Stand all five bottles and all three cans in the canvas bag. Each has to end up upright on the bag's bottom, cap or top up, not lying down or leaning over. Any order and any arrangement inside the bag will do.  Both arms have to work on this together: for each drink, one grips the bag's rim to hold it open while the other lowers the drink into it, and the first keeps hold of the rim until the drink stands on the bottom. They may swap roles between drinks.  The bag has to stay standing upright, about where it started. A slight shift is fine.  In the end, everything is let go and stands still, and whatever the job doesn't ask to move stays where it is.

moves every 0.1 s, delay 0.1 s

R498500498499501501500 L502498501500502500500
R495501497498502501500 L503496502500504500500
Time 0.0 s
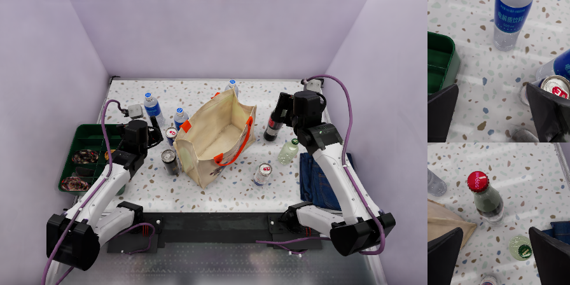C561 R570677375517549585597506477087 L432702373483546587597494522086

R486502491496505504500 L509489505500510501500
R477501486495509506500 L513482508500516502500
R463497474493515510460 L526465513503531504500
R457492465492522512460 L538449518506543505500
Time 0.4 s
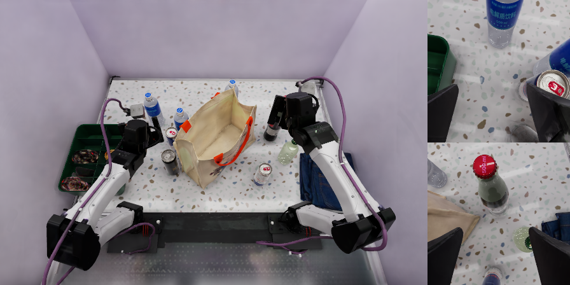C561 R564680372517555582596507475082 L435702373490548587599495514086

R453490462493524512460 L547439520509551505500
R456491463493524511481 L553437520511555505500
R460493467494522508486 L556445517511555505464
R462492471496519507495 L557452515511554504464
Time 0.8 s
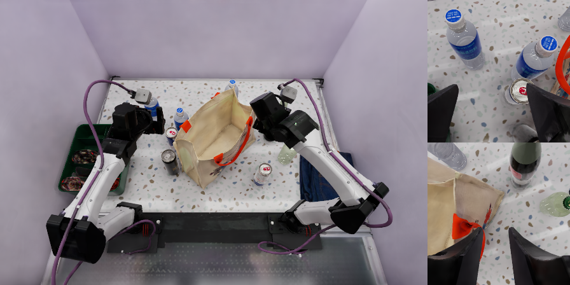C561 R544677363519564574591516463033 L445686380525542587596498474082

R468491478498514505500 L559466514509552503473
R475491485500509503500 L559475514508550501500
R486490492501506502500 L548490515505538501500
R492489496503503501500 L537501515503527500500
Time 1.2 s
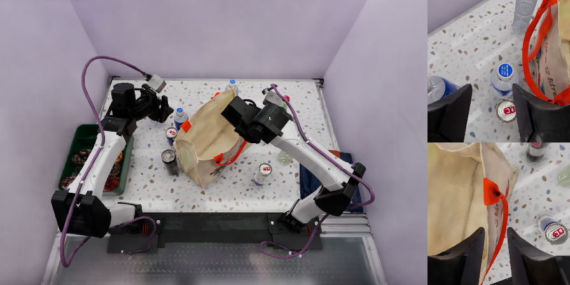C561 R530677357520570569586520454031 L460678386560539570575502434051

R498490498503502500500 L523504509501516500500
R501492498503501498500 L513501506501508500500
R503492499503501498500 L509492503503505499500
R503493500503501498500 L507487501504504499500
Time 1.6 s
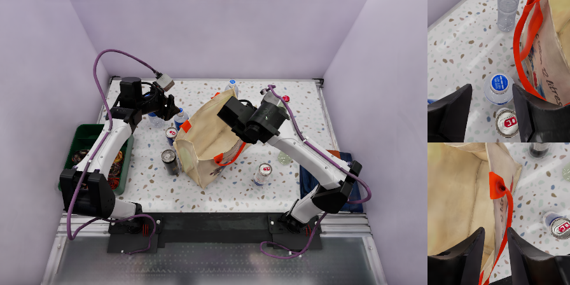C561 R528676357520570569585522452031 L464684390568542560566500425051

R503493500503501497500 L507486501504504499500
R503493500503501497500 L507486501504504499500
R503493500503501498500 L507486501504504498500
R503496500 L507487501504504498500
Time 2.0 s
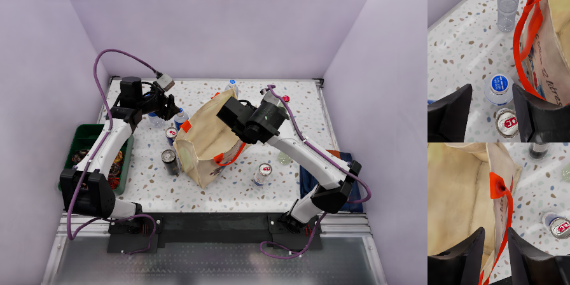C561 R528675356521569569585522452031 L464683390568542560566500425051

R503498500 L506489501503503499500
L504492501503502499500
L503496501
hold
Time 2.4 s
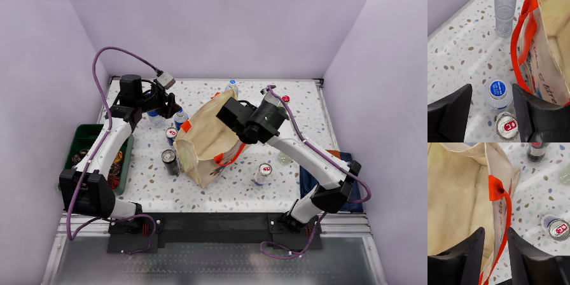C561 R529674357522568570585522452031 L466680390570539559564501423051

hold
hold
L499502500
L499503500
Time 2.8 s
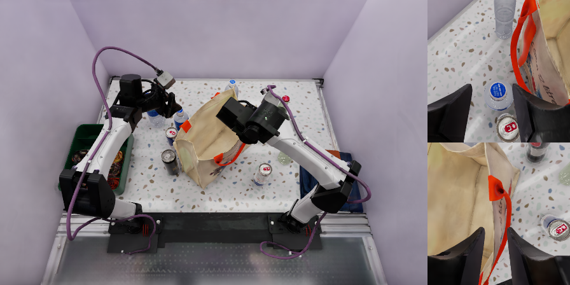C561 R529674357523568570585522452031 L466679390571538559563502423051

L499503499
L499504499
L499504499
L499504499
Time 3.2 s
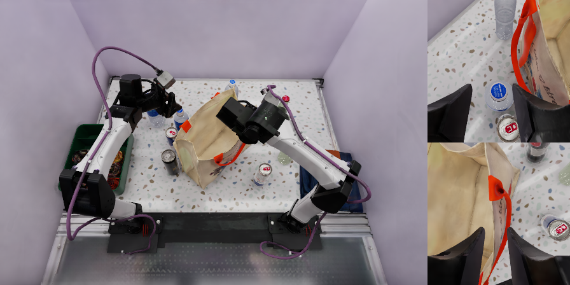C561 R529674357523568570585522452031 L466679391571538559563502423051

L499503499
hold
hold
hold
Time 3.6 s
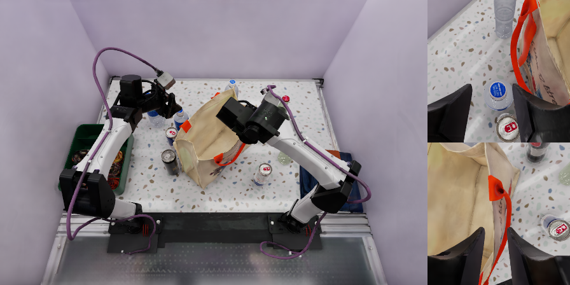C561 R529674357523568570585522452031 L466680390571539559563502423051

hold
R498501501499500499500 L502505501499502501500
R497503501498500497500 L505510502499503501500
R496511502497500495500 L509526504499504502500
R495521503495500492500 L512539506499505503500
R495531503494500489500 L510539504499504502500
R496537503493500488500 L505530503499502501500
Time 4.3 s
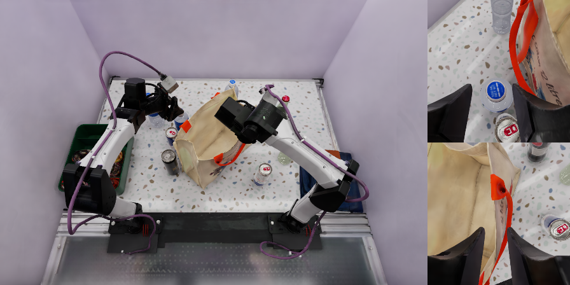C561 R528675357523568570586520452031 L468688391572542556561501421051

R498534502494500488500 L501512502
R499528503495501490500 L500501502502501500500
R499518503498501493485 L500498502
R500513503499501495485 L500498502
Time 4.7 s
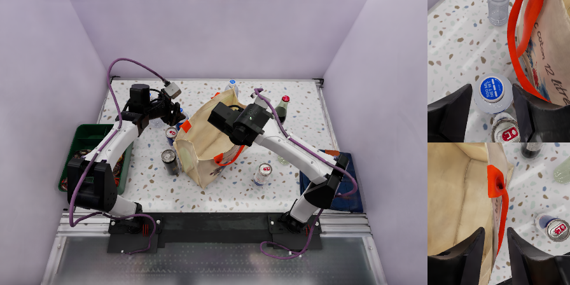C561 R527682357528570566587510452029 L469695390572543555561499421051

R501511502499501496489 L500498501
R502510503499501496500 L501498501
R502509503499501496500 L501498501
R502509503500501496500 L501498501
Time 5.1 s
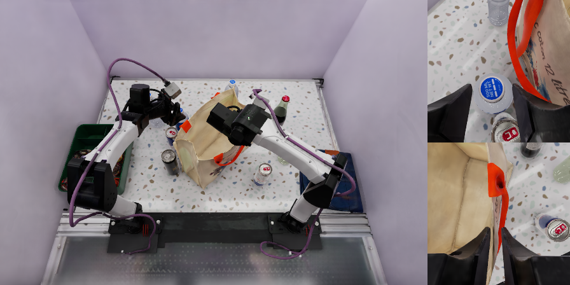C561 R527683357529570566587509452017 L469695390572543555561500420051

R501508503500501496484 L500498501501500500490
R501506503500501497484 L500498501501500500490
R500503502500501499491 L500498501501500500492
L500498501
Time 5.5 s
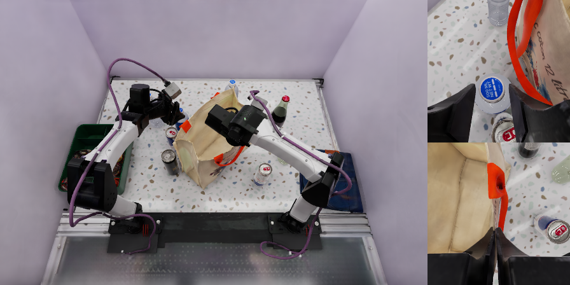C561 R527685357531569565587507451003 L469695390572543555560500420042

R502499501 L500498501
R502499501
L500498501500500499460
L500499501500500499460
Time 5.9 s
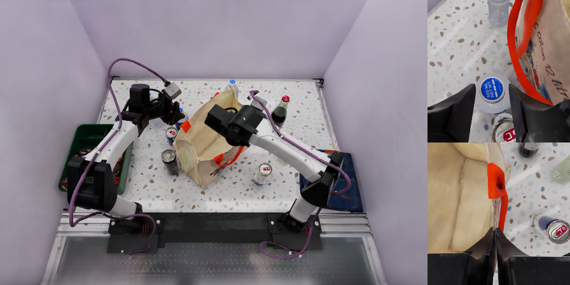C561 R527685357531569565587507451003 L469694390572543555560500420036

L500499501500500500470
L501499500500500500470
L501498500500500500470
R502499499
R503499498501500501498
R505500496502500502498
R508500494503500503498
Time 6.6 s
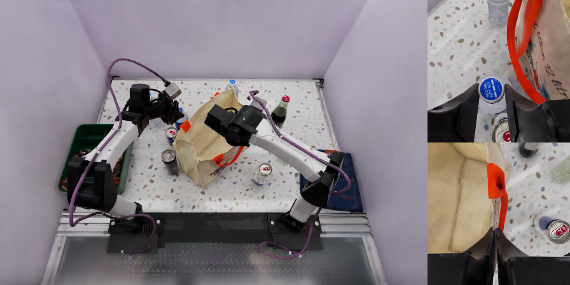C561 R527686357531569565587507451003 L469694390572543555560500420031

R509496493504500504498 L502485504505501498490
R509494493504500504498 L504471507509502497490
R506494495503500503498 L505463507511502497490
R503495497 L506455507512502497490
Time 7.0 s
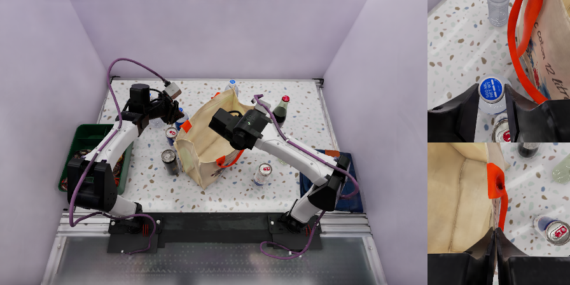C561 R529687356530569566587510451003 L469694390572543554560500420031

R501496498 L505447505510502497490
R501496498 L504440504510501497490
R501496498 L504433503509501497490
R501496498 L504432502509500498490
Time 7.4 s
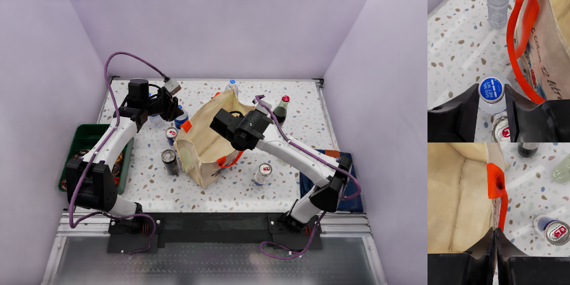C561 R529687356529568567586511451003 L469689391572544554560499420031

R501496498 L504432500508500498490
R501496498 L504433499508499498490
R500497499 L504435499507498498490
R500498499 L504437499506497498490
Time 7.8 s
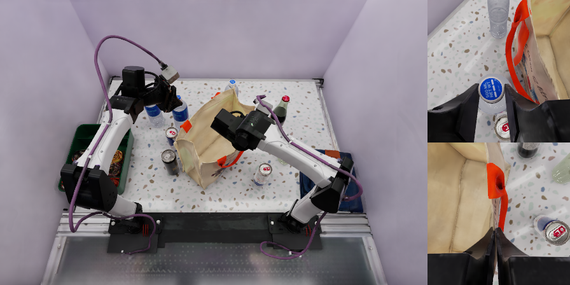C561 R529686356529568567586512451003 L469674391572543555560501420031

L503434498505495498490
L501431496505493498490
L500417493506489497490
L499405490508486497490
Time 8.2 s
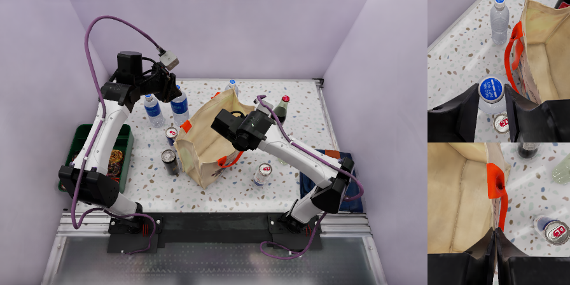C561 R529686356529568567586512451003 L470660390569544557563500422031

L504394487512483493490
L508390484516481490490
L525399476516486484490
L539408471516492480490
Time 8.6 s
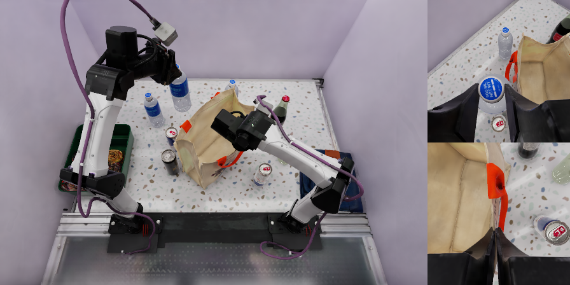C561 R529686356529568568586512451003 L473633387564537568571505430031

L558434473513502479490
L570453478511509479490
L567482498512509483490
L562499517515507486490
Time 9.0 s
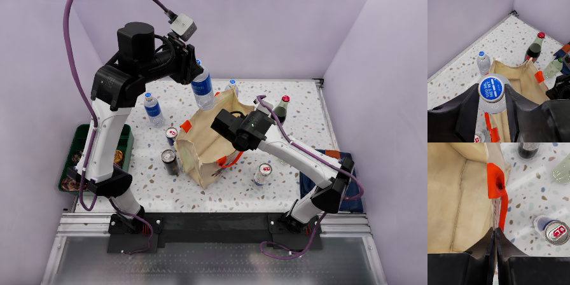C561 R529686356529568568586512451003 L493623376572528563566499425031

L544512531518501488490
L528505533522496487490
L515488528525494484490
L509472522526493482490
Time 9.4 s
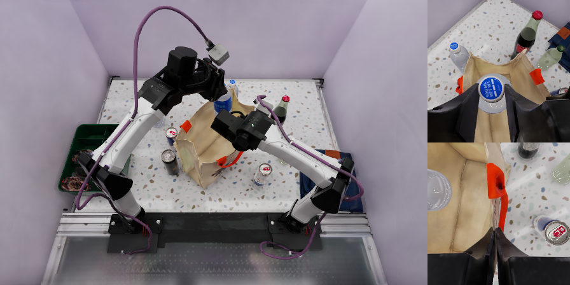C561 R529686356529568568586512451003 L509653383573540555562495422031

L505454514525495481490
L503445508523496482490
L501436503522497483490
L500435500520498485490
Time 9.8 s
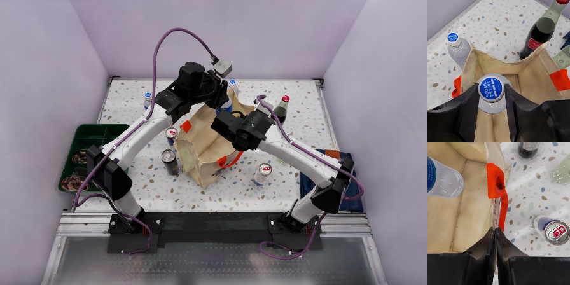C561 R529686356529568568586512451003 L511667387571540558564496423031

L499444498517498487490
L498454497513498490490
L497460497512498491490
L496463498510498493490
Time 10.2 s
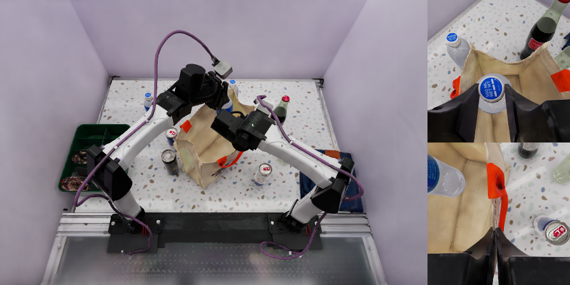C561 R529686356529568568586512451003 L511668387571540558564497423031

L496466498509497493490
L496469498509497494490
L497465499510497493490
L499462500511498492490
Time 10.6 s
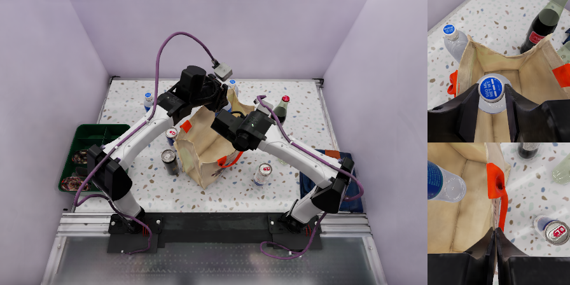C561 R529686356529568568586512451003 L510671386570544557565496424031

L500458501512498491490
L500456502513498491490
L500456502513498490490
L500456502513498490490
L501456502512498490490
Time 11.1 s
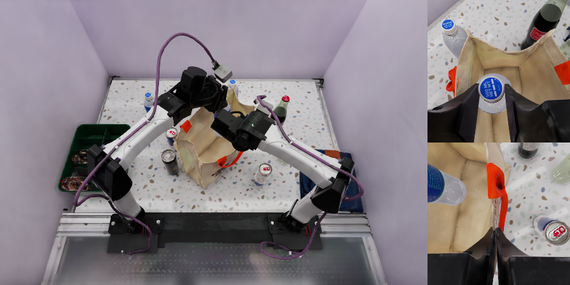C561 R529686356529568568586512451003 L510672386569545557565496424031

L501457502512499491490
L503462504511499491490
L504472506509499493490
L505483507506499495490
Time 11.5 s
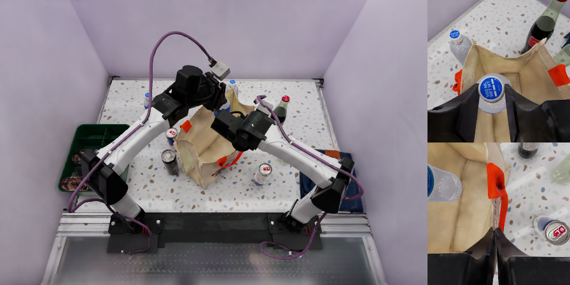C561 R529686356529568568586512451003 L509664385570538560566498425031

L505493507503500497490
L504499505
L503501503
L502503503
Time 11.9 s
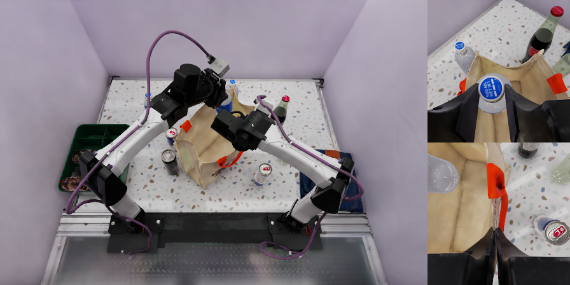C561 R529686356529568568586512451003 L510661386571532562566499425031

L502504502
L502504502
L502504502
L502504502
L502504502
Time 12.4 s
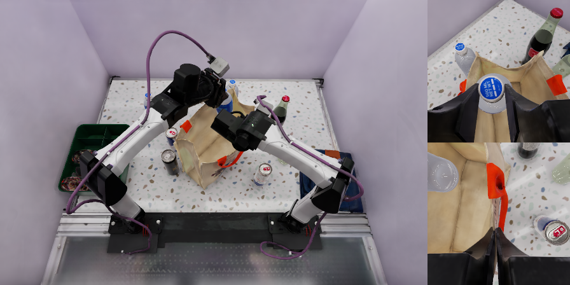C561 R529686356529568568586512451003 L510661386571532562566499425031

L501502501
hold
L500497499
L500497499
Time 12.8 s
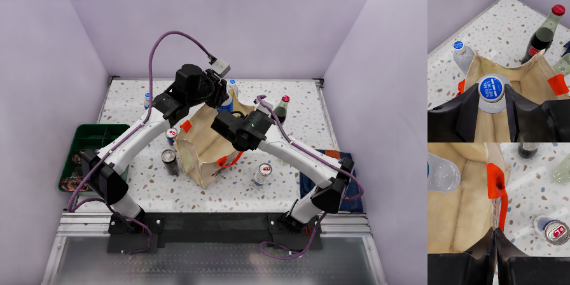C561 R529686356529568568586512451003 L510662387571533562566499425031

L500497499
L499497499
L499497500
L499497500
L500497499
L500498499
hold
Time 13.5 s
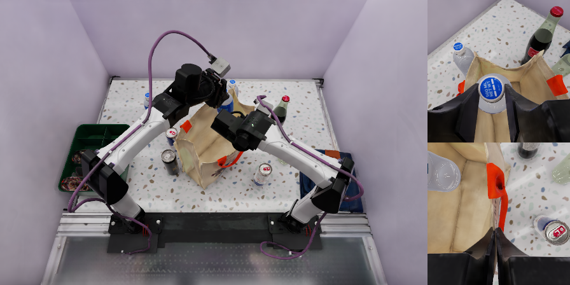C561 R529686356529568568586512451003 L511661387572533561565499424031

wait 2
L500505500
L501509501499499501490
L505520505500497500490
L508531509500495500490
L512545515500492500490
L514556518498490501490
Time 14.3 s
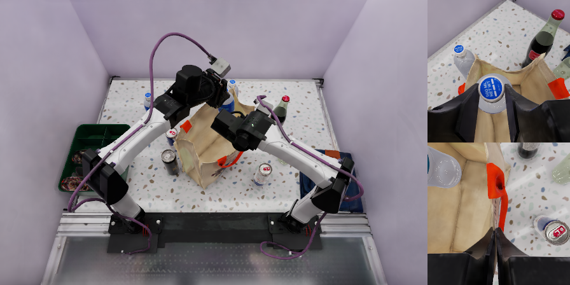C561 R529686356529568568586512451003 L512663388571530563566499425031

L514558518497490503490
L511556517496490504490
L507549514496490505490
L505542512497490504490
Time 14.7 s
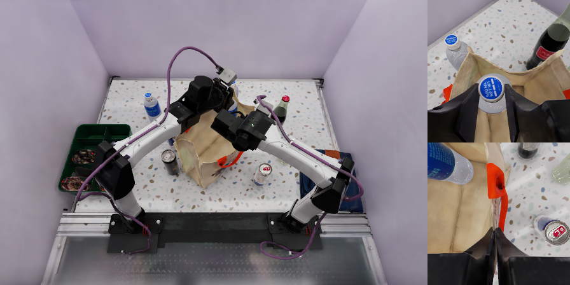C561 R529686356529568568586512451003 L517677391567534566571498429031

L505538511497490504490
L505539510496490505490
L503540507495491506490
L502539506495492506490
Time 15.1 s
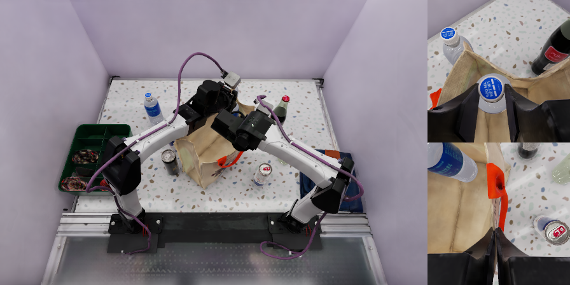C561 R529686356529568568586512451003 L519684394562537569575499434031

L500530504496494505490
L498523503497495505490
L498516501498497504490
L498513501499497503490
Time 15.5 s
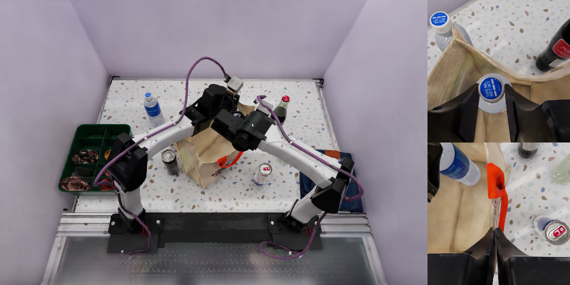C561 R529686356529568568586512451003 L520691395558541570577499436031

L499511500499498503490
L500510501500498502490
L501511501
L501512501
L500512501
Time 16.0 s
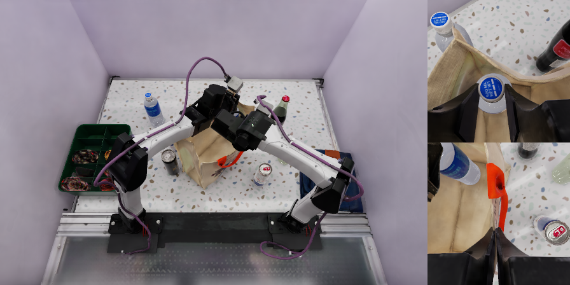C561 R529686356529568568586512451003 L521691395559541570577499436031

L499513500499498503490
L499513500499498503490
L498514500499498503490
L498513500499498503490
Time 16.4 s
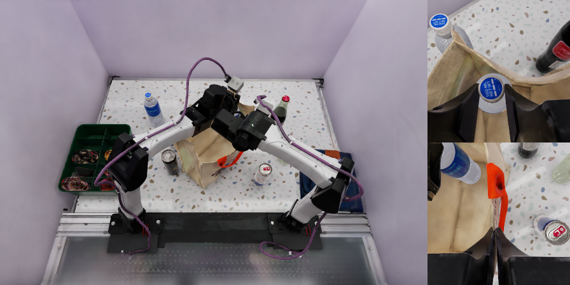C561 R529686356529568568586512451003 L521691395559540570577499436031

L498511500
L497509499
L497507499
L498505499
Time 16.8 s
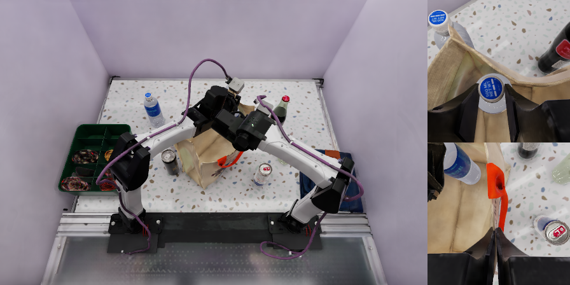C561 R529686356529568568586512451003 L521693396557541571578500437031

L499504499
hold
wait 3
L499501499500501500514
L499501499500501500510
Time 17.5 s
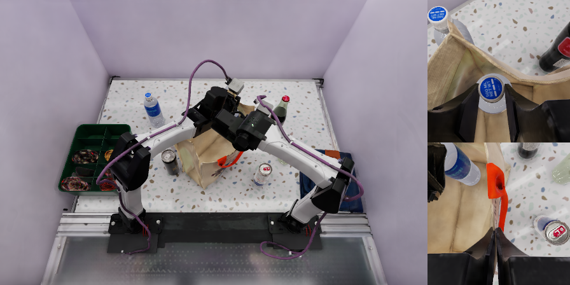C561 R529686356529568568586512451003 L521694396556542571578501438031

L500501499499501500509
L497508496497501503500
L493517493494500506500
L493518493493500506500
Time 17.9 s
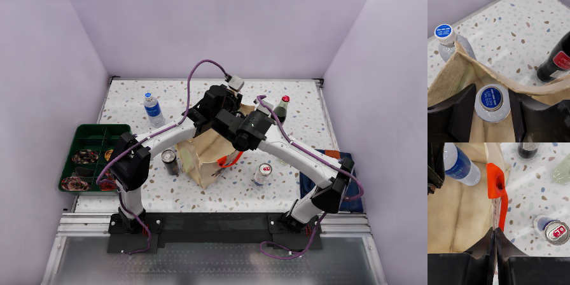C561 R529686356529568568586512451003 L522689397558534574578500438041

L491514492494501505500
L491510491495501504500
L486494487497503501500
L482482483499504498500
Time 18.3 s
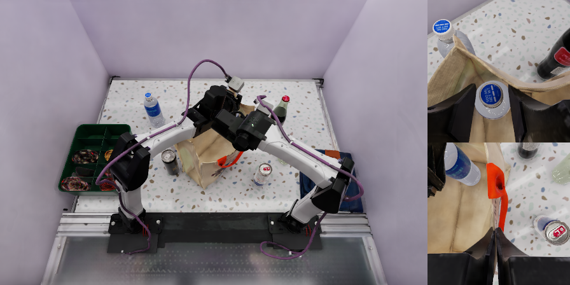C561 R529686356529568568586512451003 L522690396558536573578500438041

L465464479499501495500
L450450479500496492500
L429452489498485492500
L416460497496476493500
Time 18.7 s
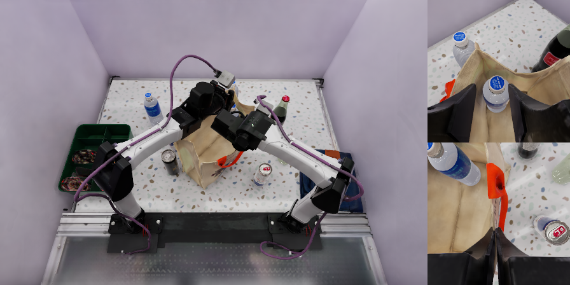C561 R529686356529568568586512451003 L513673391561527575578497437041

L406484510492466497510
L399508521487458501510
L397531528484454504508
L396540531482452505500
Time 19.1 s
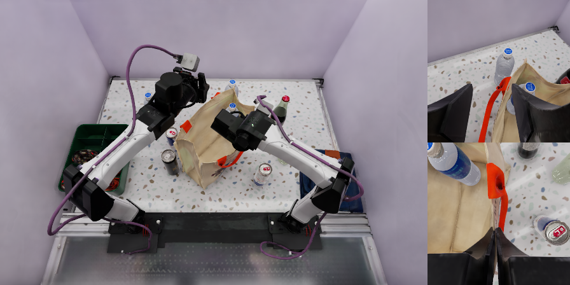C561 R529686356529568568586512451003 L486657394539520590592490462049

L397539529485452505500
L399536527487452505500
L407543526488454505500
L413551525487457505500
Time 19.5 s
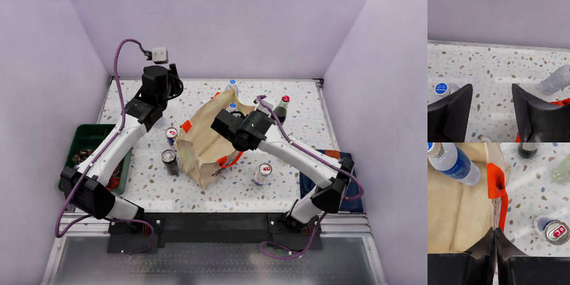C561 R529686356529568568586512451003 L457661403496528596599491507050

L433555521487468504500
L450553517488477503500
L472542509490487502500
L485534504491493502500
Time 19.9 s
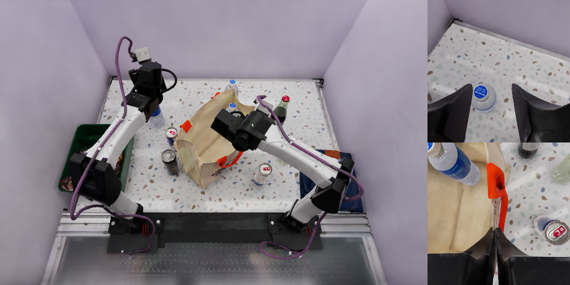C561 R529686356529568568586512451003 L438672411468534588593495536050

L492527501493496502500
L493526501493497502500
L493526501493497502500
L493526501493497502500
L493526500493497502500
L493526500493497502500
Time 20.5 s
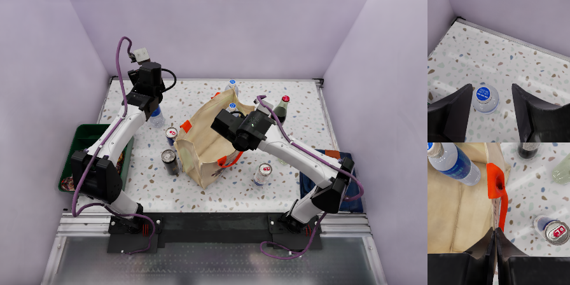C561 R529686356529568568586512451003 L437674411466535587593496537050

L494525500493497502500
L495519500494497502500
L497510499497498501500
L498503497
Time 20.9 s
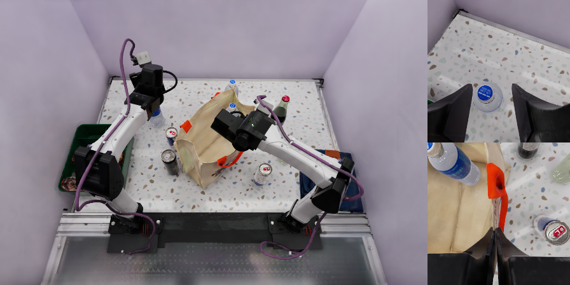C561 R529686356529568568586512451003 L436680412464539585592499539050

L498499497
L499497498
L499496498
L500496498
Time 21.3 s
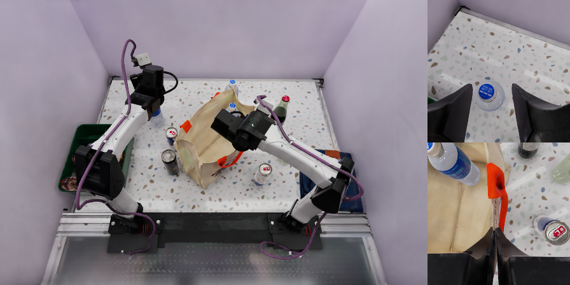C561 R529686356529568568586512451003 L435681412463540584592500540050

L500495499
L500495499
L500495499
L500495499
L500495499
L498501501501499499500
L495507502500498499500
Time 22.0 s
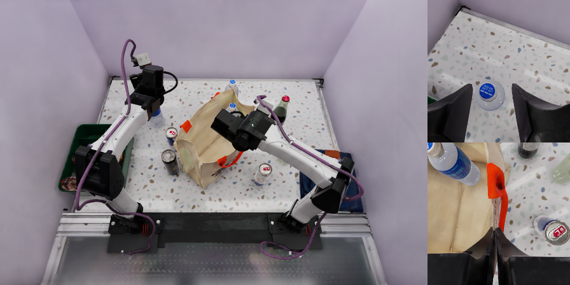C561 R529686356529568568586512451003 L435681412463540584591500540050

L493525506500497498500
L492539508500497498500
L495541507
L500534507500500500500
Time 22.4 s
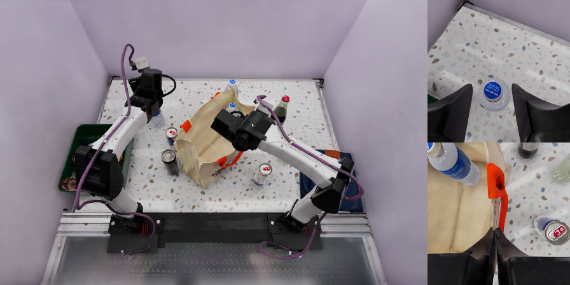C561 R529686356529568568586512451003 L432687411461541582590500543050

L504521508
L504514507500501500500
L504512507
L504511506
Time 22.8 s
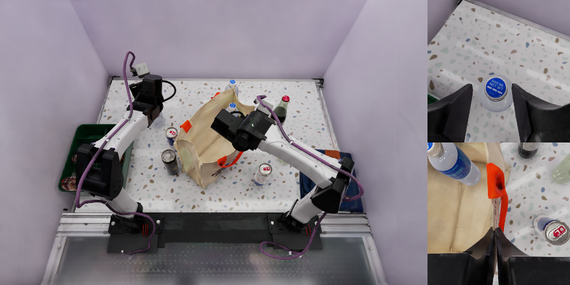C561 R529686356529568568586512451003 L432691411460541582590500544050

L504511506498501500491
L504511506498501501491
L504511506498501501493
L504511506
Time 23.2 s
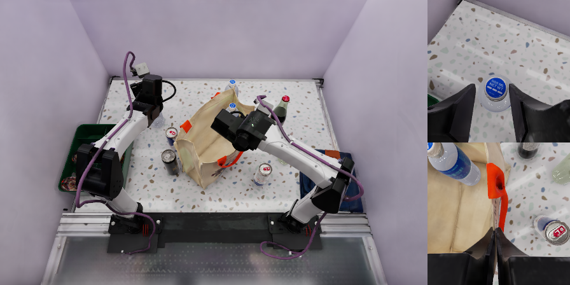C561 R529686356529568568586512451003 L432692411460541582590500544042

L504510506
L503505504
L503498503501501500460
L502495502502501500460
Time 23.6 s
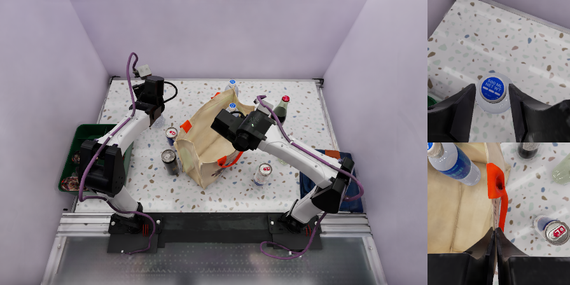C561 R529686356529568568586512451003 L432696412460543581590502544036

L501496501502500500470
L501496501502500499470
L501496501502500499470
L500481504507499499490
L500466507511498498490
L500454506513498498490
L500442505514498498490
L505426498511501500490
L509411491509504501490
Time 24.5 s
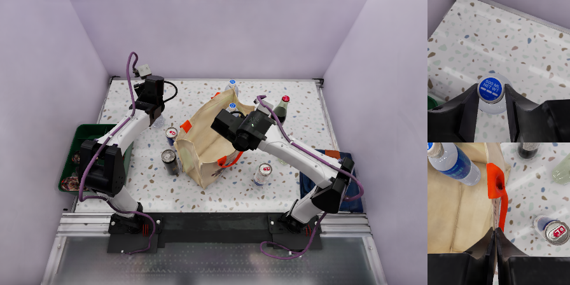C561 R529686356529568568586512451003 L432695412460544581590502543031

L520393483509511501490
L527382475508518500490
L537378467508526499490
L544380463508532498490
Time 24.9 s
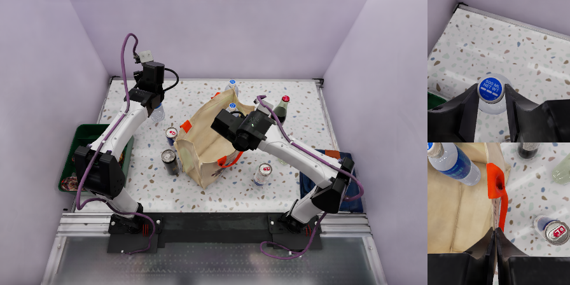C561 R529686356529568568586512451003 L439675410468544584594504534031

L551388459509537498490
L556398457508541498490
L561405453510544498490
L564407450513546497490
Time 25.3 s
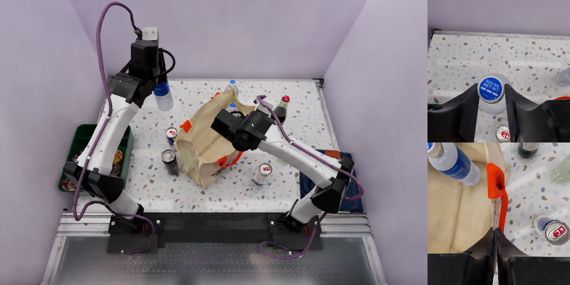C561 R529686356529568568586512451003 L453647401498542591600501502031

L571416450516549497490
L578425450517552496490
L585436450519555496490
L591440448521558494490
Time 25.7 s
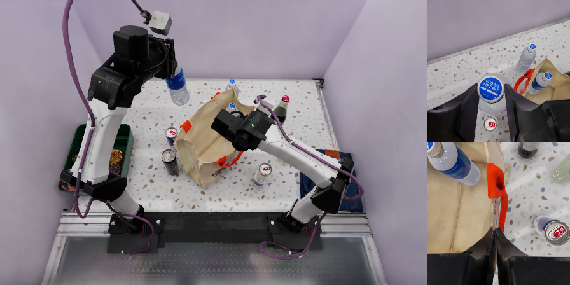C561 R529686356529568568586512451003 L471627387538534586592500460031

L592458453521559494490
L591472457521558494490
L580493470519550495490
L571508483518543495490
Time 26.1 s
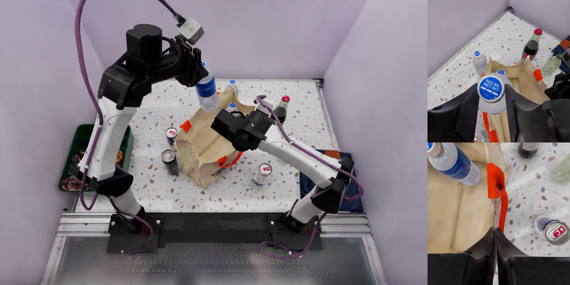C561 R529686356529568568586512451003 L496626375576530558560501420031

L552510494515530495490
L535503500513520493490
L521485500513511491490
L513472498513508490490
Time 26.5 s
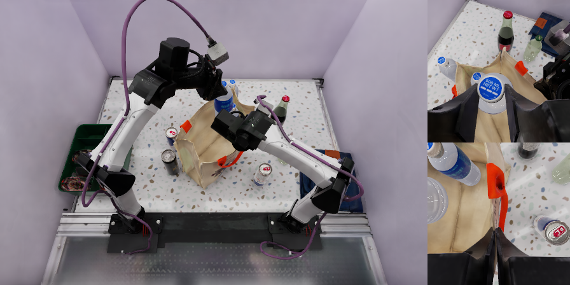C561 R529686356529568568586512451003 L509644375585537536539500408031

L509471495511506491490
L508475494508506492490
L507481493506506494490
L507485493504505495490
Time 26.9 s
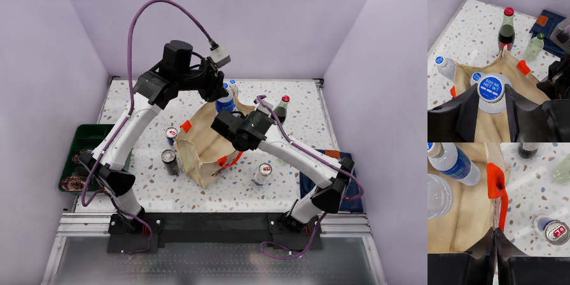C561 R529686356529568568586512451003 L510646376585538536539500408031

L506487493504505496490
L506491493503505496490
L506489493503505496490
L506485494504505495490
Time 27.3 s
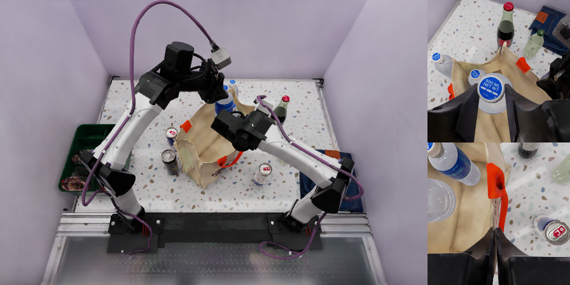C561 R529686356529568568586512451003 L510649376585540535539498408031

L506478494506505494490
L507474494507505493490
L506473494507505493490
L506473494507505493490
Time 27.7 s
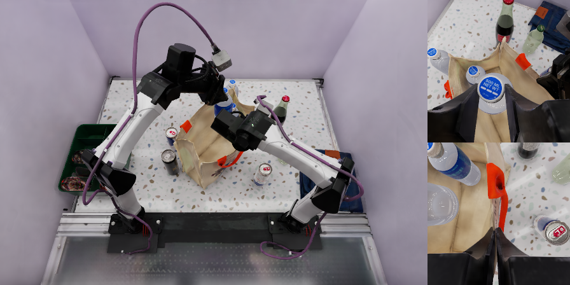C561 R529686356529568568586512451003 L510651375584542534539496408031

L506473494507505493490
L506474494507505493490
L505475495507504493490
L504480496506503495490
L501486497504501497490
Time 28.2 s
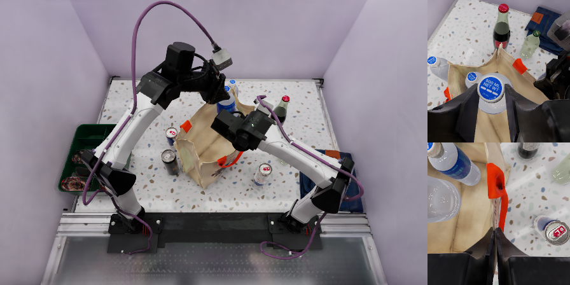C561 R529686356529568568586512451003 L512648375587538532535498406031

L498490497503500498490
L497494498
L496497499
L496498498
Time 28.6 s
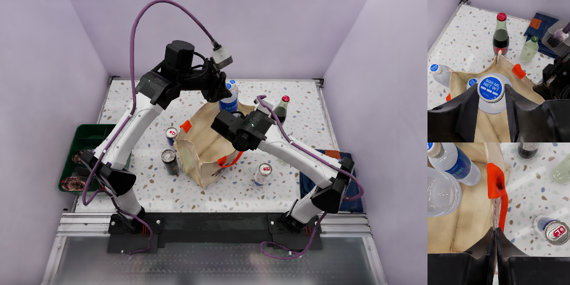C561 R529686356529568568586512451003 L512645374588535532534500406031

L497500499
L498503501
L499506502
L500508503
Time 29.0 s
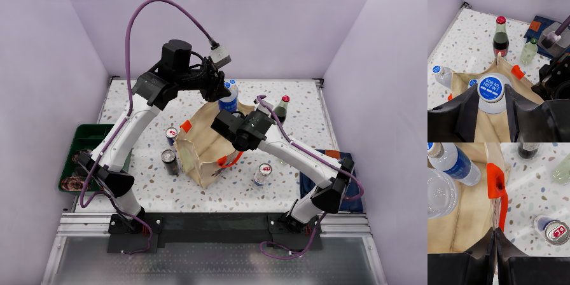C561 R529686356529568568586512451003 L512643373589533532534501406031

L500508503
L500507503
L500505503
L500503502
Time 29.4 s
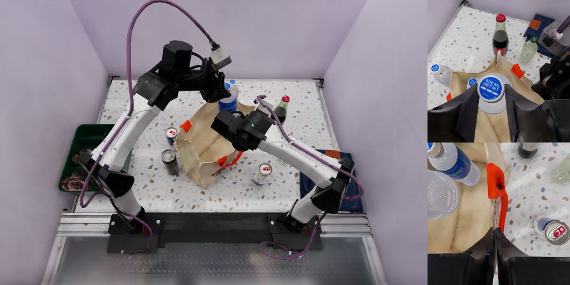C561 R529686356529568568586512451003 L512644373588534532534500406031

L500503502
L500503502
L500503502
L500502502
L500502501
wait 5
L503506501499501501490
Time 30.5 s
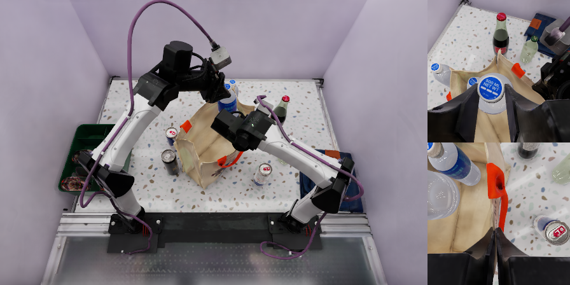C561 R529686356529568568586512451003 L512645374588535532534500406031

L507511501499503501490
L517527502501507501490
L527543504502511500490
L535557506503513500490
L540558505505515498490
L537550507506512497490
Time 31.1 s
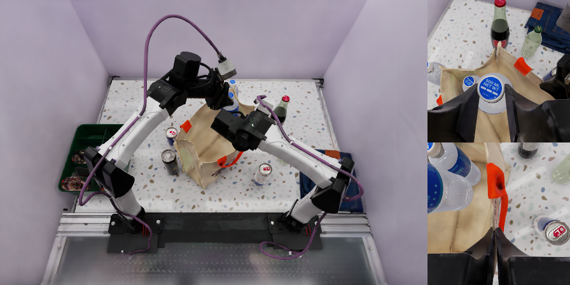C561 R529686356529568568586512451003 L516659376588538527529501404031

L533546511506508498490
L526543512503503499490
L522541511501500501490
L519541510499497502490
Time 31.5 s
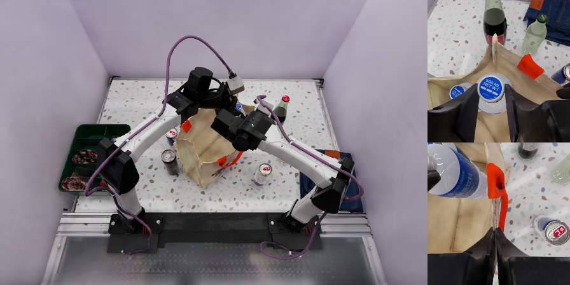C561 R529686356529568568586512451003 L524676378590538523524503403031

L517543510498495503490
L514540508497495503490
L510537507496495504490
L507528505496496503490
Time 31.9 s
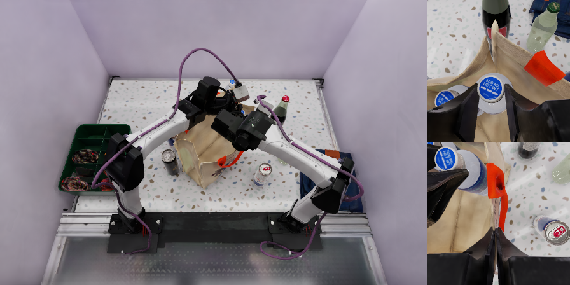C561 R529686356529568568586512451003 L528687379588541525526503403031

L505520503497498502490
L504513501497499501490
L504510500
L504511501
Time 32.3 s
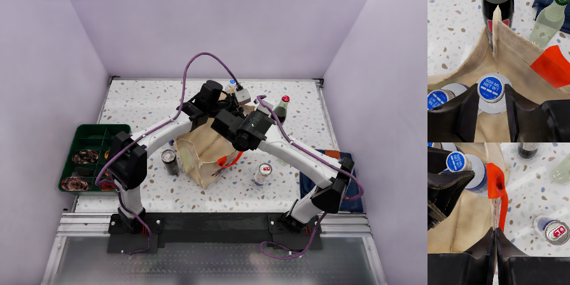C561 R529686356529568568586512451003 L528691380587543526527502404031

L505512502498500500490
L504512501
L504511501
L504510501
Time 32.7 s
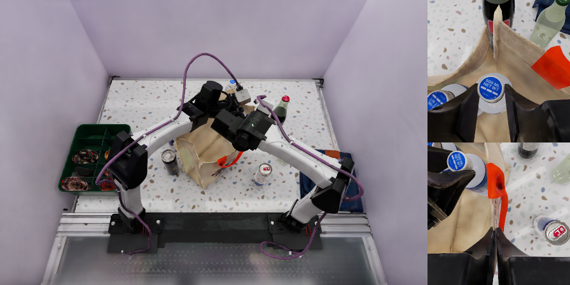C561 R529686356529568568586512451003 L529692380587543526528502404031

L504509501
L504509501
L503508500
L502505499
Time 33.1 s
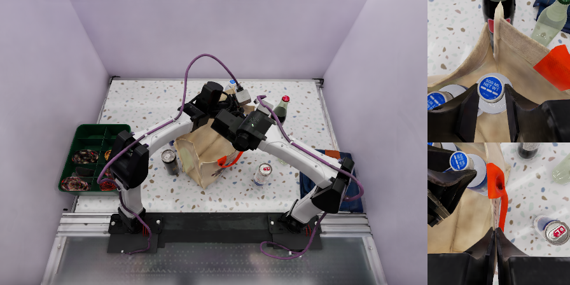C561 R529686356529568568586512451003 L529694381587543526528502404031

L501500498
L501497498
L501498498
L500498498
L500498499
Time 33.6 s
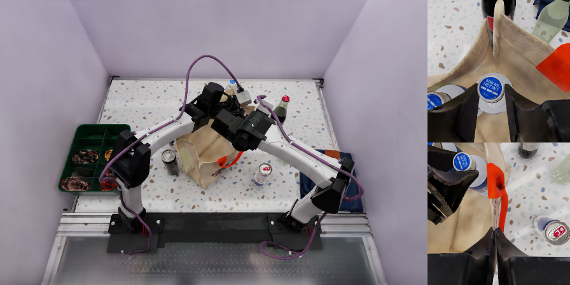C561 R529686356529568568586512451003 L530695380586544525527501404031

L500498499
L500498499
L500498500
L499498500
L499498500
L500498500500500500514
L500498500500500500510
L500498500500500500509
L497505497498500502500
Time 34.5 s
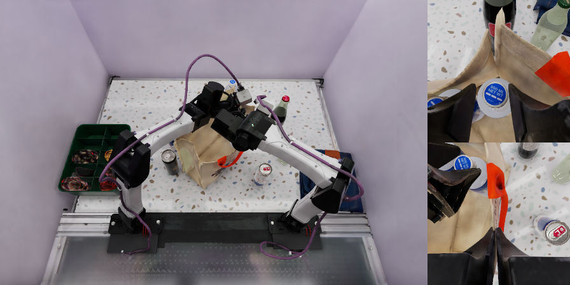C561 R529686356529568568586512451003 L531692382588540526527503404041

L493516494495499505500
L493518494495499506500
L492515493494499506500
L491512493495500505500
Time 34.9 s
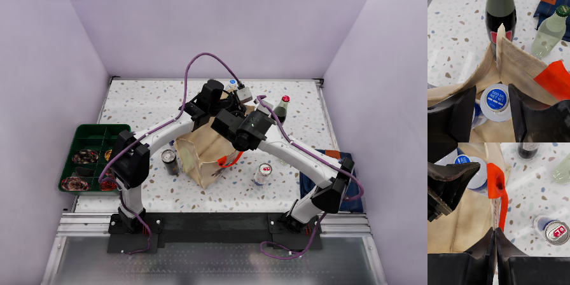C561 R529686356529568568586512451003 L531690382588538527527504404041

L486500492495501504500
L482487490496502502500
L468469482494505503500
L455455476494509503500
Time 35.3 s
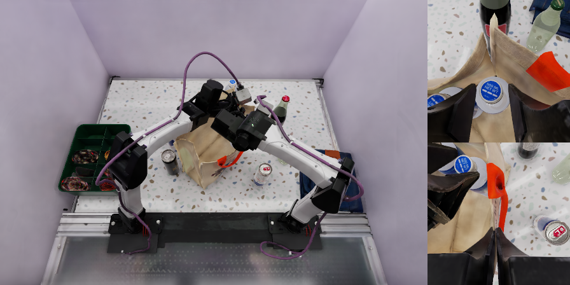C561 R529686356529568568586512451003 L529689378588542524526501403041

L439449474494512504500
L428452471495514506500
L426472470494515509500
L428492470492515512500
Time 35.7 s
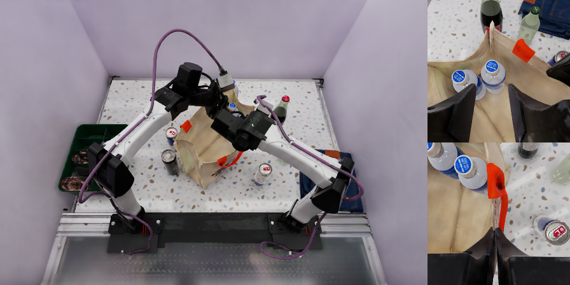C561 R529686356529568568586512451003 L512668375589541519520501402041

L431511473490514513500
L433520475489514514500
L434523477490513512500
L436524479492514511500
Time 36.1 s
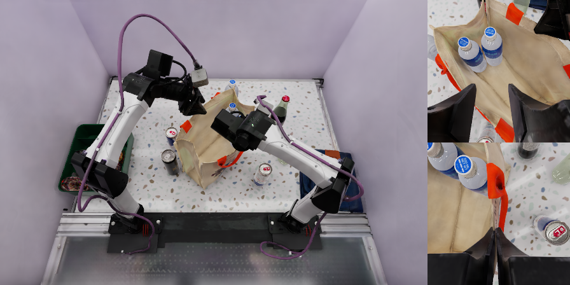C561 R529686356529568568586512451003 L491662371586549512512502401041

L440536484492515510532
L443545490493515510532
L449560498496517510525
L455568505499519510500
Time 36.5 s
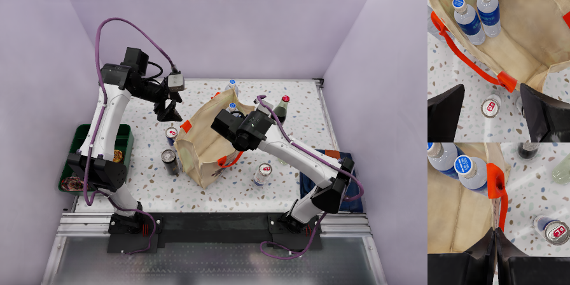C561 R529686356529568568586512451003 L471667370581558506504505400071

L467581510502520508500
L475593514502520508500
L484587510497515506500
L490572508495510504500
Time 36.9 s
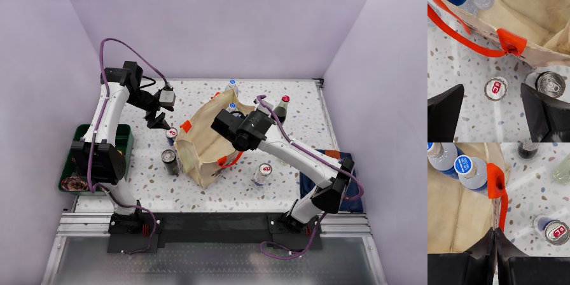C561 R529686356529568568586512451003 L461686373577564496489508401072

L494549501493505502500
L496533495491502500500
L496523492491501500500
L496519492490500500500
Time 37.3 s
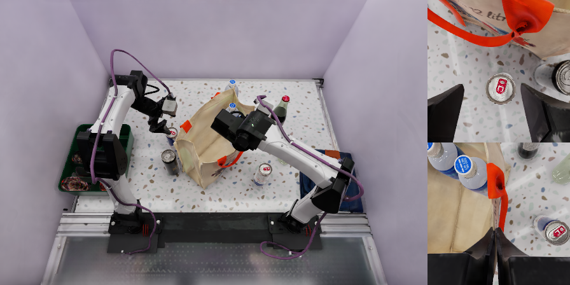C561 R529686356529568568586512451003 L461697375575565493483509402072

L496519491490500500500
L496518491490500500500
L496518491490500500500
L496518490490500500500
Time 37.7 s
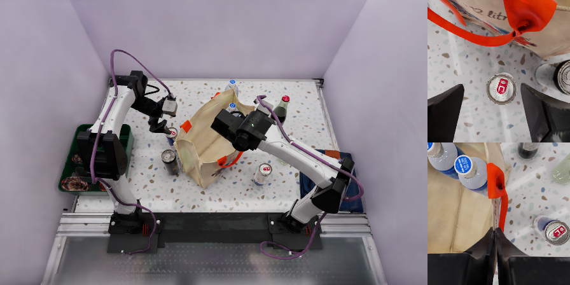C561 R529686356529568568586512451003 L461698376575565493483510402072

L496516491490500500500
L498512492492500500500
L499505494495501500500
L501499496
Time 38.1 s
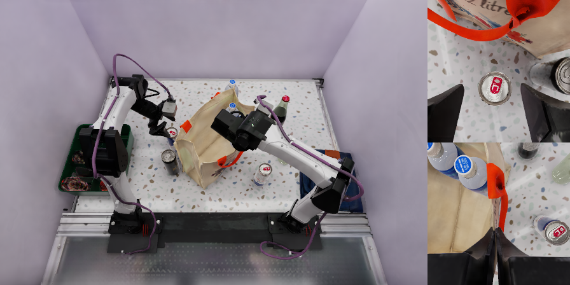C561 R529686356529568568586512451003 L459702374575565488483502401072

L501497497
L501497500
L501498501
L501498502
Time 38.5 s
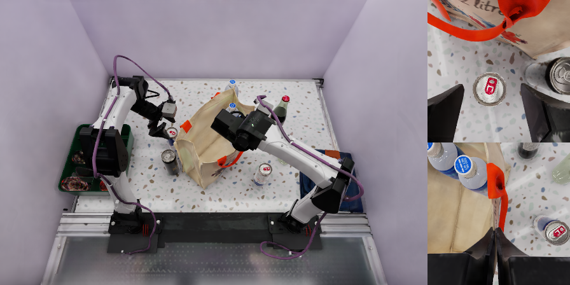C561 R529686356529568568586512451003 L459703373575565486482500402072

L501498503
L501498502
L501498502
L501498503
L501498502
L501498502
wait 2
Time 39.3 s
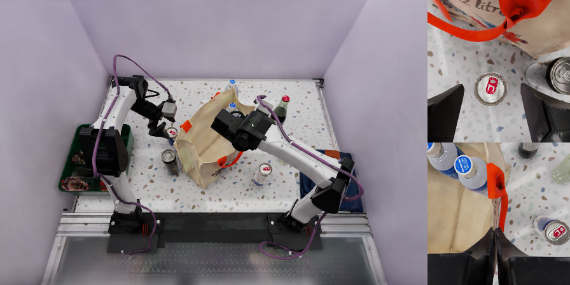C561 R529686356529568568586512451003 L459702373575565487482500402072

L500506503501501500500
L500513505502502500500
L499530509504503500500
L499547511505503500500
L499547505501502500500
L499539502499501500500
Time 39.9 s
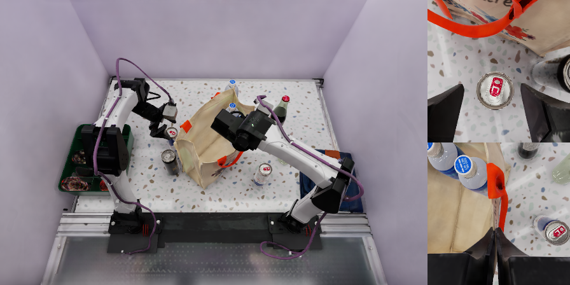C561 R529686356529568568586512451003 L459709375575565487480503402072

L499521500
L498512497499500500500
L498507495
L498506495
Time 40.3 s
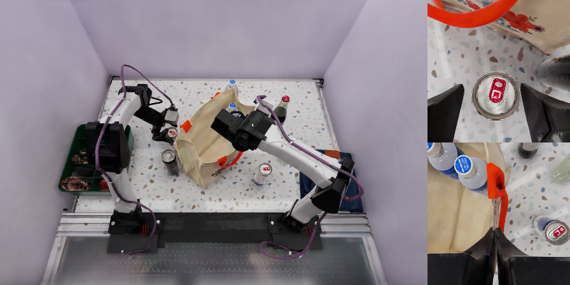C561 R529686356529568568586512451003 L460715375575565486479503402072

L498506495498499500490
L498505495498499500491
L498505495498499500492
L498505495
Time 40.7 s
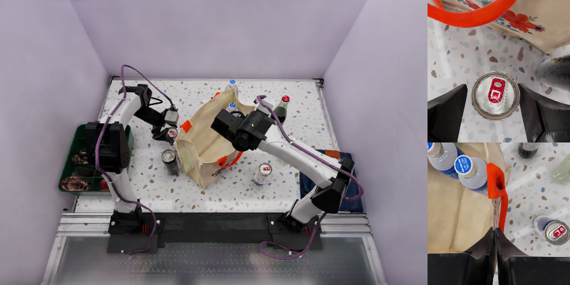C561 R529686356529568568586512451003 L460716375575565486479502402064

L498504496
L499501498
L499499500500500500460
L500498500500500500460
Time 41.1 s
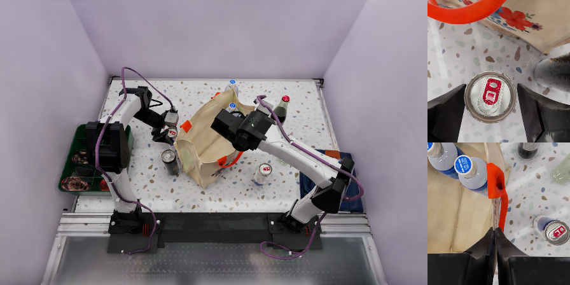C561 R529686356529568568586512451003 L459717374575565485480501402058

L500498500500500500460
L500498500500500500460
L500498500500500500460
L502492500501500499490
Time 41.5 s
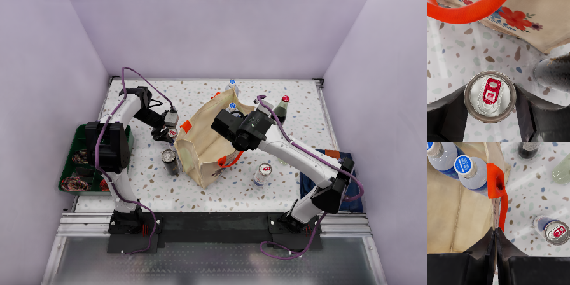C561 R529686356529568568586512451003 L459717374575565485480501402053

L504487500501500497490
L504479498500500497490
L504472496
L505450491498499498490
L507432487497498498490
L509410488500495499490
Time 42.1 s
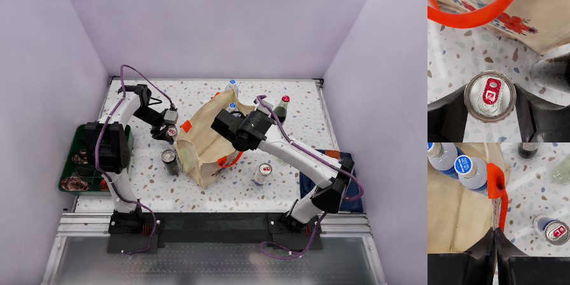C561 R529686356529568568586512451003 L459713374575564484480499402053

L512397487504493499490
L516392490508487499490
L520393493511484498490
L525398498511479497490
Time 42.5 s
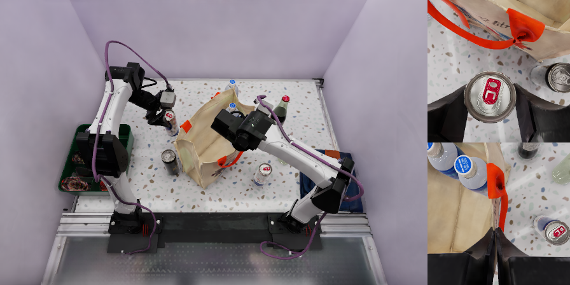C561 R529686356529568568586512451003 L461685376576565496488508401053

L526402505512476496490
L529413509510472494490
L531421512509470491490
L535435513504469488490
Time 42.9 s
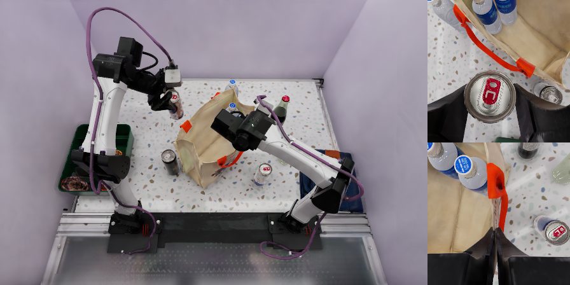C561 R529686356529568568586512451003 L470659375576562517507518402053

L537440515502468485490
L542449515499468483490
L546457516496468481490
L555471518494470479490
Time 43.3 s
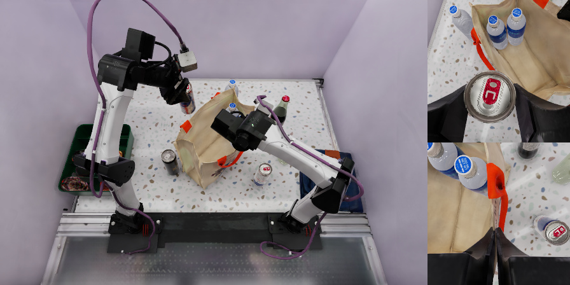C561 R529686356529568568586512451003 L481648375574559532532511406053

L561480521495471478490
L563504522498478481490
L560519519503484485490
L542515512509492489490
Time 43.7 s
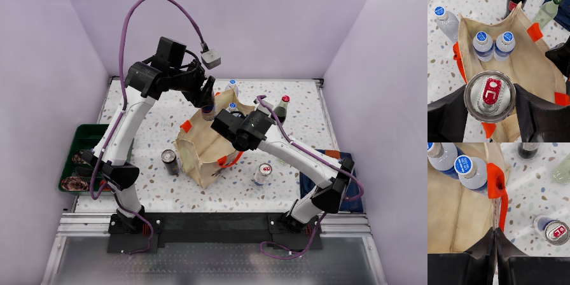C561 R529686356529568568586512451003 L499657374571561535550492414053

L528500509515497491490
L517478510518499490490
L511468508518499490490
L507465510516499491490
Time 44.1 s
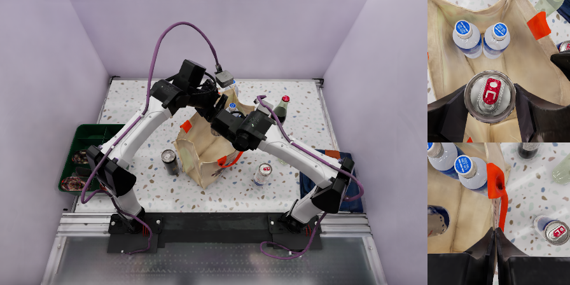C561 R529686356529568568586512451003 L505672372569565532551488415053

L507470510514498493490
L506474510512498494490
L506477510511498495490
L506479509510498496490
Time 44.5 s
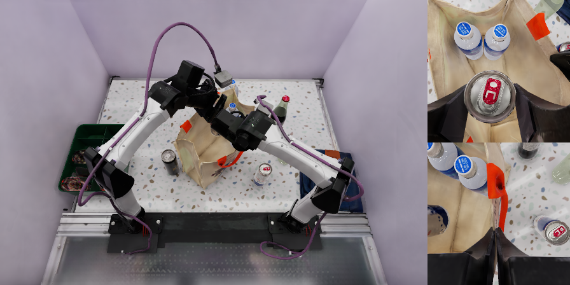C561 R529686356529568568586512451003 L505672372570564533551489415053

L506480509510498496490
L506480509510498496490
L506479509510498496490
L506479509510499495490
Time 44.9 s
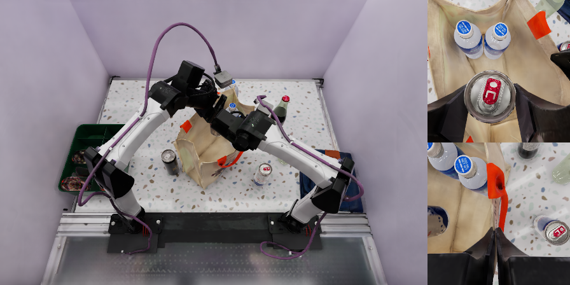C561 R529686356529568568586512451003 L505672372569564533552489415053

L507479509510499495490
L507478509511499495490
L507478509511499495490
L507479509510499495490
L507479508510499495490
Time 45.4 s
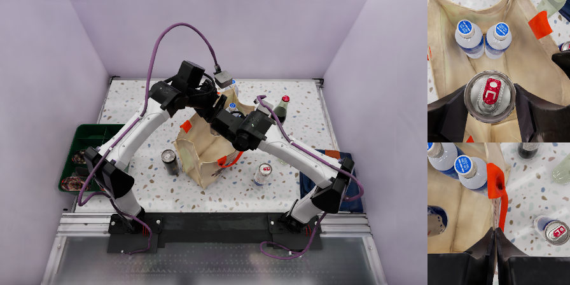C561 R529686356529568568586512451003 L505672372569564534552490415053

L505481507508499495490
L504484506507499496490
L502490504504500497490
L502496503
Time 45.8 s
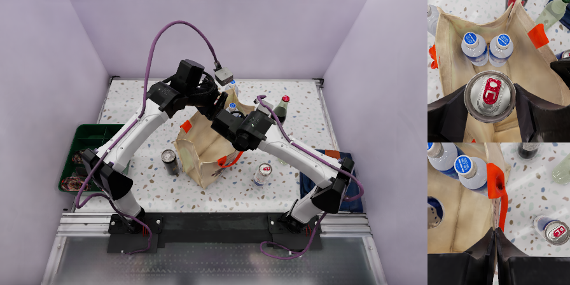C561 R529686356529568568586512451003 L506667374571559539552494415053

L501502501
L501504500
L501504500
L500504500
L500504500
L500503500
L500504500
L500503500
L501503500
L501503500
L502508499
L503513499500500501490
L509525501502500501490
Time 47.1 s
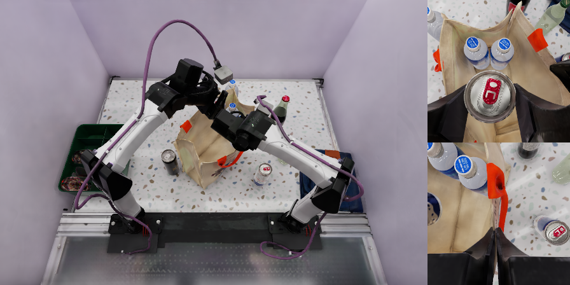C561 R529686356529568568586512451003 L506667374571557540552495415053

L515533502506500499490
L518537507510496497490
L518533513514492495490
L511523520514486495490
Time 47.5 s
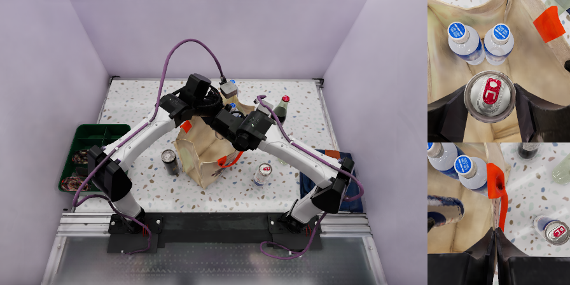C561 R529686356529568568586512451003 L510685373569562537551494414053

L505514525512482495490
L499508527509477495490
L496511527506474496490
L494519525503472498490
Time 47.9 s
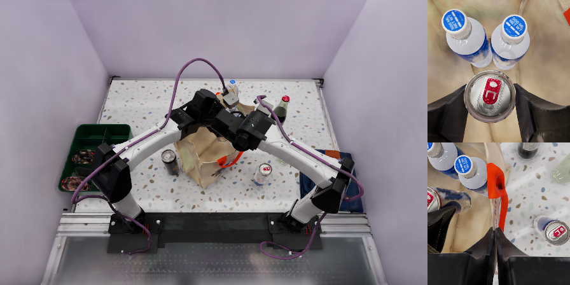C561 R529686356529568568586512451003 L511696376563560549561501420053

L493526524501470499490
L493532522499469500490
L492535520498469501490
L492531517498471500490
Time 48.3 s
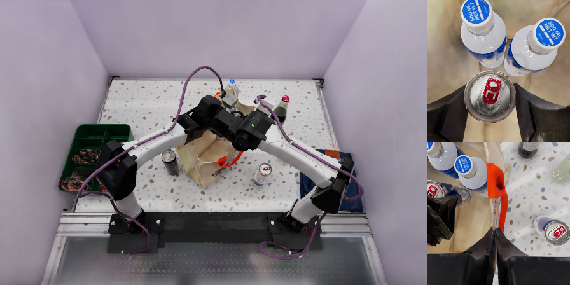C561 R529686356529568568586512451003 L510703381551561561576501435053

L493525515499474500490
L494520512500477500490
L495518510500479500490
L496514508500483500490
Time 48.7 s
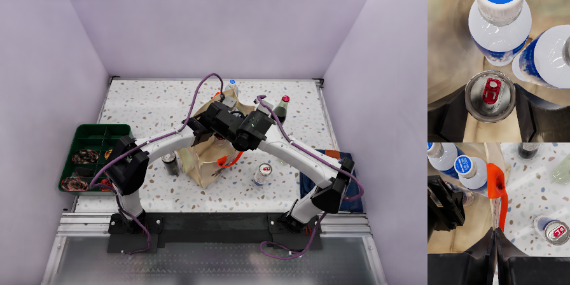C561 R529686356529568568586512451003 L510713383537565567587501450053

L497509507501485500490
L497503508502489500490
L497499507503491500490
L498499507502493500490
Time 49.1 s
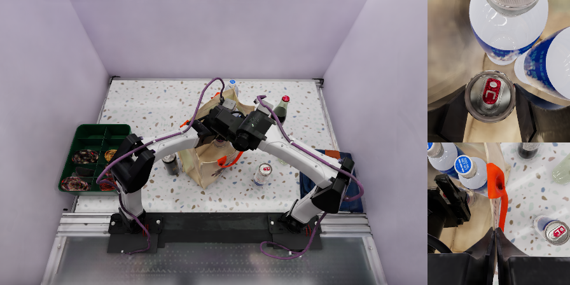C561 R529686356529568568586512451003 L510717384532566568590501457053

L498499506502494500490
L500500506502495500490
L502500507503495499490
L502500507503495499490
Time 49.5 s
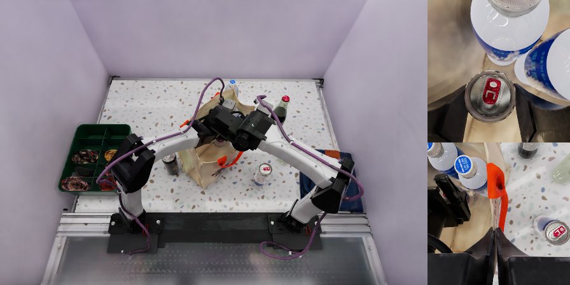C561 R529686356529568568586512451003 L510717384531566568591501458053

L502500506502495499490
L500500505502495500490
L500500504501495500490
L499500504501496500490
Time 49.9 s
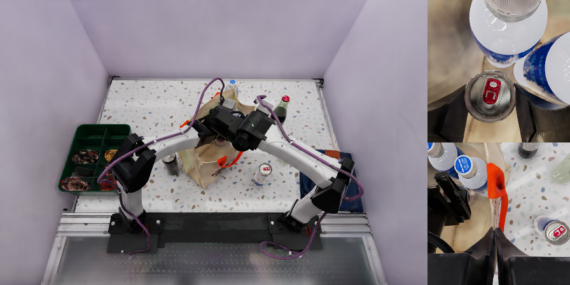C561 R529686356529568568586512451003 L510717384532565569591500458053

L500500504501496500490
L499500504501496500490
L499500503501496500490
L498500502
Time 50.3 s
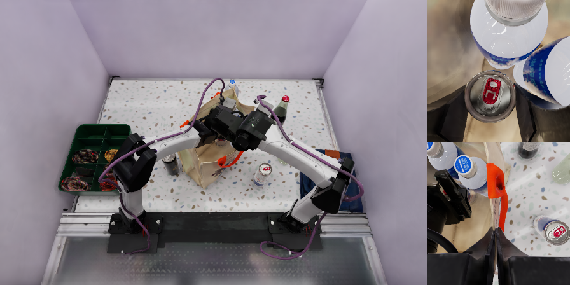C561 R529686356529568568586512451003 L511717385531565570592500460053

L498500501
L498500501
hold
hold
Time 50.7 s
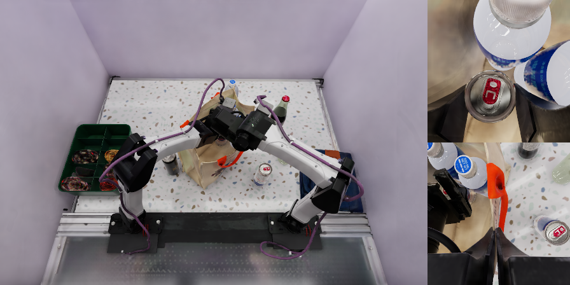C561 R529686356529568568586512451003 L510717385529564571592500462053

hold
L499500500500501501514
L499500500500501501510
L499500500500501501509
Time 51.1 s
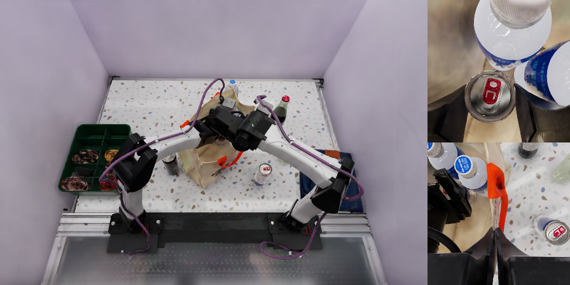C561 R529686356529568568586512451003 L510716386529564571592500462057

L498502499
L497505497
L497505497
L497502495
L497499494499503502500
L496491490499506501500
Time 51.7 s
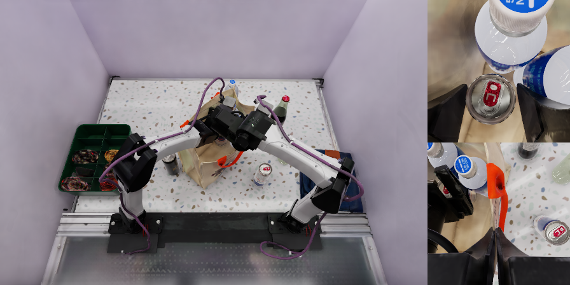C561 R529686356529568568586512451003 L511715386530563572592500462062

L495483486499510500500
L496475480498514497500
L498468475497518494500
L499467473495520492500
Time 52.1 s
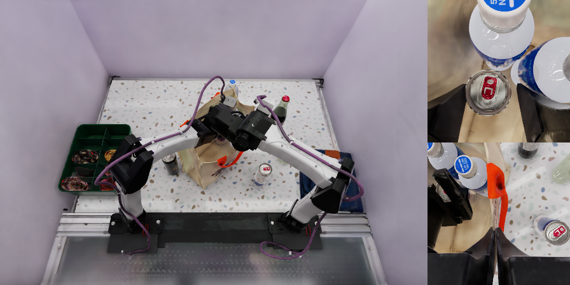C561 R529686356529568568586512451003 L511711384536562570589499455062

L500470473493520491500
L500472466489523490500
L500471459487526489500
L495463448483530489500
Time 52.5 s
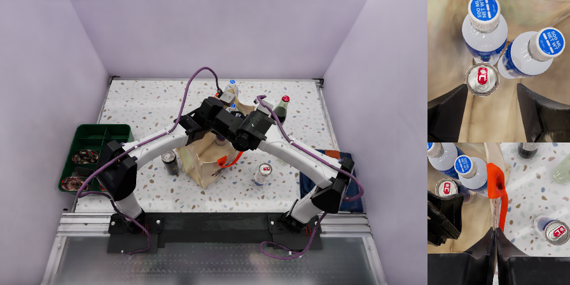C561 R529686356529568568586512451003 L511701379552561560580489442062

L491453441481532489500
L478444437482535493500
L466441434483537496500
L451450441490537502500
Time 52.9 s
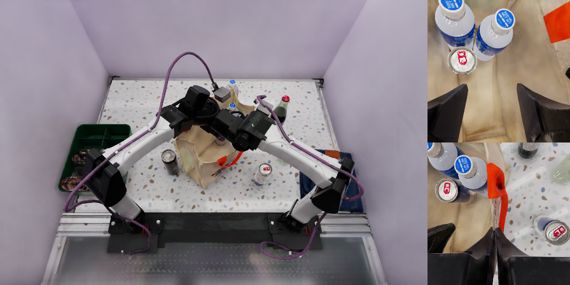C561 R529686356529568568586512451003 L508687368570562537562474426062

L441461448497537505500
L439476455503535507500
L441484459507534508500
L448490462509533507500
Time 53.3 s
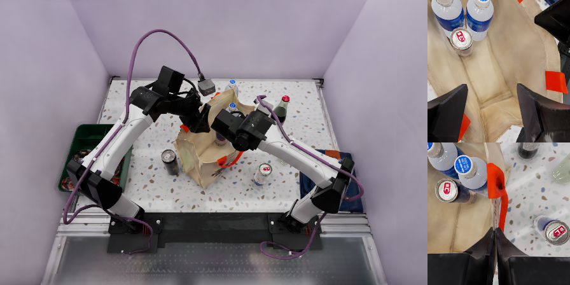C561 R529686356529568568586512451003 L491673361574564519542478412062

L454491465511532505500
L460496466511531504500
L463500467511531503500
L468507468510531501515
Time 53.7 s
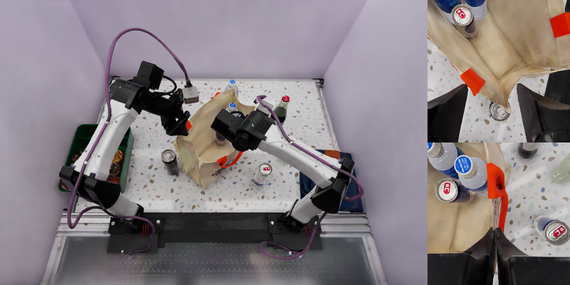C561 R529686356529568568586512451003 L476671357571570510520493402062

L471511470509530500515
L476522471507530498512
L479533471504530498500
L483547474502529497500
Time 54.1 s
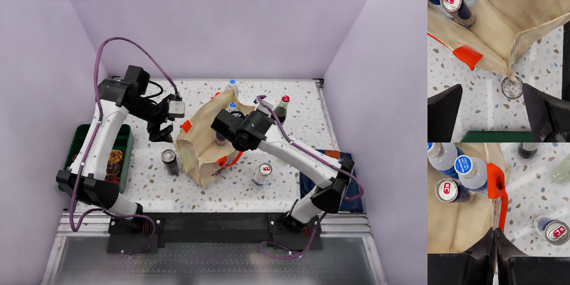C561 R529686356529568568586512451003 L465676354569573502495507400077

L486554478501528497500
L491552479497521496500
L496546482494514496500
L501531484492507495500
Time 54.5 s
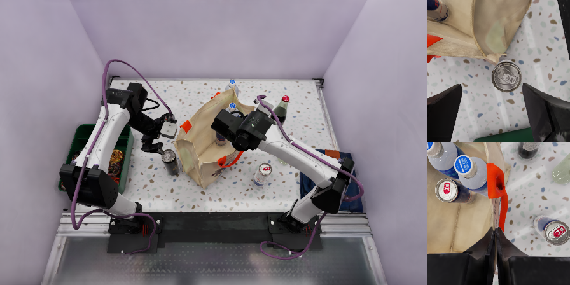C561 R529686356529568568586512451003 L459692350565575487472508404077

L503521484490502496500
L503510486491500496500
L503505486491499496500
L503503486491499496500
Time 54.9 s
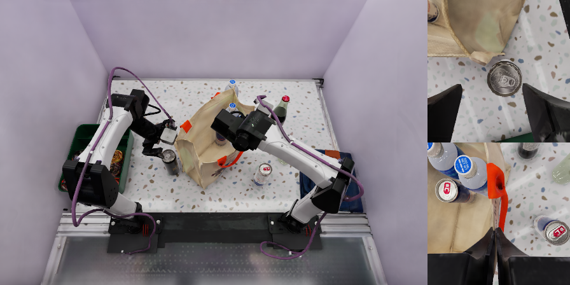C561 R529686356529568568586512451003 L458698350565575484468507406077

L503503485491499496500
L503503485491499496500
L503503485491499496500
L504502486491499496500
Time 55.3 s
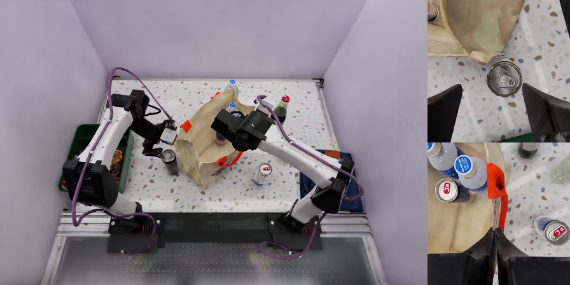C561 R529686356529568568586512451003 L458699349565575484468507405077

L504500489493499496500
L503499492495500497500
L502499495497500498500
L501499498
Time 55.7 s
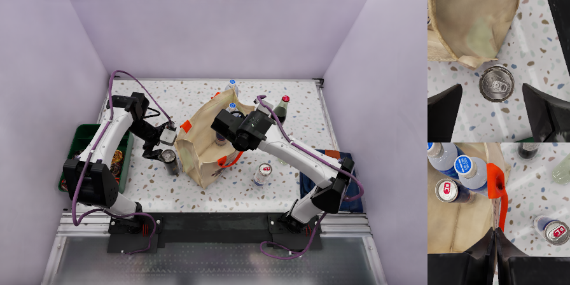C561 R529686356529568568586512451003 L459699346567571480469502405077

hold
hold
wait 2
L499508502501502500500
L498515503502503500500
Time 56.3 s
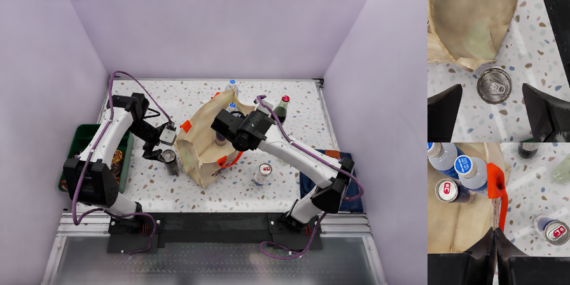C561 R529686356529568568586512451003 L459699346568571479469501405077

L498533506503504500500
L498546511505503500500
L499541509505502500500
L499530508504501501500
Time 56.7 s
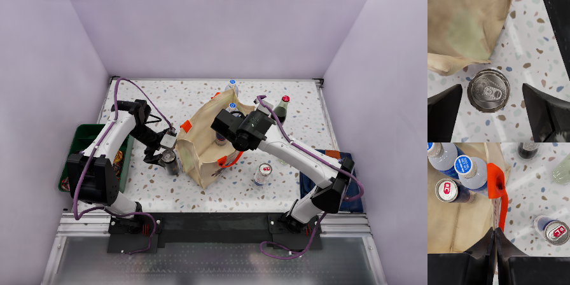C561 R529686356529568568586512451003 L458708344567570474466498406077

L500513508505500501500
L500506506504500501500
L499503504
L499502502
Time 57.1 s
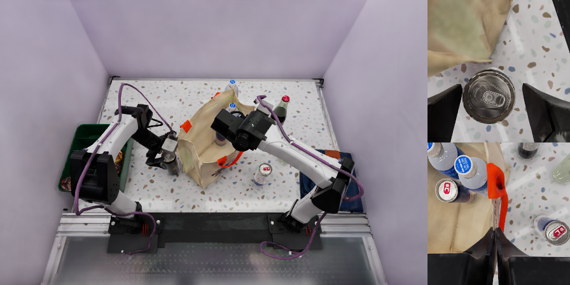C561 R529686356529568568586512451003 L458713345567570475466499406077

L499501502502500501491
L499502502502500501491
L499501503502500501492
L499501503
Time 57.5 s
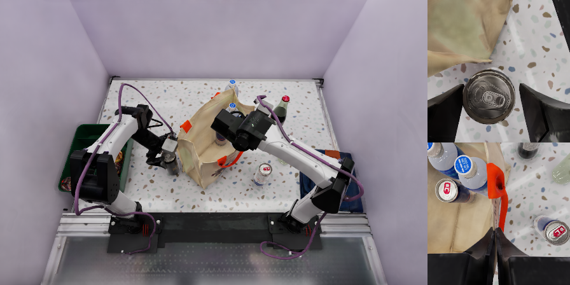C561 R529686356529568568586512451003 L458713345567570475466499406069

L499501503
hold
L499500501501500502460
L499500500500500502460
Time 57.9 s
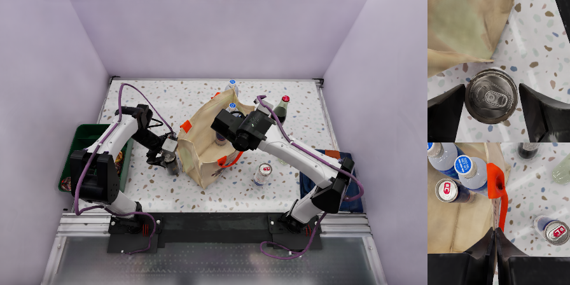C561 R529686356529568568586512451003 L459714346567570476466501406063

L499500499500500502460
L499500500500500501460
L498500500501500501460
hold
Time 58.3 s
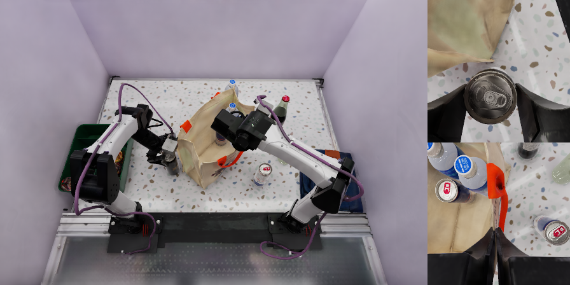C561 R529686356529568568586512451003 L459714346567570476466501406057

L501495500500500500490
L503490499500499498490
L502483498500498498490
L501477498499497497490
L501464496498495497490
L502451494497492496490
L501442496498489495490
L500438496498487495490
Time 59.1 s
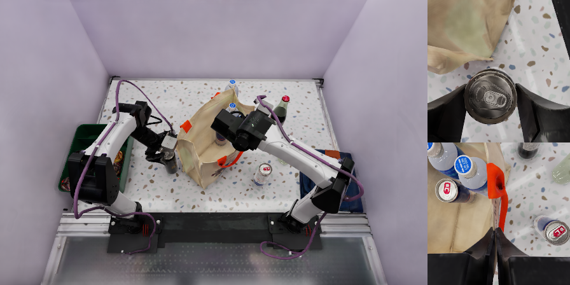C561 R529686356529568568586512451003 L458708346567571478469500405057

L500437498498484495490
L501437500499483495490
L501438503500481495490
L501438505501480495490
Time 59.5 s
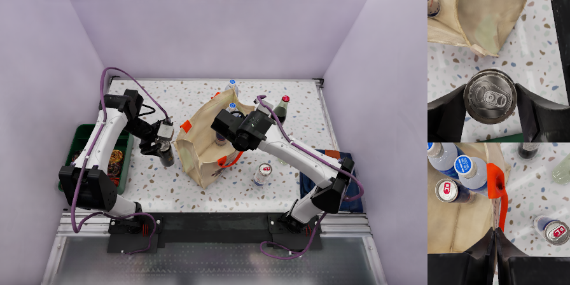C561 R529686356529568568586512451003 L457693348568572489482502402057

L501436507502478495490
L502435509503476494490
L502427513504471493490
L503419516504467492490
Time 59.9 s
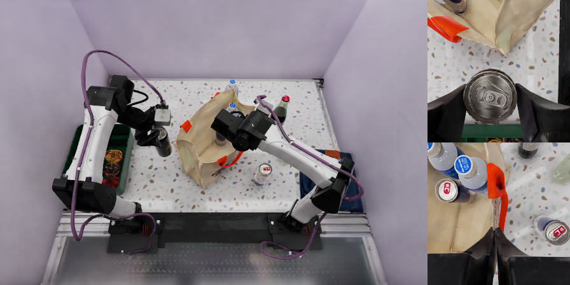C561 R529686356529568568586512451003 L456677351569572505502505400057

L510410520505466488490
L517407522505467484490
L537419525500475479490
L553431528496483475490
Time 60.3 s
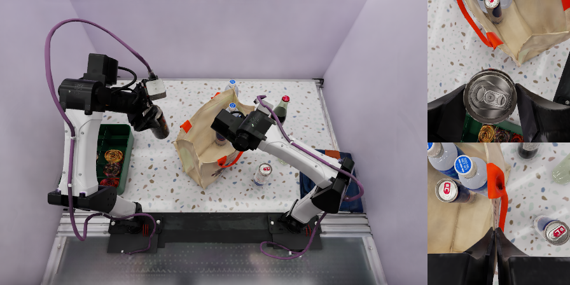C561 R529686356529568568586512451003 L458651356568565533533512407057

L576459530492496475490
L592477531492507475490
L590508534495511483490
L584526538500512488490
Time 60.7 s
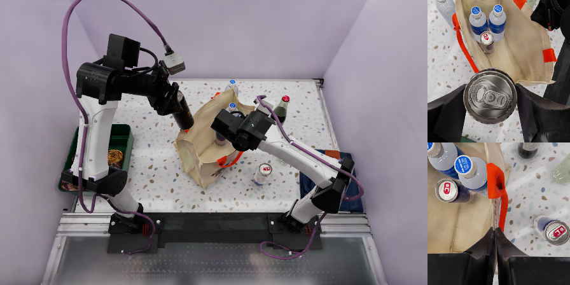C561 R529686356529568568586512451003 L478644362576558528539494408057

L571539535504509493490
L561541533508506496490
L547529524511504496490
L536518516512503496490
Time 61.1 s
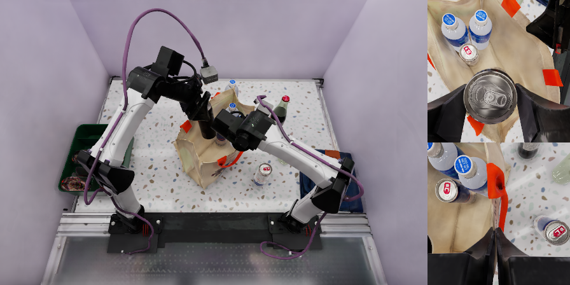C561 R529686356529568568586512451003 L496665366576563514531484406057

L525503512512503495490
L518492508511503494490
L513484507510502493490
L510483508509502493490
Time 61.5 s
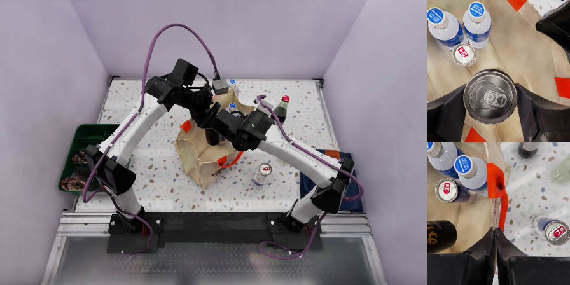C561 R529686356529568568586512451003 L501675366573567512530485406057

L509484507507502494490
L508484506507502494490
L508485505507502494490
L508487505506502495490
L508486505506502495490
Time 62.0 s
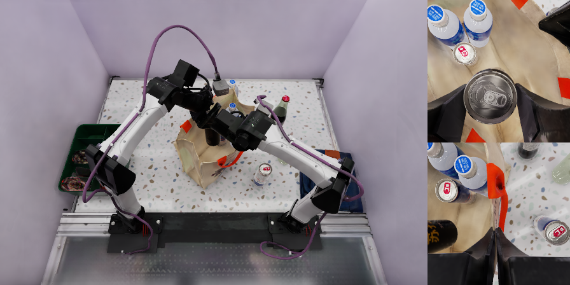C561 R529686356529568568586512451003 L500677366572568512531485406057

L509483505507502494490
L509483505507502494490
L510482505507502493490
L510482505507503493490
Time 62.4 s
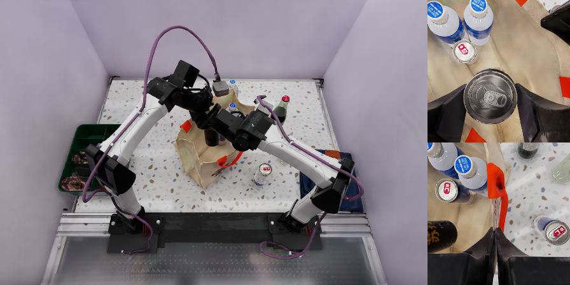C561 R529686356529568568586512451003 L500677366572569513531485406057

L510483505506503493490
L509483505506502494490
L507485503505502494490
L506487501504502495490
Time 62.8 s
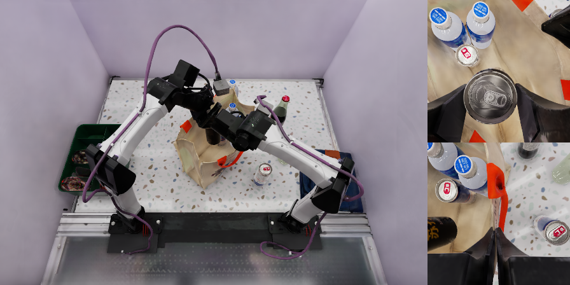C561 R529686356529568568586512451003 L501676368573567514531487406057

L504489500503502496490
L501491498502501498490
L500493498
L499494498
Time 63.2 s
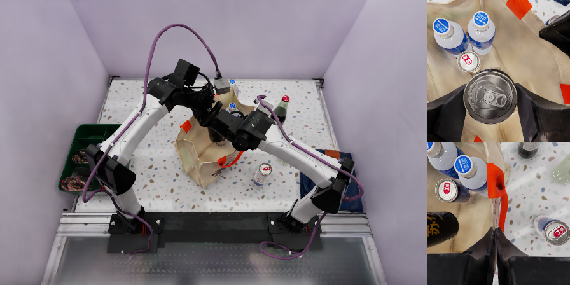C561 R529686356529568568586512451003 L503675368575564515529488405057

L498495498
L498498499
L498500499
L499502499
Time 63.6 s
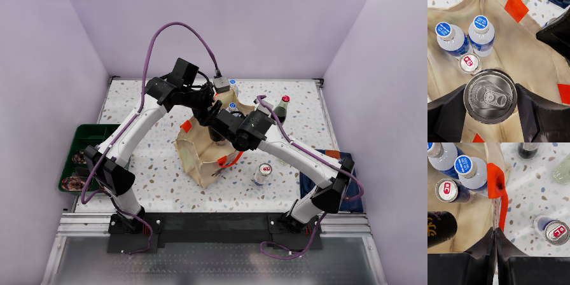C561 R529686356529568568586512451003 L503672368576563516528489405057

L499504499
L499504499
L499504500
L499504500
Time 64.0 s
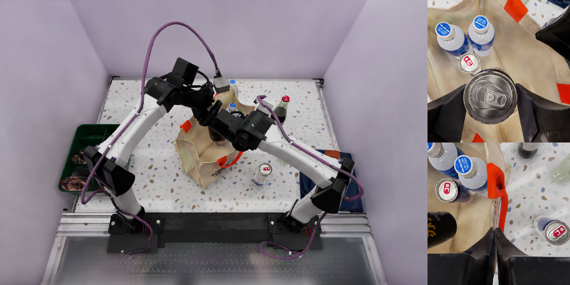C561 R529686356529568568586512451003 L503672368576563515528489405057

L499503501
L500503501
L500503501
L501508501501499501490
L503513501502499503490
L508527503505496505490
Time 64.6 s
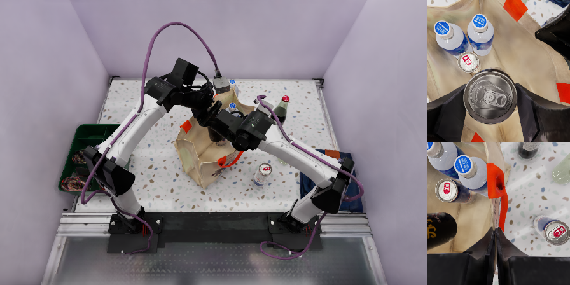C561 R529686356529568568586512451003 L503673367576564515528489405057

L512538506509492506490
L511546514511484507490
L508546523513475506490
L502535528512472504490
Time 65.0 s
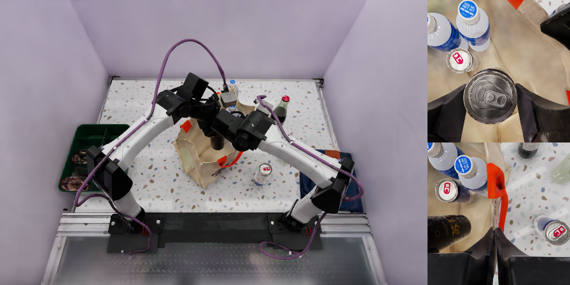C561 R529686356529568568586512451003 L506686364570569518531493405057

L496526529510470502490
L493516527508472500490
L491511524507473499490
L491510520506475499490
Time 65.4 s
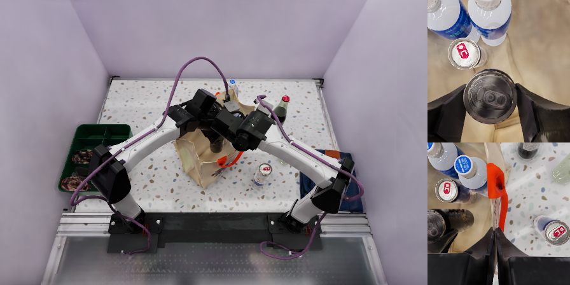C561 R529686356529568568586512451003 L506698368560572535550500413057

L491512518505476499490
L491512516505476499490
L490513516505476499490
L489512516505476499490
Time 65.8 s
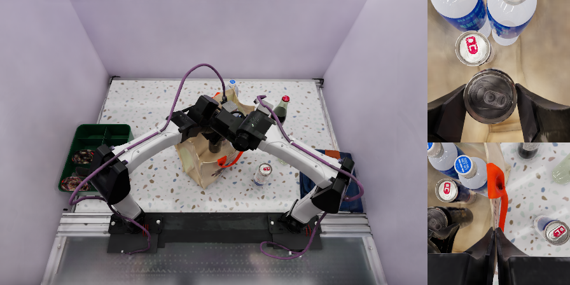C561 R529686356529568568586512451003 L505702370552573545564502423057

L489512516505476498490
L488511515505476498490
L488512515505476498490
L488512514504477498490
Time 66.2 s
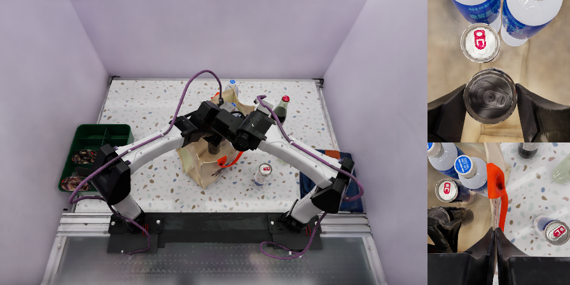C561 R529686356529568568586512451003 L504707371545573552575501434057

L488512514505477498490
L488512513504478499490
L488513512504479499490
L489513510504482500490
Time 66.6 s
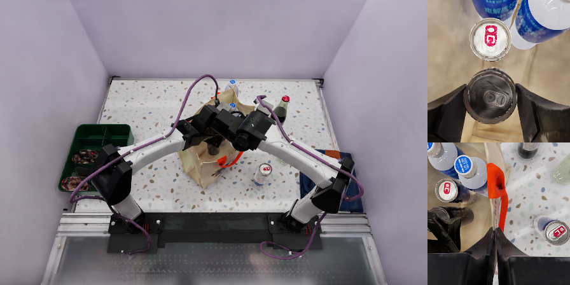C561 R529686356529568568586512451003 L502709372538572559584500446057

L489514510504484501490
L489514509503487502490
L490512509503490503490
L491511509503492503490
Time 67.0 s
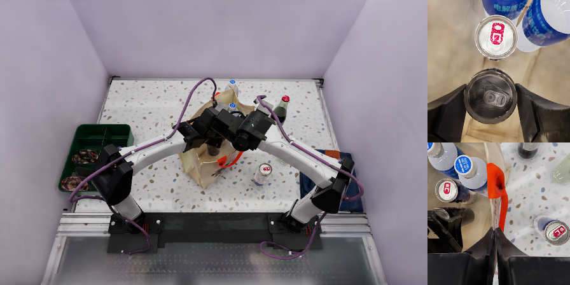C561 R529686356529568568586512451003 L502710372534571562588499453057

L491511508503493504490
L493512507502494503490
L495512507502495502490
L495513506502495502490
L496514506502495502490
L496514506502495502490
L496513506502495502490
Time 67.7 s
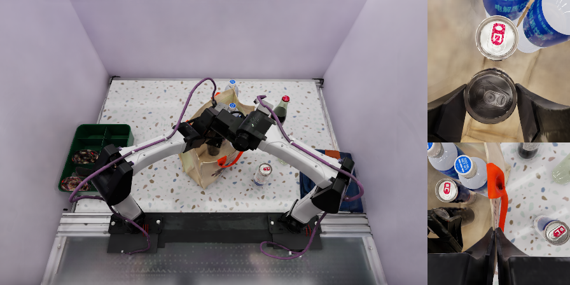C561 R529686356529568568586512451003 L502710372534571562588498453057

L495513506502495502490
L495513506501495502490
L495513506501495502490
L495512506501495502490
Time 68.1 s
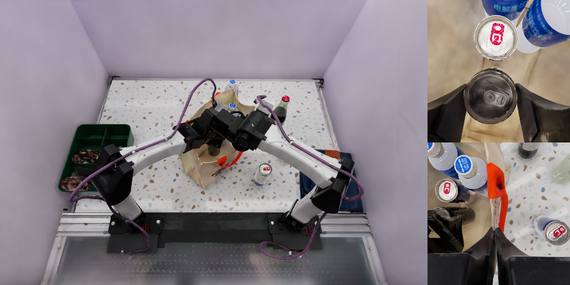C561 R529686356529568568586512451003 L502711372534571562589498454057

L495508506502496502490
L496504505502497502490
L496503503
L496503501
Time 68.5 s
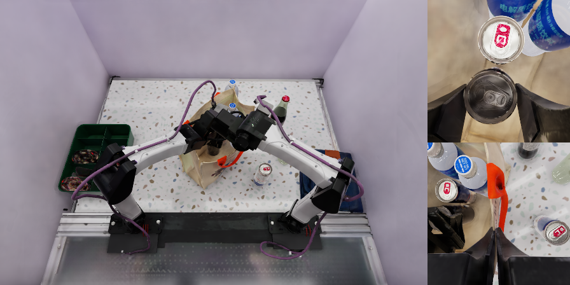C561 R529686356529568568586512451003 L501713373532570564590499456057

L497503499
L498503498
L498502498
L498502498
L498502498
L498502498
L498502498
L498502498
L498502498
L498502498
L498502498499501501514
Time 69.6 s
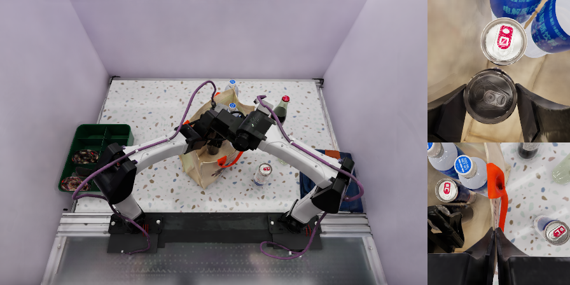C561 R529686356529568568586512451003 L501713374531569565590500457057

L498502498499500501509
L498502498499500501508
L499502498
L499502498
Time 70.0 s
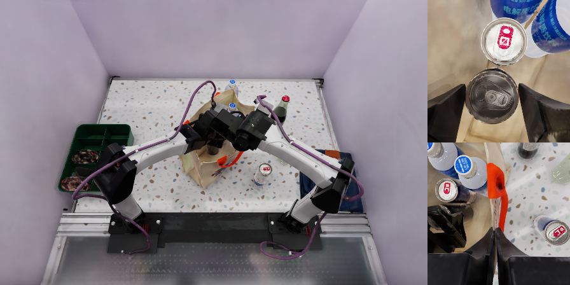C561 R529686356529568568586512451003 L501713374530569565590500457066

L499502498
L499502499
hold
R500500500500500500534 L500500499
R500500500500500500534 L501498499499500501500
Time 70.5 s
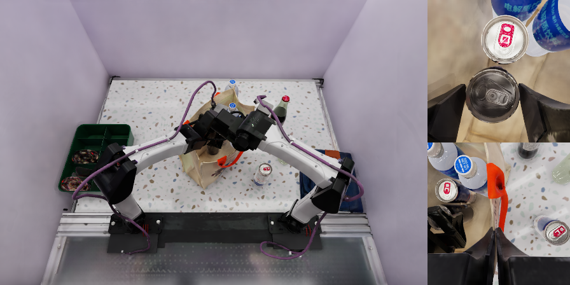C561 R529686355529568568586512451005 L501713373530570565590501457066

R500500500500500499528 L502491498499502500500
L503483498498504499500
R501496500 L507474499497507495500
R502493500 L511467501497509492500
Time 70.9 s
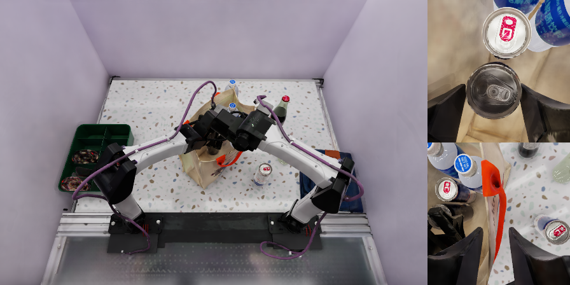C561 R529686355529568567586512451036 L500714372529572563590501457066

R505481500500499498500 L512466501497510490500
R508469501500498498500 L509466502497509490500
R527454505502499496500 L510464500496511488465
R547446508503501493500 L512460498495513487465
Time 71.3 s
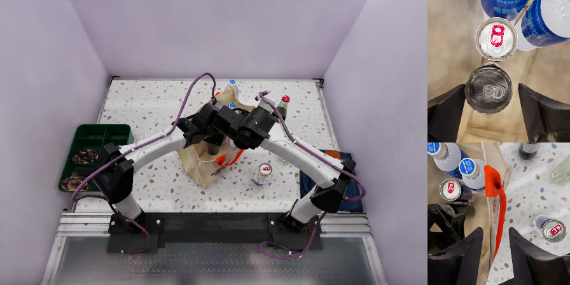C561 R530680355527568568587513453036 L502709372536574557587495451062

R570464513503508492514 L512445497493518484473
R585480517504514493514 L514427500493522480474
R588506515502519494511 L510412513497524482474
R582525516500520496500 L505409522501526486490
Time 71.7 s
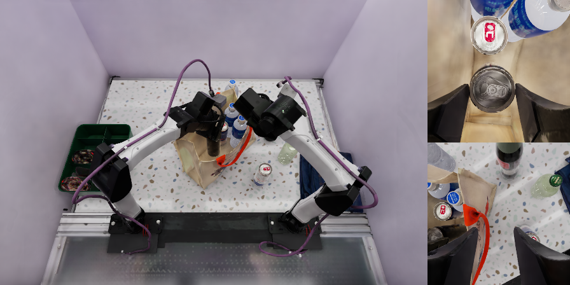C561 R548671358536566566583510445049 L501699372548576543580481444058

R567540518499519497500 L496428533506524496490
R558549519499517499500 L487448538510521505490
R540544514500513500500 L486465539513515506490
R529537510501509501500 L489470540515509504490
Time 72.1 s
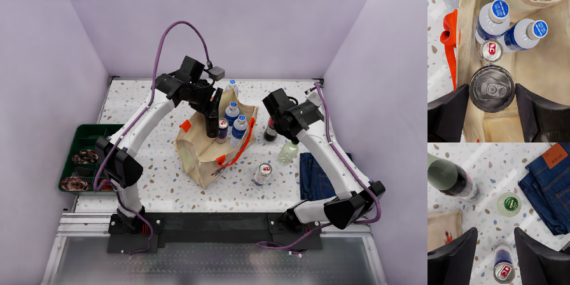C561 R572684360553567552569501427049 L499680383556575536570481431058

R516521507502505501500 L495471531515506499490
R510513505502504501500 L499468528516503496490
R506504504503503501500 L499469524515502495490
R505501504503502501500 L499471522514501495490
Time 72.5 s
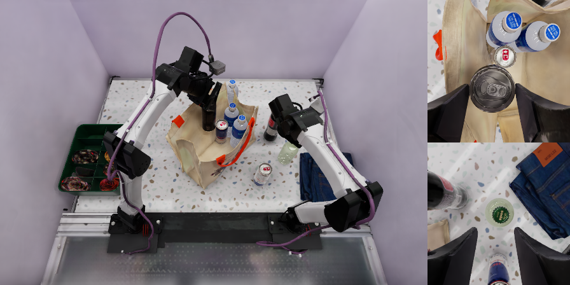C561 R577692360556568547565499424049 L497679388555576535567485427058

R504501503503502501500 L499472521513501496490
R504500503503502501500 L499474521513501496490
R504499503502502501500 L499474520513501496490
R504499502502502501500 L499475520513501495490
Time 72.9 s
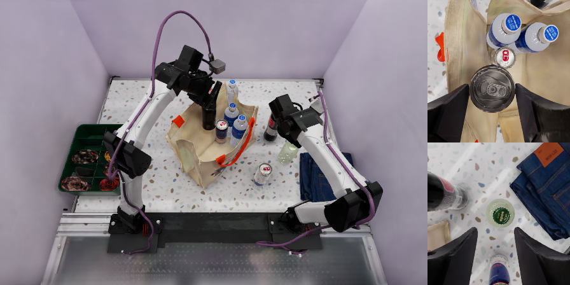C561 R577693360556568547564499424049 L497678388555575535566486427058

R504499502 L500476519512501496490
R502499501 L501479516511500496490
L503483512508500497490
L504493507505500498490
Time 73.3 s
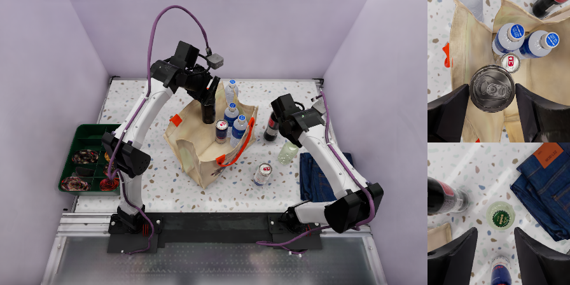C561 R578692361557567547563501422049 L497674392558571541565489425058

L501497502
hold
L500502499
L499503498
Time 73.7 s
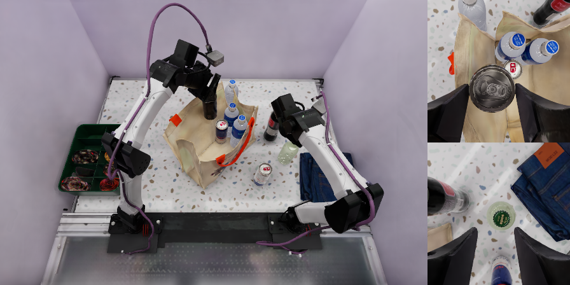C561 R578692361557567547563502423049 L497672394559568543565491424058

L499503498
L499503498
L499502497
L499501497
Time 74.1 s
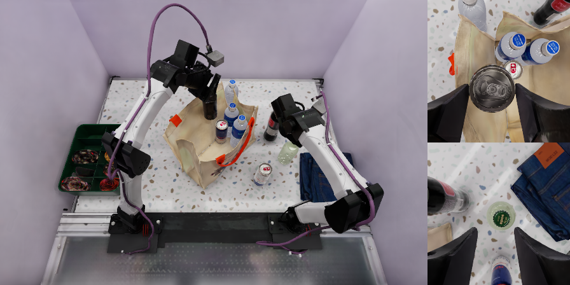C561 R578692361557567547563502423049 L498672394559568543565491424058

L499500497
L499499497
L499499497
L499499497
R502507502 L500503496499500501490
R505513503500501501500 L501507496499500502490
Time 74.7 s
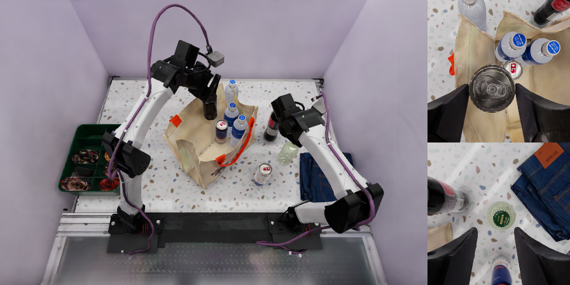C561 R578692361557567547563501423049 L498673394559568543565491425058

R506527507501500503500 L502515495497500504490
R505535512503500505500 L502521495496501505490
R502532510504499504500 L503526495495501506490
R499522508504499502500 L502531495494501506490
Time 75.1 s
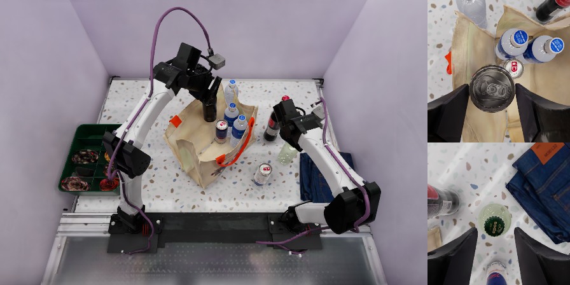C561 R581703360557570543562498421049 L498676393557571542565492425058

R496509507505499501500 L502529496495501506490
R497501505504500501500 L502525498495501505490
R498497504504500501500 L501517499497501504490
R499496503503500501500 L500513500498501503490
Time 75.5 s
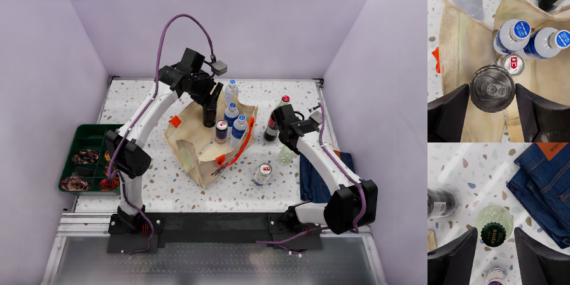C561 R582708360557570543562499421049 L498682392555574539565491425058

R499496503503500500500 L501513500498501503490
R498496502 L500512500498501503490
R498496502 L500511500498501503490
R499496502503500500490 L500511500498501503490
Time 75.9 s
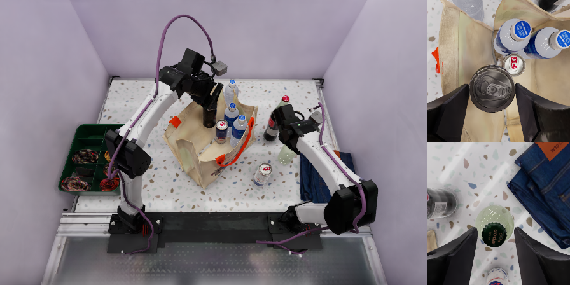C561 R582708361556570543562499421049 L498682392555574539565491425058

R499496502503500500490 L500510500498501503490
R499497502502500500492 L500510500498500503490
R499498501 L500510500498500502490
L499510500497500502490
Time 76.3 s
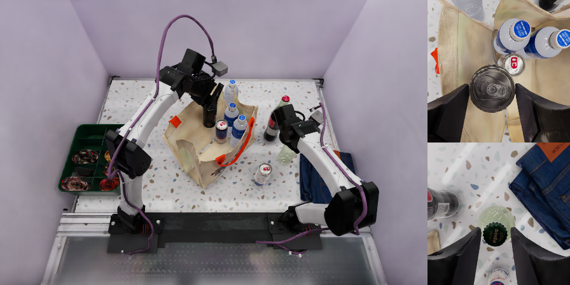C561 R582707361556570545562501421040 L498683392554575539565492424058

L499508500
R499500501500500500460 L499506500
R500500500500500500460 L499503499
R500500500500500500470 L498498498
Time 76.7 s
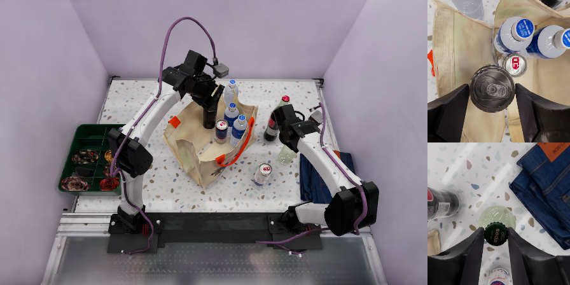C561 R581707361556570545562501422032 L499686393553576537565492424058

R500500500500500500469 L498495497
R500500500500500500469 L498495497
L497496498
L496498500499500499490
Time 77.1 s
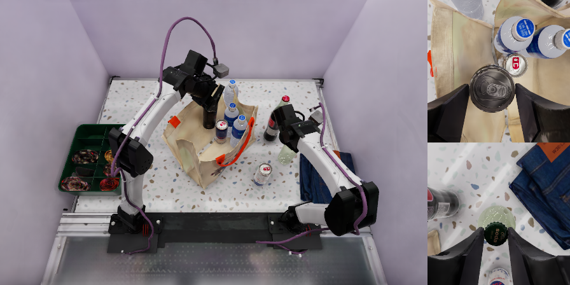C561 R581707361556569545562501422032 L499685393553576537565492424058

L493499502498500497490
L492500504497500496490
R502490504504501499490 L491500505496500496490
R504481508508502497490 L492501505497500496490
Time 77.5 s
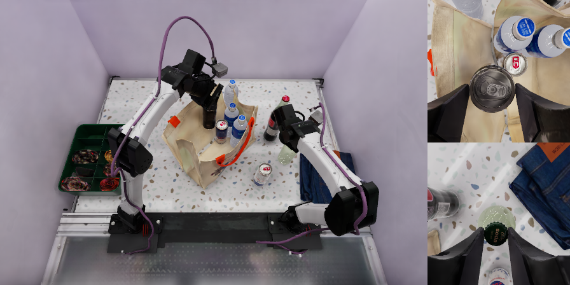C561 R581707361556569545562501422032 L498685393554576536565489424058

R503473505507502496490 L495501504498500498490
R503465503506502495490 L498502504
R502443496504499493490 L499502504
R502424491503497490490 L499502504
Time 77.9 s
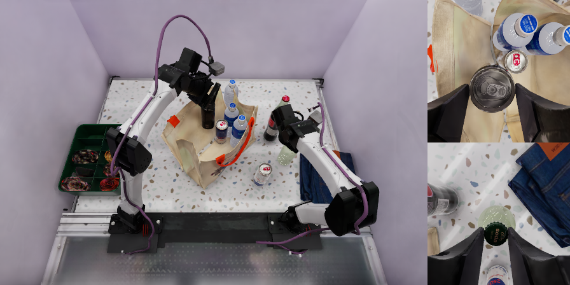C561 R580705360556570545563499422032 L496685393555576534565487425058

R496405491505491490490 L499502505
R491398489506487489490 L499501505
R482399490507480491490 L500501505
R476403491507475491490 L500500504
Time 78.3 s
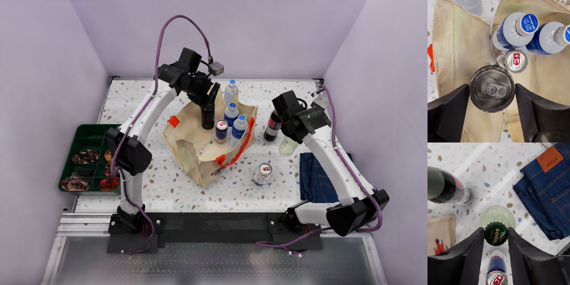C561 R574681359551566555572502431032 L496685393556576533565486425058

R469407494510471491490 L501499503
R463409496512468492490 L501497502
R454412499517467494490 L501497502
R447413502520467496490 L501497502
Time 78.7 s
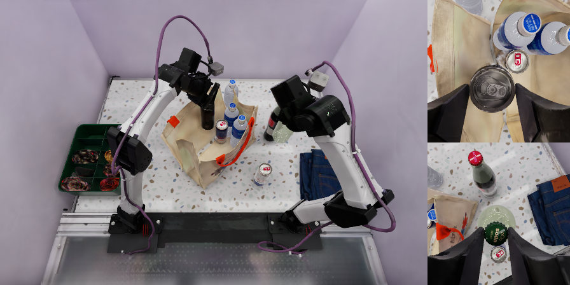C561 R561654358532559574590505458032 L496686394555576533565485425058

R433422505523468502490 L501497502
R421427510524470507490 L501497502
R415455515519480511490 L501497502
R411475520514488515490 L501497502
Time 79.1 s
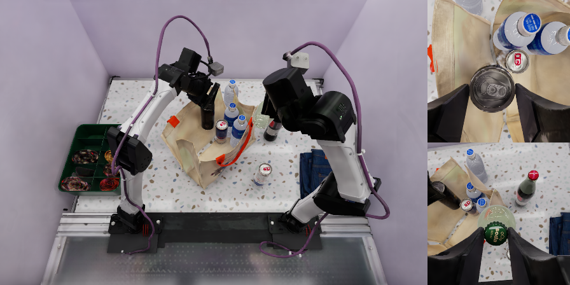C561 R539636357502548588600508494032 L496686394555576533565485425058

R427512523504501512490 L501498502
R446537523497512507490 L501498502
R472538521497517504490 L501498502
R490532518498518501490 L501498502
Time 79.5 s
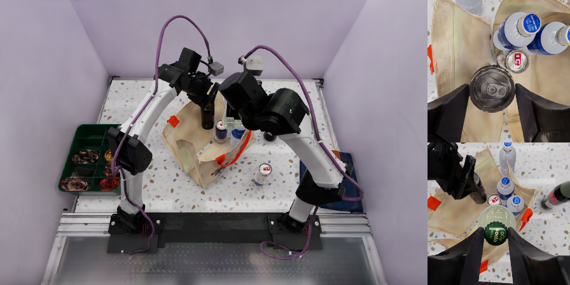C561 R516647361496553585600507500032 L496686394555576533565486425058

R502511513502513502490 L501498501
R507493510506509504490 L501498501
R507486509507507504490
R507488508506505503490
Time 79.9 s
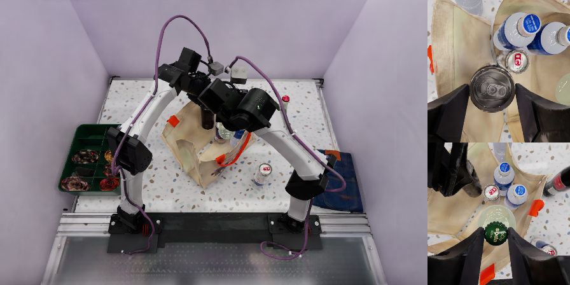C561 R513658363505560580600502492032 L496686394556576533565486425058

R506489507506504503490
R505491507505504502490
R505492506504504502490
R504489506505503503490
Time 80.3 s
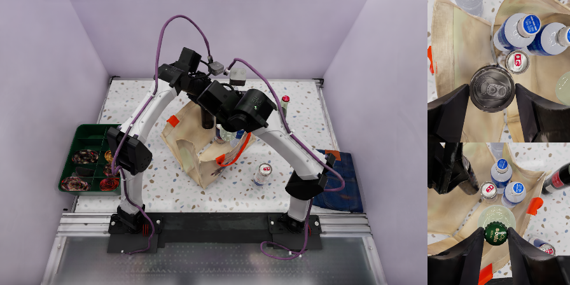C561 R514660362507561579600499492032 L496686394556576534565486425058

R504488507505503503490
R503487507505503504490
R503487507506503504490
R503487507506503504490
R502487507506503504490
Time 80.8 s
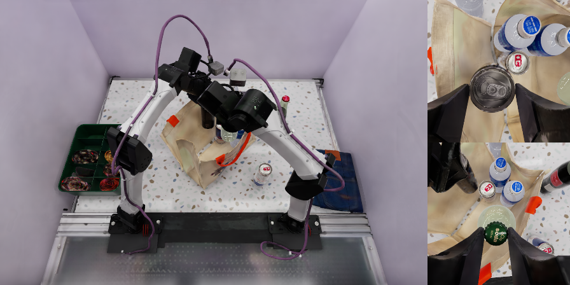C561 R514660362507562578600499492032 L496685394556576534565486425058

R502486508506503504490
R502485507506503504490
R502485507506503504490
R502486507506503504490
R502489506505502503490
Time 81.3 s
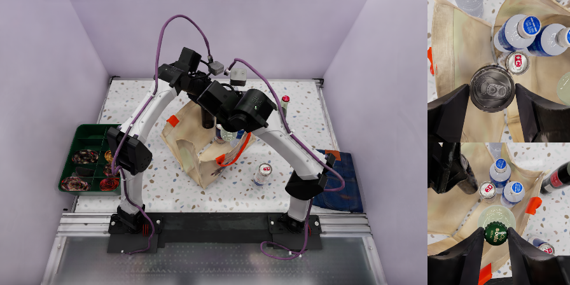C561 R514659363507560579600500491032 L496685394556576534565486425058

R501493504503501502490
R501496501
R502497500
R502498499
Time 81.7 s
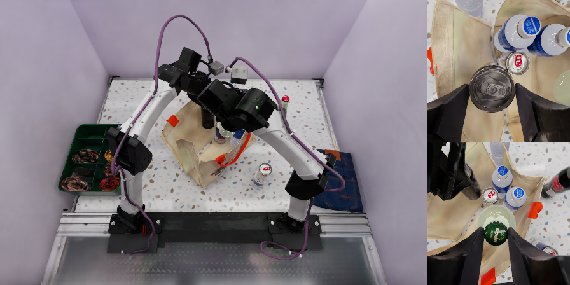C561 R514658364507558581599502490032 L496685394556576534565486425058

R502498499
R502498499
R502498499
R502498499
R501498498
R501498498
R501498498
R501498498
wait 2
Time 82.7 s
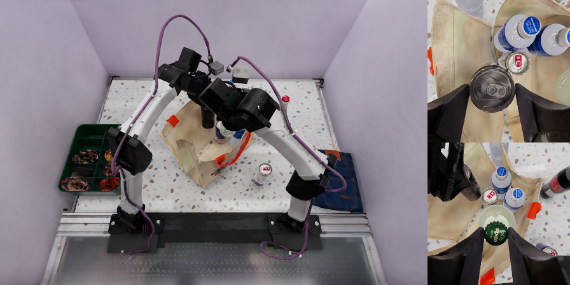C561 R514657364507557582599503489032 L496685394556576534565486425058

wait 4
R499502500
R499502500
R502500499 L499498498
R503498498499498499490 L498495497500499500490
R507489498499495502490 L497486495503498499490
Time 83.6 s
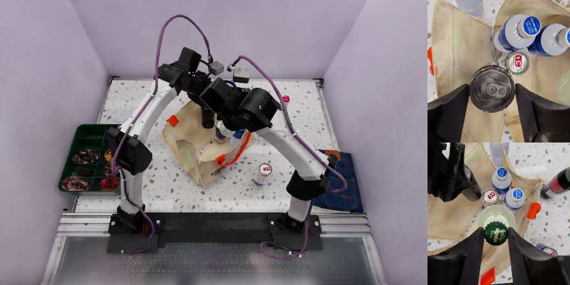C561 R515656364506557582599503490032 L496685394556576534565486425058

R510479497500491504490 L496478493505496499490
R521459495502485508490 L495463490509494498490
R528442492505480512490 L493450488512492496490
R539446488504482512490 L492446487514491495490
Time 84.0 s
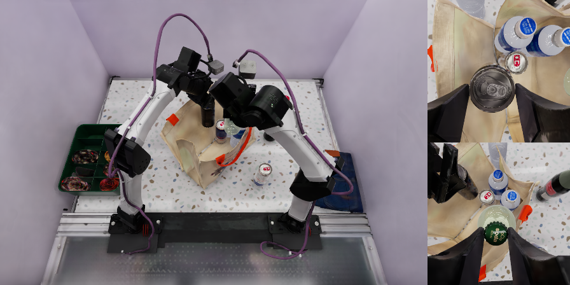C561 R520651364501558582600504496032 L496681393555574538566490425058

R545458487502486509490 L492446487514492494490
R552486488496497505490 L494450487514493493490
R554510492489505502490 L496454488513494492490
R551535501484516502490 L498458487512495491490
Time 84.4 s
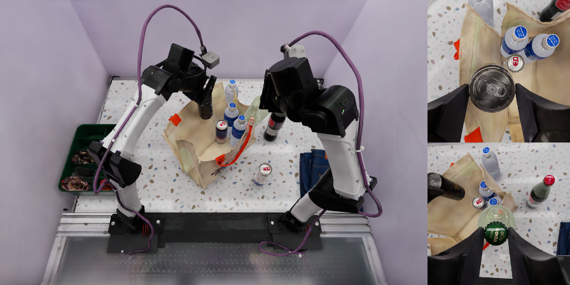C561 R541635360495552585599513498032 L492666389555565552570498429058

R548551509481523503490 L499457485511497490490
R542567514482529504490 L500455484510498489490
R539573518485533506490 L501453482509500489490
R534577520490534507490 L500454480508502489490
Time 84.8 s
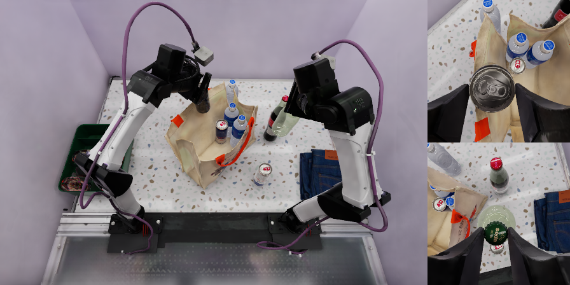C561 R563648358520565573595506469032 L489656385555557562573504432058

R533575522496535507490 L500454479507505489490
R529575524501534507490 L492452486507507489490
R527577523503532506490 L486448492508510488490
R520578519503528506490 L471460512508510489490
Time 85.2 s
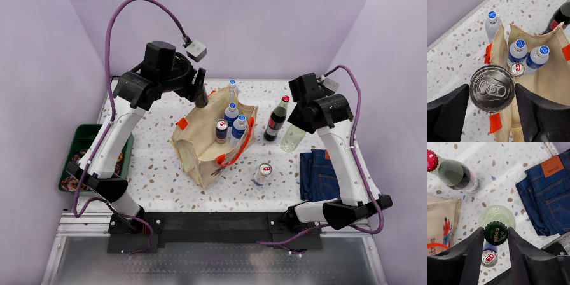C561 R576672359541573555579502439032 L485646382556549566574505433058

R515578516503524506490 L463474527508512491490
R506565509501517504490 L467499537504511494490
R501553504499510503490 L477514543502511496490
R498534500497505502490 L496536544497510500490
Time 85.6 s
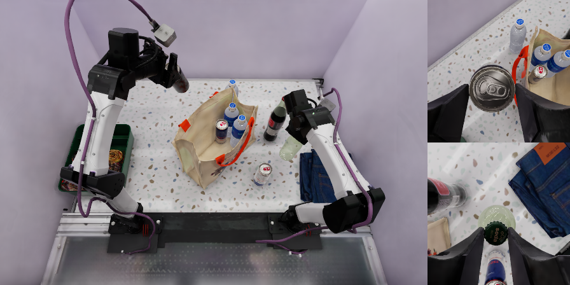C561 R581694360550575544565502424032 L466641392554544572577507437058

R499525498496503501490 L509554543493509502490
R499517498497502500490 L520568531489508504490
R499515499498502500490 L525574522487507505490
R500515499498502500490 L525573514487506506490
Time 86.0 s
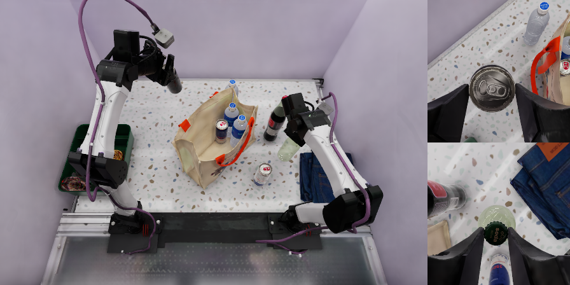C561 R581697361550575544563503422032 L461657404551553568577508436058

R500514499498502500490 L527570510487506506490
R500514498497502500490 L525570509489506505490
R500514497497502500490 L522571509490505504490
R501514496496502500490 L520571507491505502490
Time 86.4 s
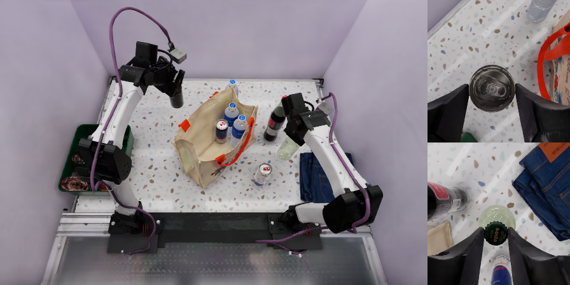C561 R581697362550574544563504422032 L464679407545567560575508435058

R500514496496502500490 L520569506493504499490
R500514496496502500490 L520556502494505496490
R500514496496501500490 L520544498495505494490
R500511497497501500490 L520526496495505493490
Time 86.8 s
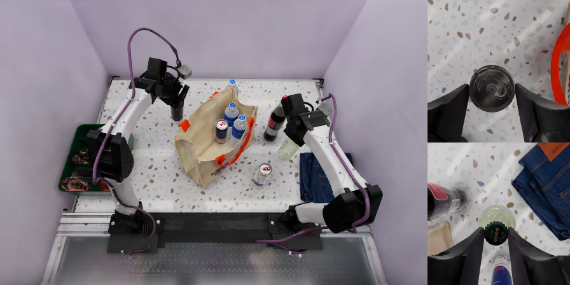C561 R581699361551575543562504421032 L464699407540574554575508434058

R500507499 L520516495496505493490
R499504501 L520509495496505493490
R499502501 L520507495496505493490
L520508494495505493490
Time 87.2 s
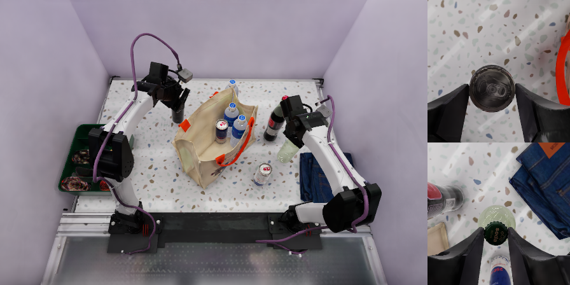C561 R581701361551575542561502421032 L464702408540574555575508434058

L520508493495505493490
L520508493495505493490
L519508493495505493490
L519508492495505493490
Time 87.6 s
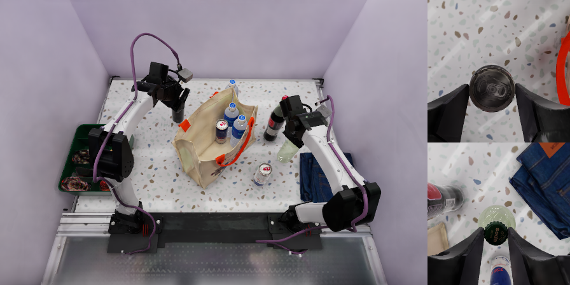C561 R581701361551575541561502421032 L464702408540573555575508434058

L519509492495505493490
L516508493495504494490
L512506494496503495490
L507502497497502496490
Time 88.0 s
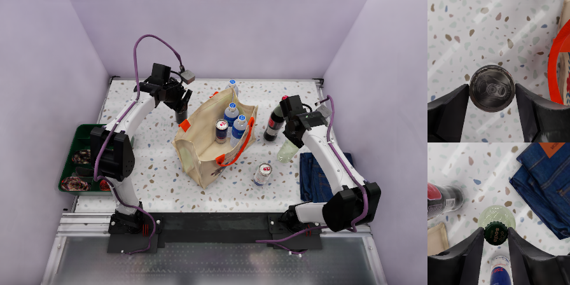C561 R581701361551575541561502421032 L468704407544573551573504432058

L502499498
L500497499
L498498500
L497498501
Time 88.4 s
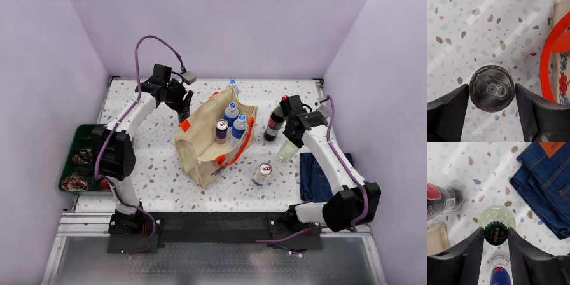C561 R581701361551575541561502421032 L470705406548573549572500430058

L498498501
L499498500
L499498500
L499498500
L499498500
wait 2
R500501499499500499490 L499500499499500500490
R501502498499500498490 L499501498497500499490
R501503499502500496490 L499504500496500496490
R501505500504501493490 L500506501495500493490
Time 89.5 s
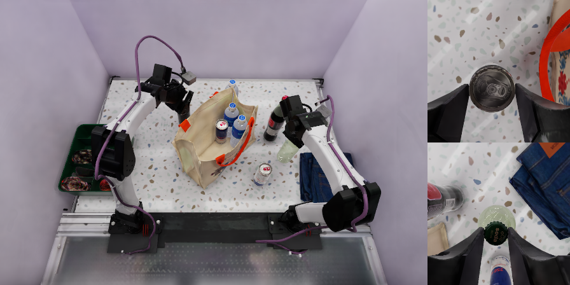C561 R581701361551575541561502421032 L470705405548574548572499430058

R501509500506501492490 L500510504495500493490
R501509502508502492490 L499513505497500494490
R503507503507502494490 L499511504498500496490
R503504503507502496490 L500508503500500498490
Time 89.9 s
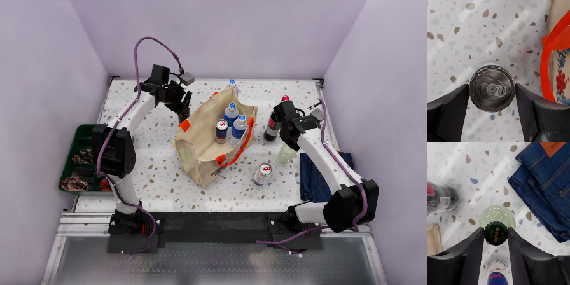C561 R580705360555572542562499422032 L469708405550574545572493431058

R504501502505502497490 L501506501
R504501500504501498490 L500507499
R504500498502501498490 L500508500
R504500497 L500508501500500499490
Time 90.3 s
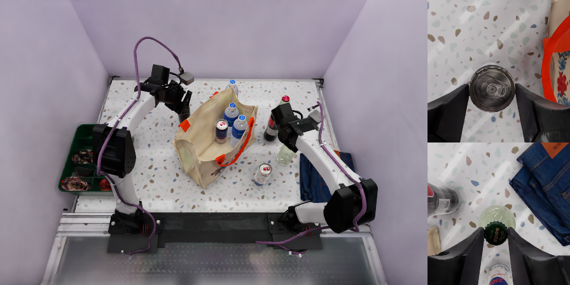C561 R580707361556571544562500422032 L469708406551573545572493431058

R503501498 L500507501
R502502500502501499490 L500507501
R502502500 L500507501
R502502500 L499507500
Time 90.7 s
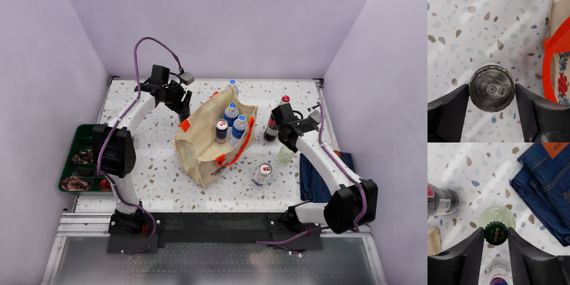C561 R580707361555571544562500422032 L469708406551573546572494430058

R502502499 L499508499499500499521
R502502498 L499507499499500499521
R502502498 L500505500499500499519
R501502498 L497507496
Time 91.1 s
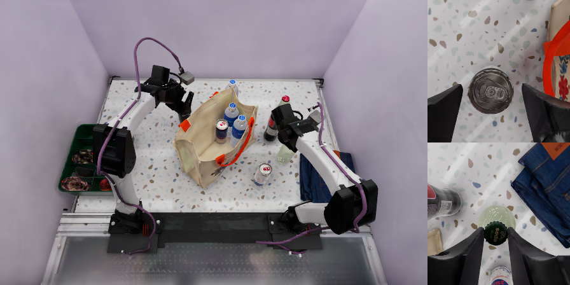C561 R580707361556570545562501421032 L470707408553571547571494430076

R501502498 L496510493496499502500
R500502498 L496510493495499502500
R500502498 L497507494496499502500
R500502498499500499519 L497504496497499502500
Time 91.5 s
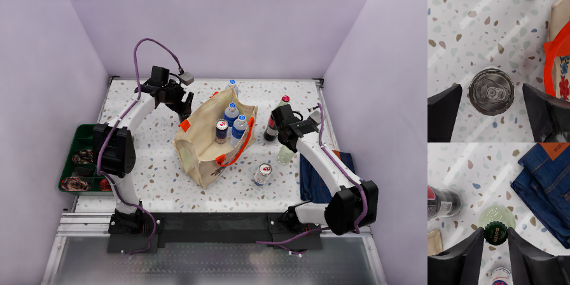C561 R580707361556569545561502421032 L470709407553571547571494430077

R501502498499500500519 L497503496497499502500
R500501498499500500518 L498502498
R498502497497499501500 L498501499
R498501496496499501500 L499499502
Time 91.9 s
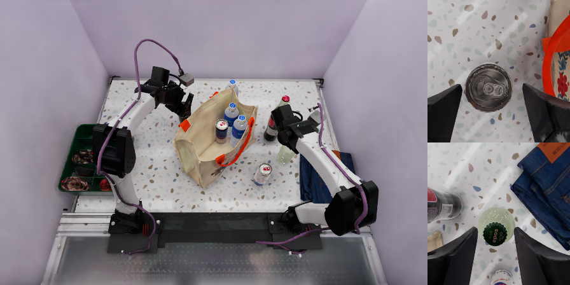C561 R581706361558567546561502421049 L469710406552573545571492430077

R498499495496499501500 L500498503
R499490493496499500500 L500497504
R499482492495500500500 L501497504
R493460488496499499500 L501498503
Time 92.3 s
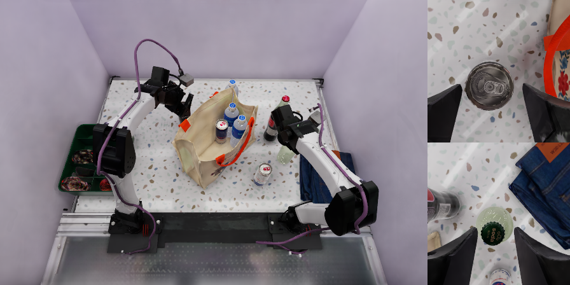C561 R581706361558568545561501420049 L469710406551573545572492431077

R488443485496499498500
R465438484498493500500
R447443483499488502500
R428462483499482506481
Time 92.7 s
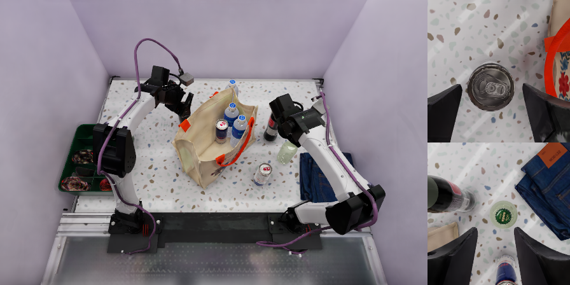C561 R573687361554566552564507424049 L469709406551573545572493431077

R419475484499480509481
R420484485499481509485
R420486487500482510500
R433489490500486509500
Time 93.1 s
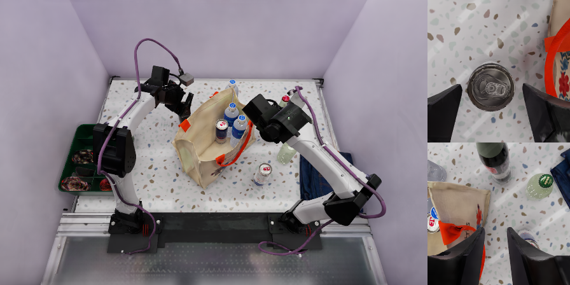C561 R548677358535566567579517442031 L469709406551573545572493431077

R447492492499489507500
R468496495498493504500
R480499496497495502500
R490501496496496500500
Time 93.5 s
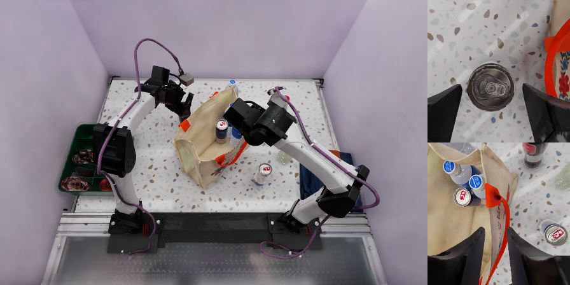C561 R532673357523565573584524452031 L469709406551573545572493431077

R493501497496497500500
R494502497496497500500
R494503497496498500500
R494503497496498500500
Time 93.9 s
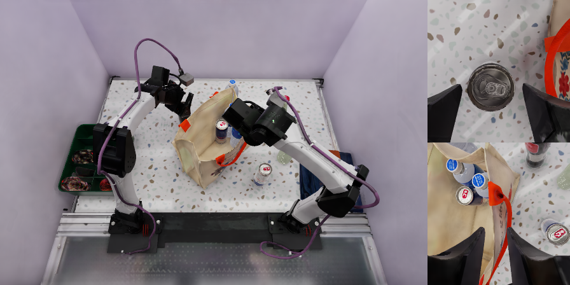C561 R532673357522565573584525452031 L469709406551573545572493431077

R494503497496498500500
R495503496496498500500
R497504496496498500500
R499503496497498500500
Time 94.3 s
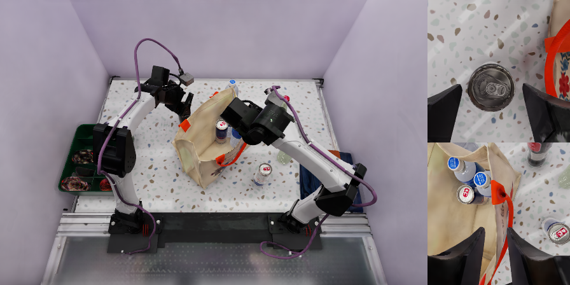C561 R530673357522566572585524452031 L469709406551573545572493431077

R499502497
R500500499
hold
hold
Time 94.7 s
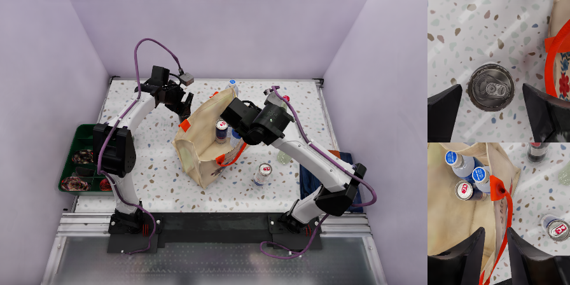C561 R530674356521568571585524453031 L469709406551573545572493431077

hold
hold
R500503501500500499500 L501499501503500501500
R499506502500500498500 L501499503505500502500
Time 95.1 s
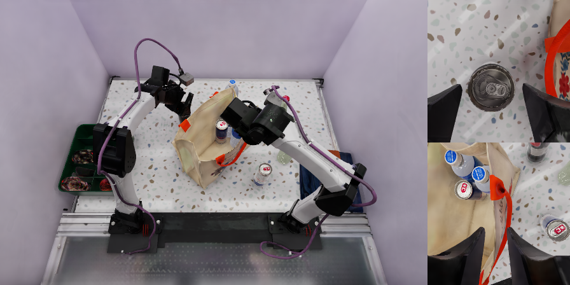C561 R530674356520568571585523453031 L469709407551573546572493431077

R497515503498501495500 L501499507509500503500
R495523504497501493500 L500501508513499505500
R495531504496501490500 L500508503509499504500
R496534503495501489500 L501510498505500502500
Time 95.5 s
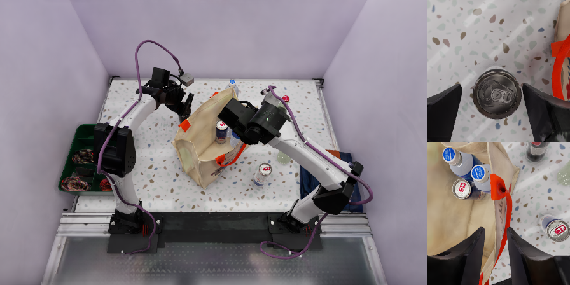C561 R529676356522569569586519453031 L469712409550571549573497431077

R499529502497501491500 L500501497504500501500
R500523503499502493500 L498498497503500501500
R502515503500502496486 L498496496
R502508503502502497486 L498494496
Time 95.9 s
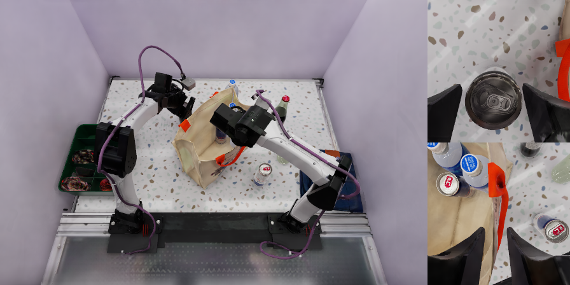C561 R528684356527571565588510453029 L470715408549571550573499431077

R501506504502502498489 L498494496
R502506503502502498500 L498494496
R502506503502502498500 L498494496
R502506503502502498500 L498494496
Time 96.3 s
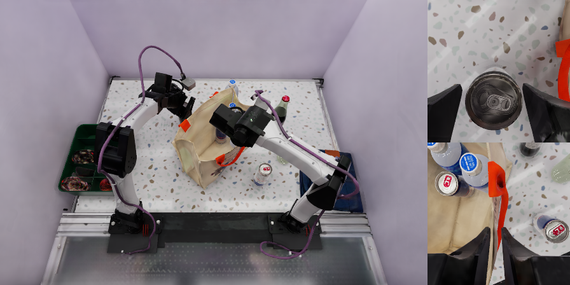C561 R528684356527571565588509453017 L469715408549571550573499431077

R502505503502502498484 L498494496502500501490
R501502503502501499484 L499493498502500501490
R500500503502501500491 L500494499502500501492
L501498500
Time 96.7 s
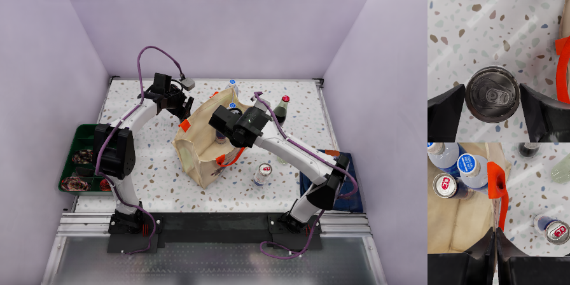C561 R528686357529570565587509452004 L469714407548571551573500431068

R501498501
R501498501 L500503500
R501499501 L500502500499500500460
R501499501 L499502500499500500460
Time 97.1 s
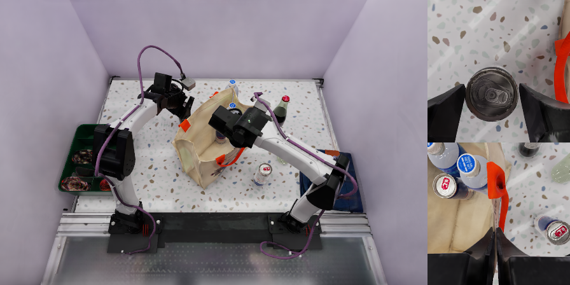C561 R528686357529570565587509451004 L469713407548571552573501431063

R501499501 L499502500499500500460
R502498501 L499502501499500500460
R502498501 L499502501499500500460
R502498501 L499502500499500500460
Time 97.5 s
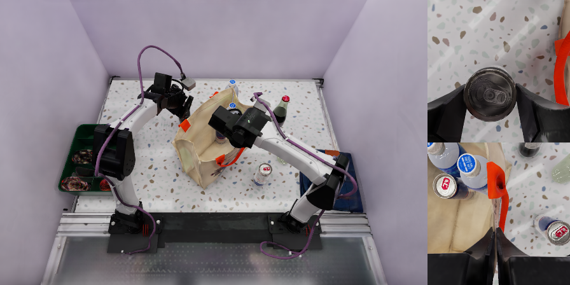C561 R528686357529570566587509451003 L469713407548571552573501431057

R502498500 L500502500
R503498500 L500502500
R504498498502499500498
R506498497502500501498
R506497496 L503489505503501498490
R506496496502500501498 L506477509507501497490
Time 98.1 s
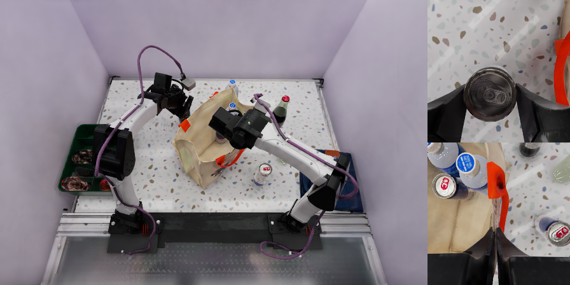C561 R528687357529569566587510452003 L469713407548571552573501431058

R505497498 L506470507506501498490
R504498498 L506463504505501498490
R504497499 L505445499503500499490
R503497499 L505429494502499500490
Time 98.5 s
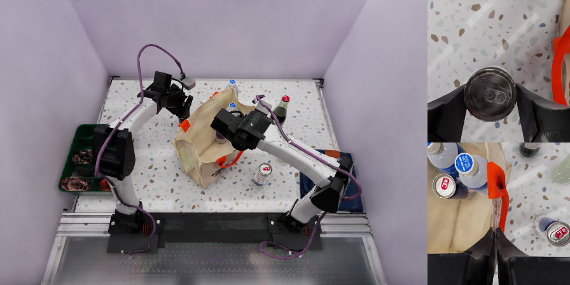C561 R529687356528569567587511452003 L469711406548572550573500431058

R503497499 L509409490503497499490
R503497499 L512398487505496497490
R503497499 L515393484507494494490
R503498499 L516392483509492491490
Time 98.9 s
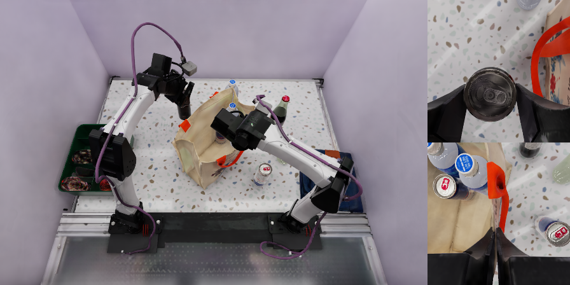C561 R529687356528569567587512452003 L472689406547571552573502432058

R502499499 L520393482512490486490
R502500500 L523395482514489483490
L534403475513492478490
L542405468512496474490
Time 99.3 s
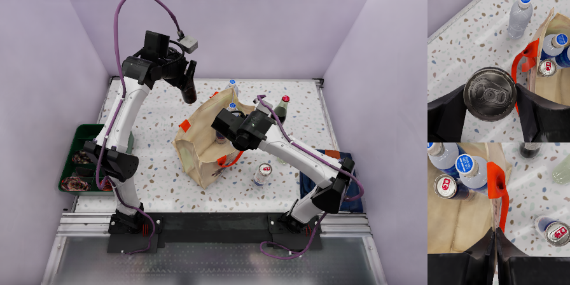C561 R529686356528568568587512452003 L478658400550560563577503436058

L556430458507507475490
L566452450502517478490
L568492452499527489490
L565516453500534497490
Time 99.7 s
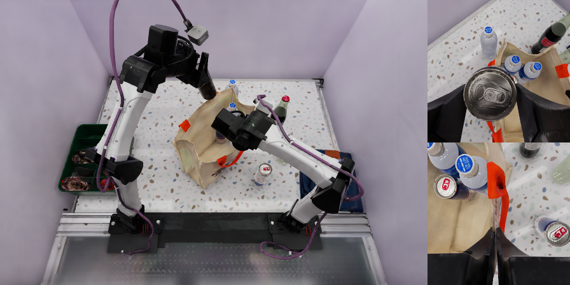C561 R529686356528568568587512452003 L494644388563549560571493430058

L551537463503533503490
L539542472508530505490
L524526482511521501490
L515506488513513497490
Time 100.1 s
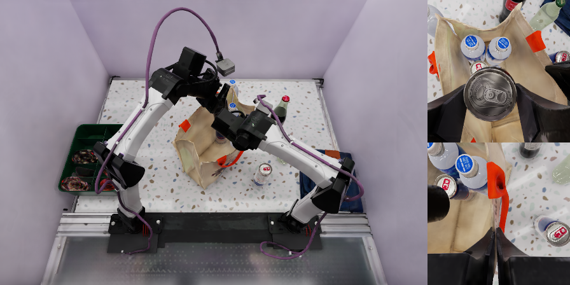C561 R529686356528568568587512452003 L507668376569565531550487414058

L510483494513507492490
L508471496512504490490
L506469498510502490490
L505474499508501492490
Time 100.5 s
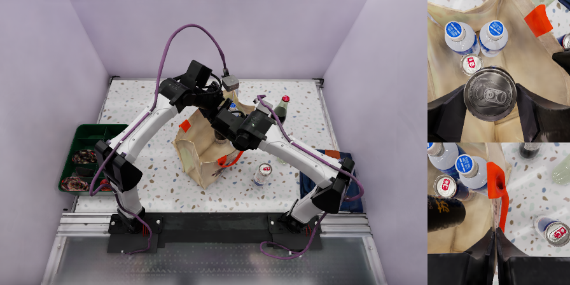C561 R529686356528568568587512452003 L508677373568568526545489411058

L504479498506501494490
L504481498505501494490
L504483498505501495490
L503485497504501496490
L503485497504501495490
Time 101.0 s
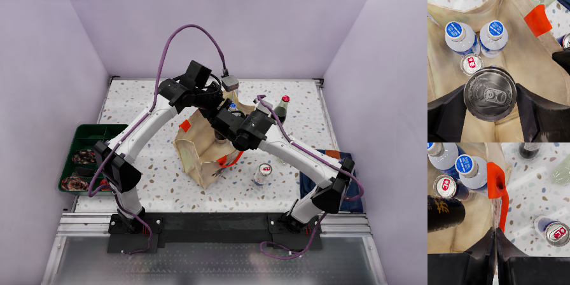C561 R529686356528568568587512452003 L508677372568568526545489411058

L503484498505501495490
L504483498505501495490
L504481499506501494490
L505479499506501494490
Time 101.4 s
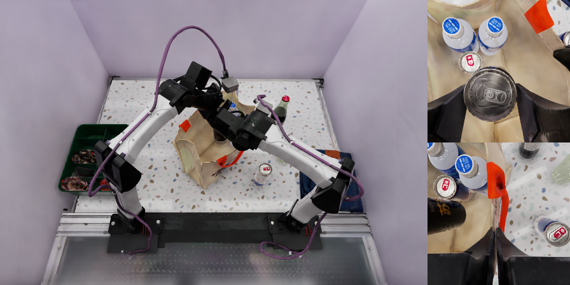C561 R529686356528568568587512452003 L507678372568569525545489411058

L504479500506501494490
L505478500506501494490
L504479500506501494490
L504484500505501495490
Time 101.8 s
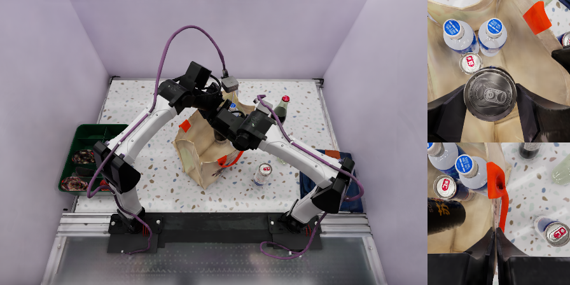C561 R529686356528568568587512452003 L508677372569568526544490411058

L503491501503501497490
L503499501
L502505501
L502507500
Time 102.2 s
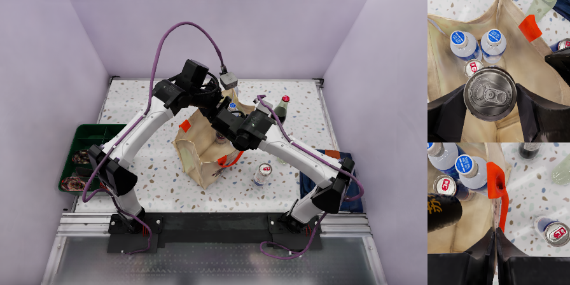C561 R529686356528568568587512452003 L508671372572563530544493410058

L502507500
L502507500
L501507501
L501506501
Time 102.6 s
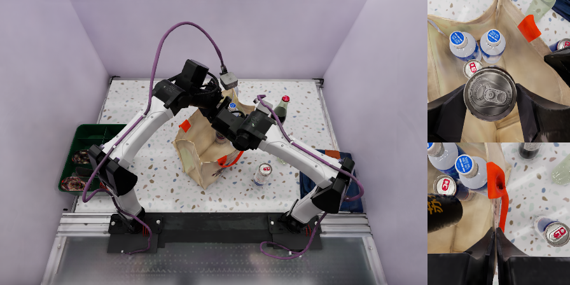C561 R529686356528568568587512452003 L508671372572563529543492410058

L501506501
L501506501
L500504501
hold
hold
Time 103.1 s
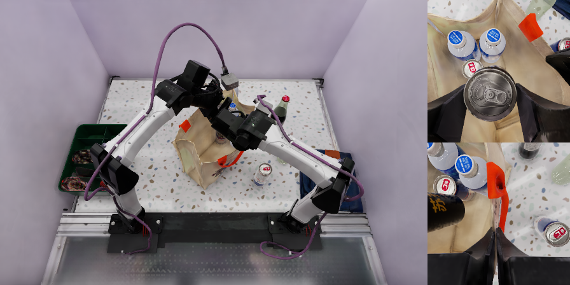C561 R529686356528568568587512452003 L509673372571564528543491410058

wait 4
L499504499
L498510498500500502490
L499523497502500503490
L500533496505500504490
L499539500509493504490
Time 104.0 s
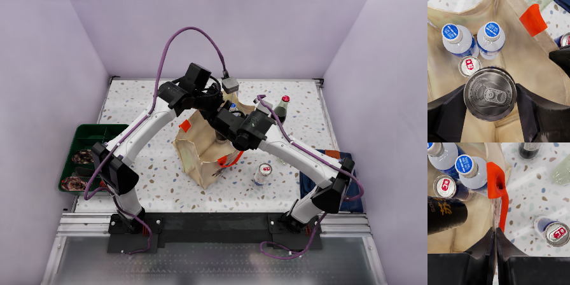C561 R529686356528568568587512452003 L509680371570567525542490410058

L496534506512487504490
L492521514513479502490
L490511520513474500490
L488505522511472499490
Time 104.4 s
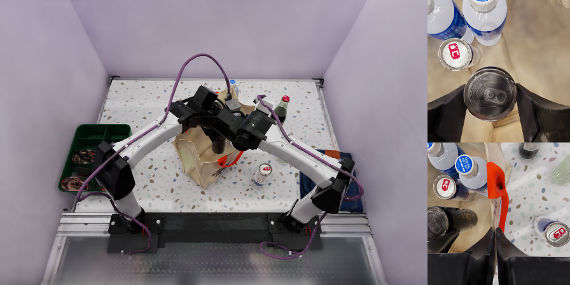C561 R529686356528568568587512452003 L508698367560574529548496412058

L487504519509472498490
L487502516507473498490
L487502514507473497490
L488500513506474497490
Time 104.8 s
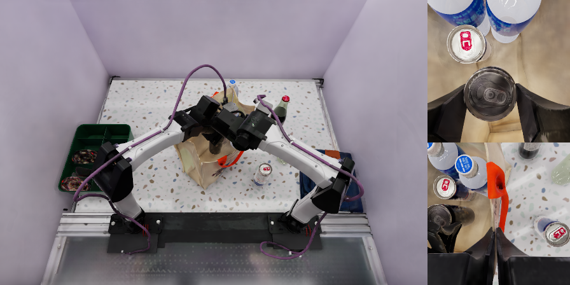C561 R529686356528568568587512452003 L505706370551575543564501423058

L488500513507475497490
L488498512507476496490
L488499512507476496490
L487500511506476496490
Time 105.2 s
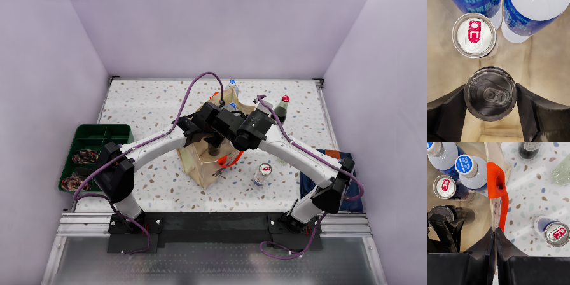C561 R529686356528568568587512452003 L504710371542575551576502435058

L488498511506477496490
L489498511507478496490
L489499510507479497490
L488500508506482498490
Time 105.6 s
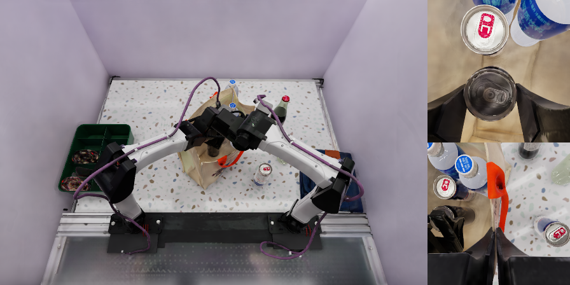C561 R529686356528568568587512452003 L503713371536573558584501446058

L486502507504484499490
L486503505503487500490
L485503504502489501490
L485504503502492503490
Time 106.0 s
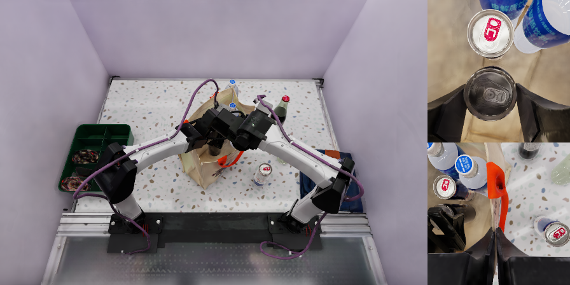C561 R529686356528568568587512452003 L503713372533571562588500453057

L486504502502493503490
L488504501501494502490
L489503501501494502490
L490504501501495501490
L491504501501495501490
L491504501501495501490
L490504501501495501490
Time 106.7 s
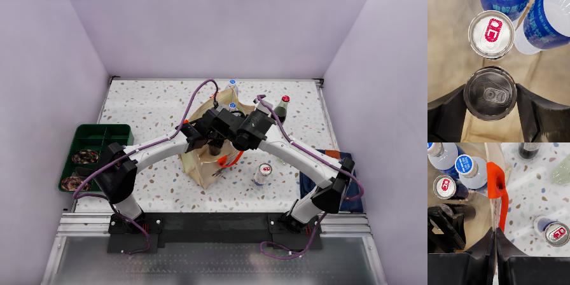C561 R529686356528568568587512452003 L503713373533571562589499454057

L490504501501495501490
L490504501501495501490
L490504501501495502490
L491504501500495502490
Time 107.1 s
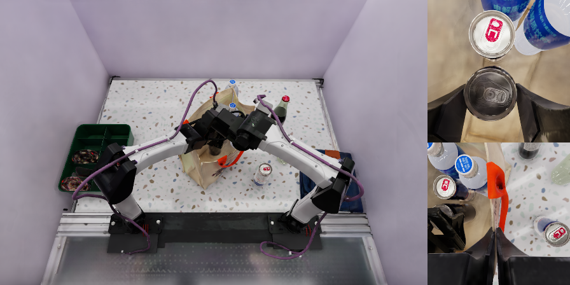C561 R529686356528568568587512452003 L503713373534570563589499454057

L492504501500496503490
L492504500500497503490
L493504499500499503490
L494504499500499503490
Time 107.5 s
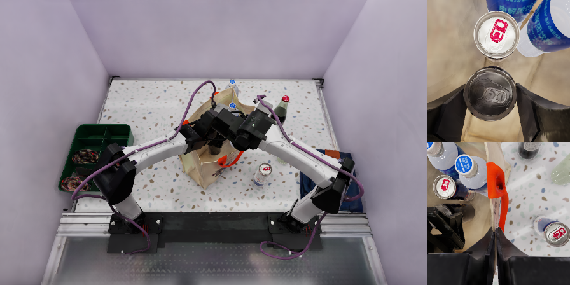C561 R529686356528568568587512452003 L502713373532569565590498457057

L495504499499500503490
L497504498499500503490
L497504498499501503490
L498504497
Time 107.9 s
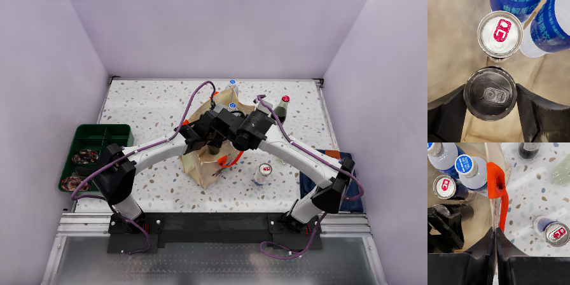C561 R529686356528568568587512452003 L501713373531569566591499458057

L498504498
L498504498
L498504498
L498503498
L498504498
L498503498
L498503498
L498503499
L498503499
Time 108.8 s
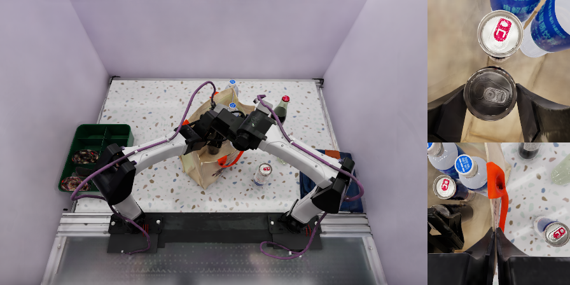C561 R529686356528568568587512452003 L501713373531569566591500458057

L498503499
L499503498
L499503498
L500503499
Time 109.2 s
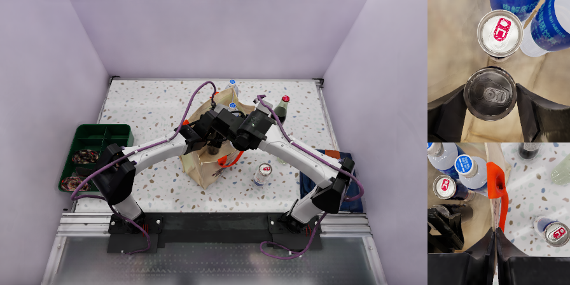C561 R529686356528568568587512452003 L501713373531569565590501457057

L500502499
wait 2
L500501500499500499514
L500502500499500499509
L501501500499500499508
L506496503501500497500
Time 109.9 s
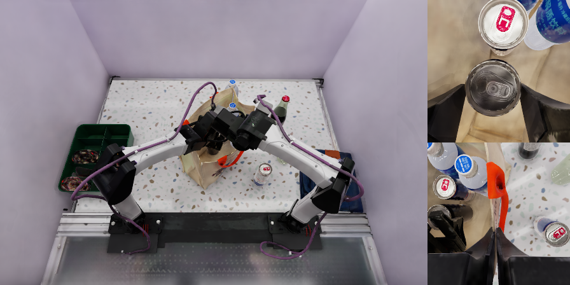C561 R529686356528568568587512452003 L499715371528573563590503457067

L510492506503500494500
L510491506504500494500
L510491506504500494500
L509492506503500495500
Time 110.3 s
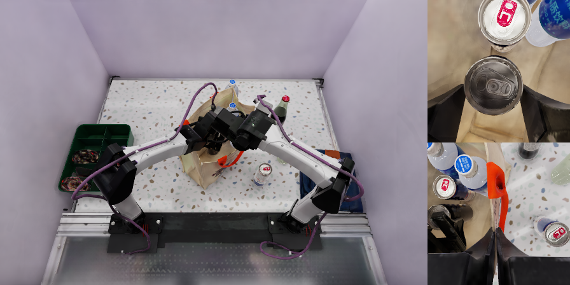C561 R529686356528568568587512452003 L499715371527573562590503457066

R500500500500500501534 L506491506503500496500
R500500499500500501534 L505491506
R499500500500500501529 L508485507502503498500
R497499501501501503500 L512479509502506498500
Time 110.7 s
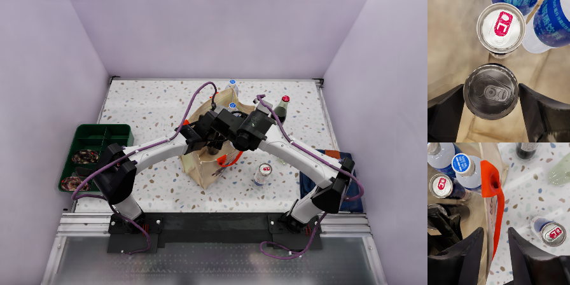C561 R530686355529568567588509453035 L500714373529571564590502457066

R497496501501501503500 L518473511502509495500
R497493501501501503500 L519473510502511493500
R501482501501500502500 L517478507500511492500
R505470501501499501500 L518480504499512492500
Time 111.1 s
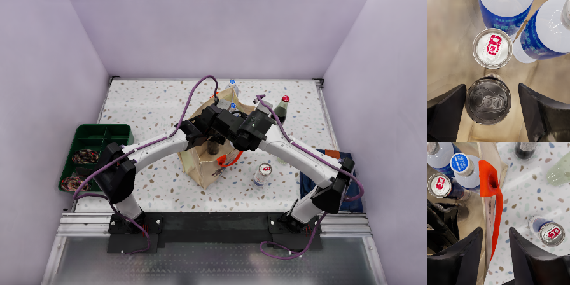C561 R531686355529568567588508453036 L504708375536568564588499452066

R522453504503500499500 L522476503499514489500
R540445506503502496500 L526472503499516487500
R562461511503509495514 L527468499497519485500
R576478514504514495514 L528465496496522484500
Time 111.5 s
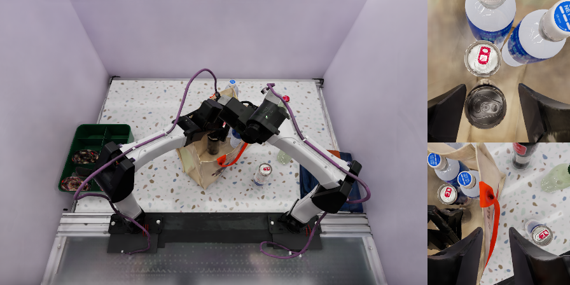C561 R537674357530567568587510452038 L508704377547566559582491444066

R579506513502518497510 L524457493493526484500
R573525512501519499500 L518452491491528486500
R558539514500517501500 L497447497490526493464
R548547517501515503500 L479446502490523500464
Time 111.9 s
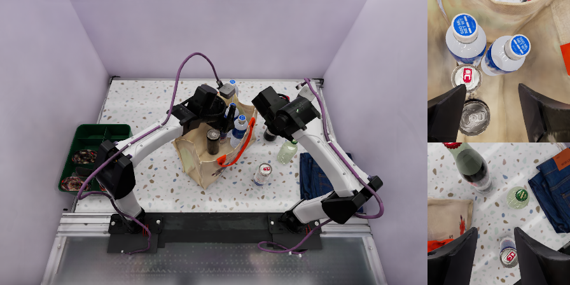C561 R564676359549565558575503434049 L514691378567559546568476431062

R531543515501510504500 L461459512494514510474
R519537511502507505500 L451475517497507516500
R505522509503503506500 L455495513498503519500
R499514506503501505500 L462505511498501518500
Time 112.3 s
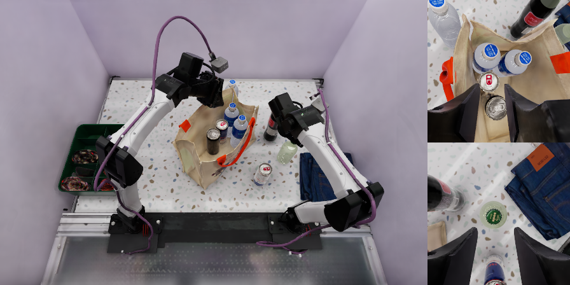C561 R578690359559566546565496424049 L505673388569560541563479425030

R495506506504500506500 L470506510499500514500
R494502506504500506500 L474501511500499511500
R493501506504500506500 L482495508501499506500
R493500505504500505500 L489492506501500503500
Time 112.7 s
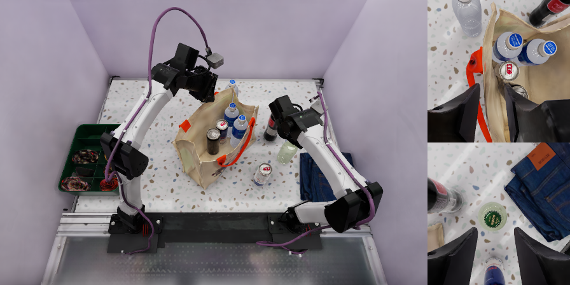C561 R579693359559566546564496423049 L498674394561568542565487425030

R493500505503500505500 L494495500
R493500505503500505500 L496497498
R494500505503500505500 L496499497
R495500504503500504500 L496499497
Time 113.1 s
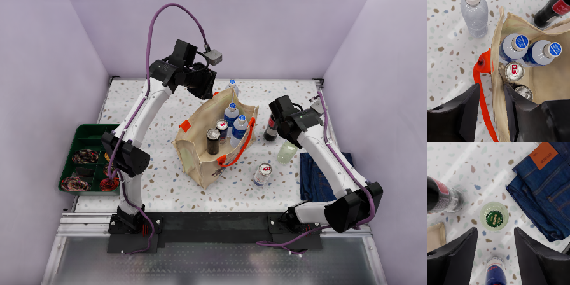C561 R578693360558567546564497423049 L497673395560568543566489426030

R497500502502500503500 L496498498
L497498498
L497499499
hold
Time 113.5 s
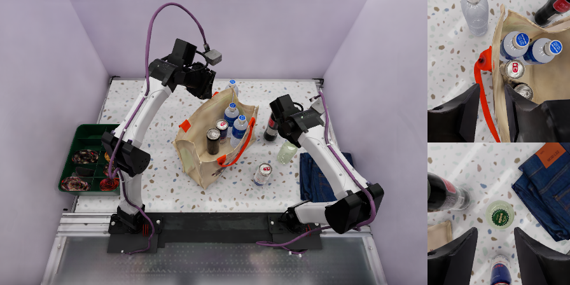C561 R577692361556567548565501424049 L496672395559568543566490425030

hold
L502499499
L502499499
L502499499
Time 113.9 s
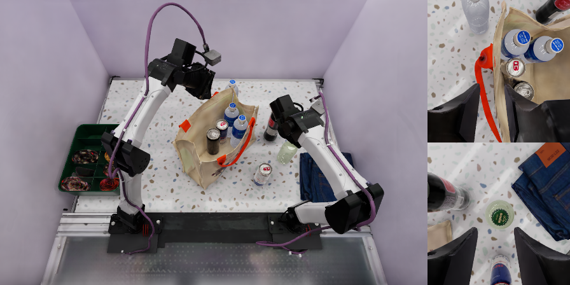C561 R577693360556568548564501424049 L495673395559569542566490426030

L502499499
L502500499
hold
R503506502 L501504501
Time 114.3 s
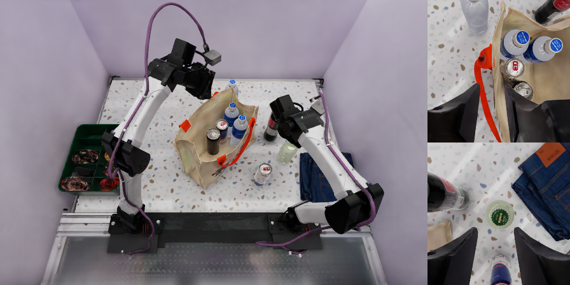C561 R577693360556568548564501424049 L495672395559569542566489425030

R505512505500500501500 L500508501499500500500
R507525510501500502500 L500517501497500502500
R505534515502499504500 L500523499496500503500
R502531512502498503500 L501527499496500504500
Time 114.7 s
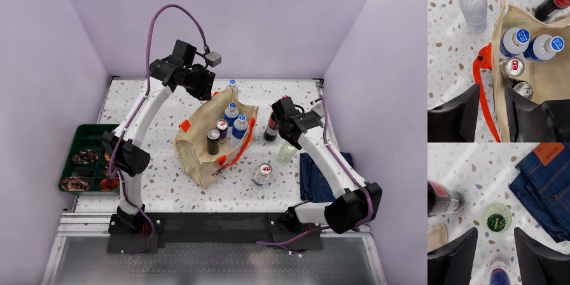C561 R580699360557569545562500422049 L496675394559570540565488425030

R498524508502498502500 L502532499495501505500
R496511506502497501500 L503526500497501505500
R497504503501498500500 L503520502499500504500
R498500502 L502515502499500504486
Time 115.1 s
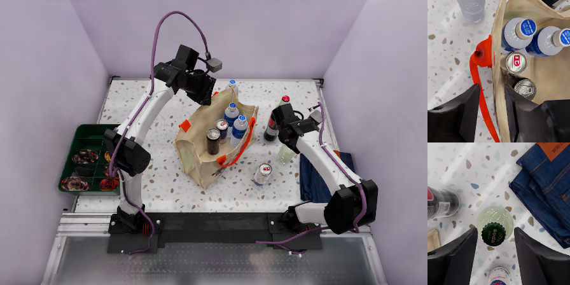C561 R581707361556570544562500421049 L495682394557574536566486426030

R498498502 L501512501500500503486
R498498502 L501508501500500503489
R498498502 L501506501
R498498502 L501505501
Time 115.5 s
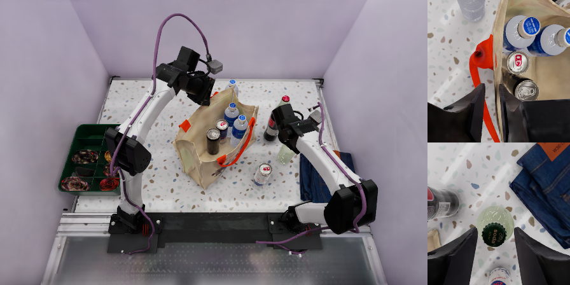C561 R581707361556570544562500421049 L495684394556575535565486426017

R498498502 L501505501
R498498502501498500491 L501504500501499502483
R499498501501499500491 L501502500501499501483
R499498501501499500492 L500501500501500501490
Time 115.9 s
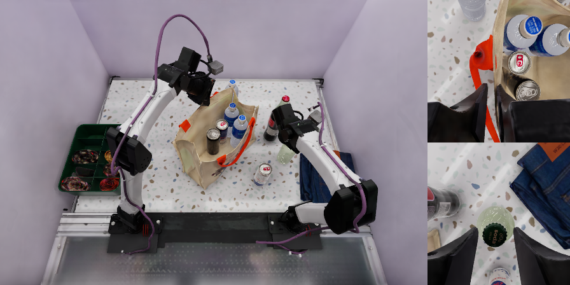C561 R581707361556570545562500422045 L496685394555576535566487426008

L498500502
L497499502
L497499502
R499501500500500500460 L498499502
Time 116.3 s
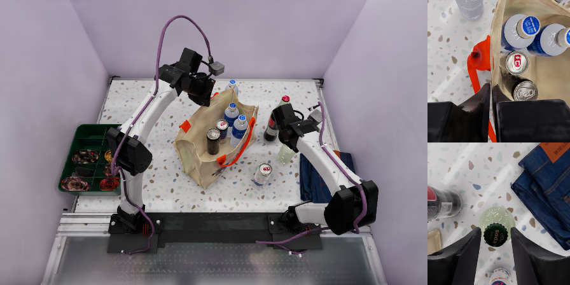C561 R581707362556569546562501422040 L496686394555576535566486426004

R499501500500500500460 L498497502
R499501500500500500470 L498497501
R499501500500500500470 L498497501
R499501500500500500470 L499497501
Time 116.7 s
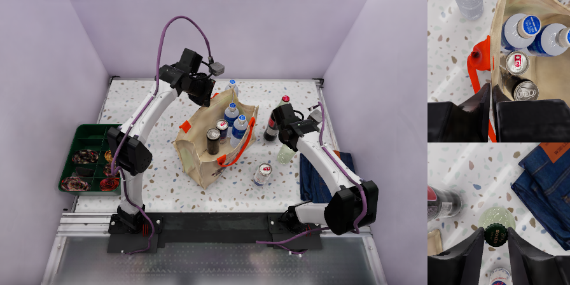C561 R581707362556569546562501422031 L496686394555576534566486426004

L498496501
L498496501
L497496502501500499497
L497496502
R501491503503501499490 L498497502
R503482507507502498490 L497497502
R503474504506501497490 L497497502
R504466501506501496490 L498497502
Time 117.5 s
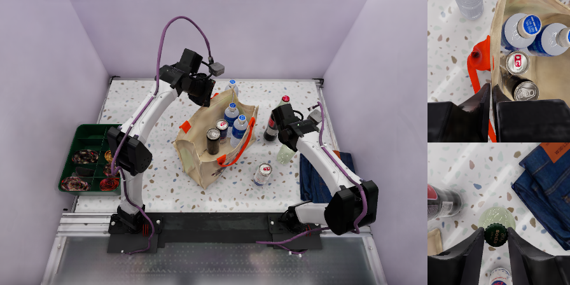C561 R580707362556569546563501422031 L496686394555576534566486426004

R502445493504498494490 L498496502
R501424487503495492490 L498497502
R492403487505487493490 L498497502
R487394485505481494490 L498497502
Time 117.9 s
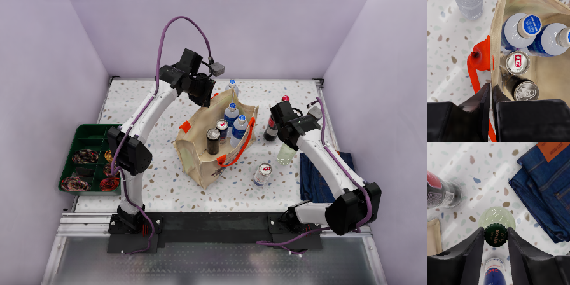C561 R577698359554570547568498426031 L496686394555576534566486426004

R480394483506473494490 L498497502
R474398482506468495490 L498497502
R464406483508464496490 L498497501
R456411486509461498490 L499497501
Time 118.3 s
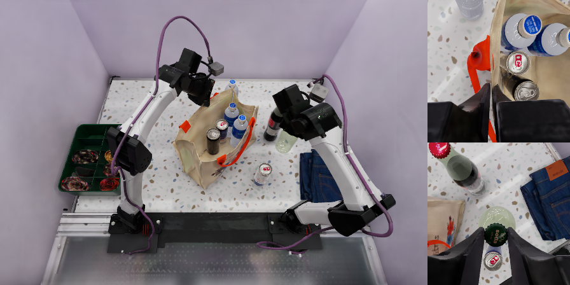C561 R567668357538565565585502448031 L496686394555576534565486426004

R446416492513460499490 L499498501
R439418496517460502490 L499497501
R429422503522466506490 L500498501
R422423509525471512490 L500498500
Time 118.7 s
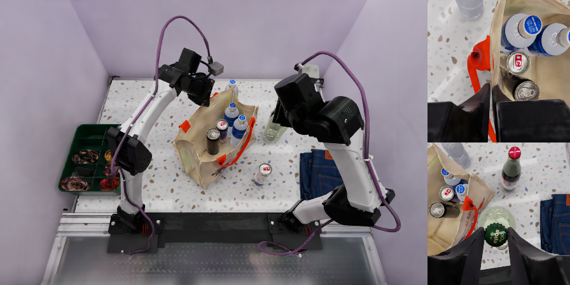C561 R550645353506558581599506488031 L496686394556576534565485426004

R418447518521485516490 L500498500
R416467527516497519490 L500498500
R434506533508513514490 L500498500
R453531537502525508490 L500498501
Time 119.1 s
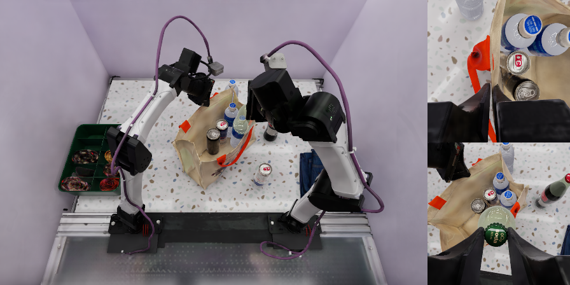C561 R524639355485552584599510512031 L496686394556576534565485426004

R479533533501527505490 L500498500
R498525527502525502490 L500498501
R507506519506518503490 L500498500
R511490514508513504490 L500498500
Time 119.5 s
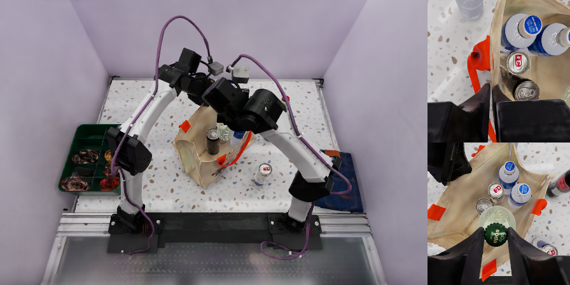C561 R513656361500560580600505496031 L496686394556576534565485426004

R511484513509509504490 L500498500
R510485511508507503490 L500498501
R509488511507506502490
R509488510506506502490
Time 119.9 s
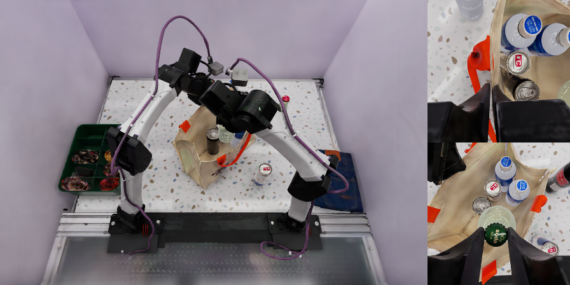C561 R513659361503562579600503493031 L496686394556576534565486426004

R508488509506506502490
R508488509505505502490
R507487510506505502490
R506486510506505503490
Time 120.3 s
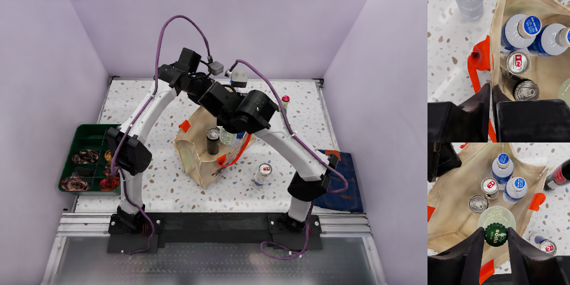C561 R514660360505563578600501493031 L496686394556576534565486426004

R505485511507505504490
R505484511507505504490
R505483511507505504490
R505483511507505504490
R505483510507504504490
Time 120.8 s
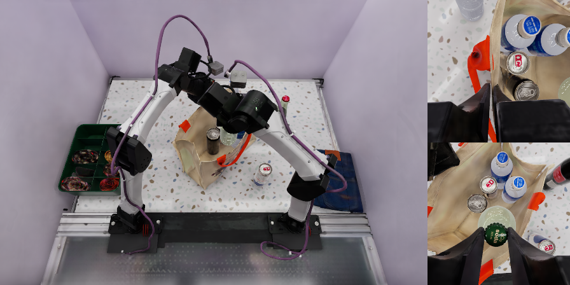C561 R514661361506563577600500493031 L496685394556576534565486425004

R505484508507504504490
R505488507506504503490
R504489506505503503490
R502491503504501503490
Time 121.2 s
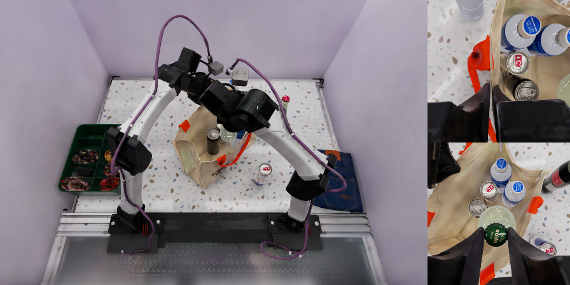C561 R514659362507561579599502490031 L496685394556576534565486425004

R501492501502500503490
R500494499
R502496498
R502497497
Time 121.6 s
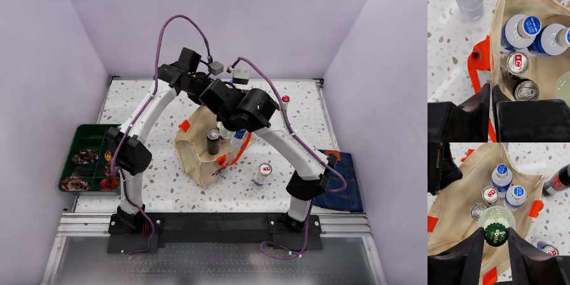C561 R514658363507559581599504489031 L496685394556575534565486425004

R502498497
R501499498
hold
R499503499
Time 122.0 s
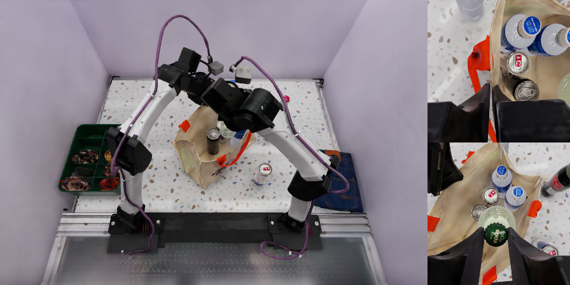C561 R515656363506558581599505489031 L496685394556575535565486425004

R499503499
R499503499
R499503499
R499503499
R499503499
R499503499
R501509500498502498490
R503514500497504497490
R506528503496510496490
R509542505494516495490
R511554508494521495490
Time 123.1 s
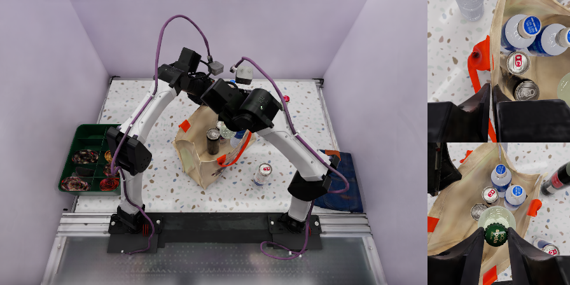C561 R515658363508559580599505486031 L496685394556576535565486426004

R512557510495524495490
R510554511496523495490
R508551510496521495490
R508546508496519495490
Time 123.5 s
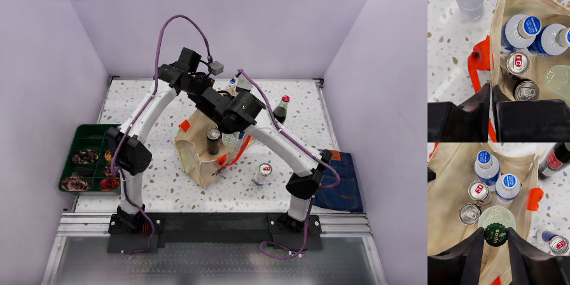C561 R517672364522565573595503468031 L496685394556576535565486426004

R510544506496518495490
R510543505496517494490
R511543504495516494490
R511543502495515493490
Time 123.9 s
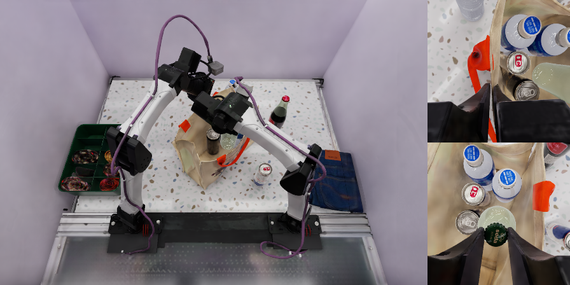C561 R517682367531567567588505454031 L496685394556576535565486426004

R511542501495514493490
R511540499495514494490
R511538498495513494490
R511538497494513494490
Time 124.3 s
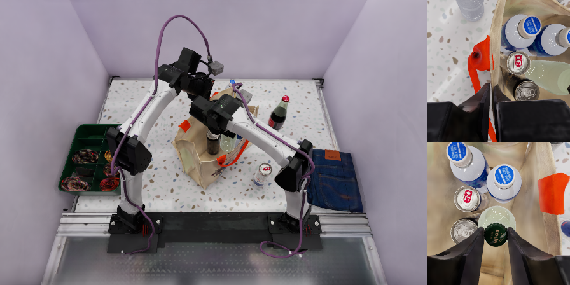C561 R518690369539568562582505443031 L496685394556576535565486426004

R511538496494512494490
R511537494494512493490
R512537492493511492490
R512533490493509492490
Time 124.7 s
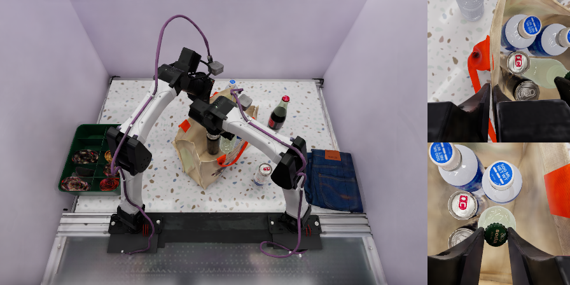C561 R518697370544569558576506435031 L496685394556576535565486426004

R514530489493508491490
R514525488493506491490
R514520489493504491490
R514518489492502490490
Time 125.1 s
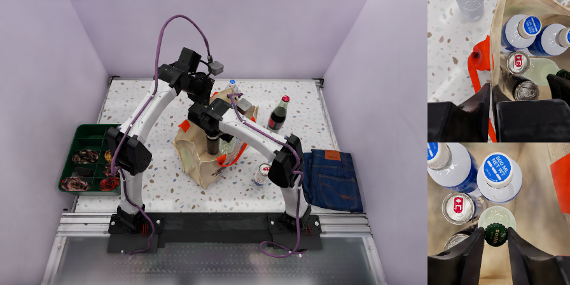C561 R518702370547569555572506431031 L496685394556576535565486426004

R514516489492501490490
R512516490493501491490
R509516492494501492490
R508517493494501493490
R506516494495501494490
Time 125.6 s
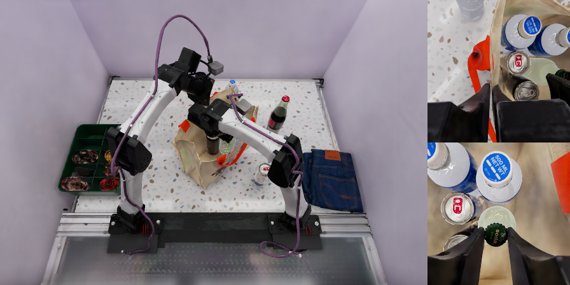C561 R518702370547569555572506430031 L496685394556576535565486426004

R505517495495501495490
R503518496496501495490
R503518496496501495490
R503517495496501495490
R504517495495501495490
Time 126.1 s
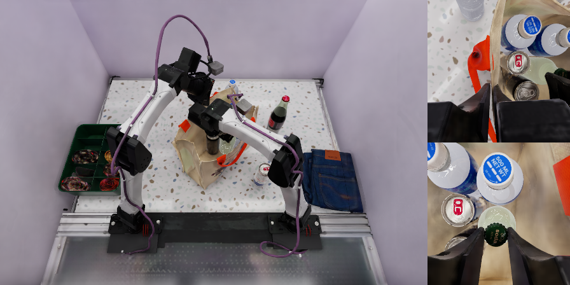C561 R518703371547569555571507430031 L496685394556576535565486426004

R504516495495501495490
R504516494495501495490
R504516494495501495490
R504515494495501495490
R505511494496501495490
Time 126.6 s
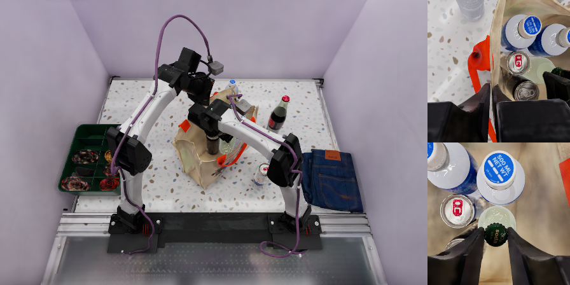C561 R518705371548569554571505430031 L496685394556576535565486426004

R506505494497501496490
R506502494497500497490
R505502494497500497490
R504502495498500497490
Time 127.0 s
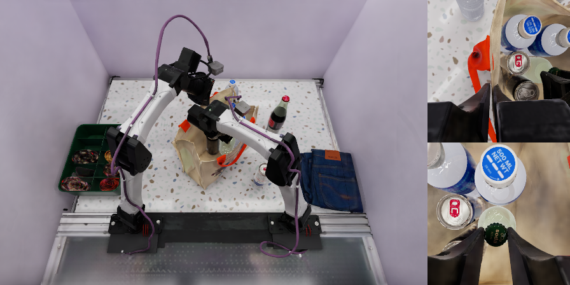C561 R518706371549569553570505429031 L496685394556576535565486426004

R504502495498500497490
R504502495497499497490
R503502496497499497490
R502502497498499498490
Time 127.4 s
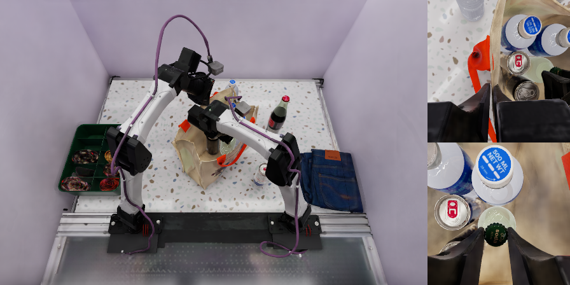C561 R519706371550569552570504428031 L496685394556576535565486426004

R500502498
hold
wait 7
R499501500499499500514
R499501500499499500509
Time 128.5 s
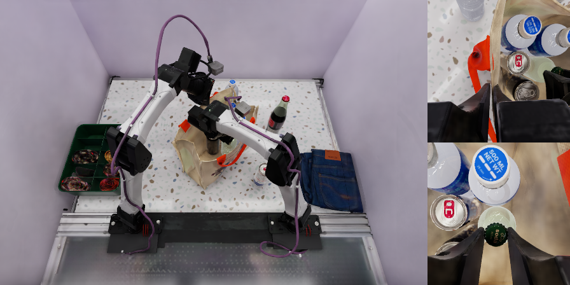C561 R519706370551569552570502429031 L496685394556575535565486426004

R500501500499500500508
hold
R498499501
R498499501
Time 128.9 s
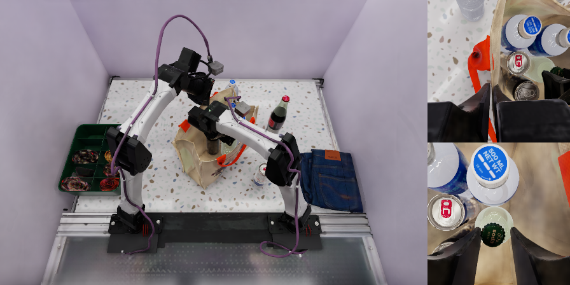C561 R519707370551569552571500429040 L496685394556575535565486426004

R498496501501500502500
R498492501
R498479501503497502500
R497466501505495503500
R494443500509490507500
R491423499512485512500
R498407490512481516500
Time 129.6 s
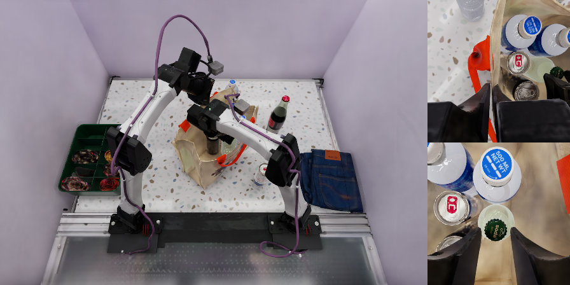C561 R518702369548569554574501433040 L496685394556575535565486426004

R505397483511478519500
R525414464501475516533
R539436449491472511533
R548475444482471504524
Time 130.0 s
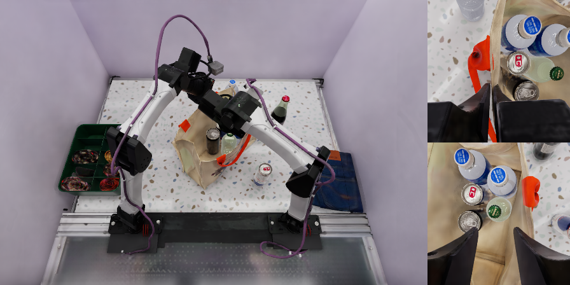C561 R521677363526571566585516449059 L496685394556575535565486426004

R552506444477471499500
R546538454476472496500
R535553463478472497500
R521562475483475501500
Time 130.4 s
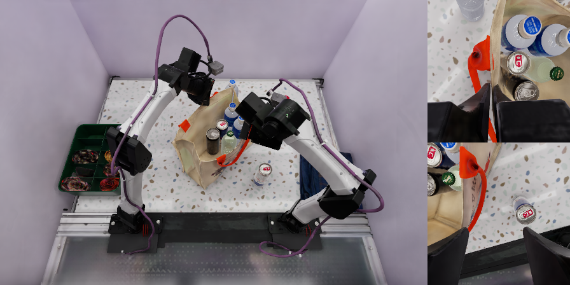C561 R540678345514584552595504468072 L496685394556575535565486426004

R511563486489478505500
R503552495495485507500
R500540501499492507500
R497521507503497506500
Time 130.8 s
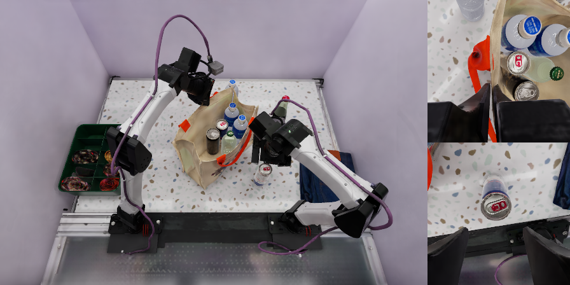C561 R549700335511593535599494485072 L496685394556575535565486426004

R497511508504500505500
R496502509505501505500
R496499509505501505500
R496497509505502505500
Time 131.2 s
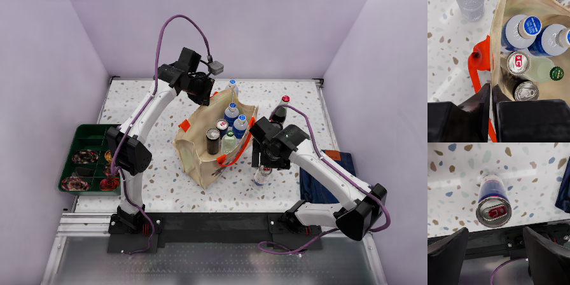C561 R550705335510594533599494487072 L496685394556575535565486426004

R496496509505502505500
R496496508505502505500
R496496508505502505500
R496497507505501505500
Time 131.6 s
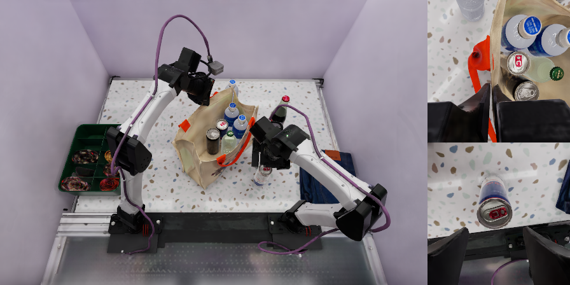C561 R550705335509594534599495487072 L496685394556575535565486426004

R497498505503501504500
R497500503
R498500502
hold
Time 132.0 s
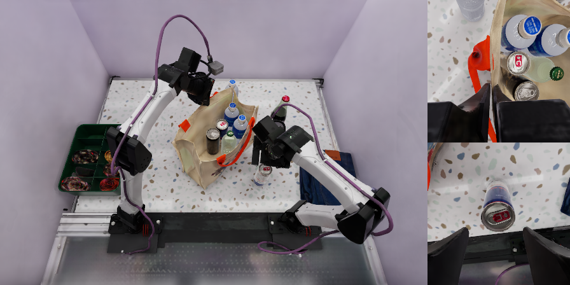C561 R549704337506592538599500485072 L496685394556575535565486426004

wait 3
R500508499499498500500
R500514499499497501500
R498529501500496502500
R496537504502496504500
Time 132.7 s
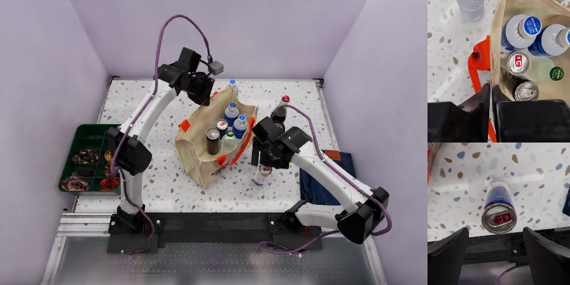C561 R549707337506593536599499486072 L496685394556575535565486426004

R497533504502498504500
R498525504503499503500
R498511505503500502500
R499505502502500501500
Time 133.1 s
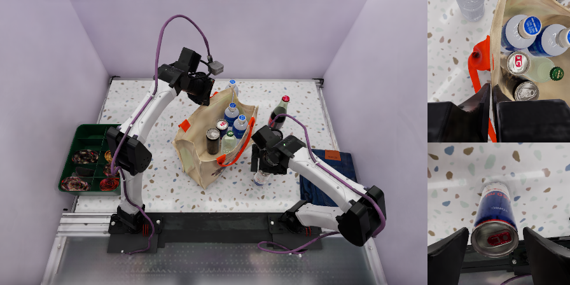C561 R550718336505594534599499488072 L496685394556575535565486426004

hold
hold
R500499500501500500491
R500499500501500500491
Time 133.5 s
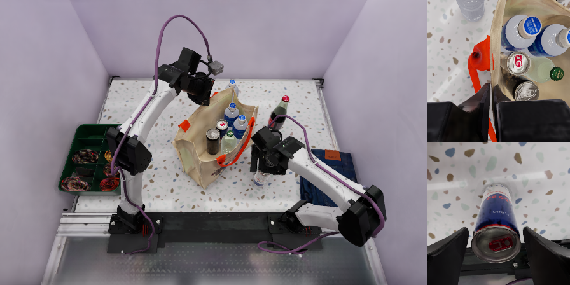C561 R550719336504594535599500488071 L496685394556575535565486426004

R501499500501500500492
hold
hold
hold
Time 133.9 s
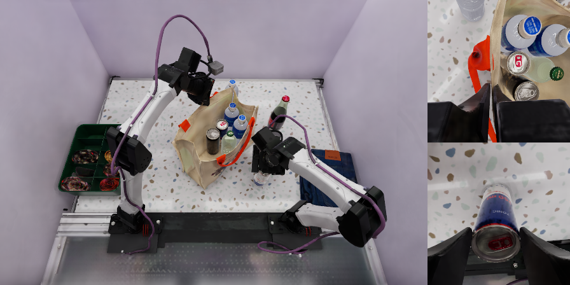C561 R550719336504594535599501488063 L496685394556575535565486426004

R500500500500500499460
R500500500500500499460
R501500500500500499460
R501501501500500499460
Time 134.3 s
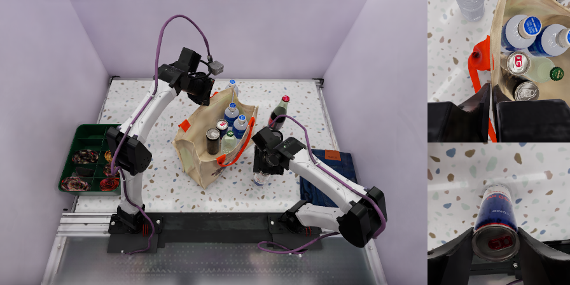C561 R550719336504593535599501488052 L496685394556575535565486426004

R501500501500500499460
R500496502501500500490
R499492504502501500490
R501484502
R502477500501502498490
R505457494499504496490
R506439490499506495490
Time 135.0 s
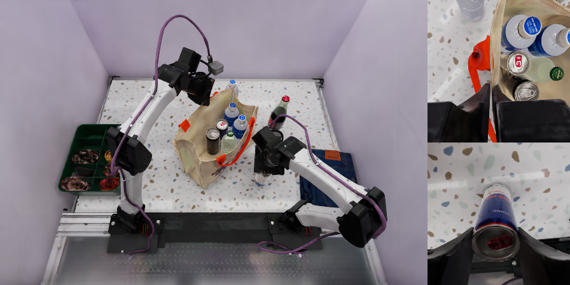C561 R551717335505594534599499487052 L496685394556575535565486426004

R502419488501506498490
R501410485502505501490
R495406487508504508490
R490405491512502514490
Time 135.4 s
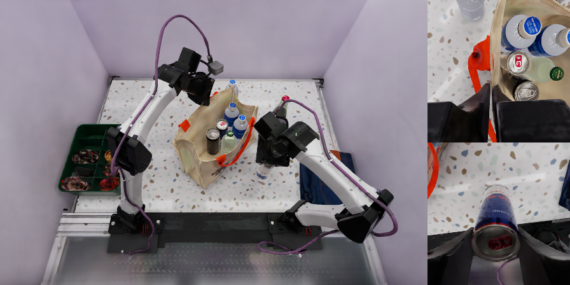C561 R548693335504592539599502483052 L496685394556575535565486426004

R481407496518503521490
R474406502522505527490
R460412511521511532490
R450417518519517536490
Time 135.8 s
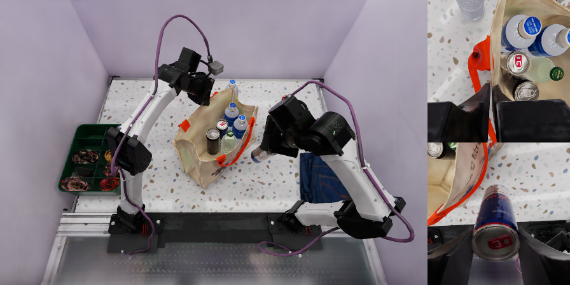C561 R542665335487582555595526485052 L496685394556575535565486426004

R432441530510525535490
R419463538502530535490
R414499543494532527490
R415522544491531521490
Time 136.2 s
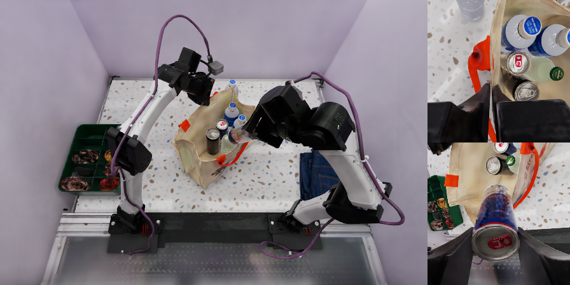C561 R524652341479573564582549471052 L496685394556575535565486426004

R426538537491525514490
R437540530494519510490
R456529522497512508490
R470524515499506504490
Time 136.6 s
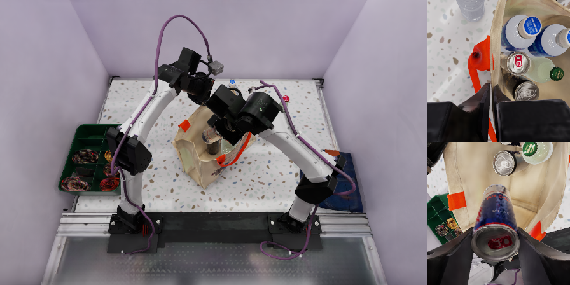C561 R503670352491582556572544447052 L496685394556575535565486426004

R482512509500503502490
R488503506502501502490
R492498503502500502490
R494497501501500502490
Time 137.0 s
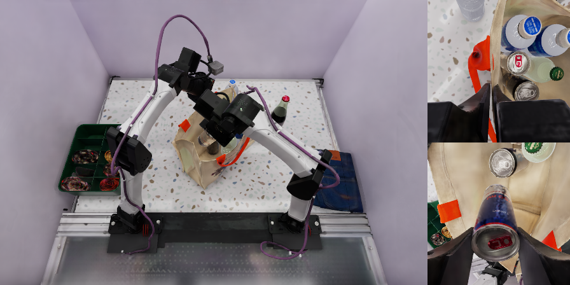C561 R499678354496585553572540443052 L496685394556575535565486426004

R495497500
R495498500501500501490
R496497500
R496496500
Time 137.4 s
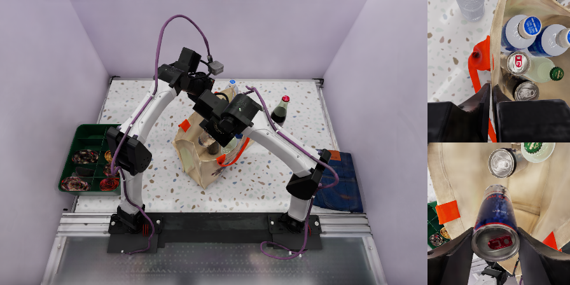C561 R499678354496585553572539443052 L496685394556575535565486426004

R496495500
R496493499501500503490
R496493499501499503490
R496493500502500503490
R496494500501500503490
R496494500
R496494500501500503490
R497494500
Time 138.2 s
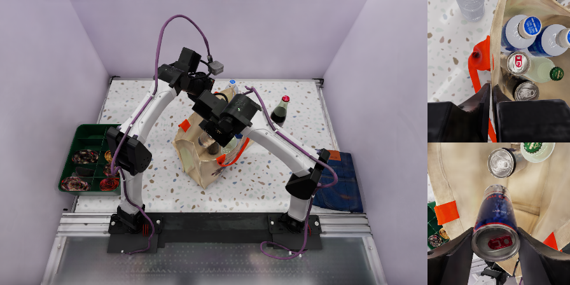C561 R499679354496585553572539443052 L496685394556575535565486426004

R497496499
R498497500
R498498500
R499498500
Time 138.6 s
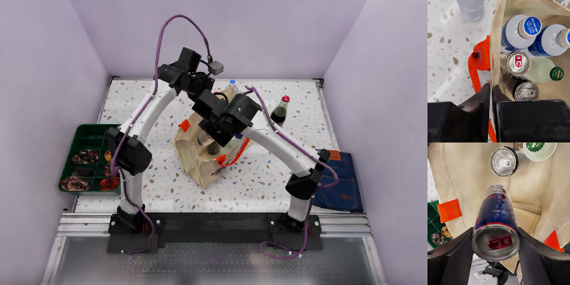C561 R498678354495585553572540443052 L496685394556575535565486426004

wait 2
R499504500499500499490
R499510501498500497490
R495527503495499493490
R491543505492499489490
R488563505486496484490
R488575504482493480490
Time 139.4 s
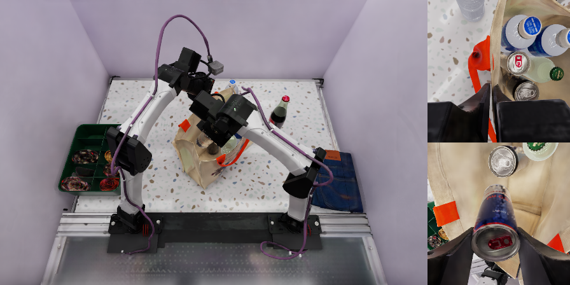C561 R497683354498586550573535442052 L496685394556575535565486426004

R489575501481490479490
R492570500482487480490
R496559499485486483490
R500551500488486485490
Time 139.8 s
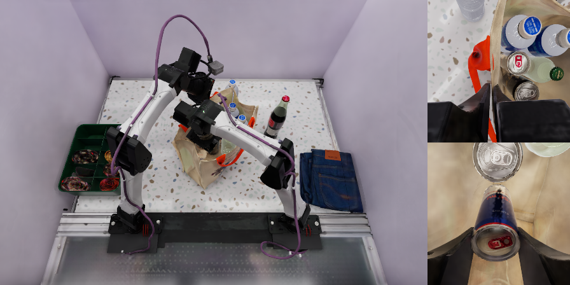C561 R490705356510592537582513444052 L496685394556575535565486426004

R504537501492489488490
R506527503496492491490
R509517502497495493490
R512513500497496493490
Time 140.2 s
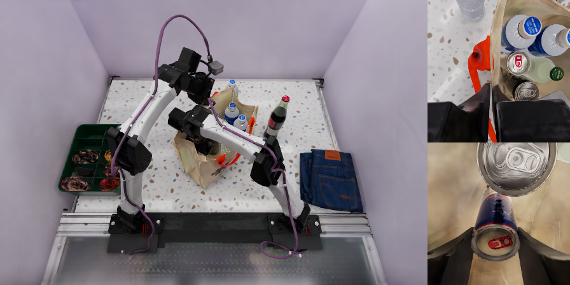C561 R487715357513594533587505451052 L496685394556575535565486426004

R515513498496498492490
R516513497496499492490
R514513498497499493490
R512512499497499493490
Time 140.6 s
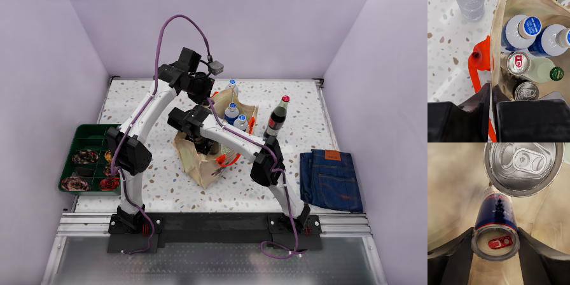C561 R487715357513594533588505453052 L496685394556575535565486426004

R511512500497499494490
R510512501498499494490
R510513502498500495490
R509514502498500495490
R509514502498500495490
R509514502498500495490
R509514502498500495490
R509514502498500495490
R508513502498500495490
R507510501499499496490
R506506500499499496490
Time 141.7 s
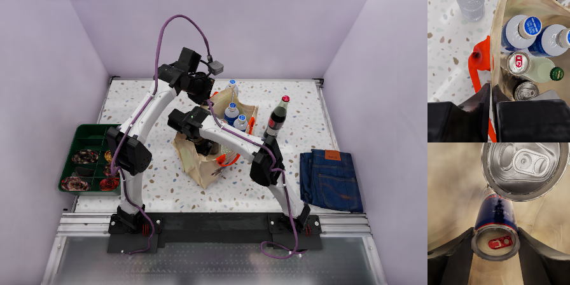C561 R487718357514594532588503453052 L496685394556575535565486426004

R506502500
R505502500
R505502500
R505502500
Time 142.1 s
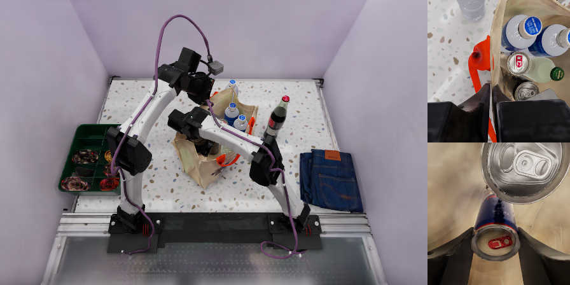C561 R487718357514594532588502453052 L496685394556575535565486426004

R505502500
R505502500
R504502500
R504502500
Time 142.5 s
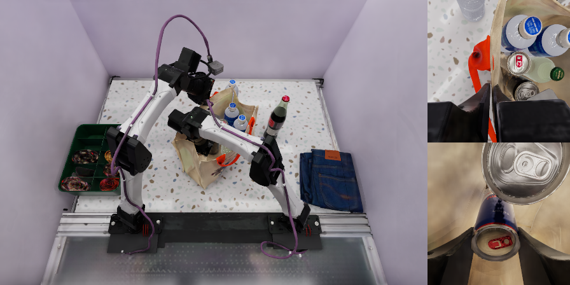C561 R487718357515594532589502454052 L496685394556575535565486426004

R504502500
R504502500
R504502500
R504501500
R503501500
R503501500
R502502500
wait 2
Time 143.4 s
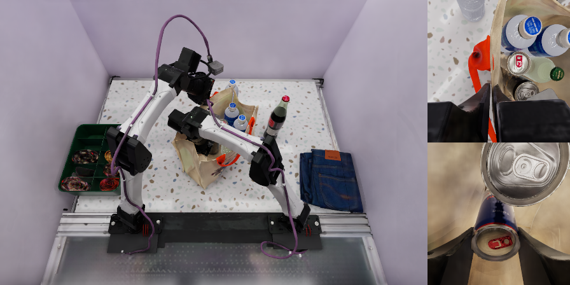C561 R488718357515593532589501454052 L496685394556575535565486426004

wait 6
R500501499500500500514
R500501499500500500510
R501501499500500500509
R495498499
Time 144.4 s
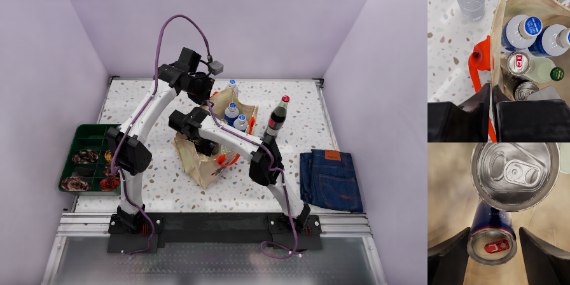C561 R490720357519593532588498453062 L496685394555575535566486426004

R492493498500499505500
R491491498501499505500
R491489499501500506500
R491486499502500508500
R491478502504501512500
R490470502505502516500
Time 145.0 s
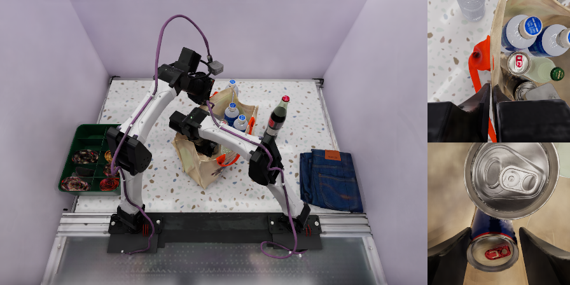C561 R491721357520593531588497453062 L496685394555575535566486426004

R489455505509501522500
R487442507512500526500
R491429512516497530500
R494421517519493533500
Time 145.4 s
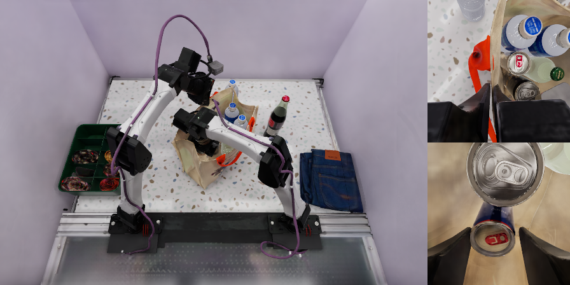C561 R490714358509592537587511453062 L496685394556575535565486426004

R503417523523483531500
R509412528528475529500
R511418535530466522500
R510425538531460515500
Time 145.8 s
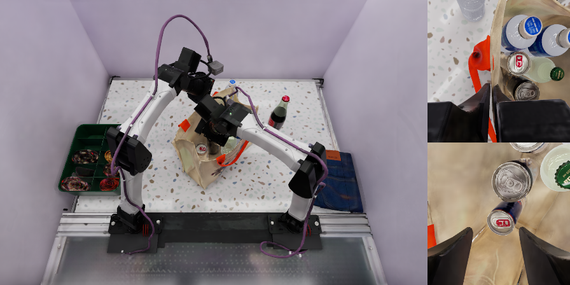C561 R496695364483583553586539467062 L496685394556575535565486426004

R506437540530457509500
R504448538530455504500
R504456537530453502500
R504455537531452501500
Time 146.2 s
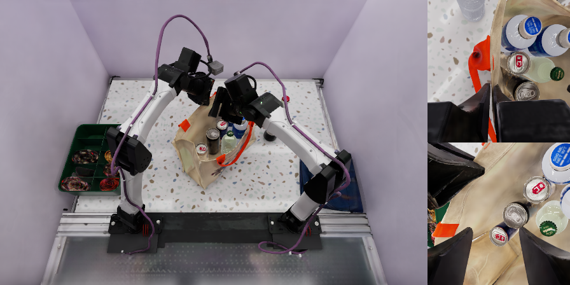C561 R505682377460569560588548503062 L496685394556575535565486426004

R503454540534451501500
R501454544536451501500
R501462545536451501500
R502469545536451501500
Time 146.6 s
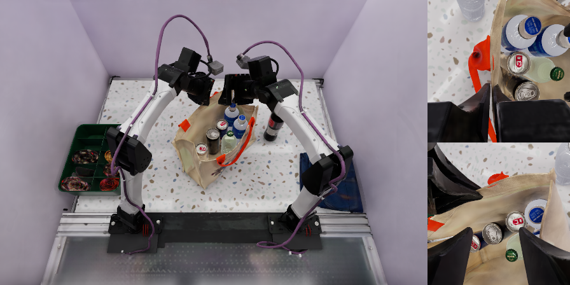C561 R512676392441558555580540544062 L496685394556575535565486426004

R503477548537453501489
R503482550538454501489
R502494551536458500492
R501502553534462500500
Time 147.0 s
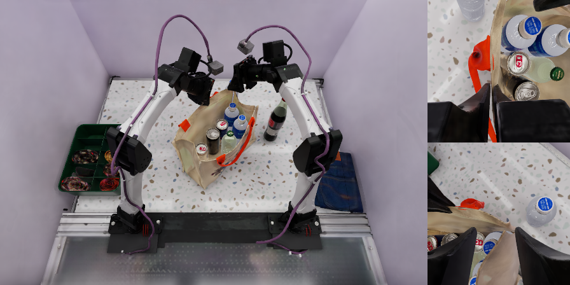C561 R517675411424547545559521578052 L496685394556575535565486426004

R498510540524472501500
R495513527516480502500
R492506509508487503500
R491493503507491504500
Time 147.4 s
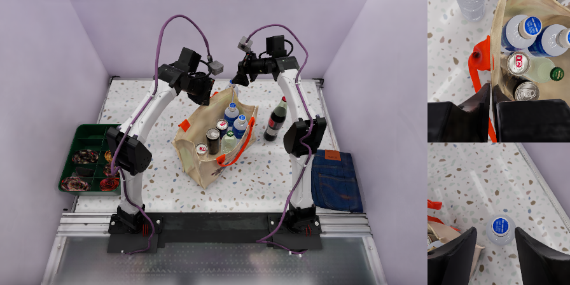C561 R521685427418543537543504590051 L496685394556575535565486426004

R490481499507492505500
R490479497507493505500
R490480496506493505500
R490484495505493505500
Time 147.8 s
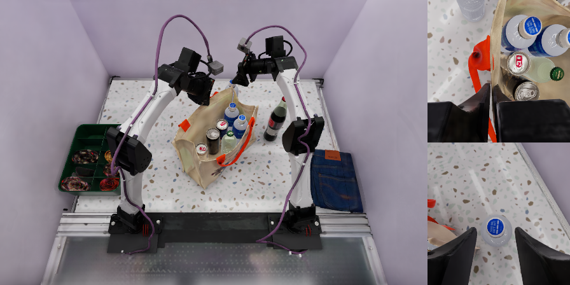C561 R521686429417543536541502591051 L496685394556575535565486426004

R491484495504494505500
R491484495504494505500
R491485496504494505500
R493486497504495504500
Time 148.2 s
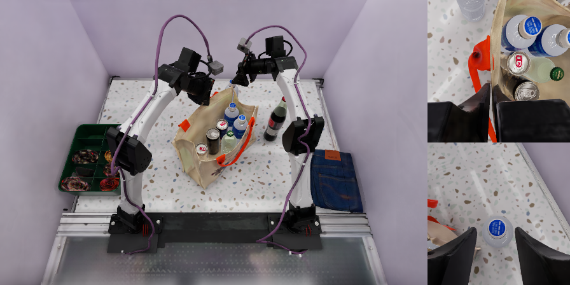C561 R520685428416542535539502592051 L496685394556575535565486426004

R494488499504497503500
R496493500503498502500
R498498501
hold
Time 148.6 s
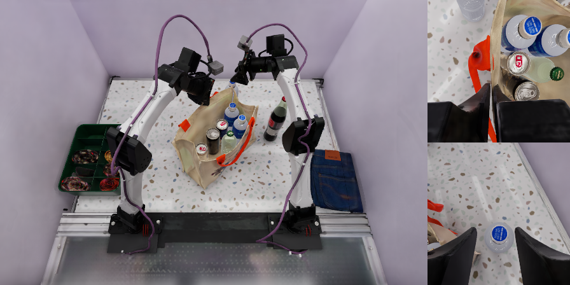C561 R518681428413537533536500593051 L496685394556575535565486426004

hold
R500502500
R500502500
R500502499
R500502499
R500502500
R500502499
R500502499
R500508501499499499500
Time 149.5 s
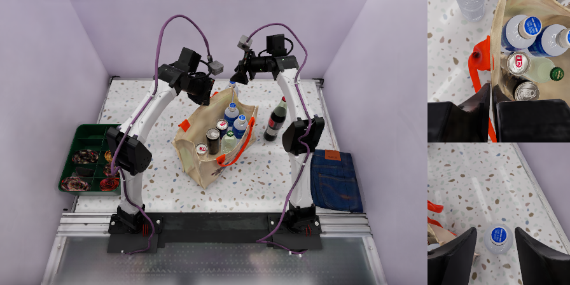C561 R518681428413537533535500594051 L496685394556575535565486426004

R499513502500498498500
R498528506501495497500
R497543509501493497500
R497547508499494497500
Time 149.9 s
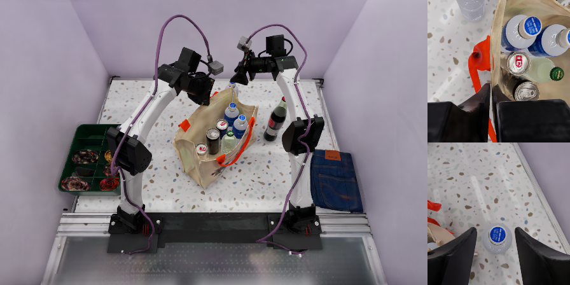C561 R518684429413538532534498594051 L496685394556575535565486426004

R498543505497496498500
R499527501497498499500
R499512500498499500500
R499505500
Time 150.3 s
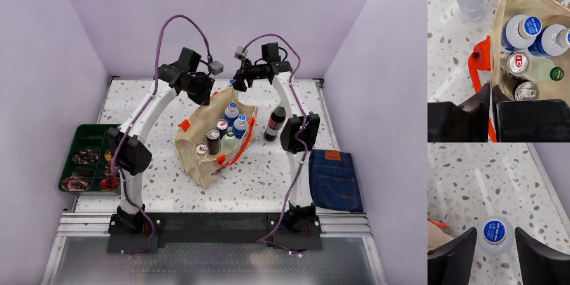C561 R518695430414542528531500595051 L496685394556575535565486426004

R499503500
R499504500500499501489
R499504500500499501489
R499504500499499501492
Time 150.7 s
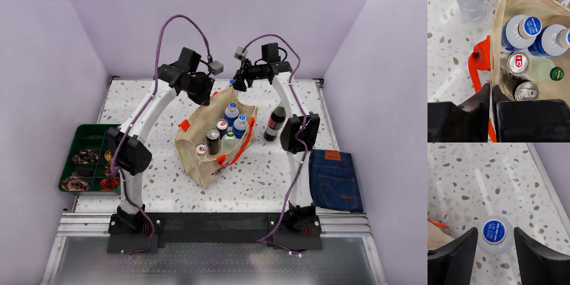C561 R518696430414542528531501595045 L496685394556575535565486426004

hold
R499497500
R499497500
R499498500501500501460
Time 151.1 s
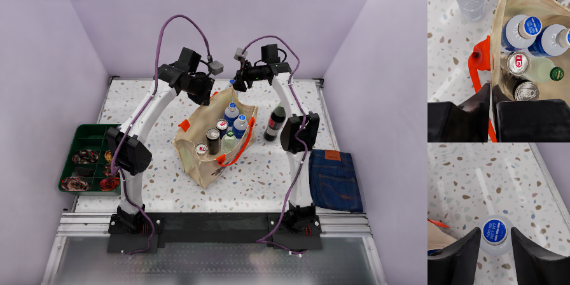C561 R518697429413542527531501595041 L496685394556575535565486426004

R500498501501500500460
R500499501500500500471
R500499501500500500471
R500499501500500500471
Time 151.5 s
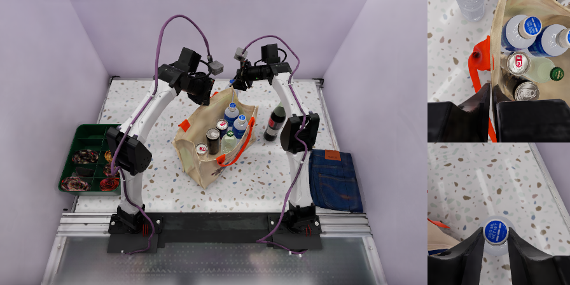C561 R518697429413541527530501595030 L496685394556575535565486426004

R498479501506499503490
R496460501511497505490
R498453499511499505490
R500446497510500505490
R506429494509505505490
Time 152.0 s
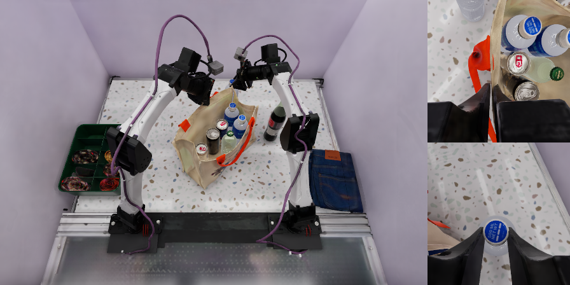C561 R518696429413541527530502595030 L496685394556575535565486426004

R512410491508510506490
R521386488510519506490
R529365484512525507490
R537345478517531508490
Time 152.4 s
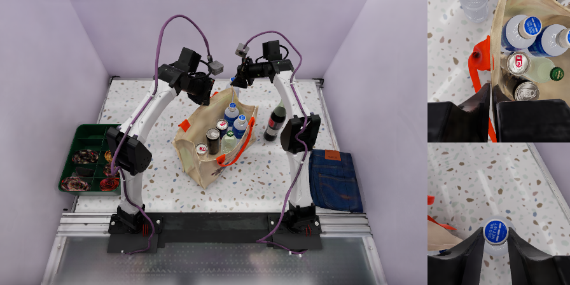C561 R519691428415543532538507592030 L496685394556575535565486426004

R541335474521534510490
R544338469524534511490
R545348465524533511490
R537364457524525512490
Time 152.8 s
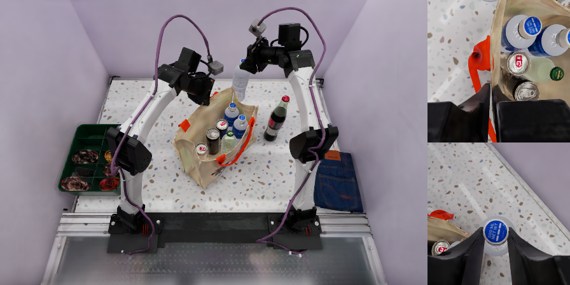C561 R527658422426537556561502579030 L496685394556575535565486426004

R529375449524518511490
R512390431524502510490
R496398415524488508490
R481420401521471506490
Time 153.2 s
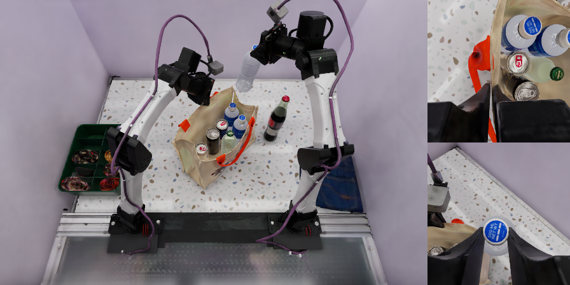C561 R533635409432527568570499571030 L496685394556575535565486426004

R467442391518457503490
R460471392516448499490
R458494395515444496490
R463510406514447496490
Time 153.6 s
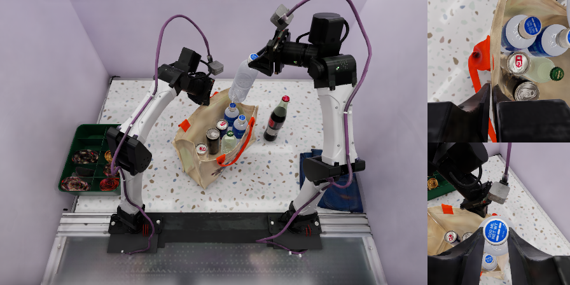C561 R524627384412523542542497591030 L496685394556575535565486426004

R469518415514451497490
R469520426511454501490
R465524434507456505490
R460527446501459510490
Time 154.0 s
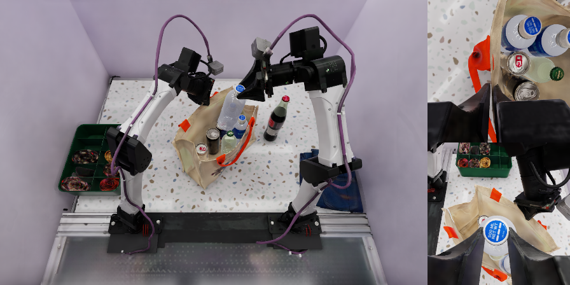C561 R513636363404529500498493600030 L496685394556575535565486426004

R457528453496462515490
R467521465493472516490
R477513476493480515490
R489500485495489513490
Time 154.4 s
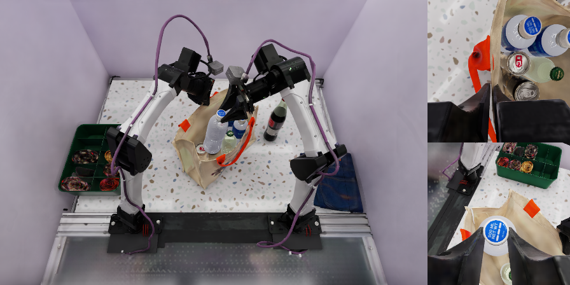C561 R500652352409527468467500594030 L496685394556575535565486426004

R495490489497493512490
R498488489496496509490
R498489489495497507490
R499491490494497506490
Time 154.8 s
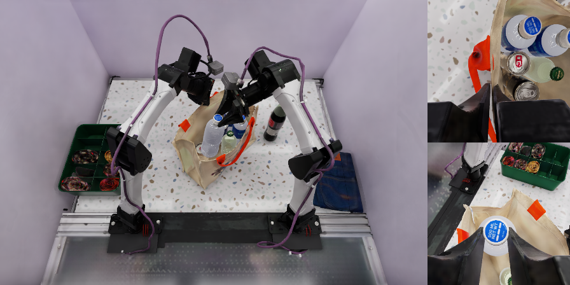C561 R499656353410527464463501593030 L496685394556575535565486426004

R499492491495498505490
R499492491495498505490
R500493491496498504490
R500492491496498504490
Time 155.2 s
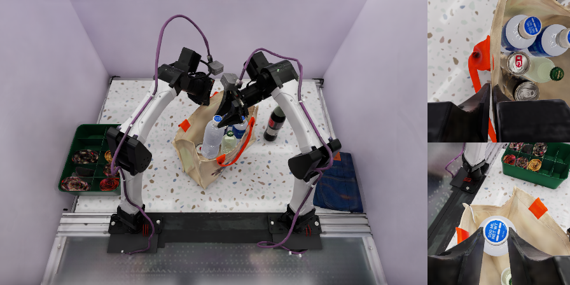C561 R499658353411527464463503593030 L496685394556575535565486426004

R500490491497498504490
R500490491496498504490
R500489490497498504490
R501488489497498505490
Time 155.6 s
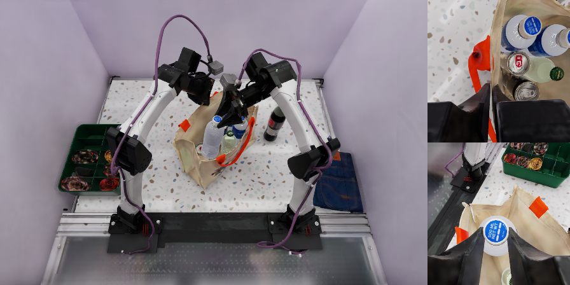C561 R499659353411527464463504593030 L496685394556575535565486426004

R501486489498498505490
R501486489498499505490
R501486489498499505490
R501486490498499505490
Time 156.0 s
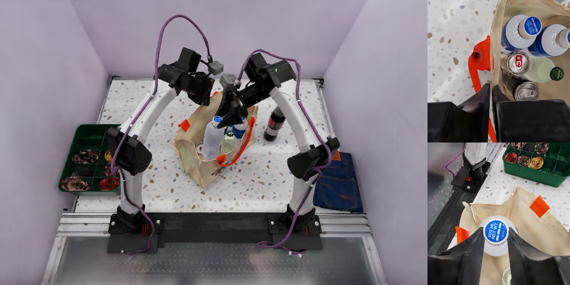C561 R499659353411527463463505593030 L496685394556575535565486426004

R500486491499499505490
R500487492499499505490
R500491495499499503490
R499497498
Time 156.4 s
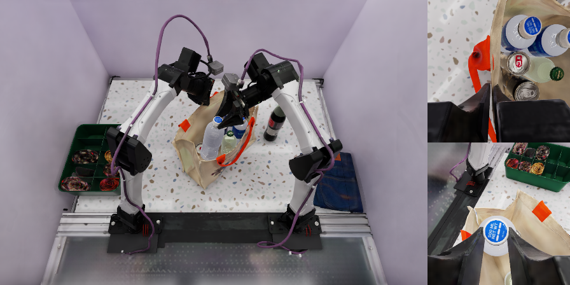C561 R499656351410523462462504593030 L496685394556575535565486426004

R499502502
R499504503
R499504503
R499504503
R499503503
R499503503
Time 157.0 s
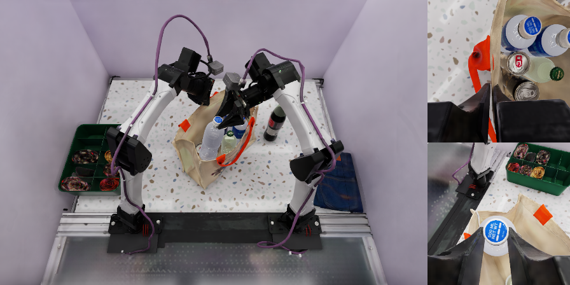C561 R499655350410522462462504592030 L496685394556575535565486426004

R499504503
R499505503
R499505502
R499504502
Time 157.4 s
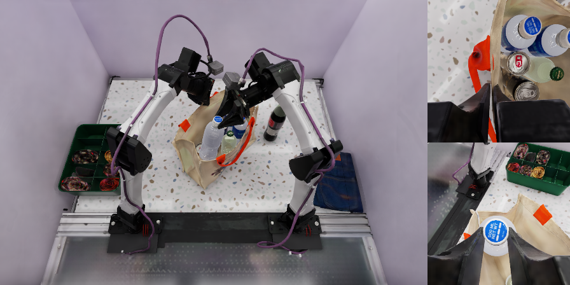C561 R499655350410522462462504592030 L496685394556575535565486426004

R500503501
R500502501
R500502501
R500502501
R500502501
R500502501
R500502501
R500502501
R500502501
R500502501
R499508499499499499490
R497513497497498498490
R494527493497495497490
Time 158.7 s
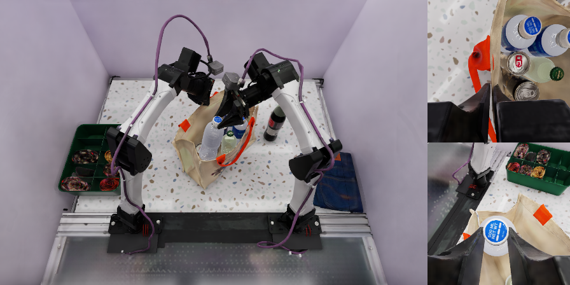C561 R498656350410522461461505592030 L496685394556575535565486426004

R490536491498493496490
R489542491501491495490
R490542492504491495490
R493538494506492496490
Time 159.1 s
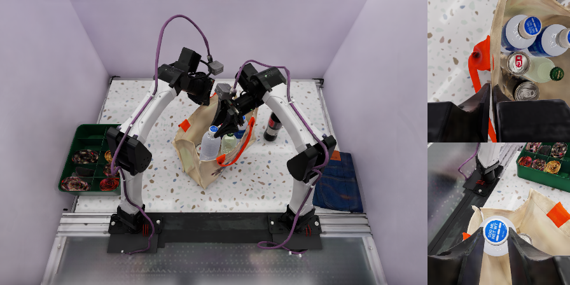C561 R495666347414523454455510589030 L496685394556575535565486426004

R496534493506492495490
R497529493506493495490
R497527493506492495490
R499528492506492495490
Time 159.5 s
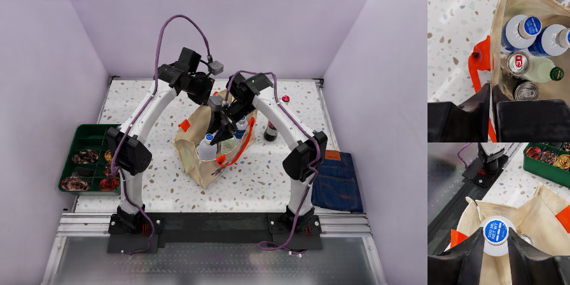C561 R492675345419528448448506585030 L496685394556575535565486426004

R500528492506492495490
R501530491505492494490
R501530491506492494490
R501531491506492494490
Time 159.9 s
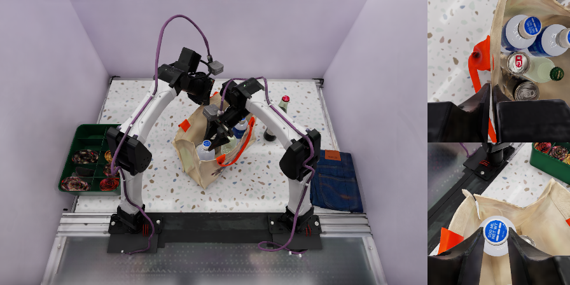C561 R490682343424533444441503581030 L496685394556575535565486426004

R501532491506491494490
R501531492505492494490
R502530493505492494490
R504524494503494494490
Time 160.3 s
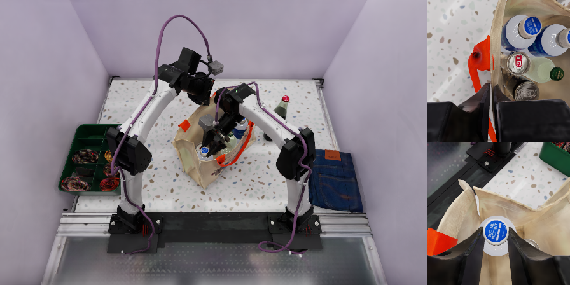C561 R488690341430537440435501576030 L496685394556575535565486426004

R505516494501496494490
R506509495499498495490
R507505495498499495490
R507504496499499496490
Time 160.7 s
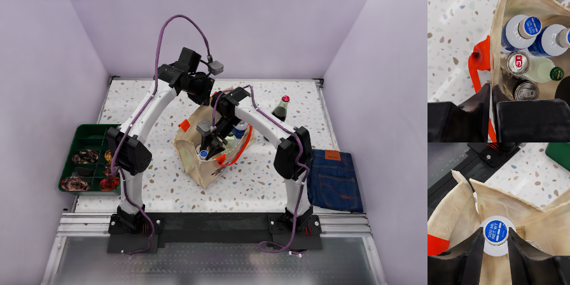C561 R488694340432539438433500574030 L496685394556575535565486426004

R505504498499499497490
R505504498
R504504499500500497490
R504504499
R504504499501500498490
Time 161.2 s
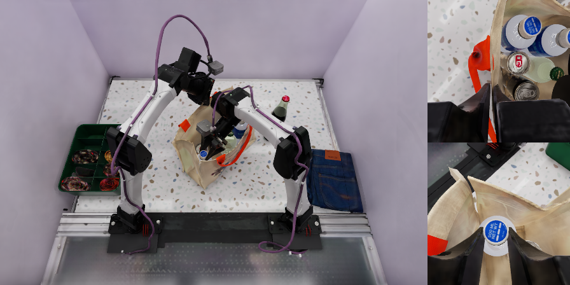C561 R487695340432539438432500574030 L496685394556575535565486426004

R504503498
R505502498
R505501497
R505501497
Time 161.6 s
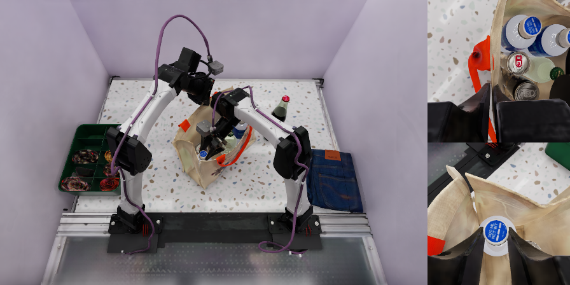C561 R487696340432539438433500574030 L496685394556575535565486426004

R505501497
R505501497
R505501497
R505501497
R505501498
R504501498
R504501499
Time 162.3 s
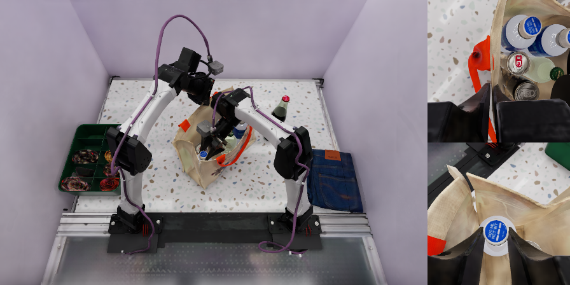C561 R487696340432539438433499574030 L496685394556575535565486426004

R504501499
R504501499
R503501499
R503501499
R503501499
R503501499
R502501500
hold
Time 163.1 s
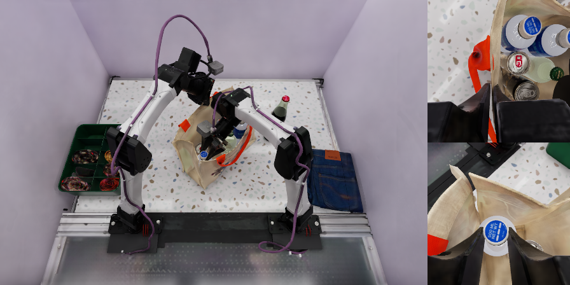C561 R488696340432540438432500574030 L496685394556575535565486426004

hold
hold
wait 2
R500500501500500500514
R500500501500500500510
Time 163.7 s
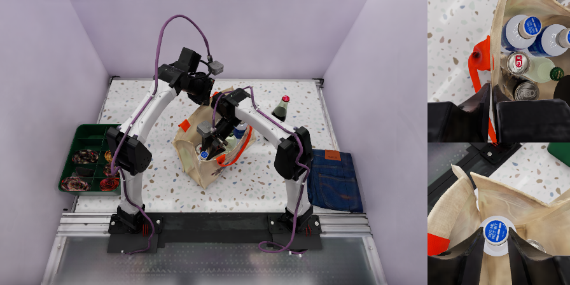C561 R488696340433541438432500574030 L496685394556575535565486426004

R500500501500500500510
R498500502
R498500503
R498500503
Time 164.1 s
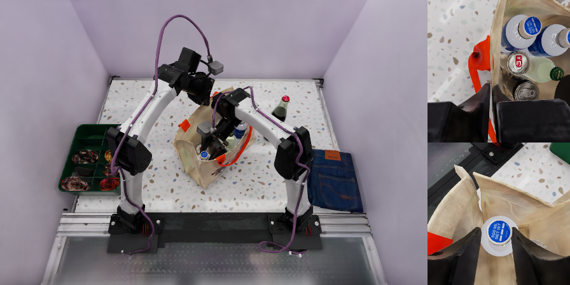C561 R489696339433541437432502574040 L496685394556575535565486426004

R498497504500500502500
R498493504500501503500
R500480508498504507500
R502471511495507509500
R507447523494514515500
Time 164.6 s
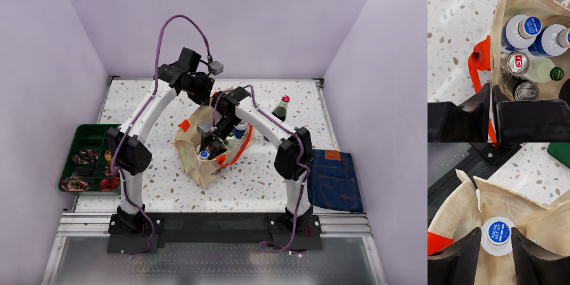C561 R489694340433540438432500574040 L496685394556575535565486426004

R512425534493520521500
R525416543494527520500
R534416548494531517500
R543433551496535510500
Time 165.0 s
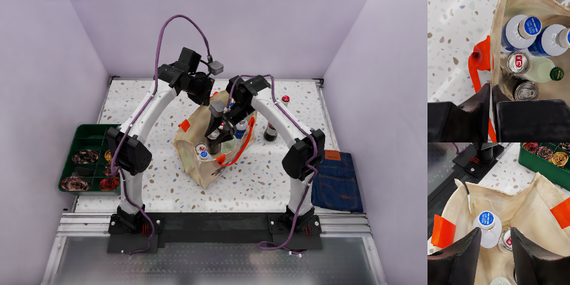C561 R495677350417530453449494586040 L496685394556575535565486426004

R547450555496537505500
R551468557494539502500
R554478562495542501500
R561487567495547501500
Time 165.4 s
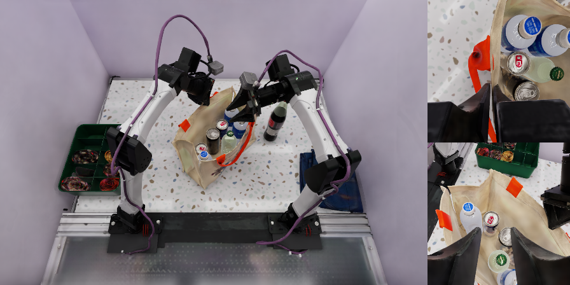C561 R511659364404525487485492598040 L496685394556575535565486426004

R567488569497551502500
R573488570499554504511
R578489570502556505511
R579498565503554507508
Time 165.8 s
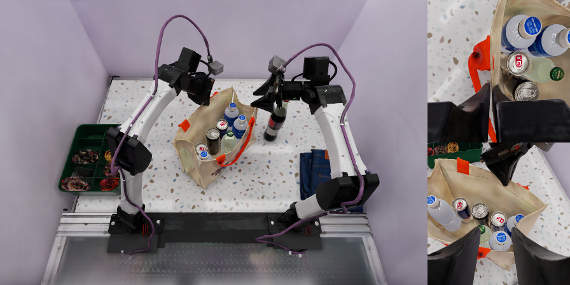C561 R533656378409526532532497595046 L496685394556575535565486426004

R579506560503552507500
R563517547502540505500
R549522536502530503500
R529520524502517501500
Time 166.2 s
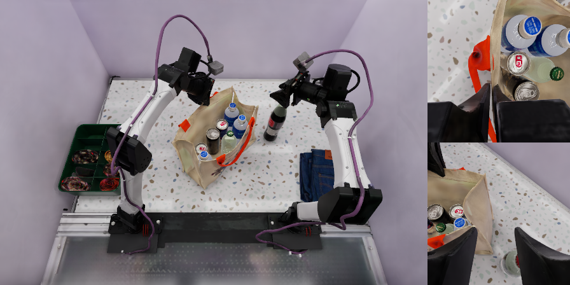C561 R554661390431525568571500571050 L496685394556575535565486426004

R518517516502509500500
R511506512504505500500
R509501511505504500500
R509500511505504500500
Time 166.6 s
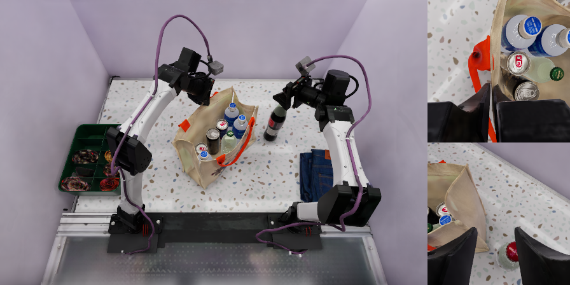C561 R557666392437527573576503565050 L496685394556575535565486426004

R508498511504504500500
R508498510504504500500
R508499510504503500500
R507499509504503500500
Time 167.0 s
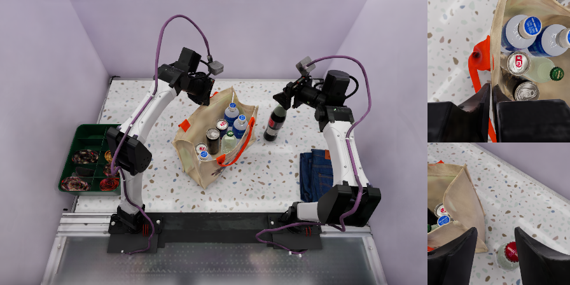C561 R558666392438526574577502564050 L496685394556575535565486426004

R505499508503502500500
R502498506
R501498504
R500500503
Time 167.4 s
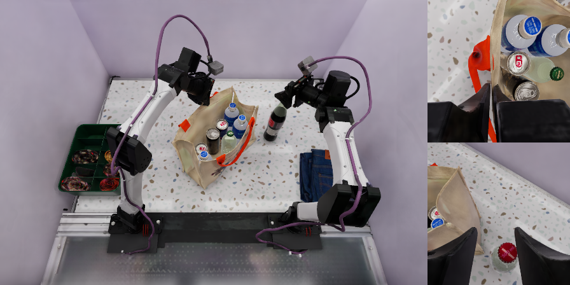C561 R559666394439524576578500562050 L496685394556575535565486426004

R500502502
R500503501
R500503501
R500502500
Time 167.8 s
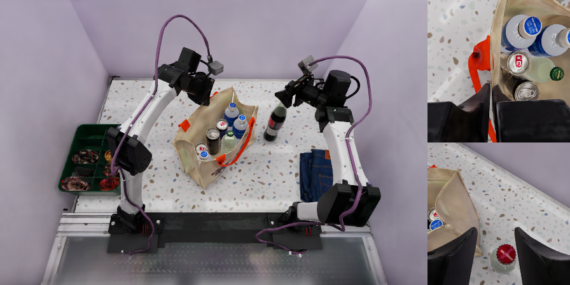C561 R559666395439524576578500562050 L496685394556575535565486426004

hold
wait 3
R504505502500502500500
R508509504501504500500
R512522507502505500500
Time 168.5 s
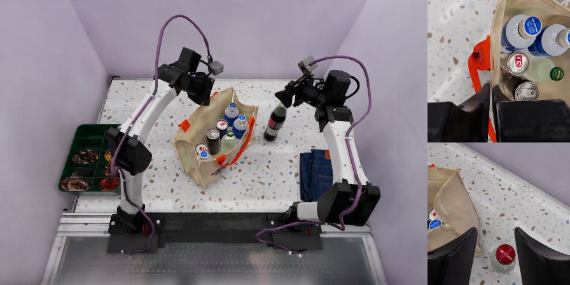C561 R560666395440524576578500562050 L496685394556575535565486426004

R514533510503505500500
R509532506503503500500
R503525504503501500500
R499512502503500500500
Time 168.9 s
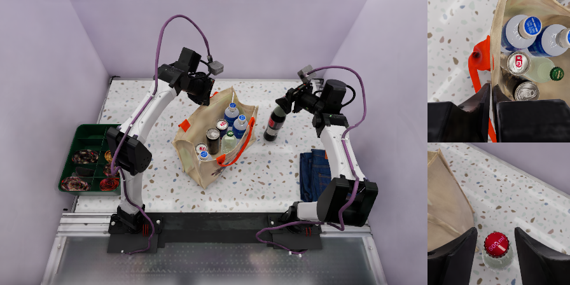C561 R563678396443526578581502559050 L496685394556575535565486426004

R499506501502500500500
R499502501
hold
R498502501501500500490
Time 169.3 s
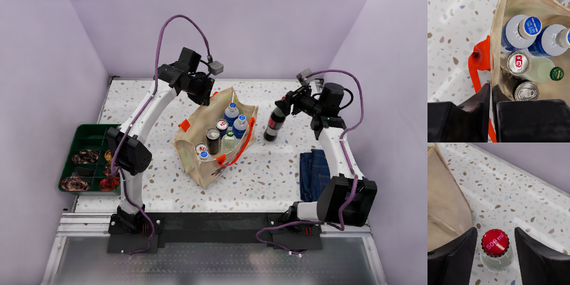C561 R563680396443525578581501559050 L496685394556575535565486426004

R498502500501500500490
R499502500500500500493
hold
hold
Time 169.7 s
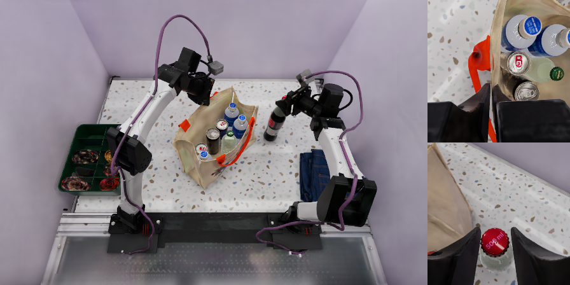C561 R563681396443525578581501558041 L496685394556575535565486426004

hold
R500498500501500500460
R500498500501500500460
R500499500500500500472
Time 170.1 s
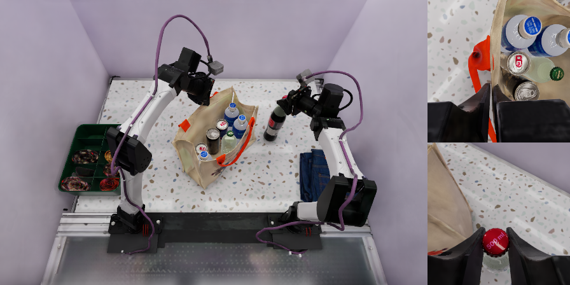C561 R563681396443525578581501558029 L496685394556575535565486426004

R500499500500500500473
R500499500501500500473
R499485501506499499490
R498470502511498499490
R497455500514496498490
R495439498518495498490
R491420487518492498490
R487402477518488497490
R482384462518485498490
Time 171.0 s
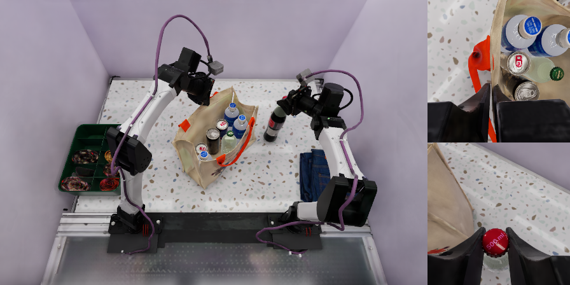C561 R563680395443528577581504558028 L496685394556575535565486426004

R477370450520481498490
R470366438522478499490
R464370426520476499490
R460381419518476500490
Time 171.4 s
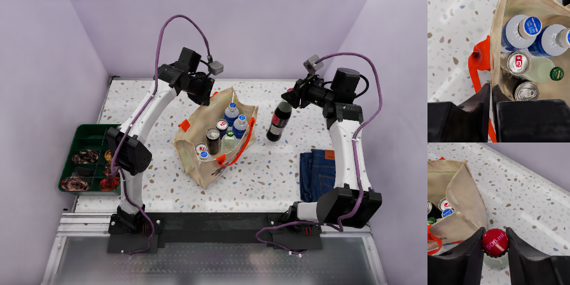C561 R561660387437529572576505564028 L496685394556575535565486426004

R458394414515476501490
R457406414512478502490
R455414414511479502490
R449416419512479504490
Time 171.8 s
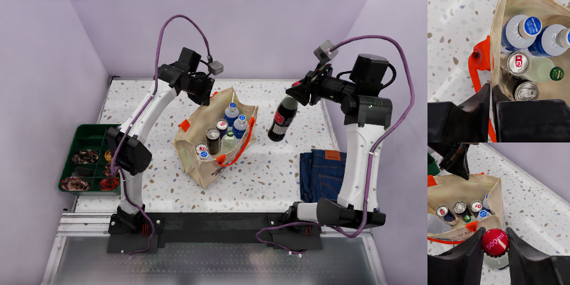C561 R554636370430528566569503572028 L496685394556575535565486426004

R447419426513479506490
R441415439518477511490
R438410450523477515490
R433415469528476518490
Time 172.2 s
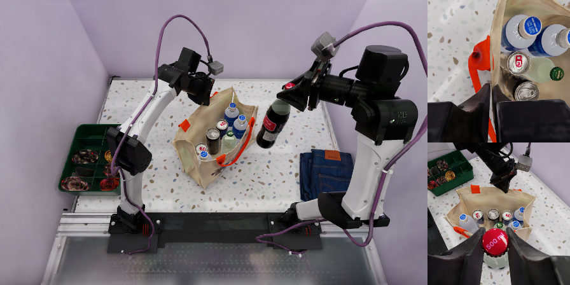C561 R538617351417522552554502584028 L496685394556575535565486426004

R430418486531475520490
R428442507531475515490
R427462523532476511490
R438488526528479505490
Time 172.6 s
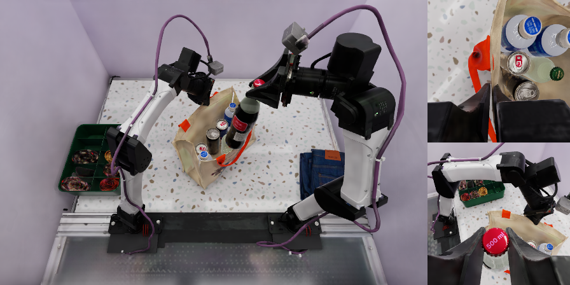C561 R515610347405513529529503596028 L496685394556575535565486426004

R450505520525480501490
R473499504523483503490
R488487489522485507490
R497470479521487511490
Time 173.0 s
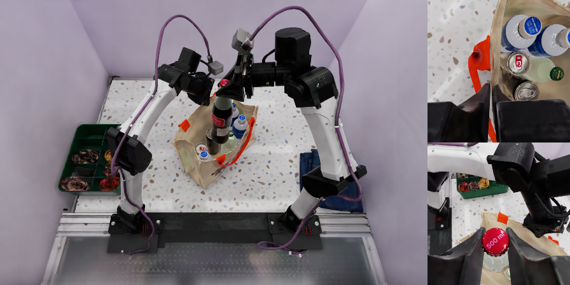C561 R499628360404524517518503598028 L496685394556575535565486426004

R501456473520489513490
R503448471519491514490
R504449472517491513490
R503456474515492511490
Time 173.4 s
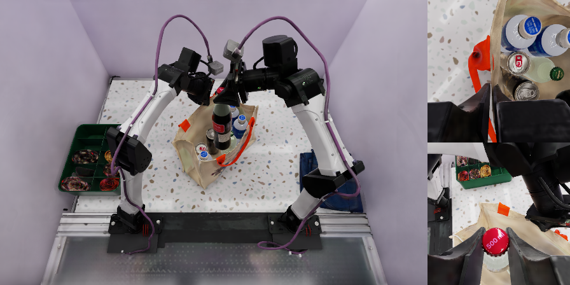C561 R498637362406530514517507598028 L496685394556575535565486426004

R502462476512493509490
R502467478510493508490
R502470479509494507490
R501468480510494508490
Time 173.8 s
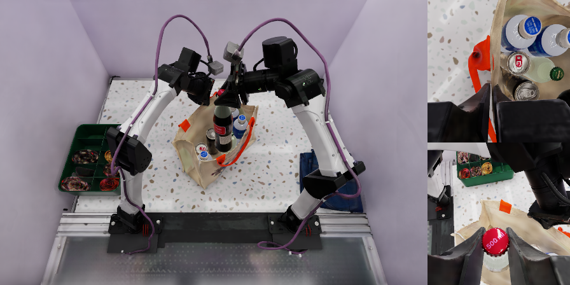C561 R499639361406532513517509598028 L496685394556575535565486426004

R500465481511494509490
R500461482513494510490
R500458483514494511490
R499457483514493511490
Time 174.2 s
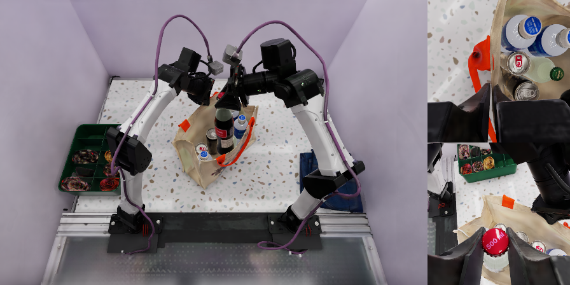C561 R499641361407535512517512598028 L496685394556575535565486426004

R499457483514493511490
R499458483514493511490
R499458483514494511490
R499460484513494511490
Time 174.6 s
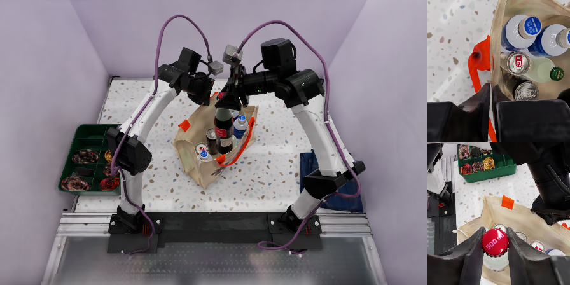C561 R499640360406533512516510598028 L496685394556575535565486426004

R499467488511495509490
R497479496507497506490
R496495505503499502490
R495508512
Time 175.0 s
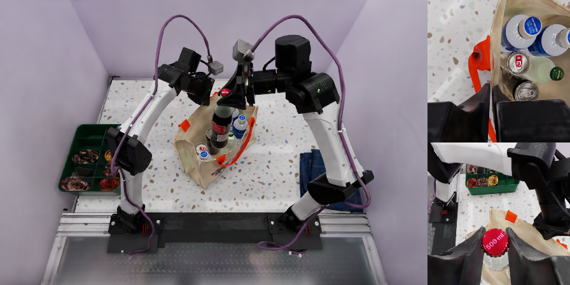C561 R500628353403522509509499600028 L496685394556575535565486426004

R496514514497503497490
R496514514497503497490
R496514514497503497490
R497512512498503497490
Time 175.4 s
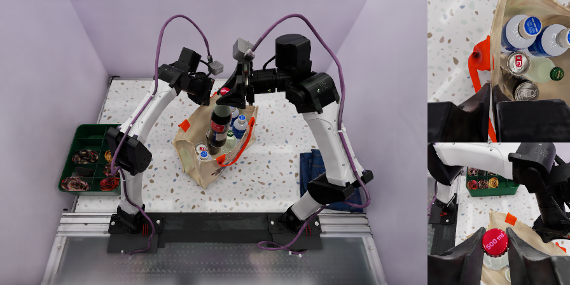C561 R499628354403522508508499600028 L496685394556575535565486426004

R499509509499503498490
R501505506500503499490
R502502502
R502499500
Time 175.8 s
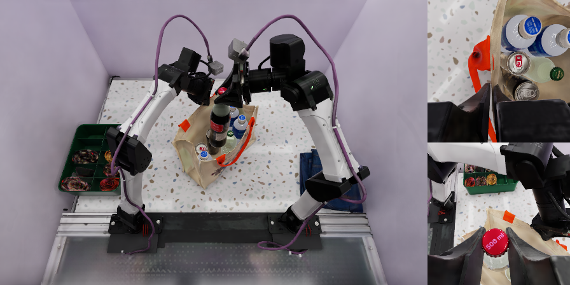C561 R498631357403524509510502599028 L496685394556575535565486426004

R502495498
R502493497
R502493496
R502493496
R502494496
R502494496
R502494497
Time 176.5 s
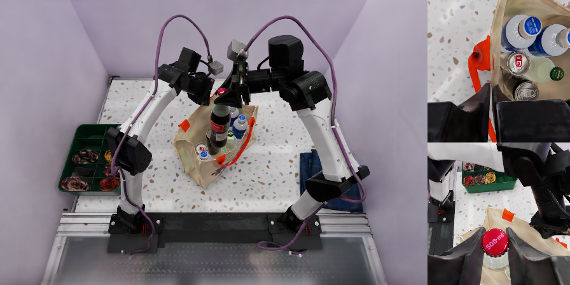C561 R498632357404525510511502599028 L496685394556575535565486426004

R501496498
hold
R499500502
R499501502
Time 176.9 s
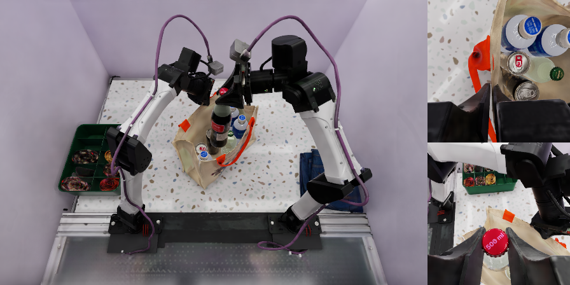C561 R499630356403524511511501599028 L496685394556575535565486426004

R499500502
R499501502
R499500502
R499500502
R499500502
R499500502
R499500502
R499504501500499500490
R499508501
R498520500501497500490
R499528498503495501490
R500535495506494503490
R500536494509493506490
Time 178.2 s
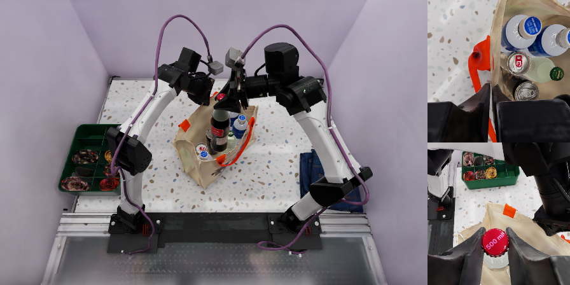C561 R498641358404527509510504599028 L496685394556575535565486426004

R500529494509495507490
R499522497508496506490
R498514499508497506490
R498512499507498506490
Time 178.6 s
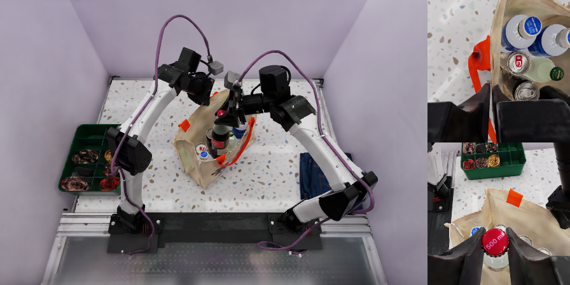C561 R498657357404527507508505600028 L496685394556575535565486426004

R499513498507498505490
R499514497505498504490
R499514498504499504490
R499514498504499504490
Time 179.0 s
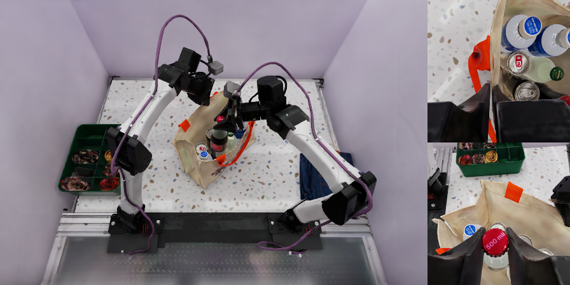C561 R498666357404526507508503600028 L496685394556575535565486426004

R499513498504499503490
R499511498504499503490
R499508498504499503490
R500508498504500503490
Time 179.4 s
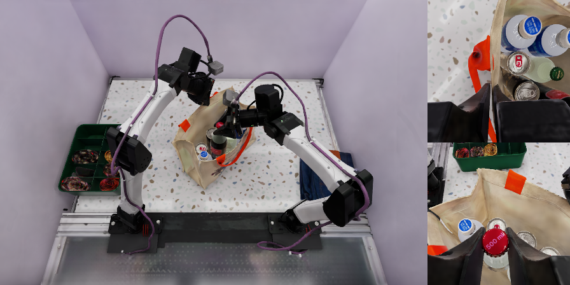C561 R498674358404526507508503600028 L496685394556575535565486426004

R500506498503500503490
R501504497502500502490
R501500498
R501498497
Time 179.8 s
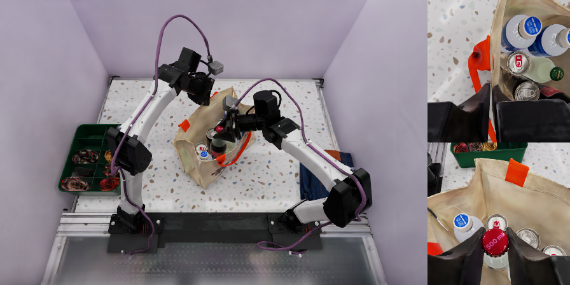C561 R498680357404526507508502600028 L496685394556575535565486426004

R502498497501499501490
R502499496
R502500497
R501501497
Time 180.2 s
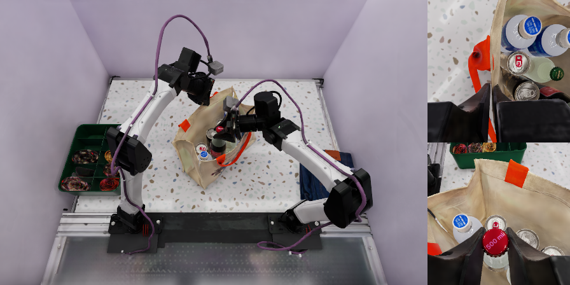C561 R498680358403524508508501600028 L496685394556575535565486426004

R501501497
R500501496
R500501496
R500501496
R501501497
R501501497
R501501497
R501501497
R501501497
R501501497
R501502497
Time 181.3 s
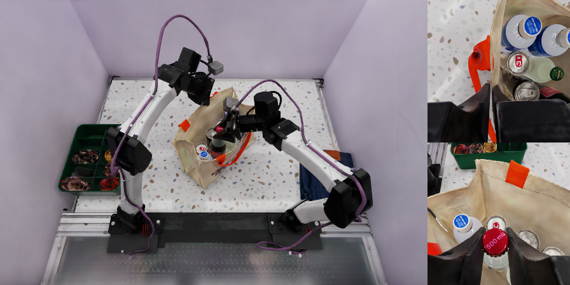C561 R498680357403524507508501600028 L496685394556575535565486426004

R500501498
R500501499
R500501500
R501501500
R501501500500501500522
R500501500500501500522
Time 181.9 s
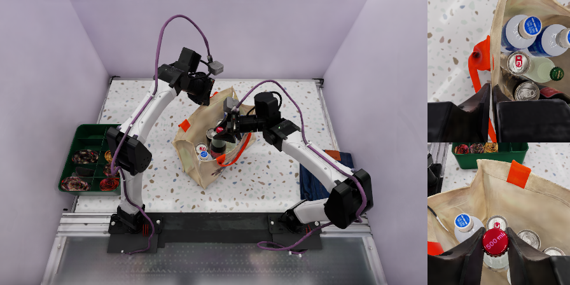C561 R498680357403524507507501600028 L496685394556575535565486426004

R500502499500501500520
R502516502494503496500
R502532506488504492500
R501536506487504491500
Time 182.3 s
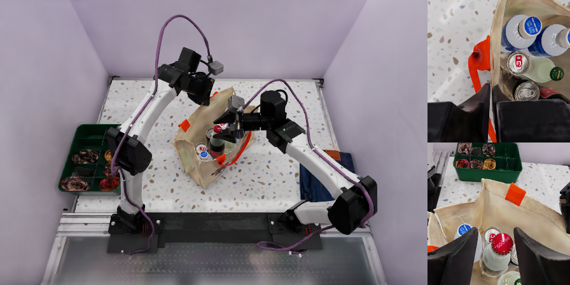C561 R497671356401515506505490599048 L496685394556575535565486426004

R502533504488504491500
R503524501491504493500
R504514500494503495500
R503506499496502497500 L500500500500500500533
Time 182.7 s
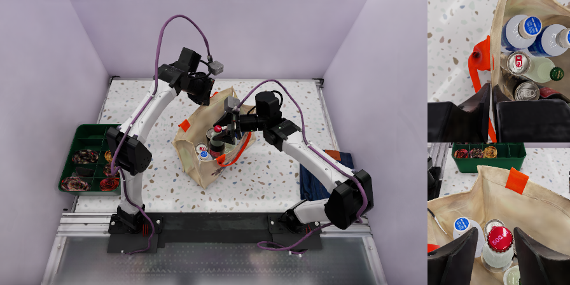C561 R497678357403522507507498600048 L496685394556575535565486426004

R502501498497501499500 L500500500500500500533
R503490498 L500500499499500499529
R504480497499500500500 L503499497497500497500
R513467496497503499500 L504495495497500496500
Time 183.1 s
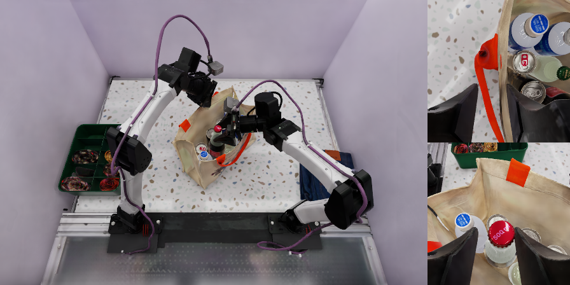C561 R498680356403525507508503600048 L495686395553576537565491425036

R521453496496506498500 L503492495497500496500
R541444495496514496500 L501476495500499493500
R558441493496520494500 L498460496503498491500
R570447492497526493500 L484430501514492486500
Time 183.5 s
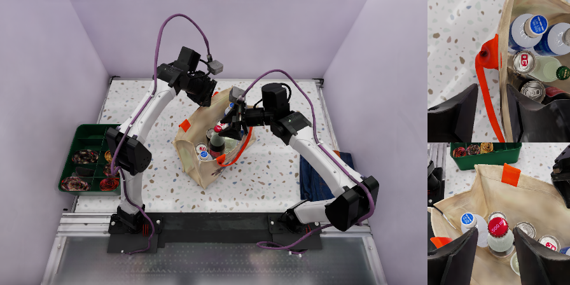C561 R505669358405528514517506598048 L494684396554575538565491425036

R575456492498529492500 L470403505524487482500
R560469495499524493500 L450393503534480479500
R545477499500519495500 L436390503541476478500
R525484501502510498500 L441422499533477482500
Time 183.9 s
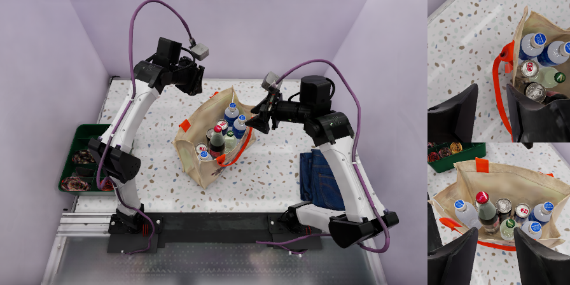C561 R527654357415533541544504590048 L483663397556559558573497432036

R513487502503505500500 L454448501525481486500
R505488500504501500500 L477477505513489490500
R502487499505500501500 L491501505503495494500
R500486498505499501500 L499505505500498496500
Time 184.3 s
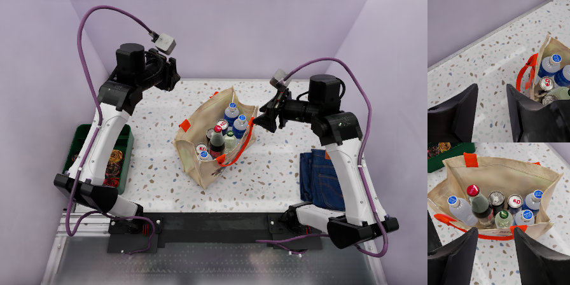C561 R531653358418536546550505586048 L468647394549536580584505446036

R500487499505499501500 L501502503500499496500
R500487499505499501500 L502498502500499496500
R500487499505499501500 L502496501500499496500
R500488500505499501500 L502496501500499496500
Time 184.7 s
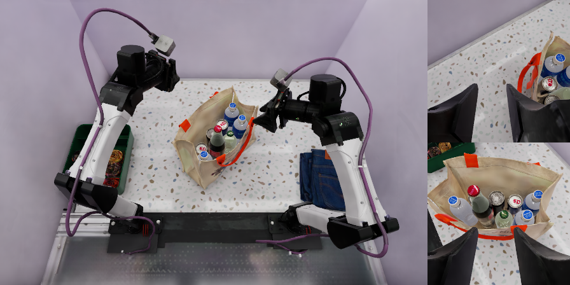C561 R531652358418535546550505586048 L467649395549536580584505447036

R500492500504499501500 L502496501500499496500
R500495500503499500500 L502496501500499496500
R499497499 L501497501
R499497499 L501498500
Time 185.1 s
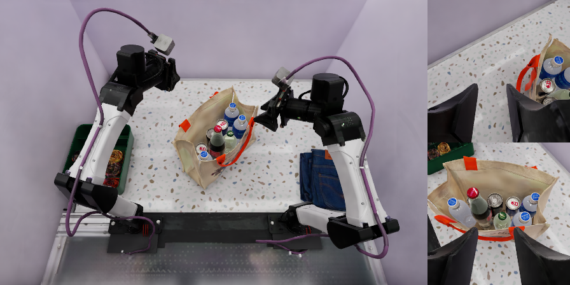C561 R532650358418534547551503586048 L468648395549535580585502447036

R499497499
R498498499
R498498500
R499498500
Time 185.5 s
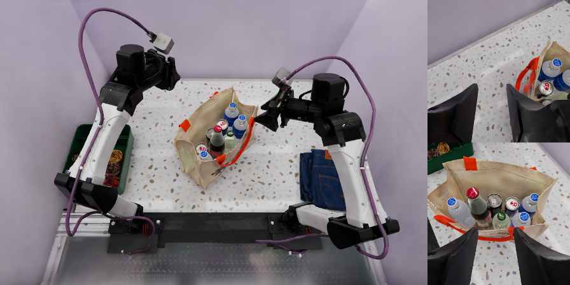C561 R532650358418534547550502586048 L468648395549534580585501448036

hold
hold
hold
hold
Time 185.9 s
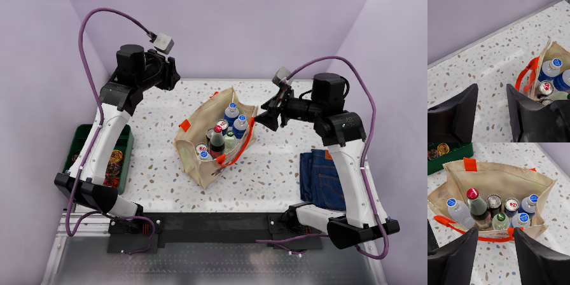C561 R532650358418533547550501586048 L468648395549534580585501448036

hold
hold
hold
hold
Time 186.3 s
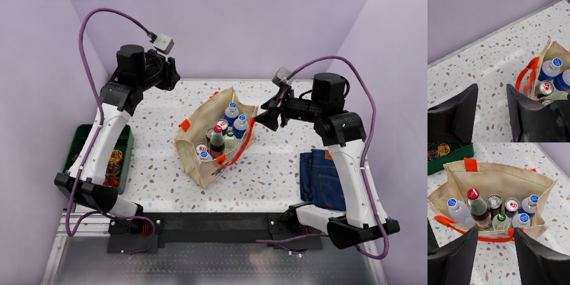C561 R532649358418533547550501587048 L468648395549534580585501448036

hold
hold
hold
hold
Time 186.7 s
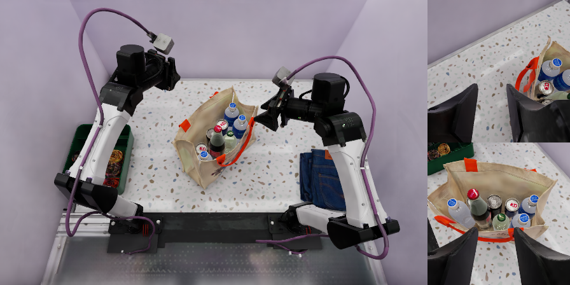C561 R532649358418533547550501587048 L468648395549534580585501448036

done
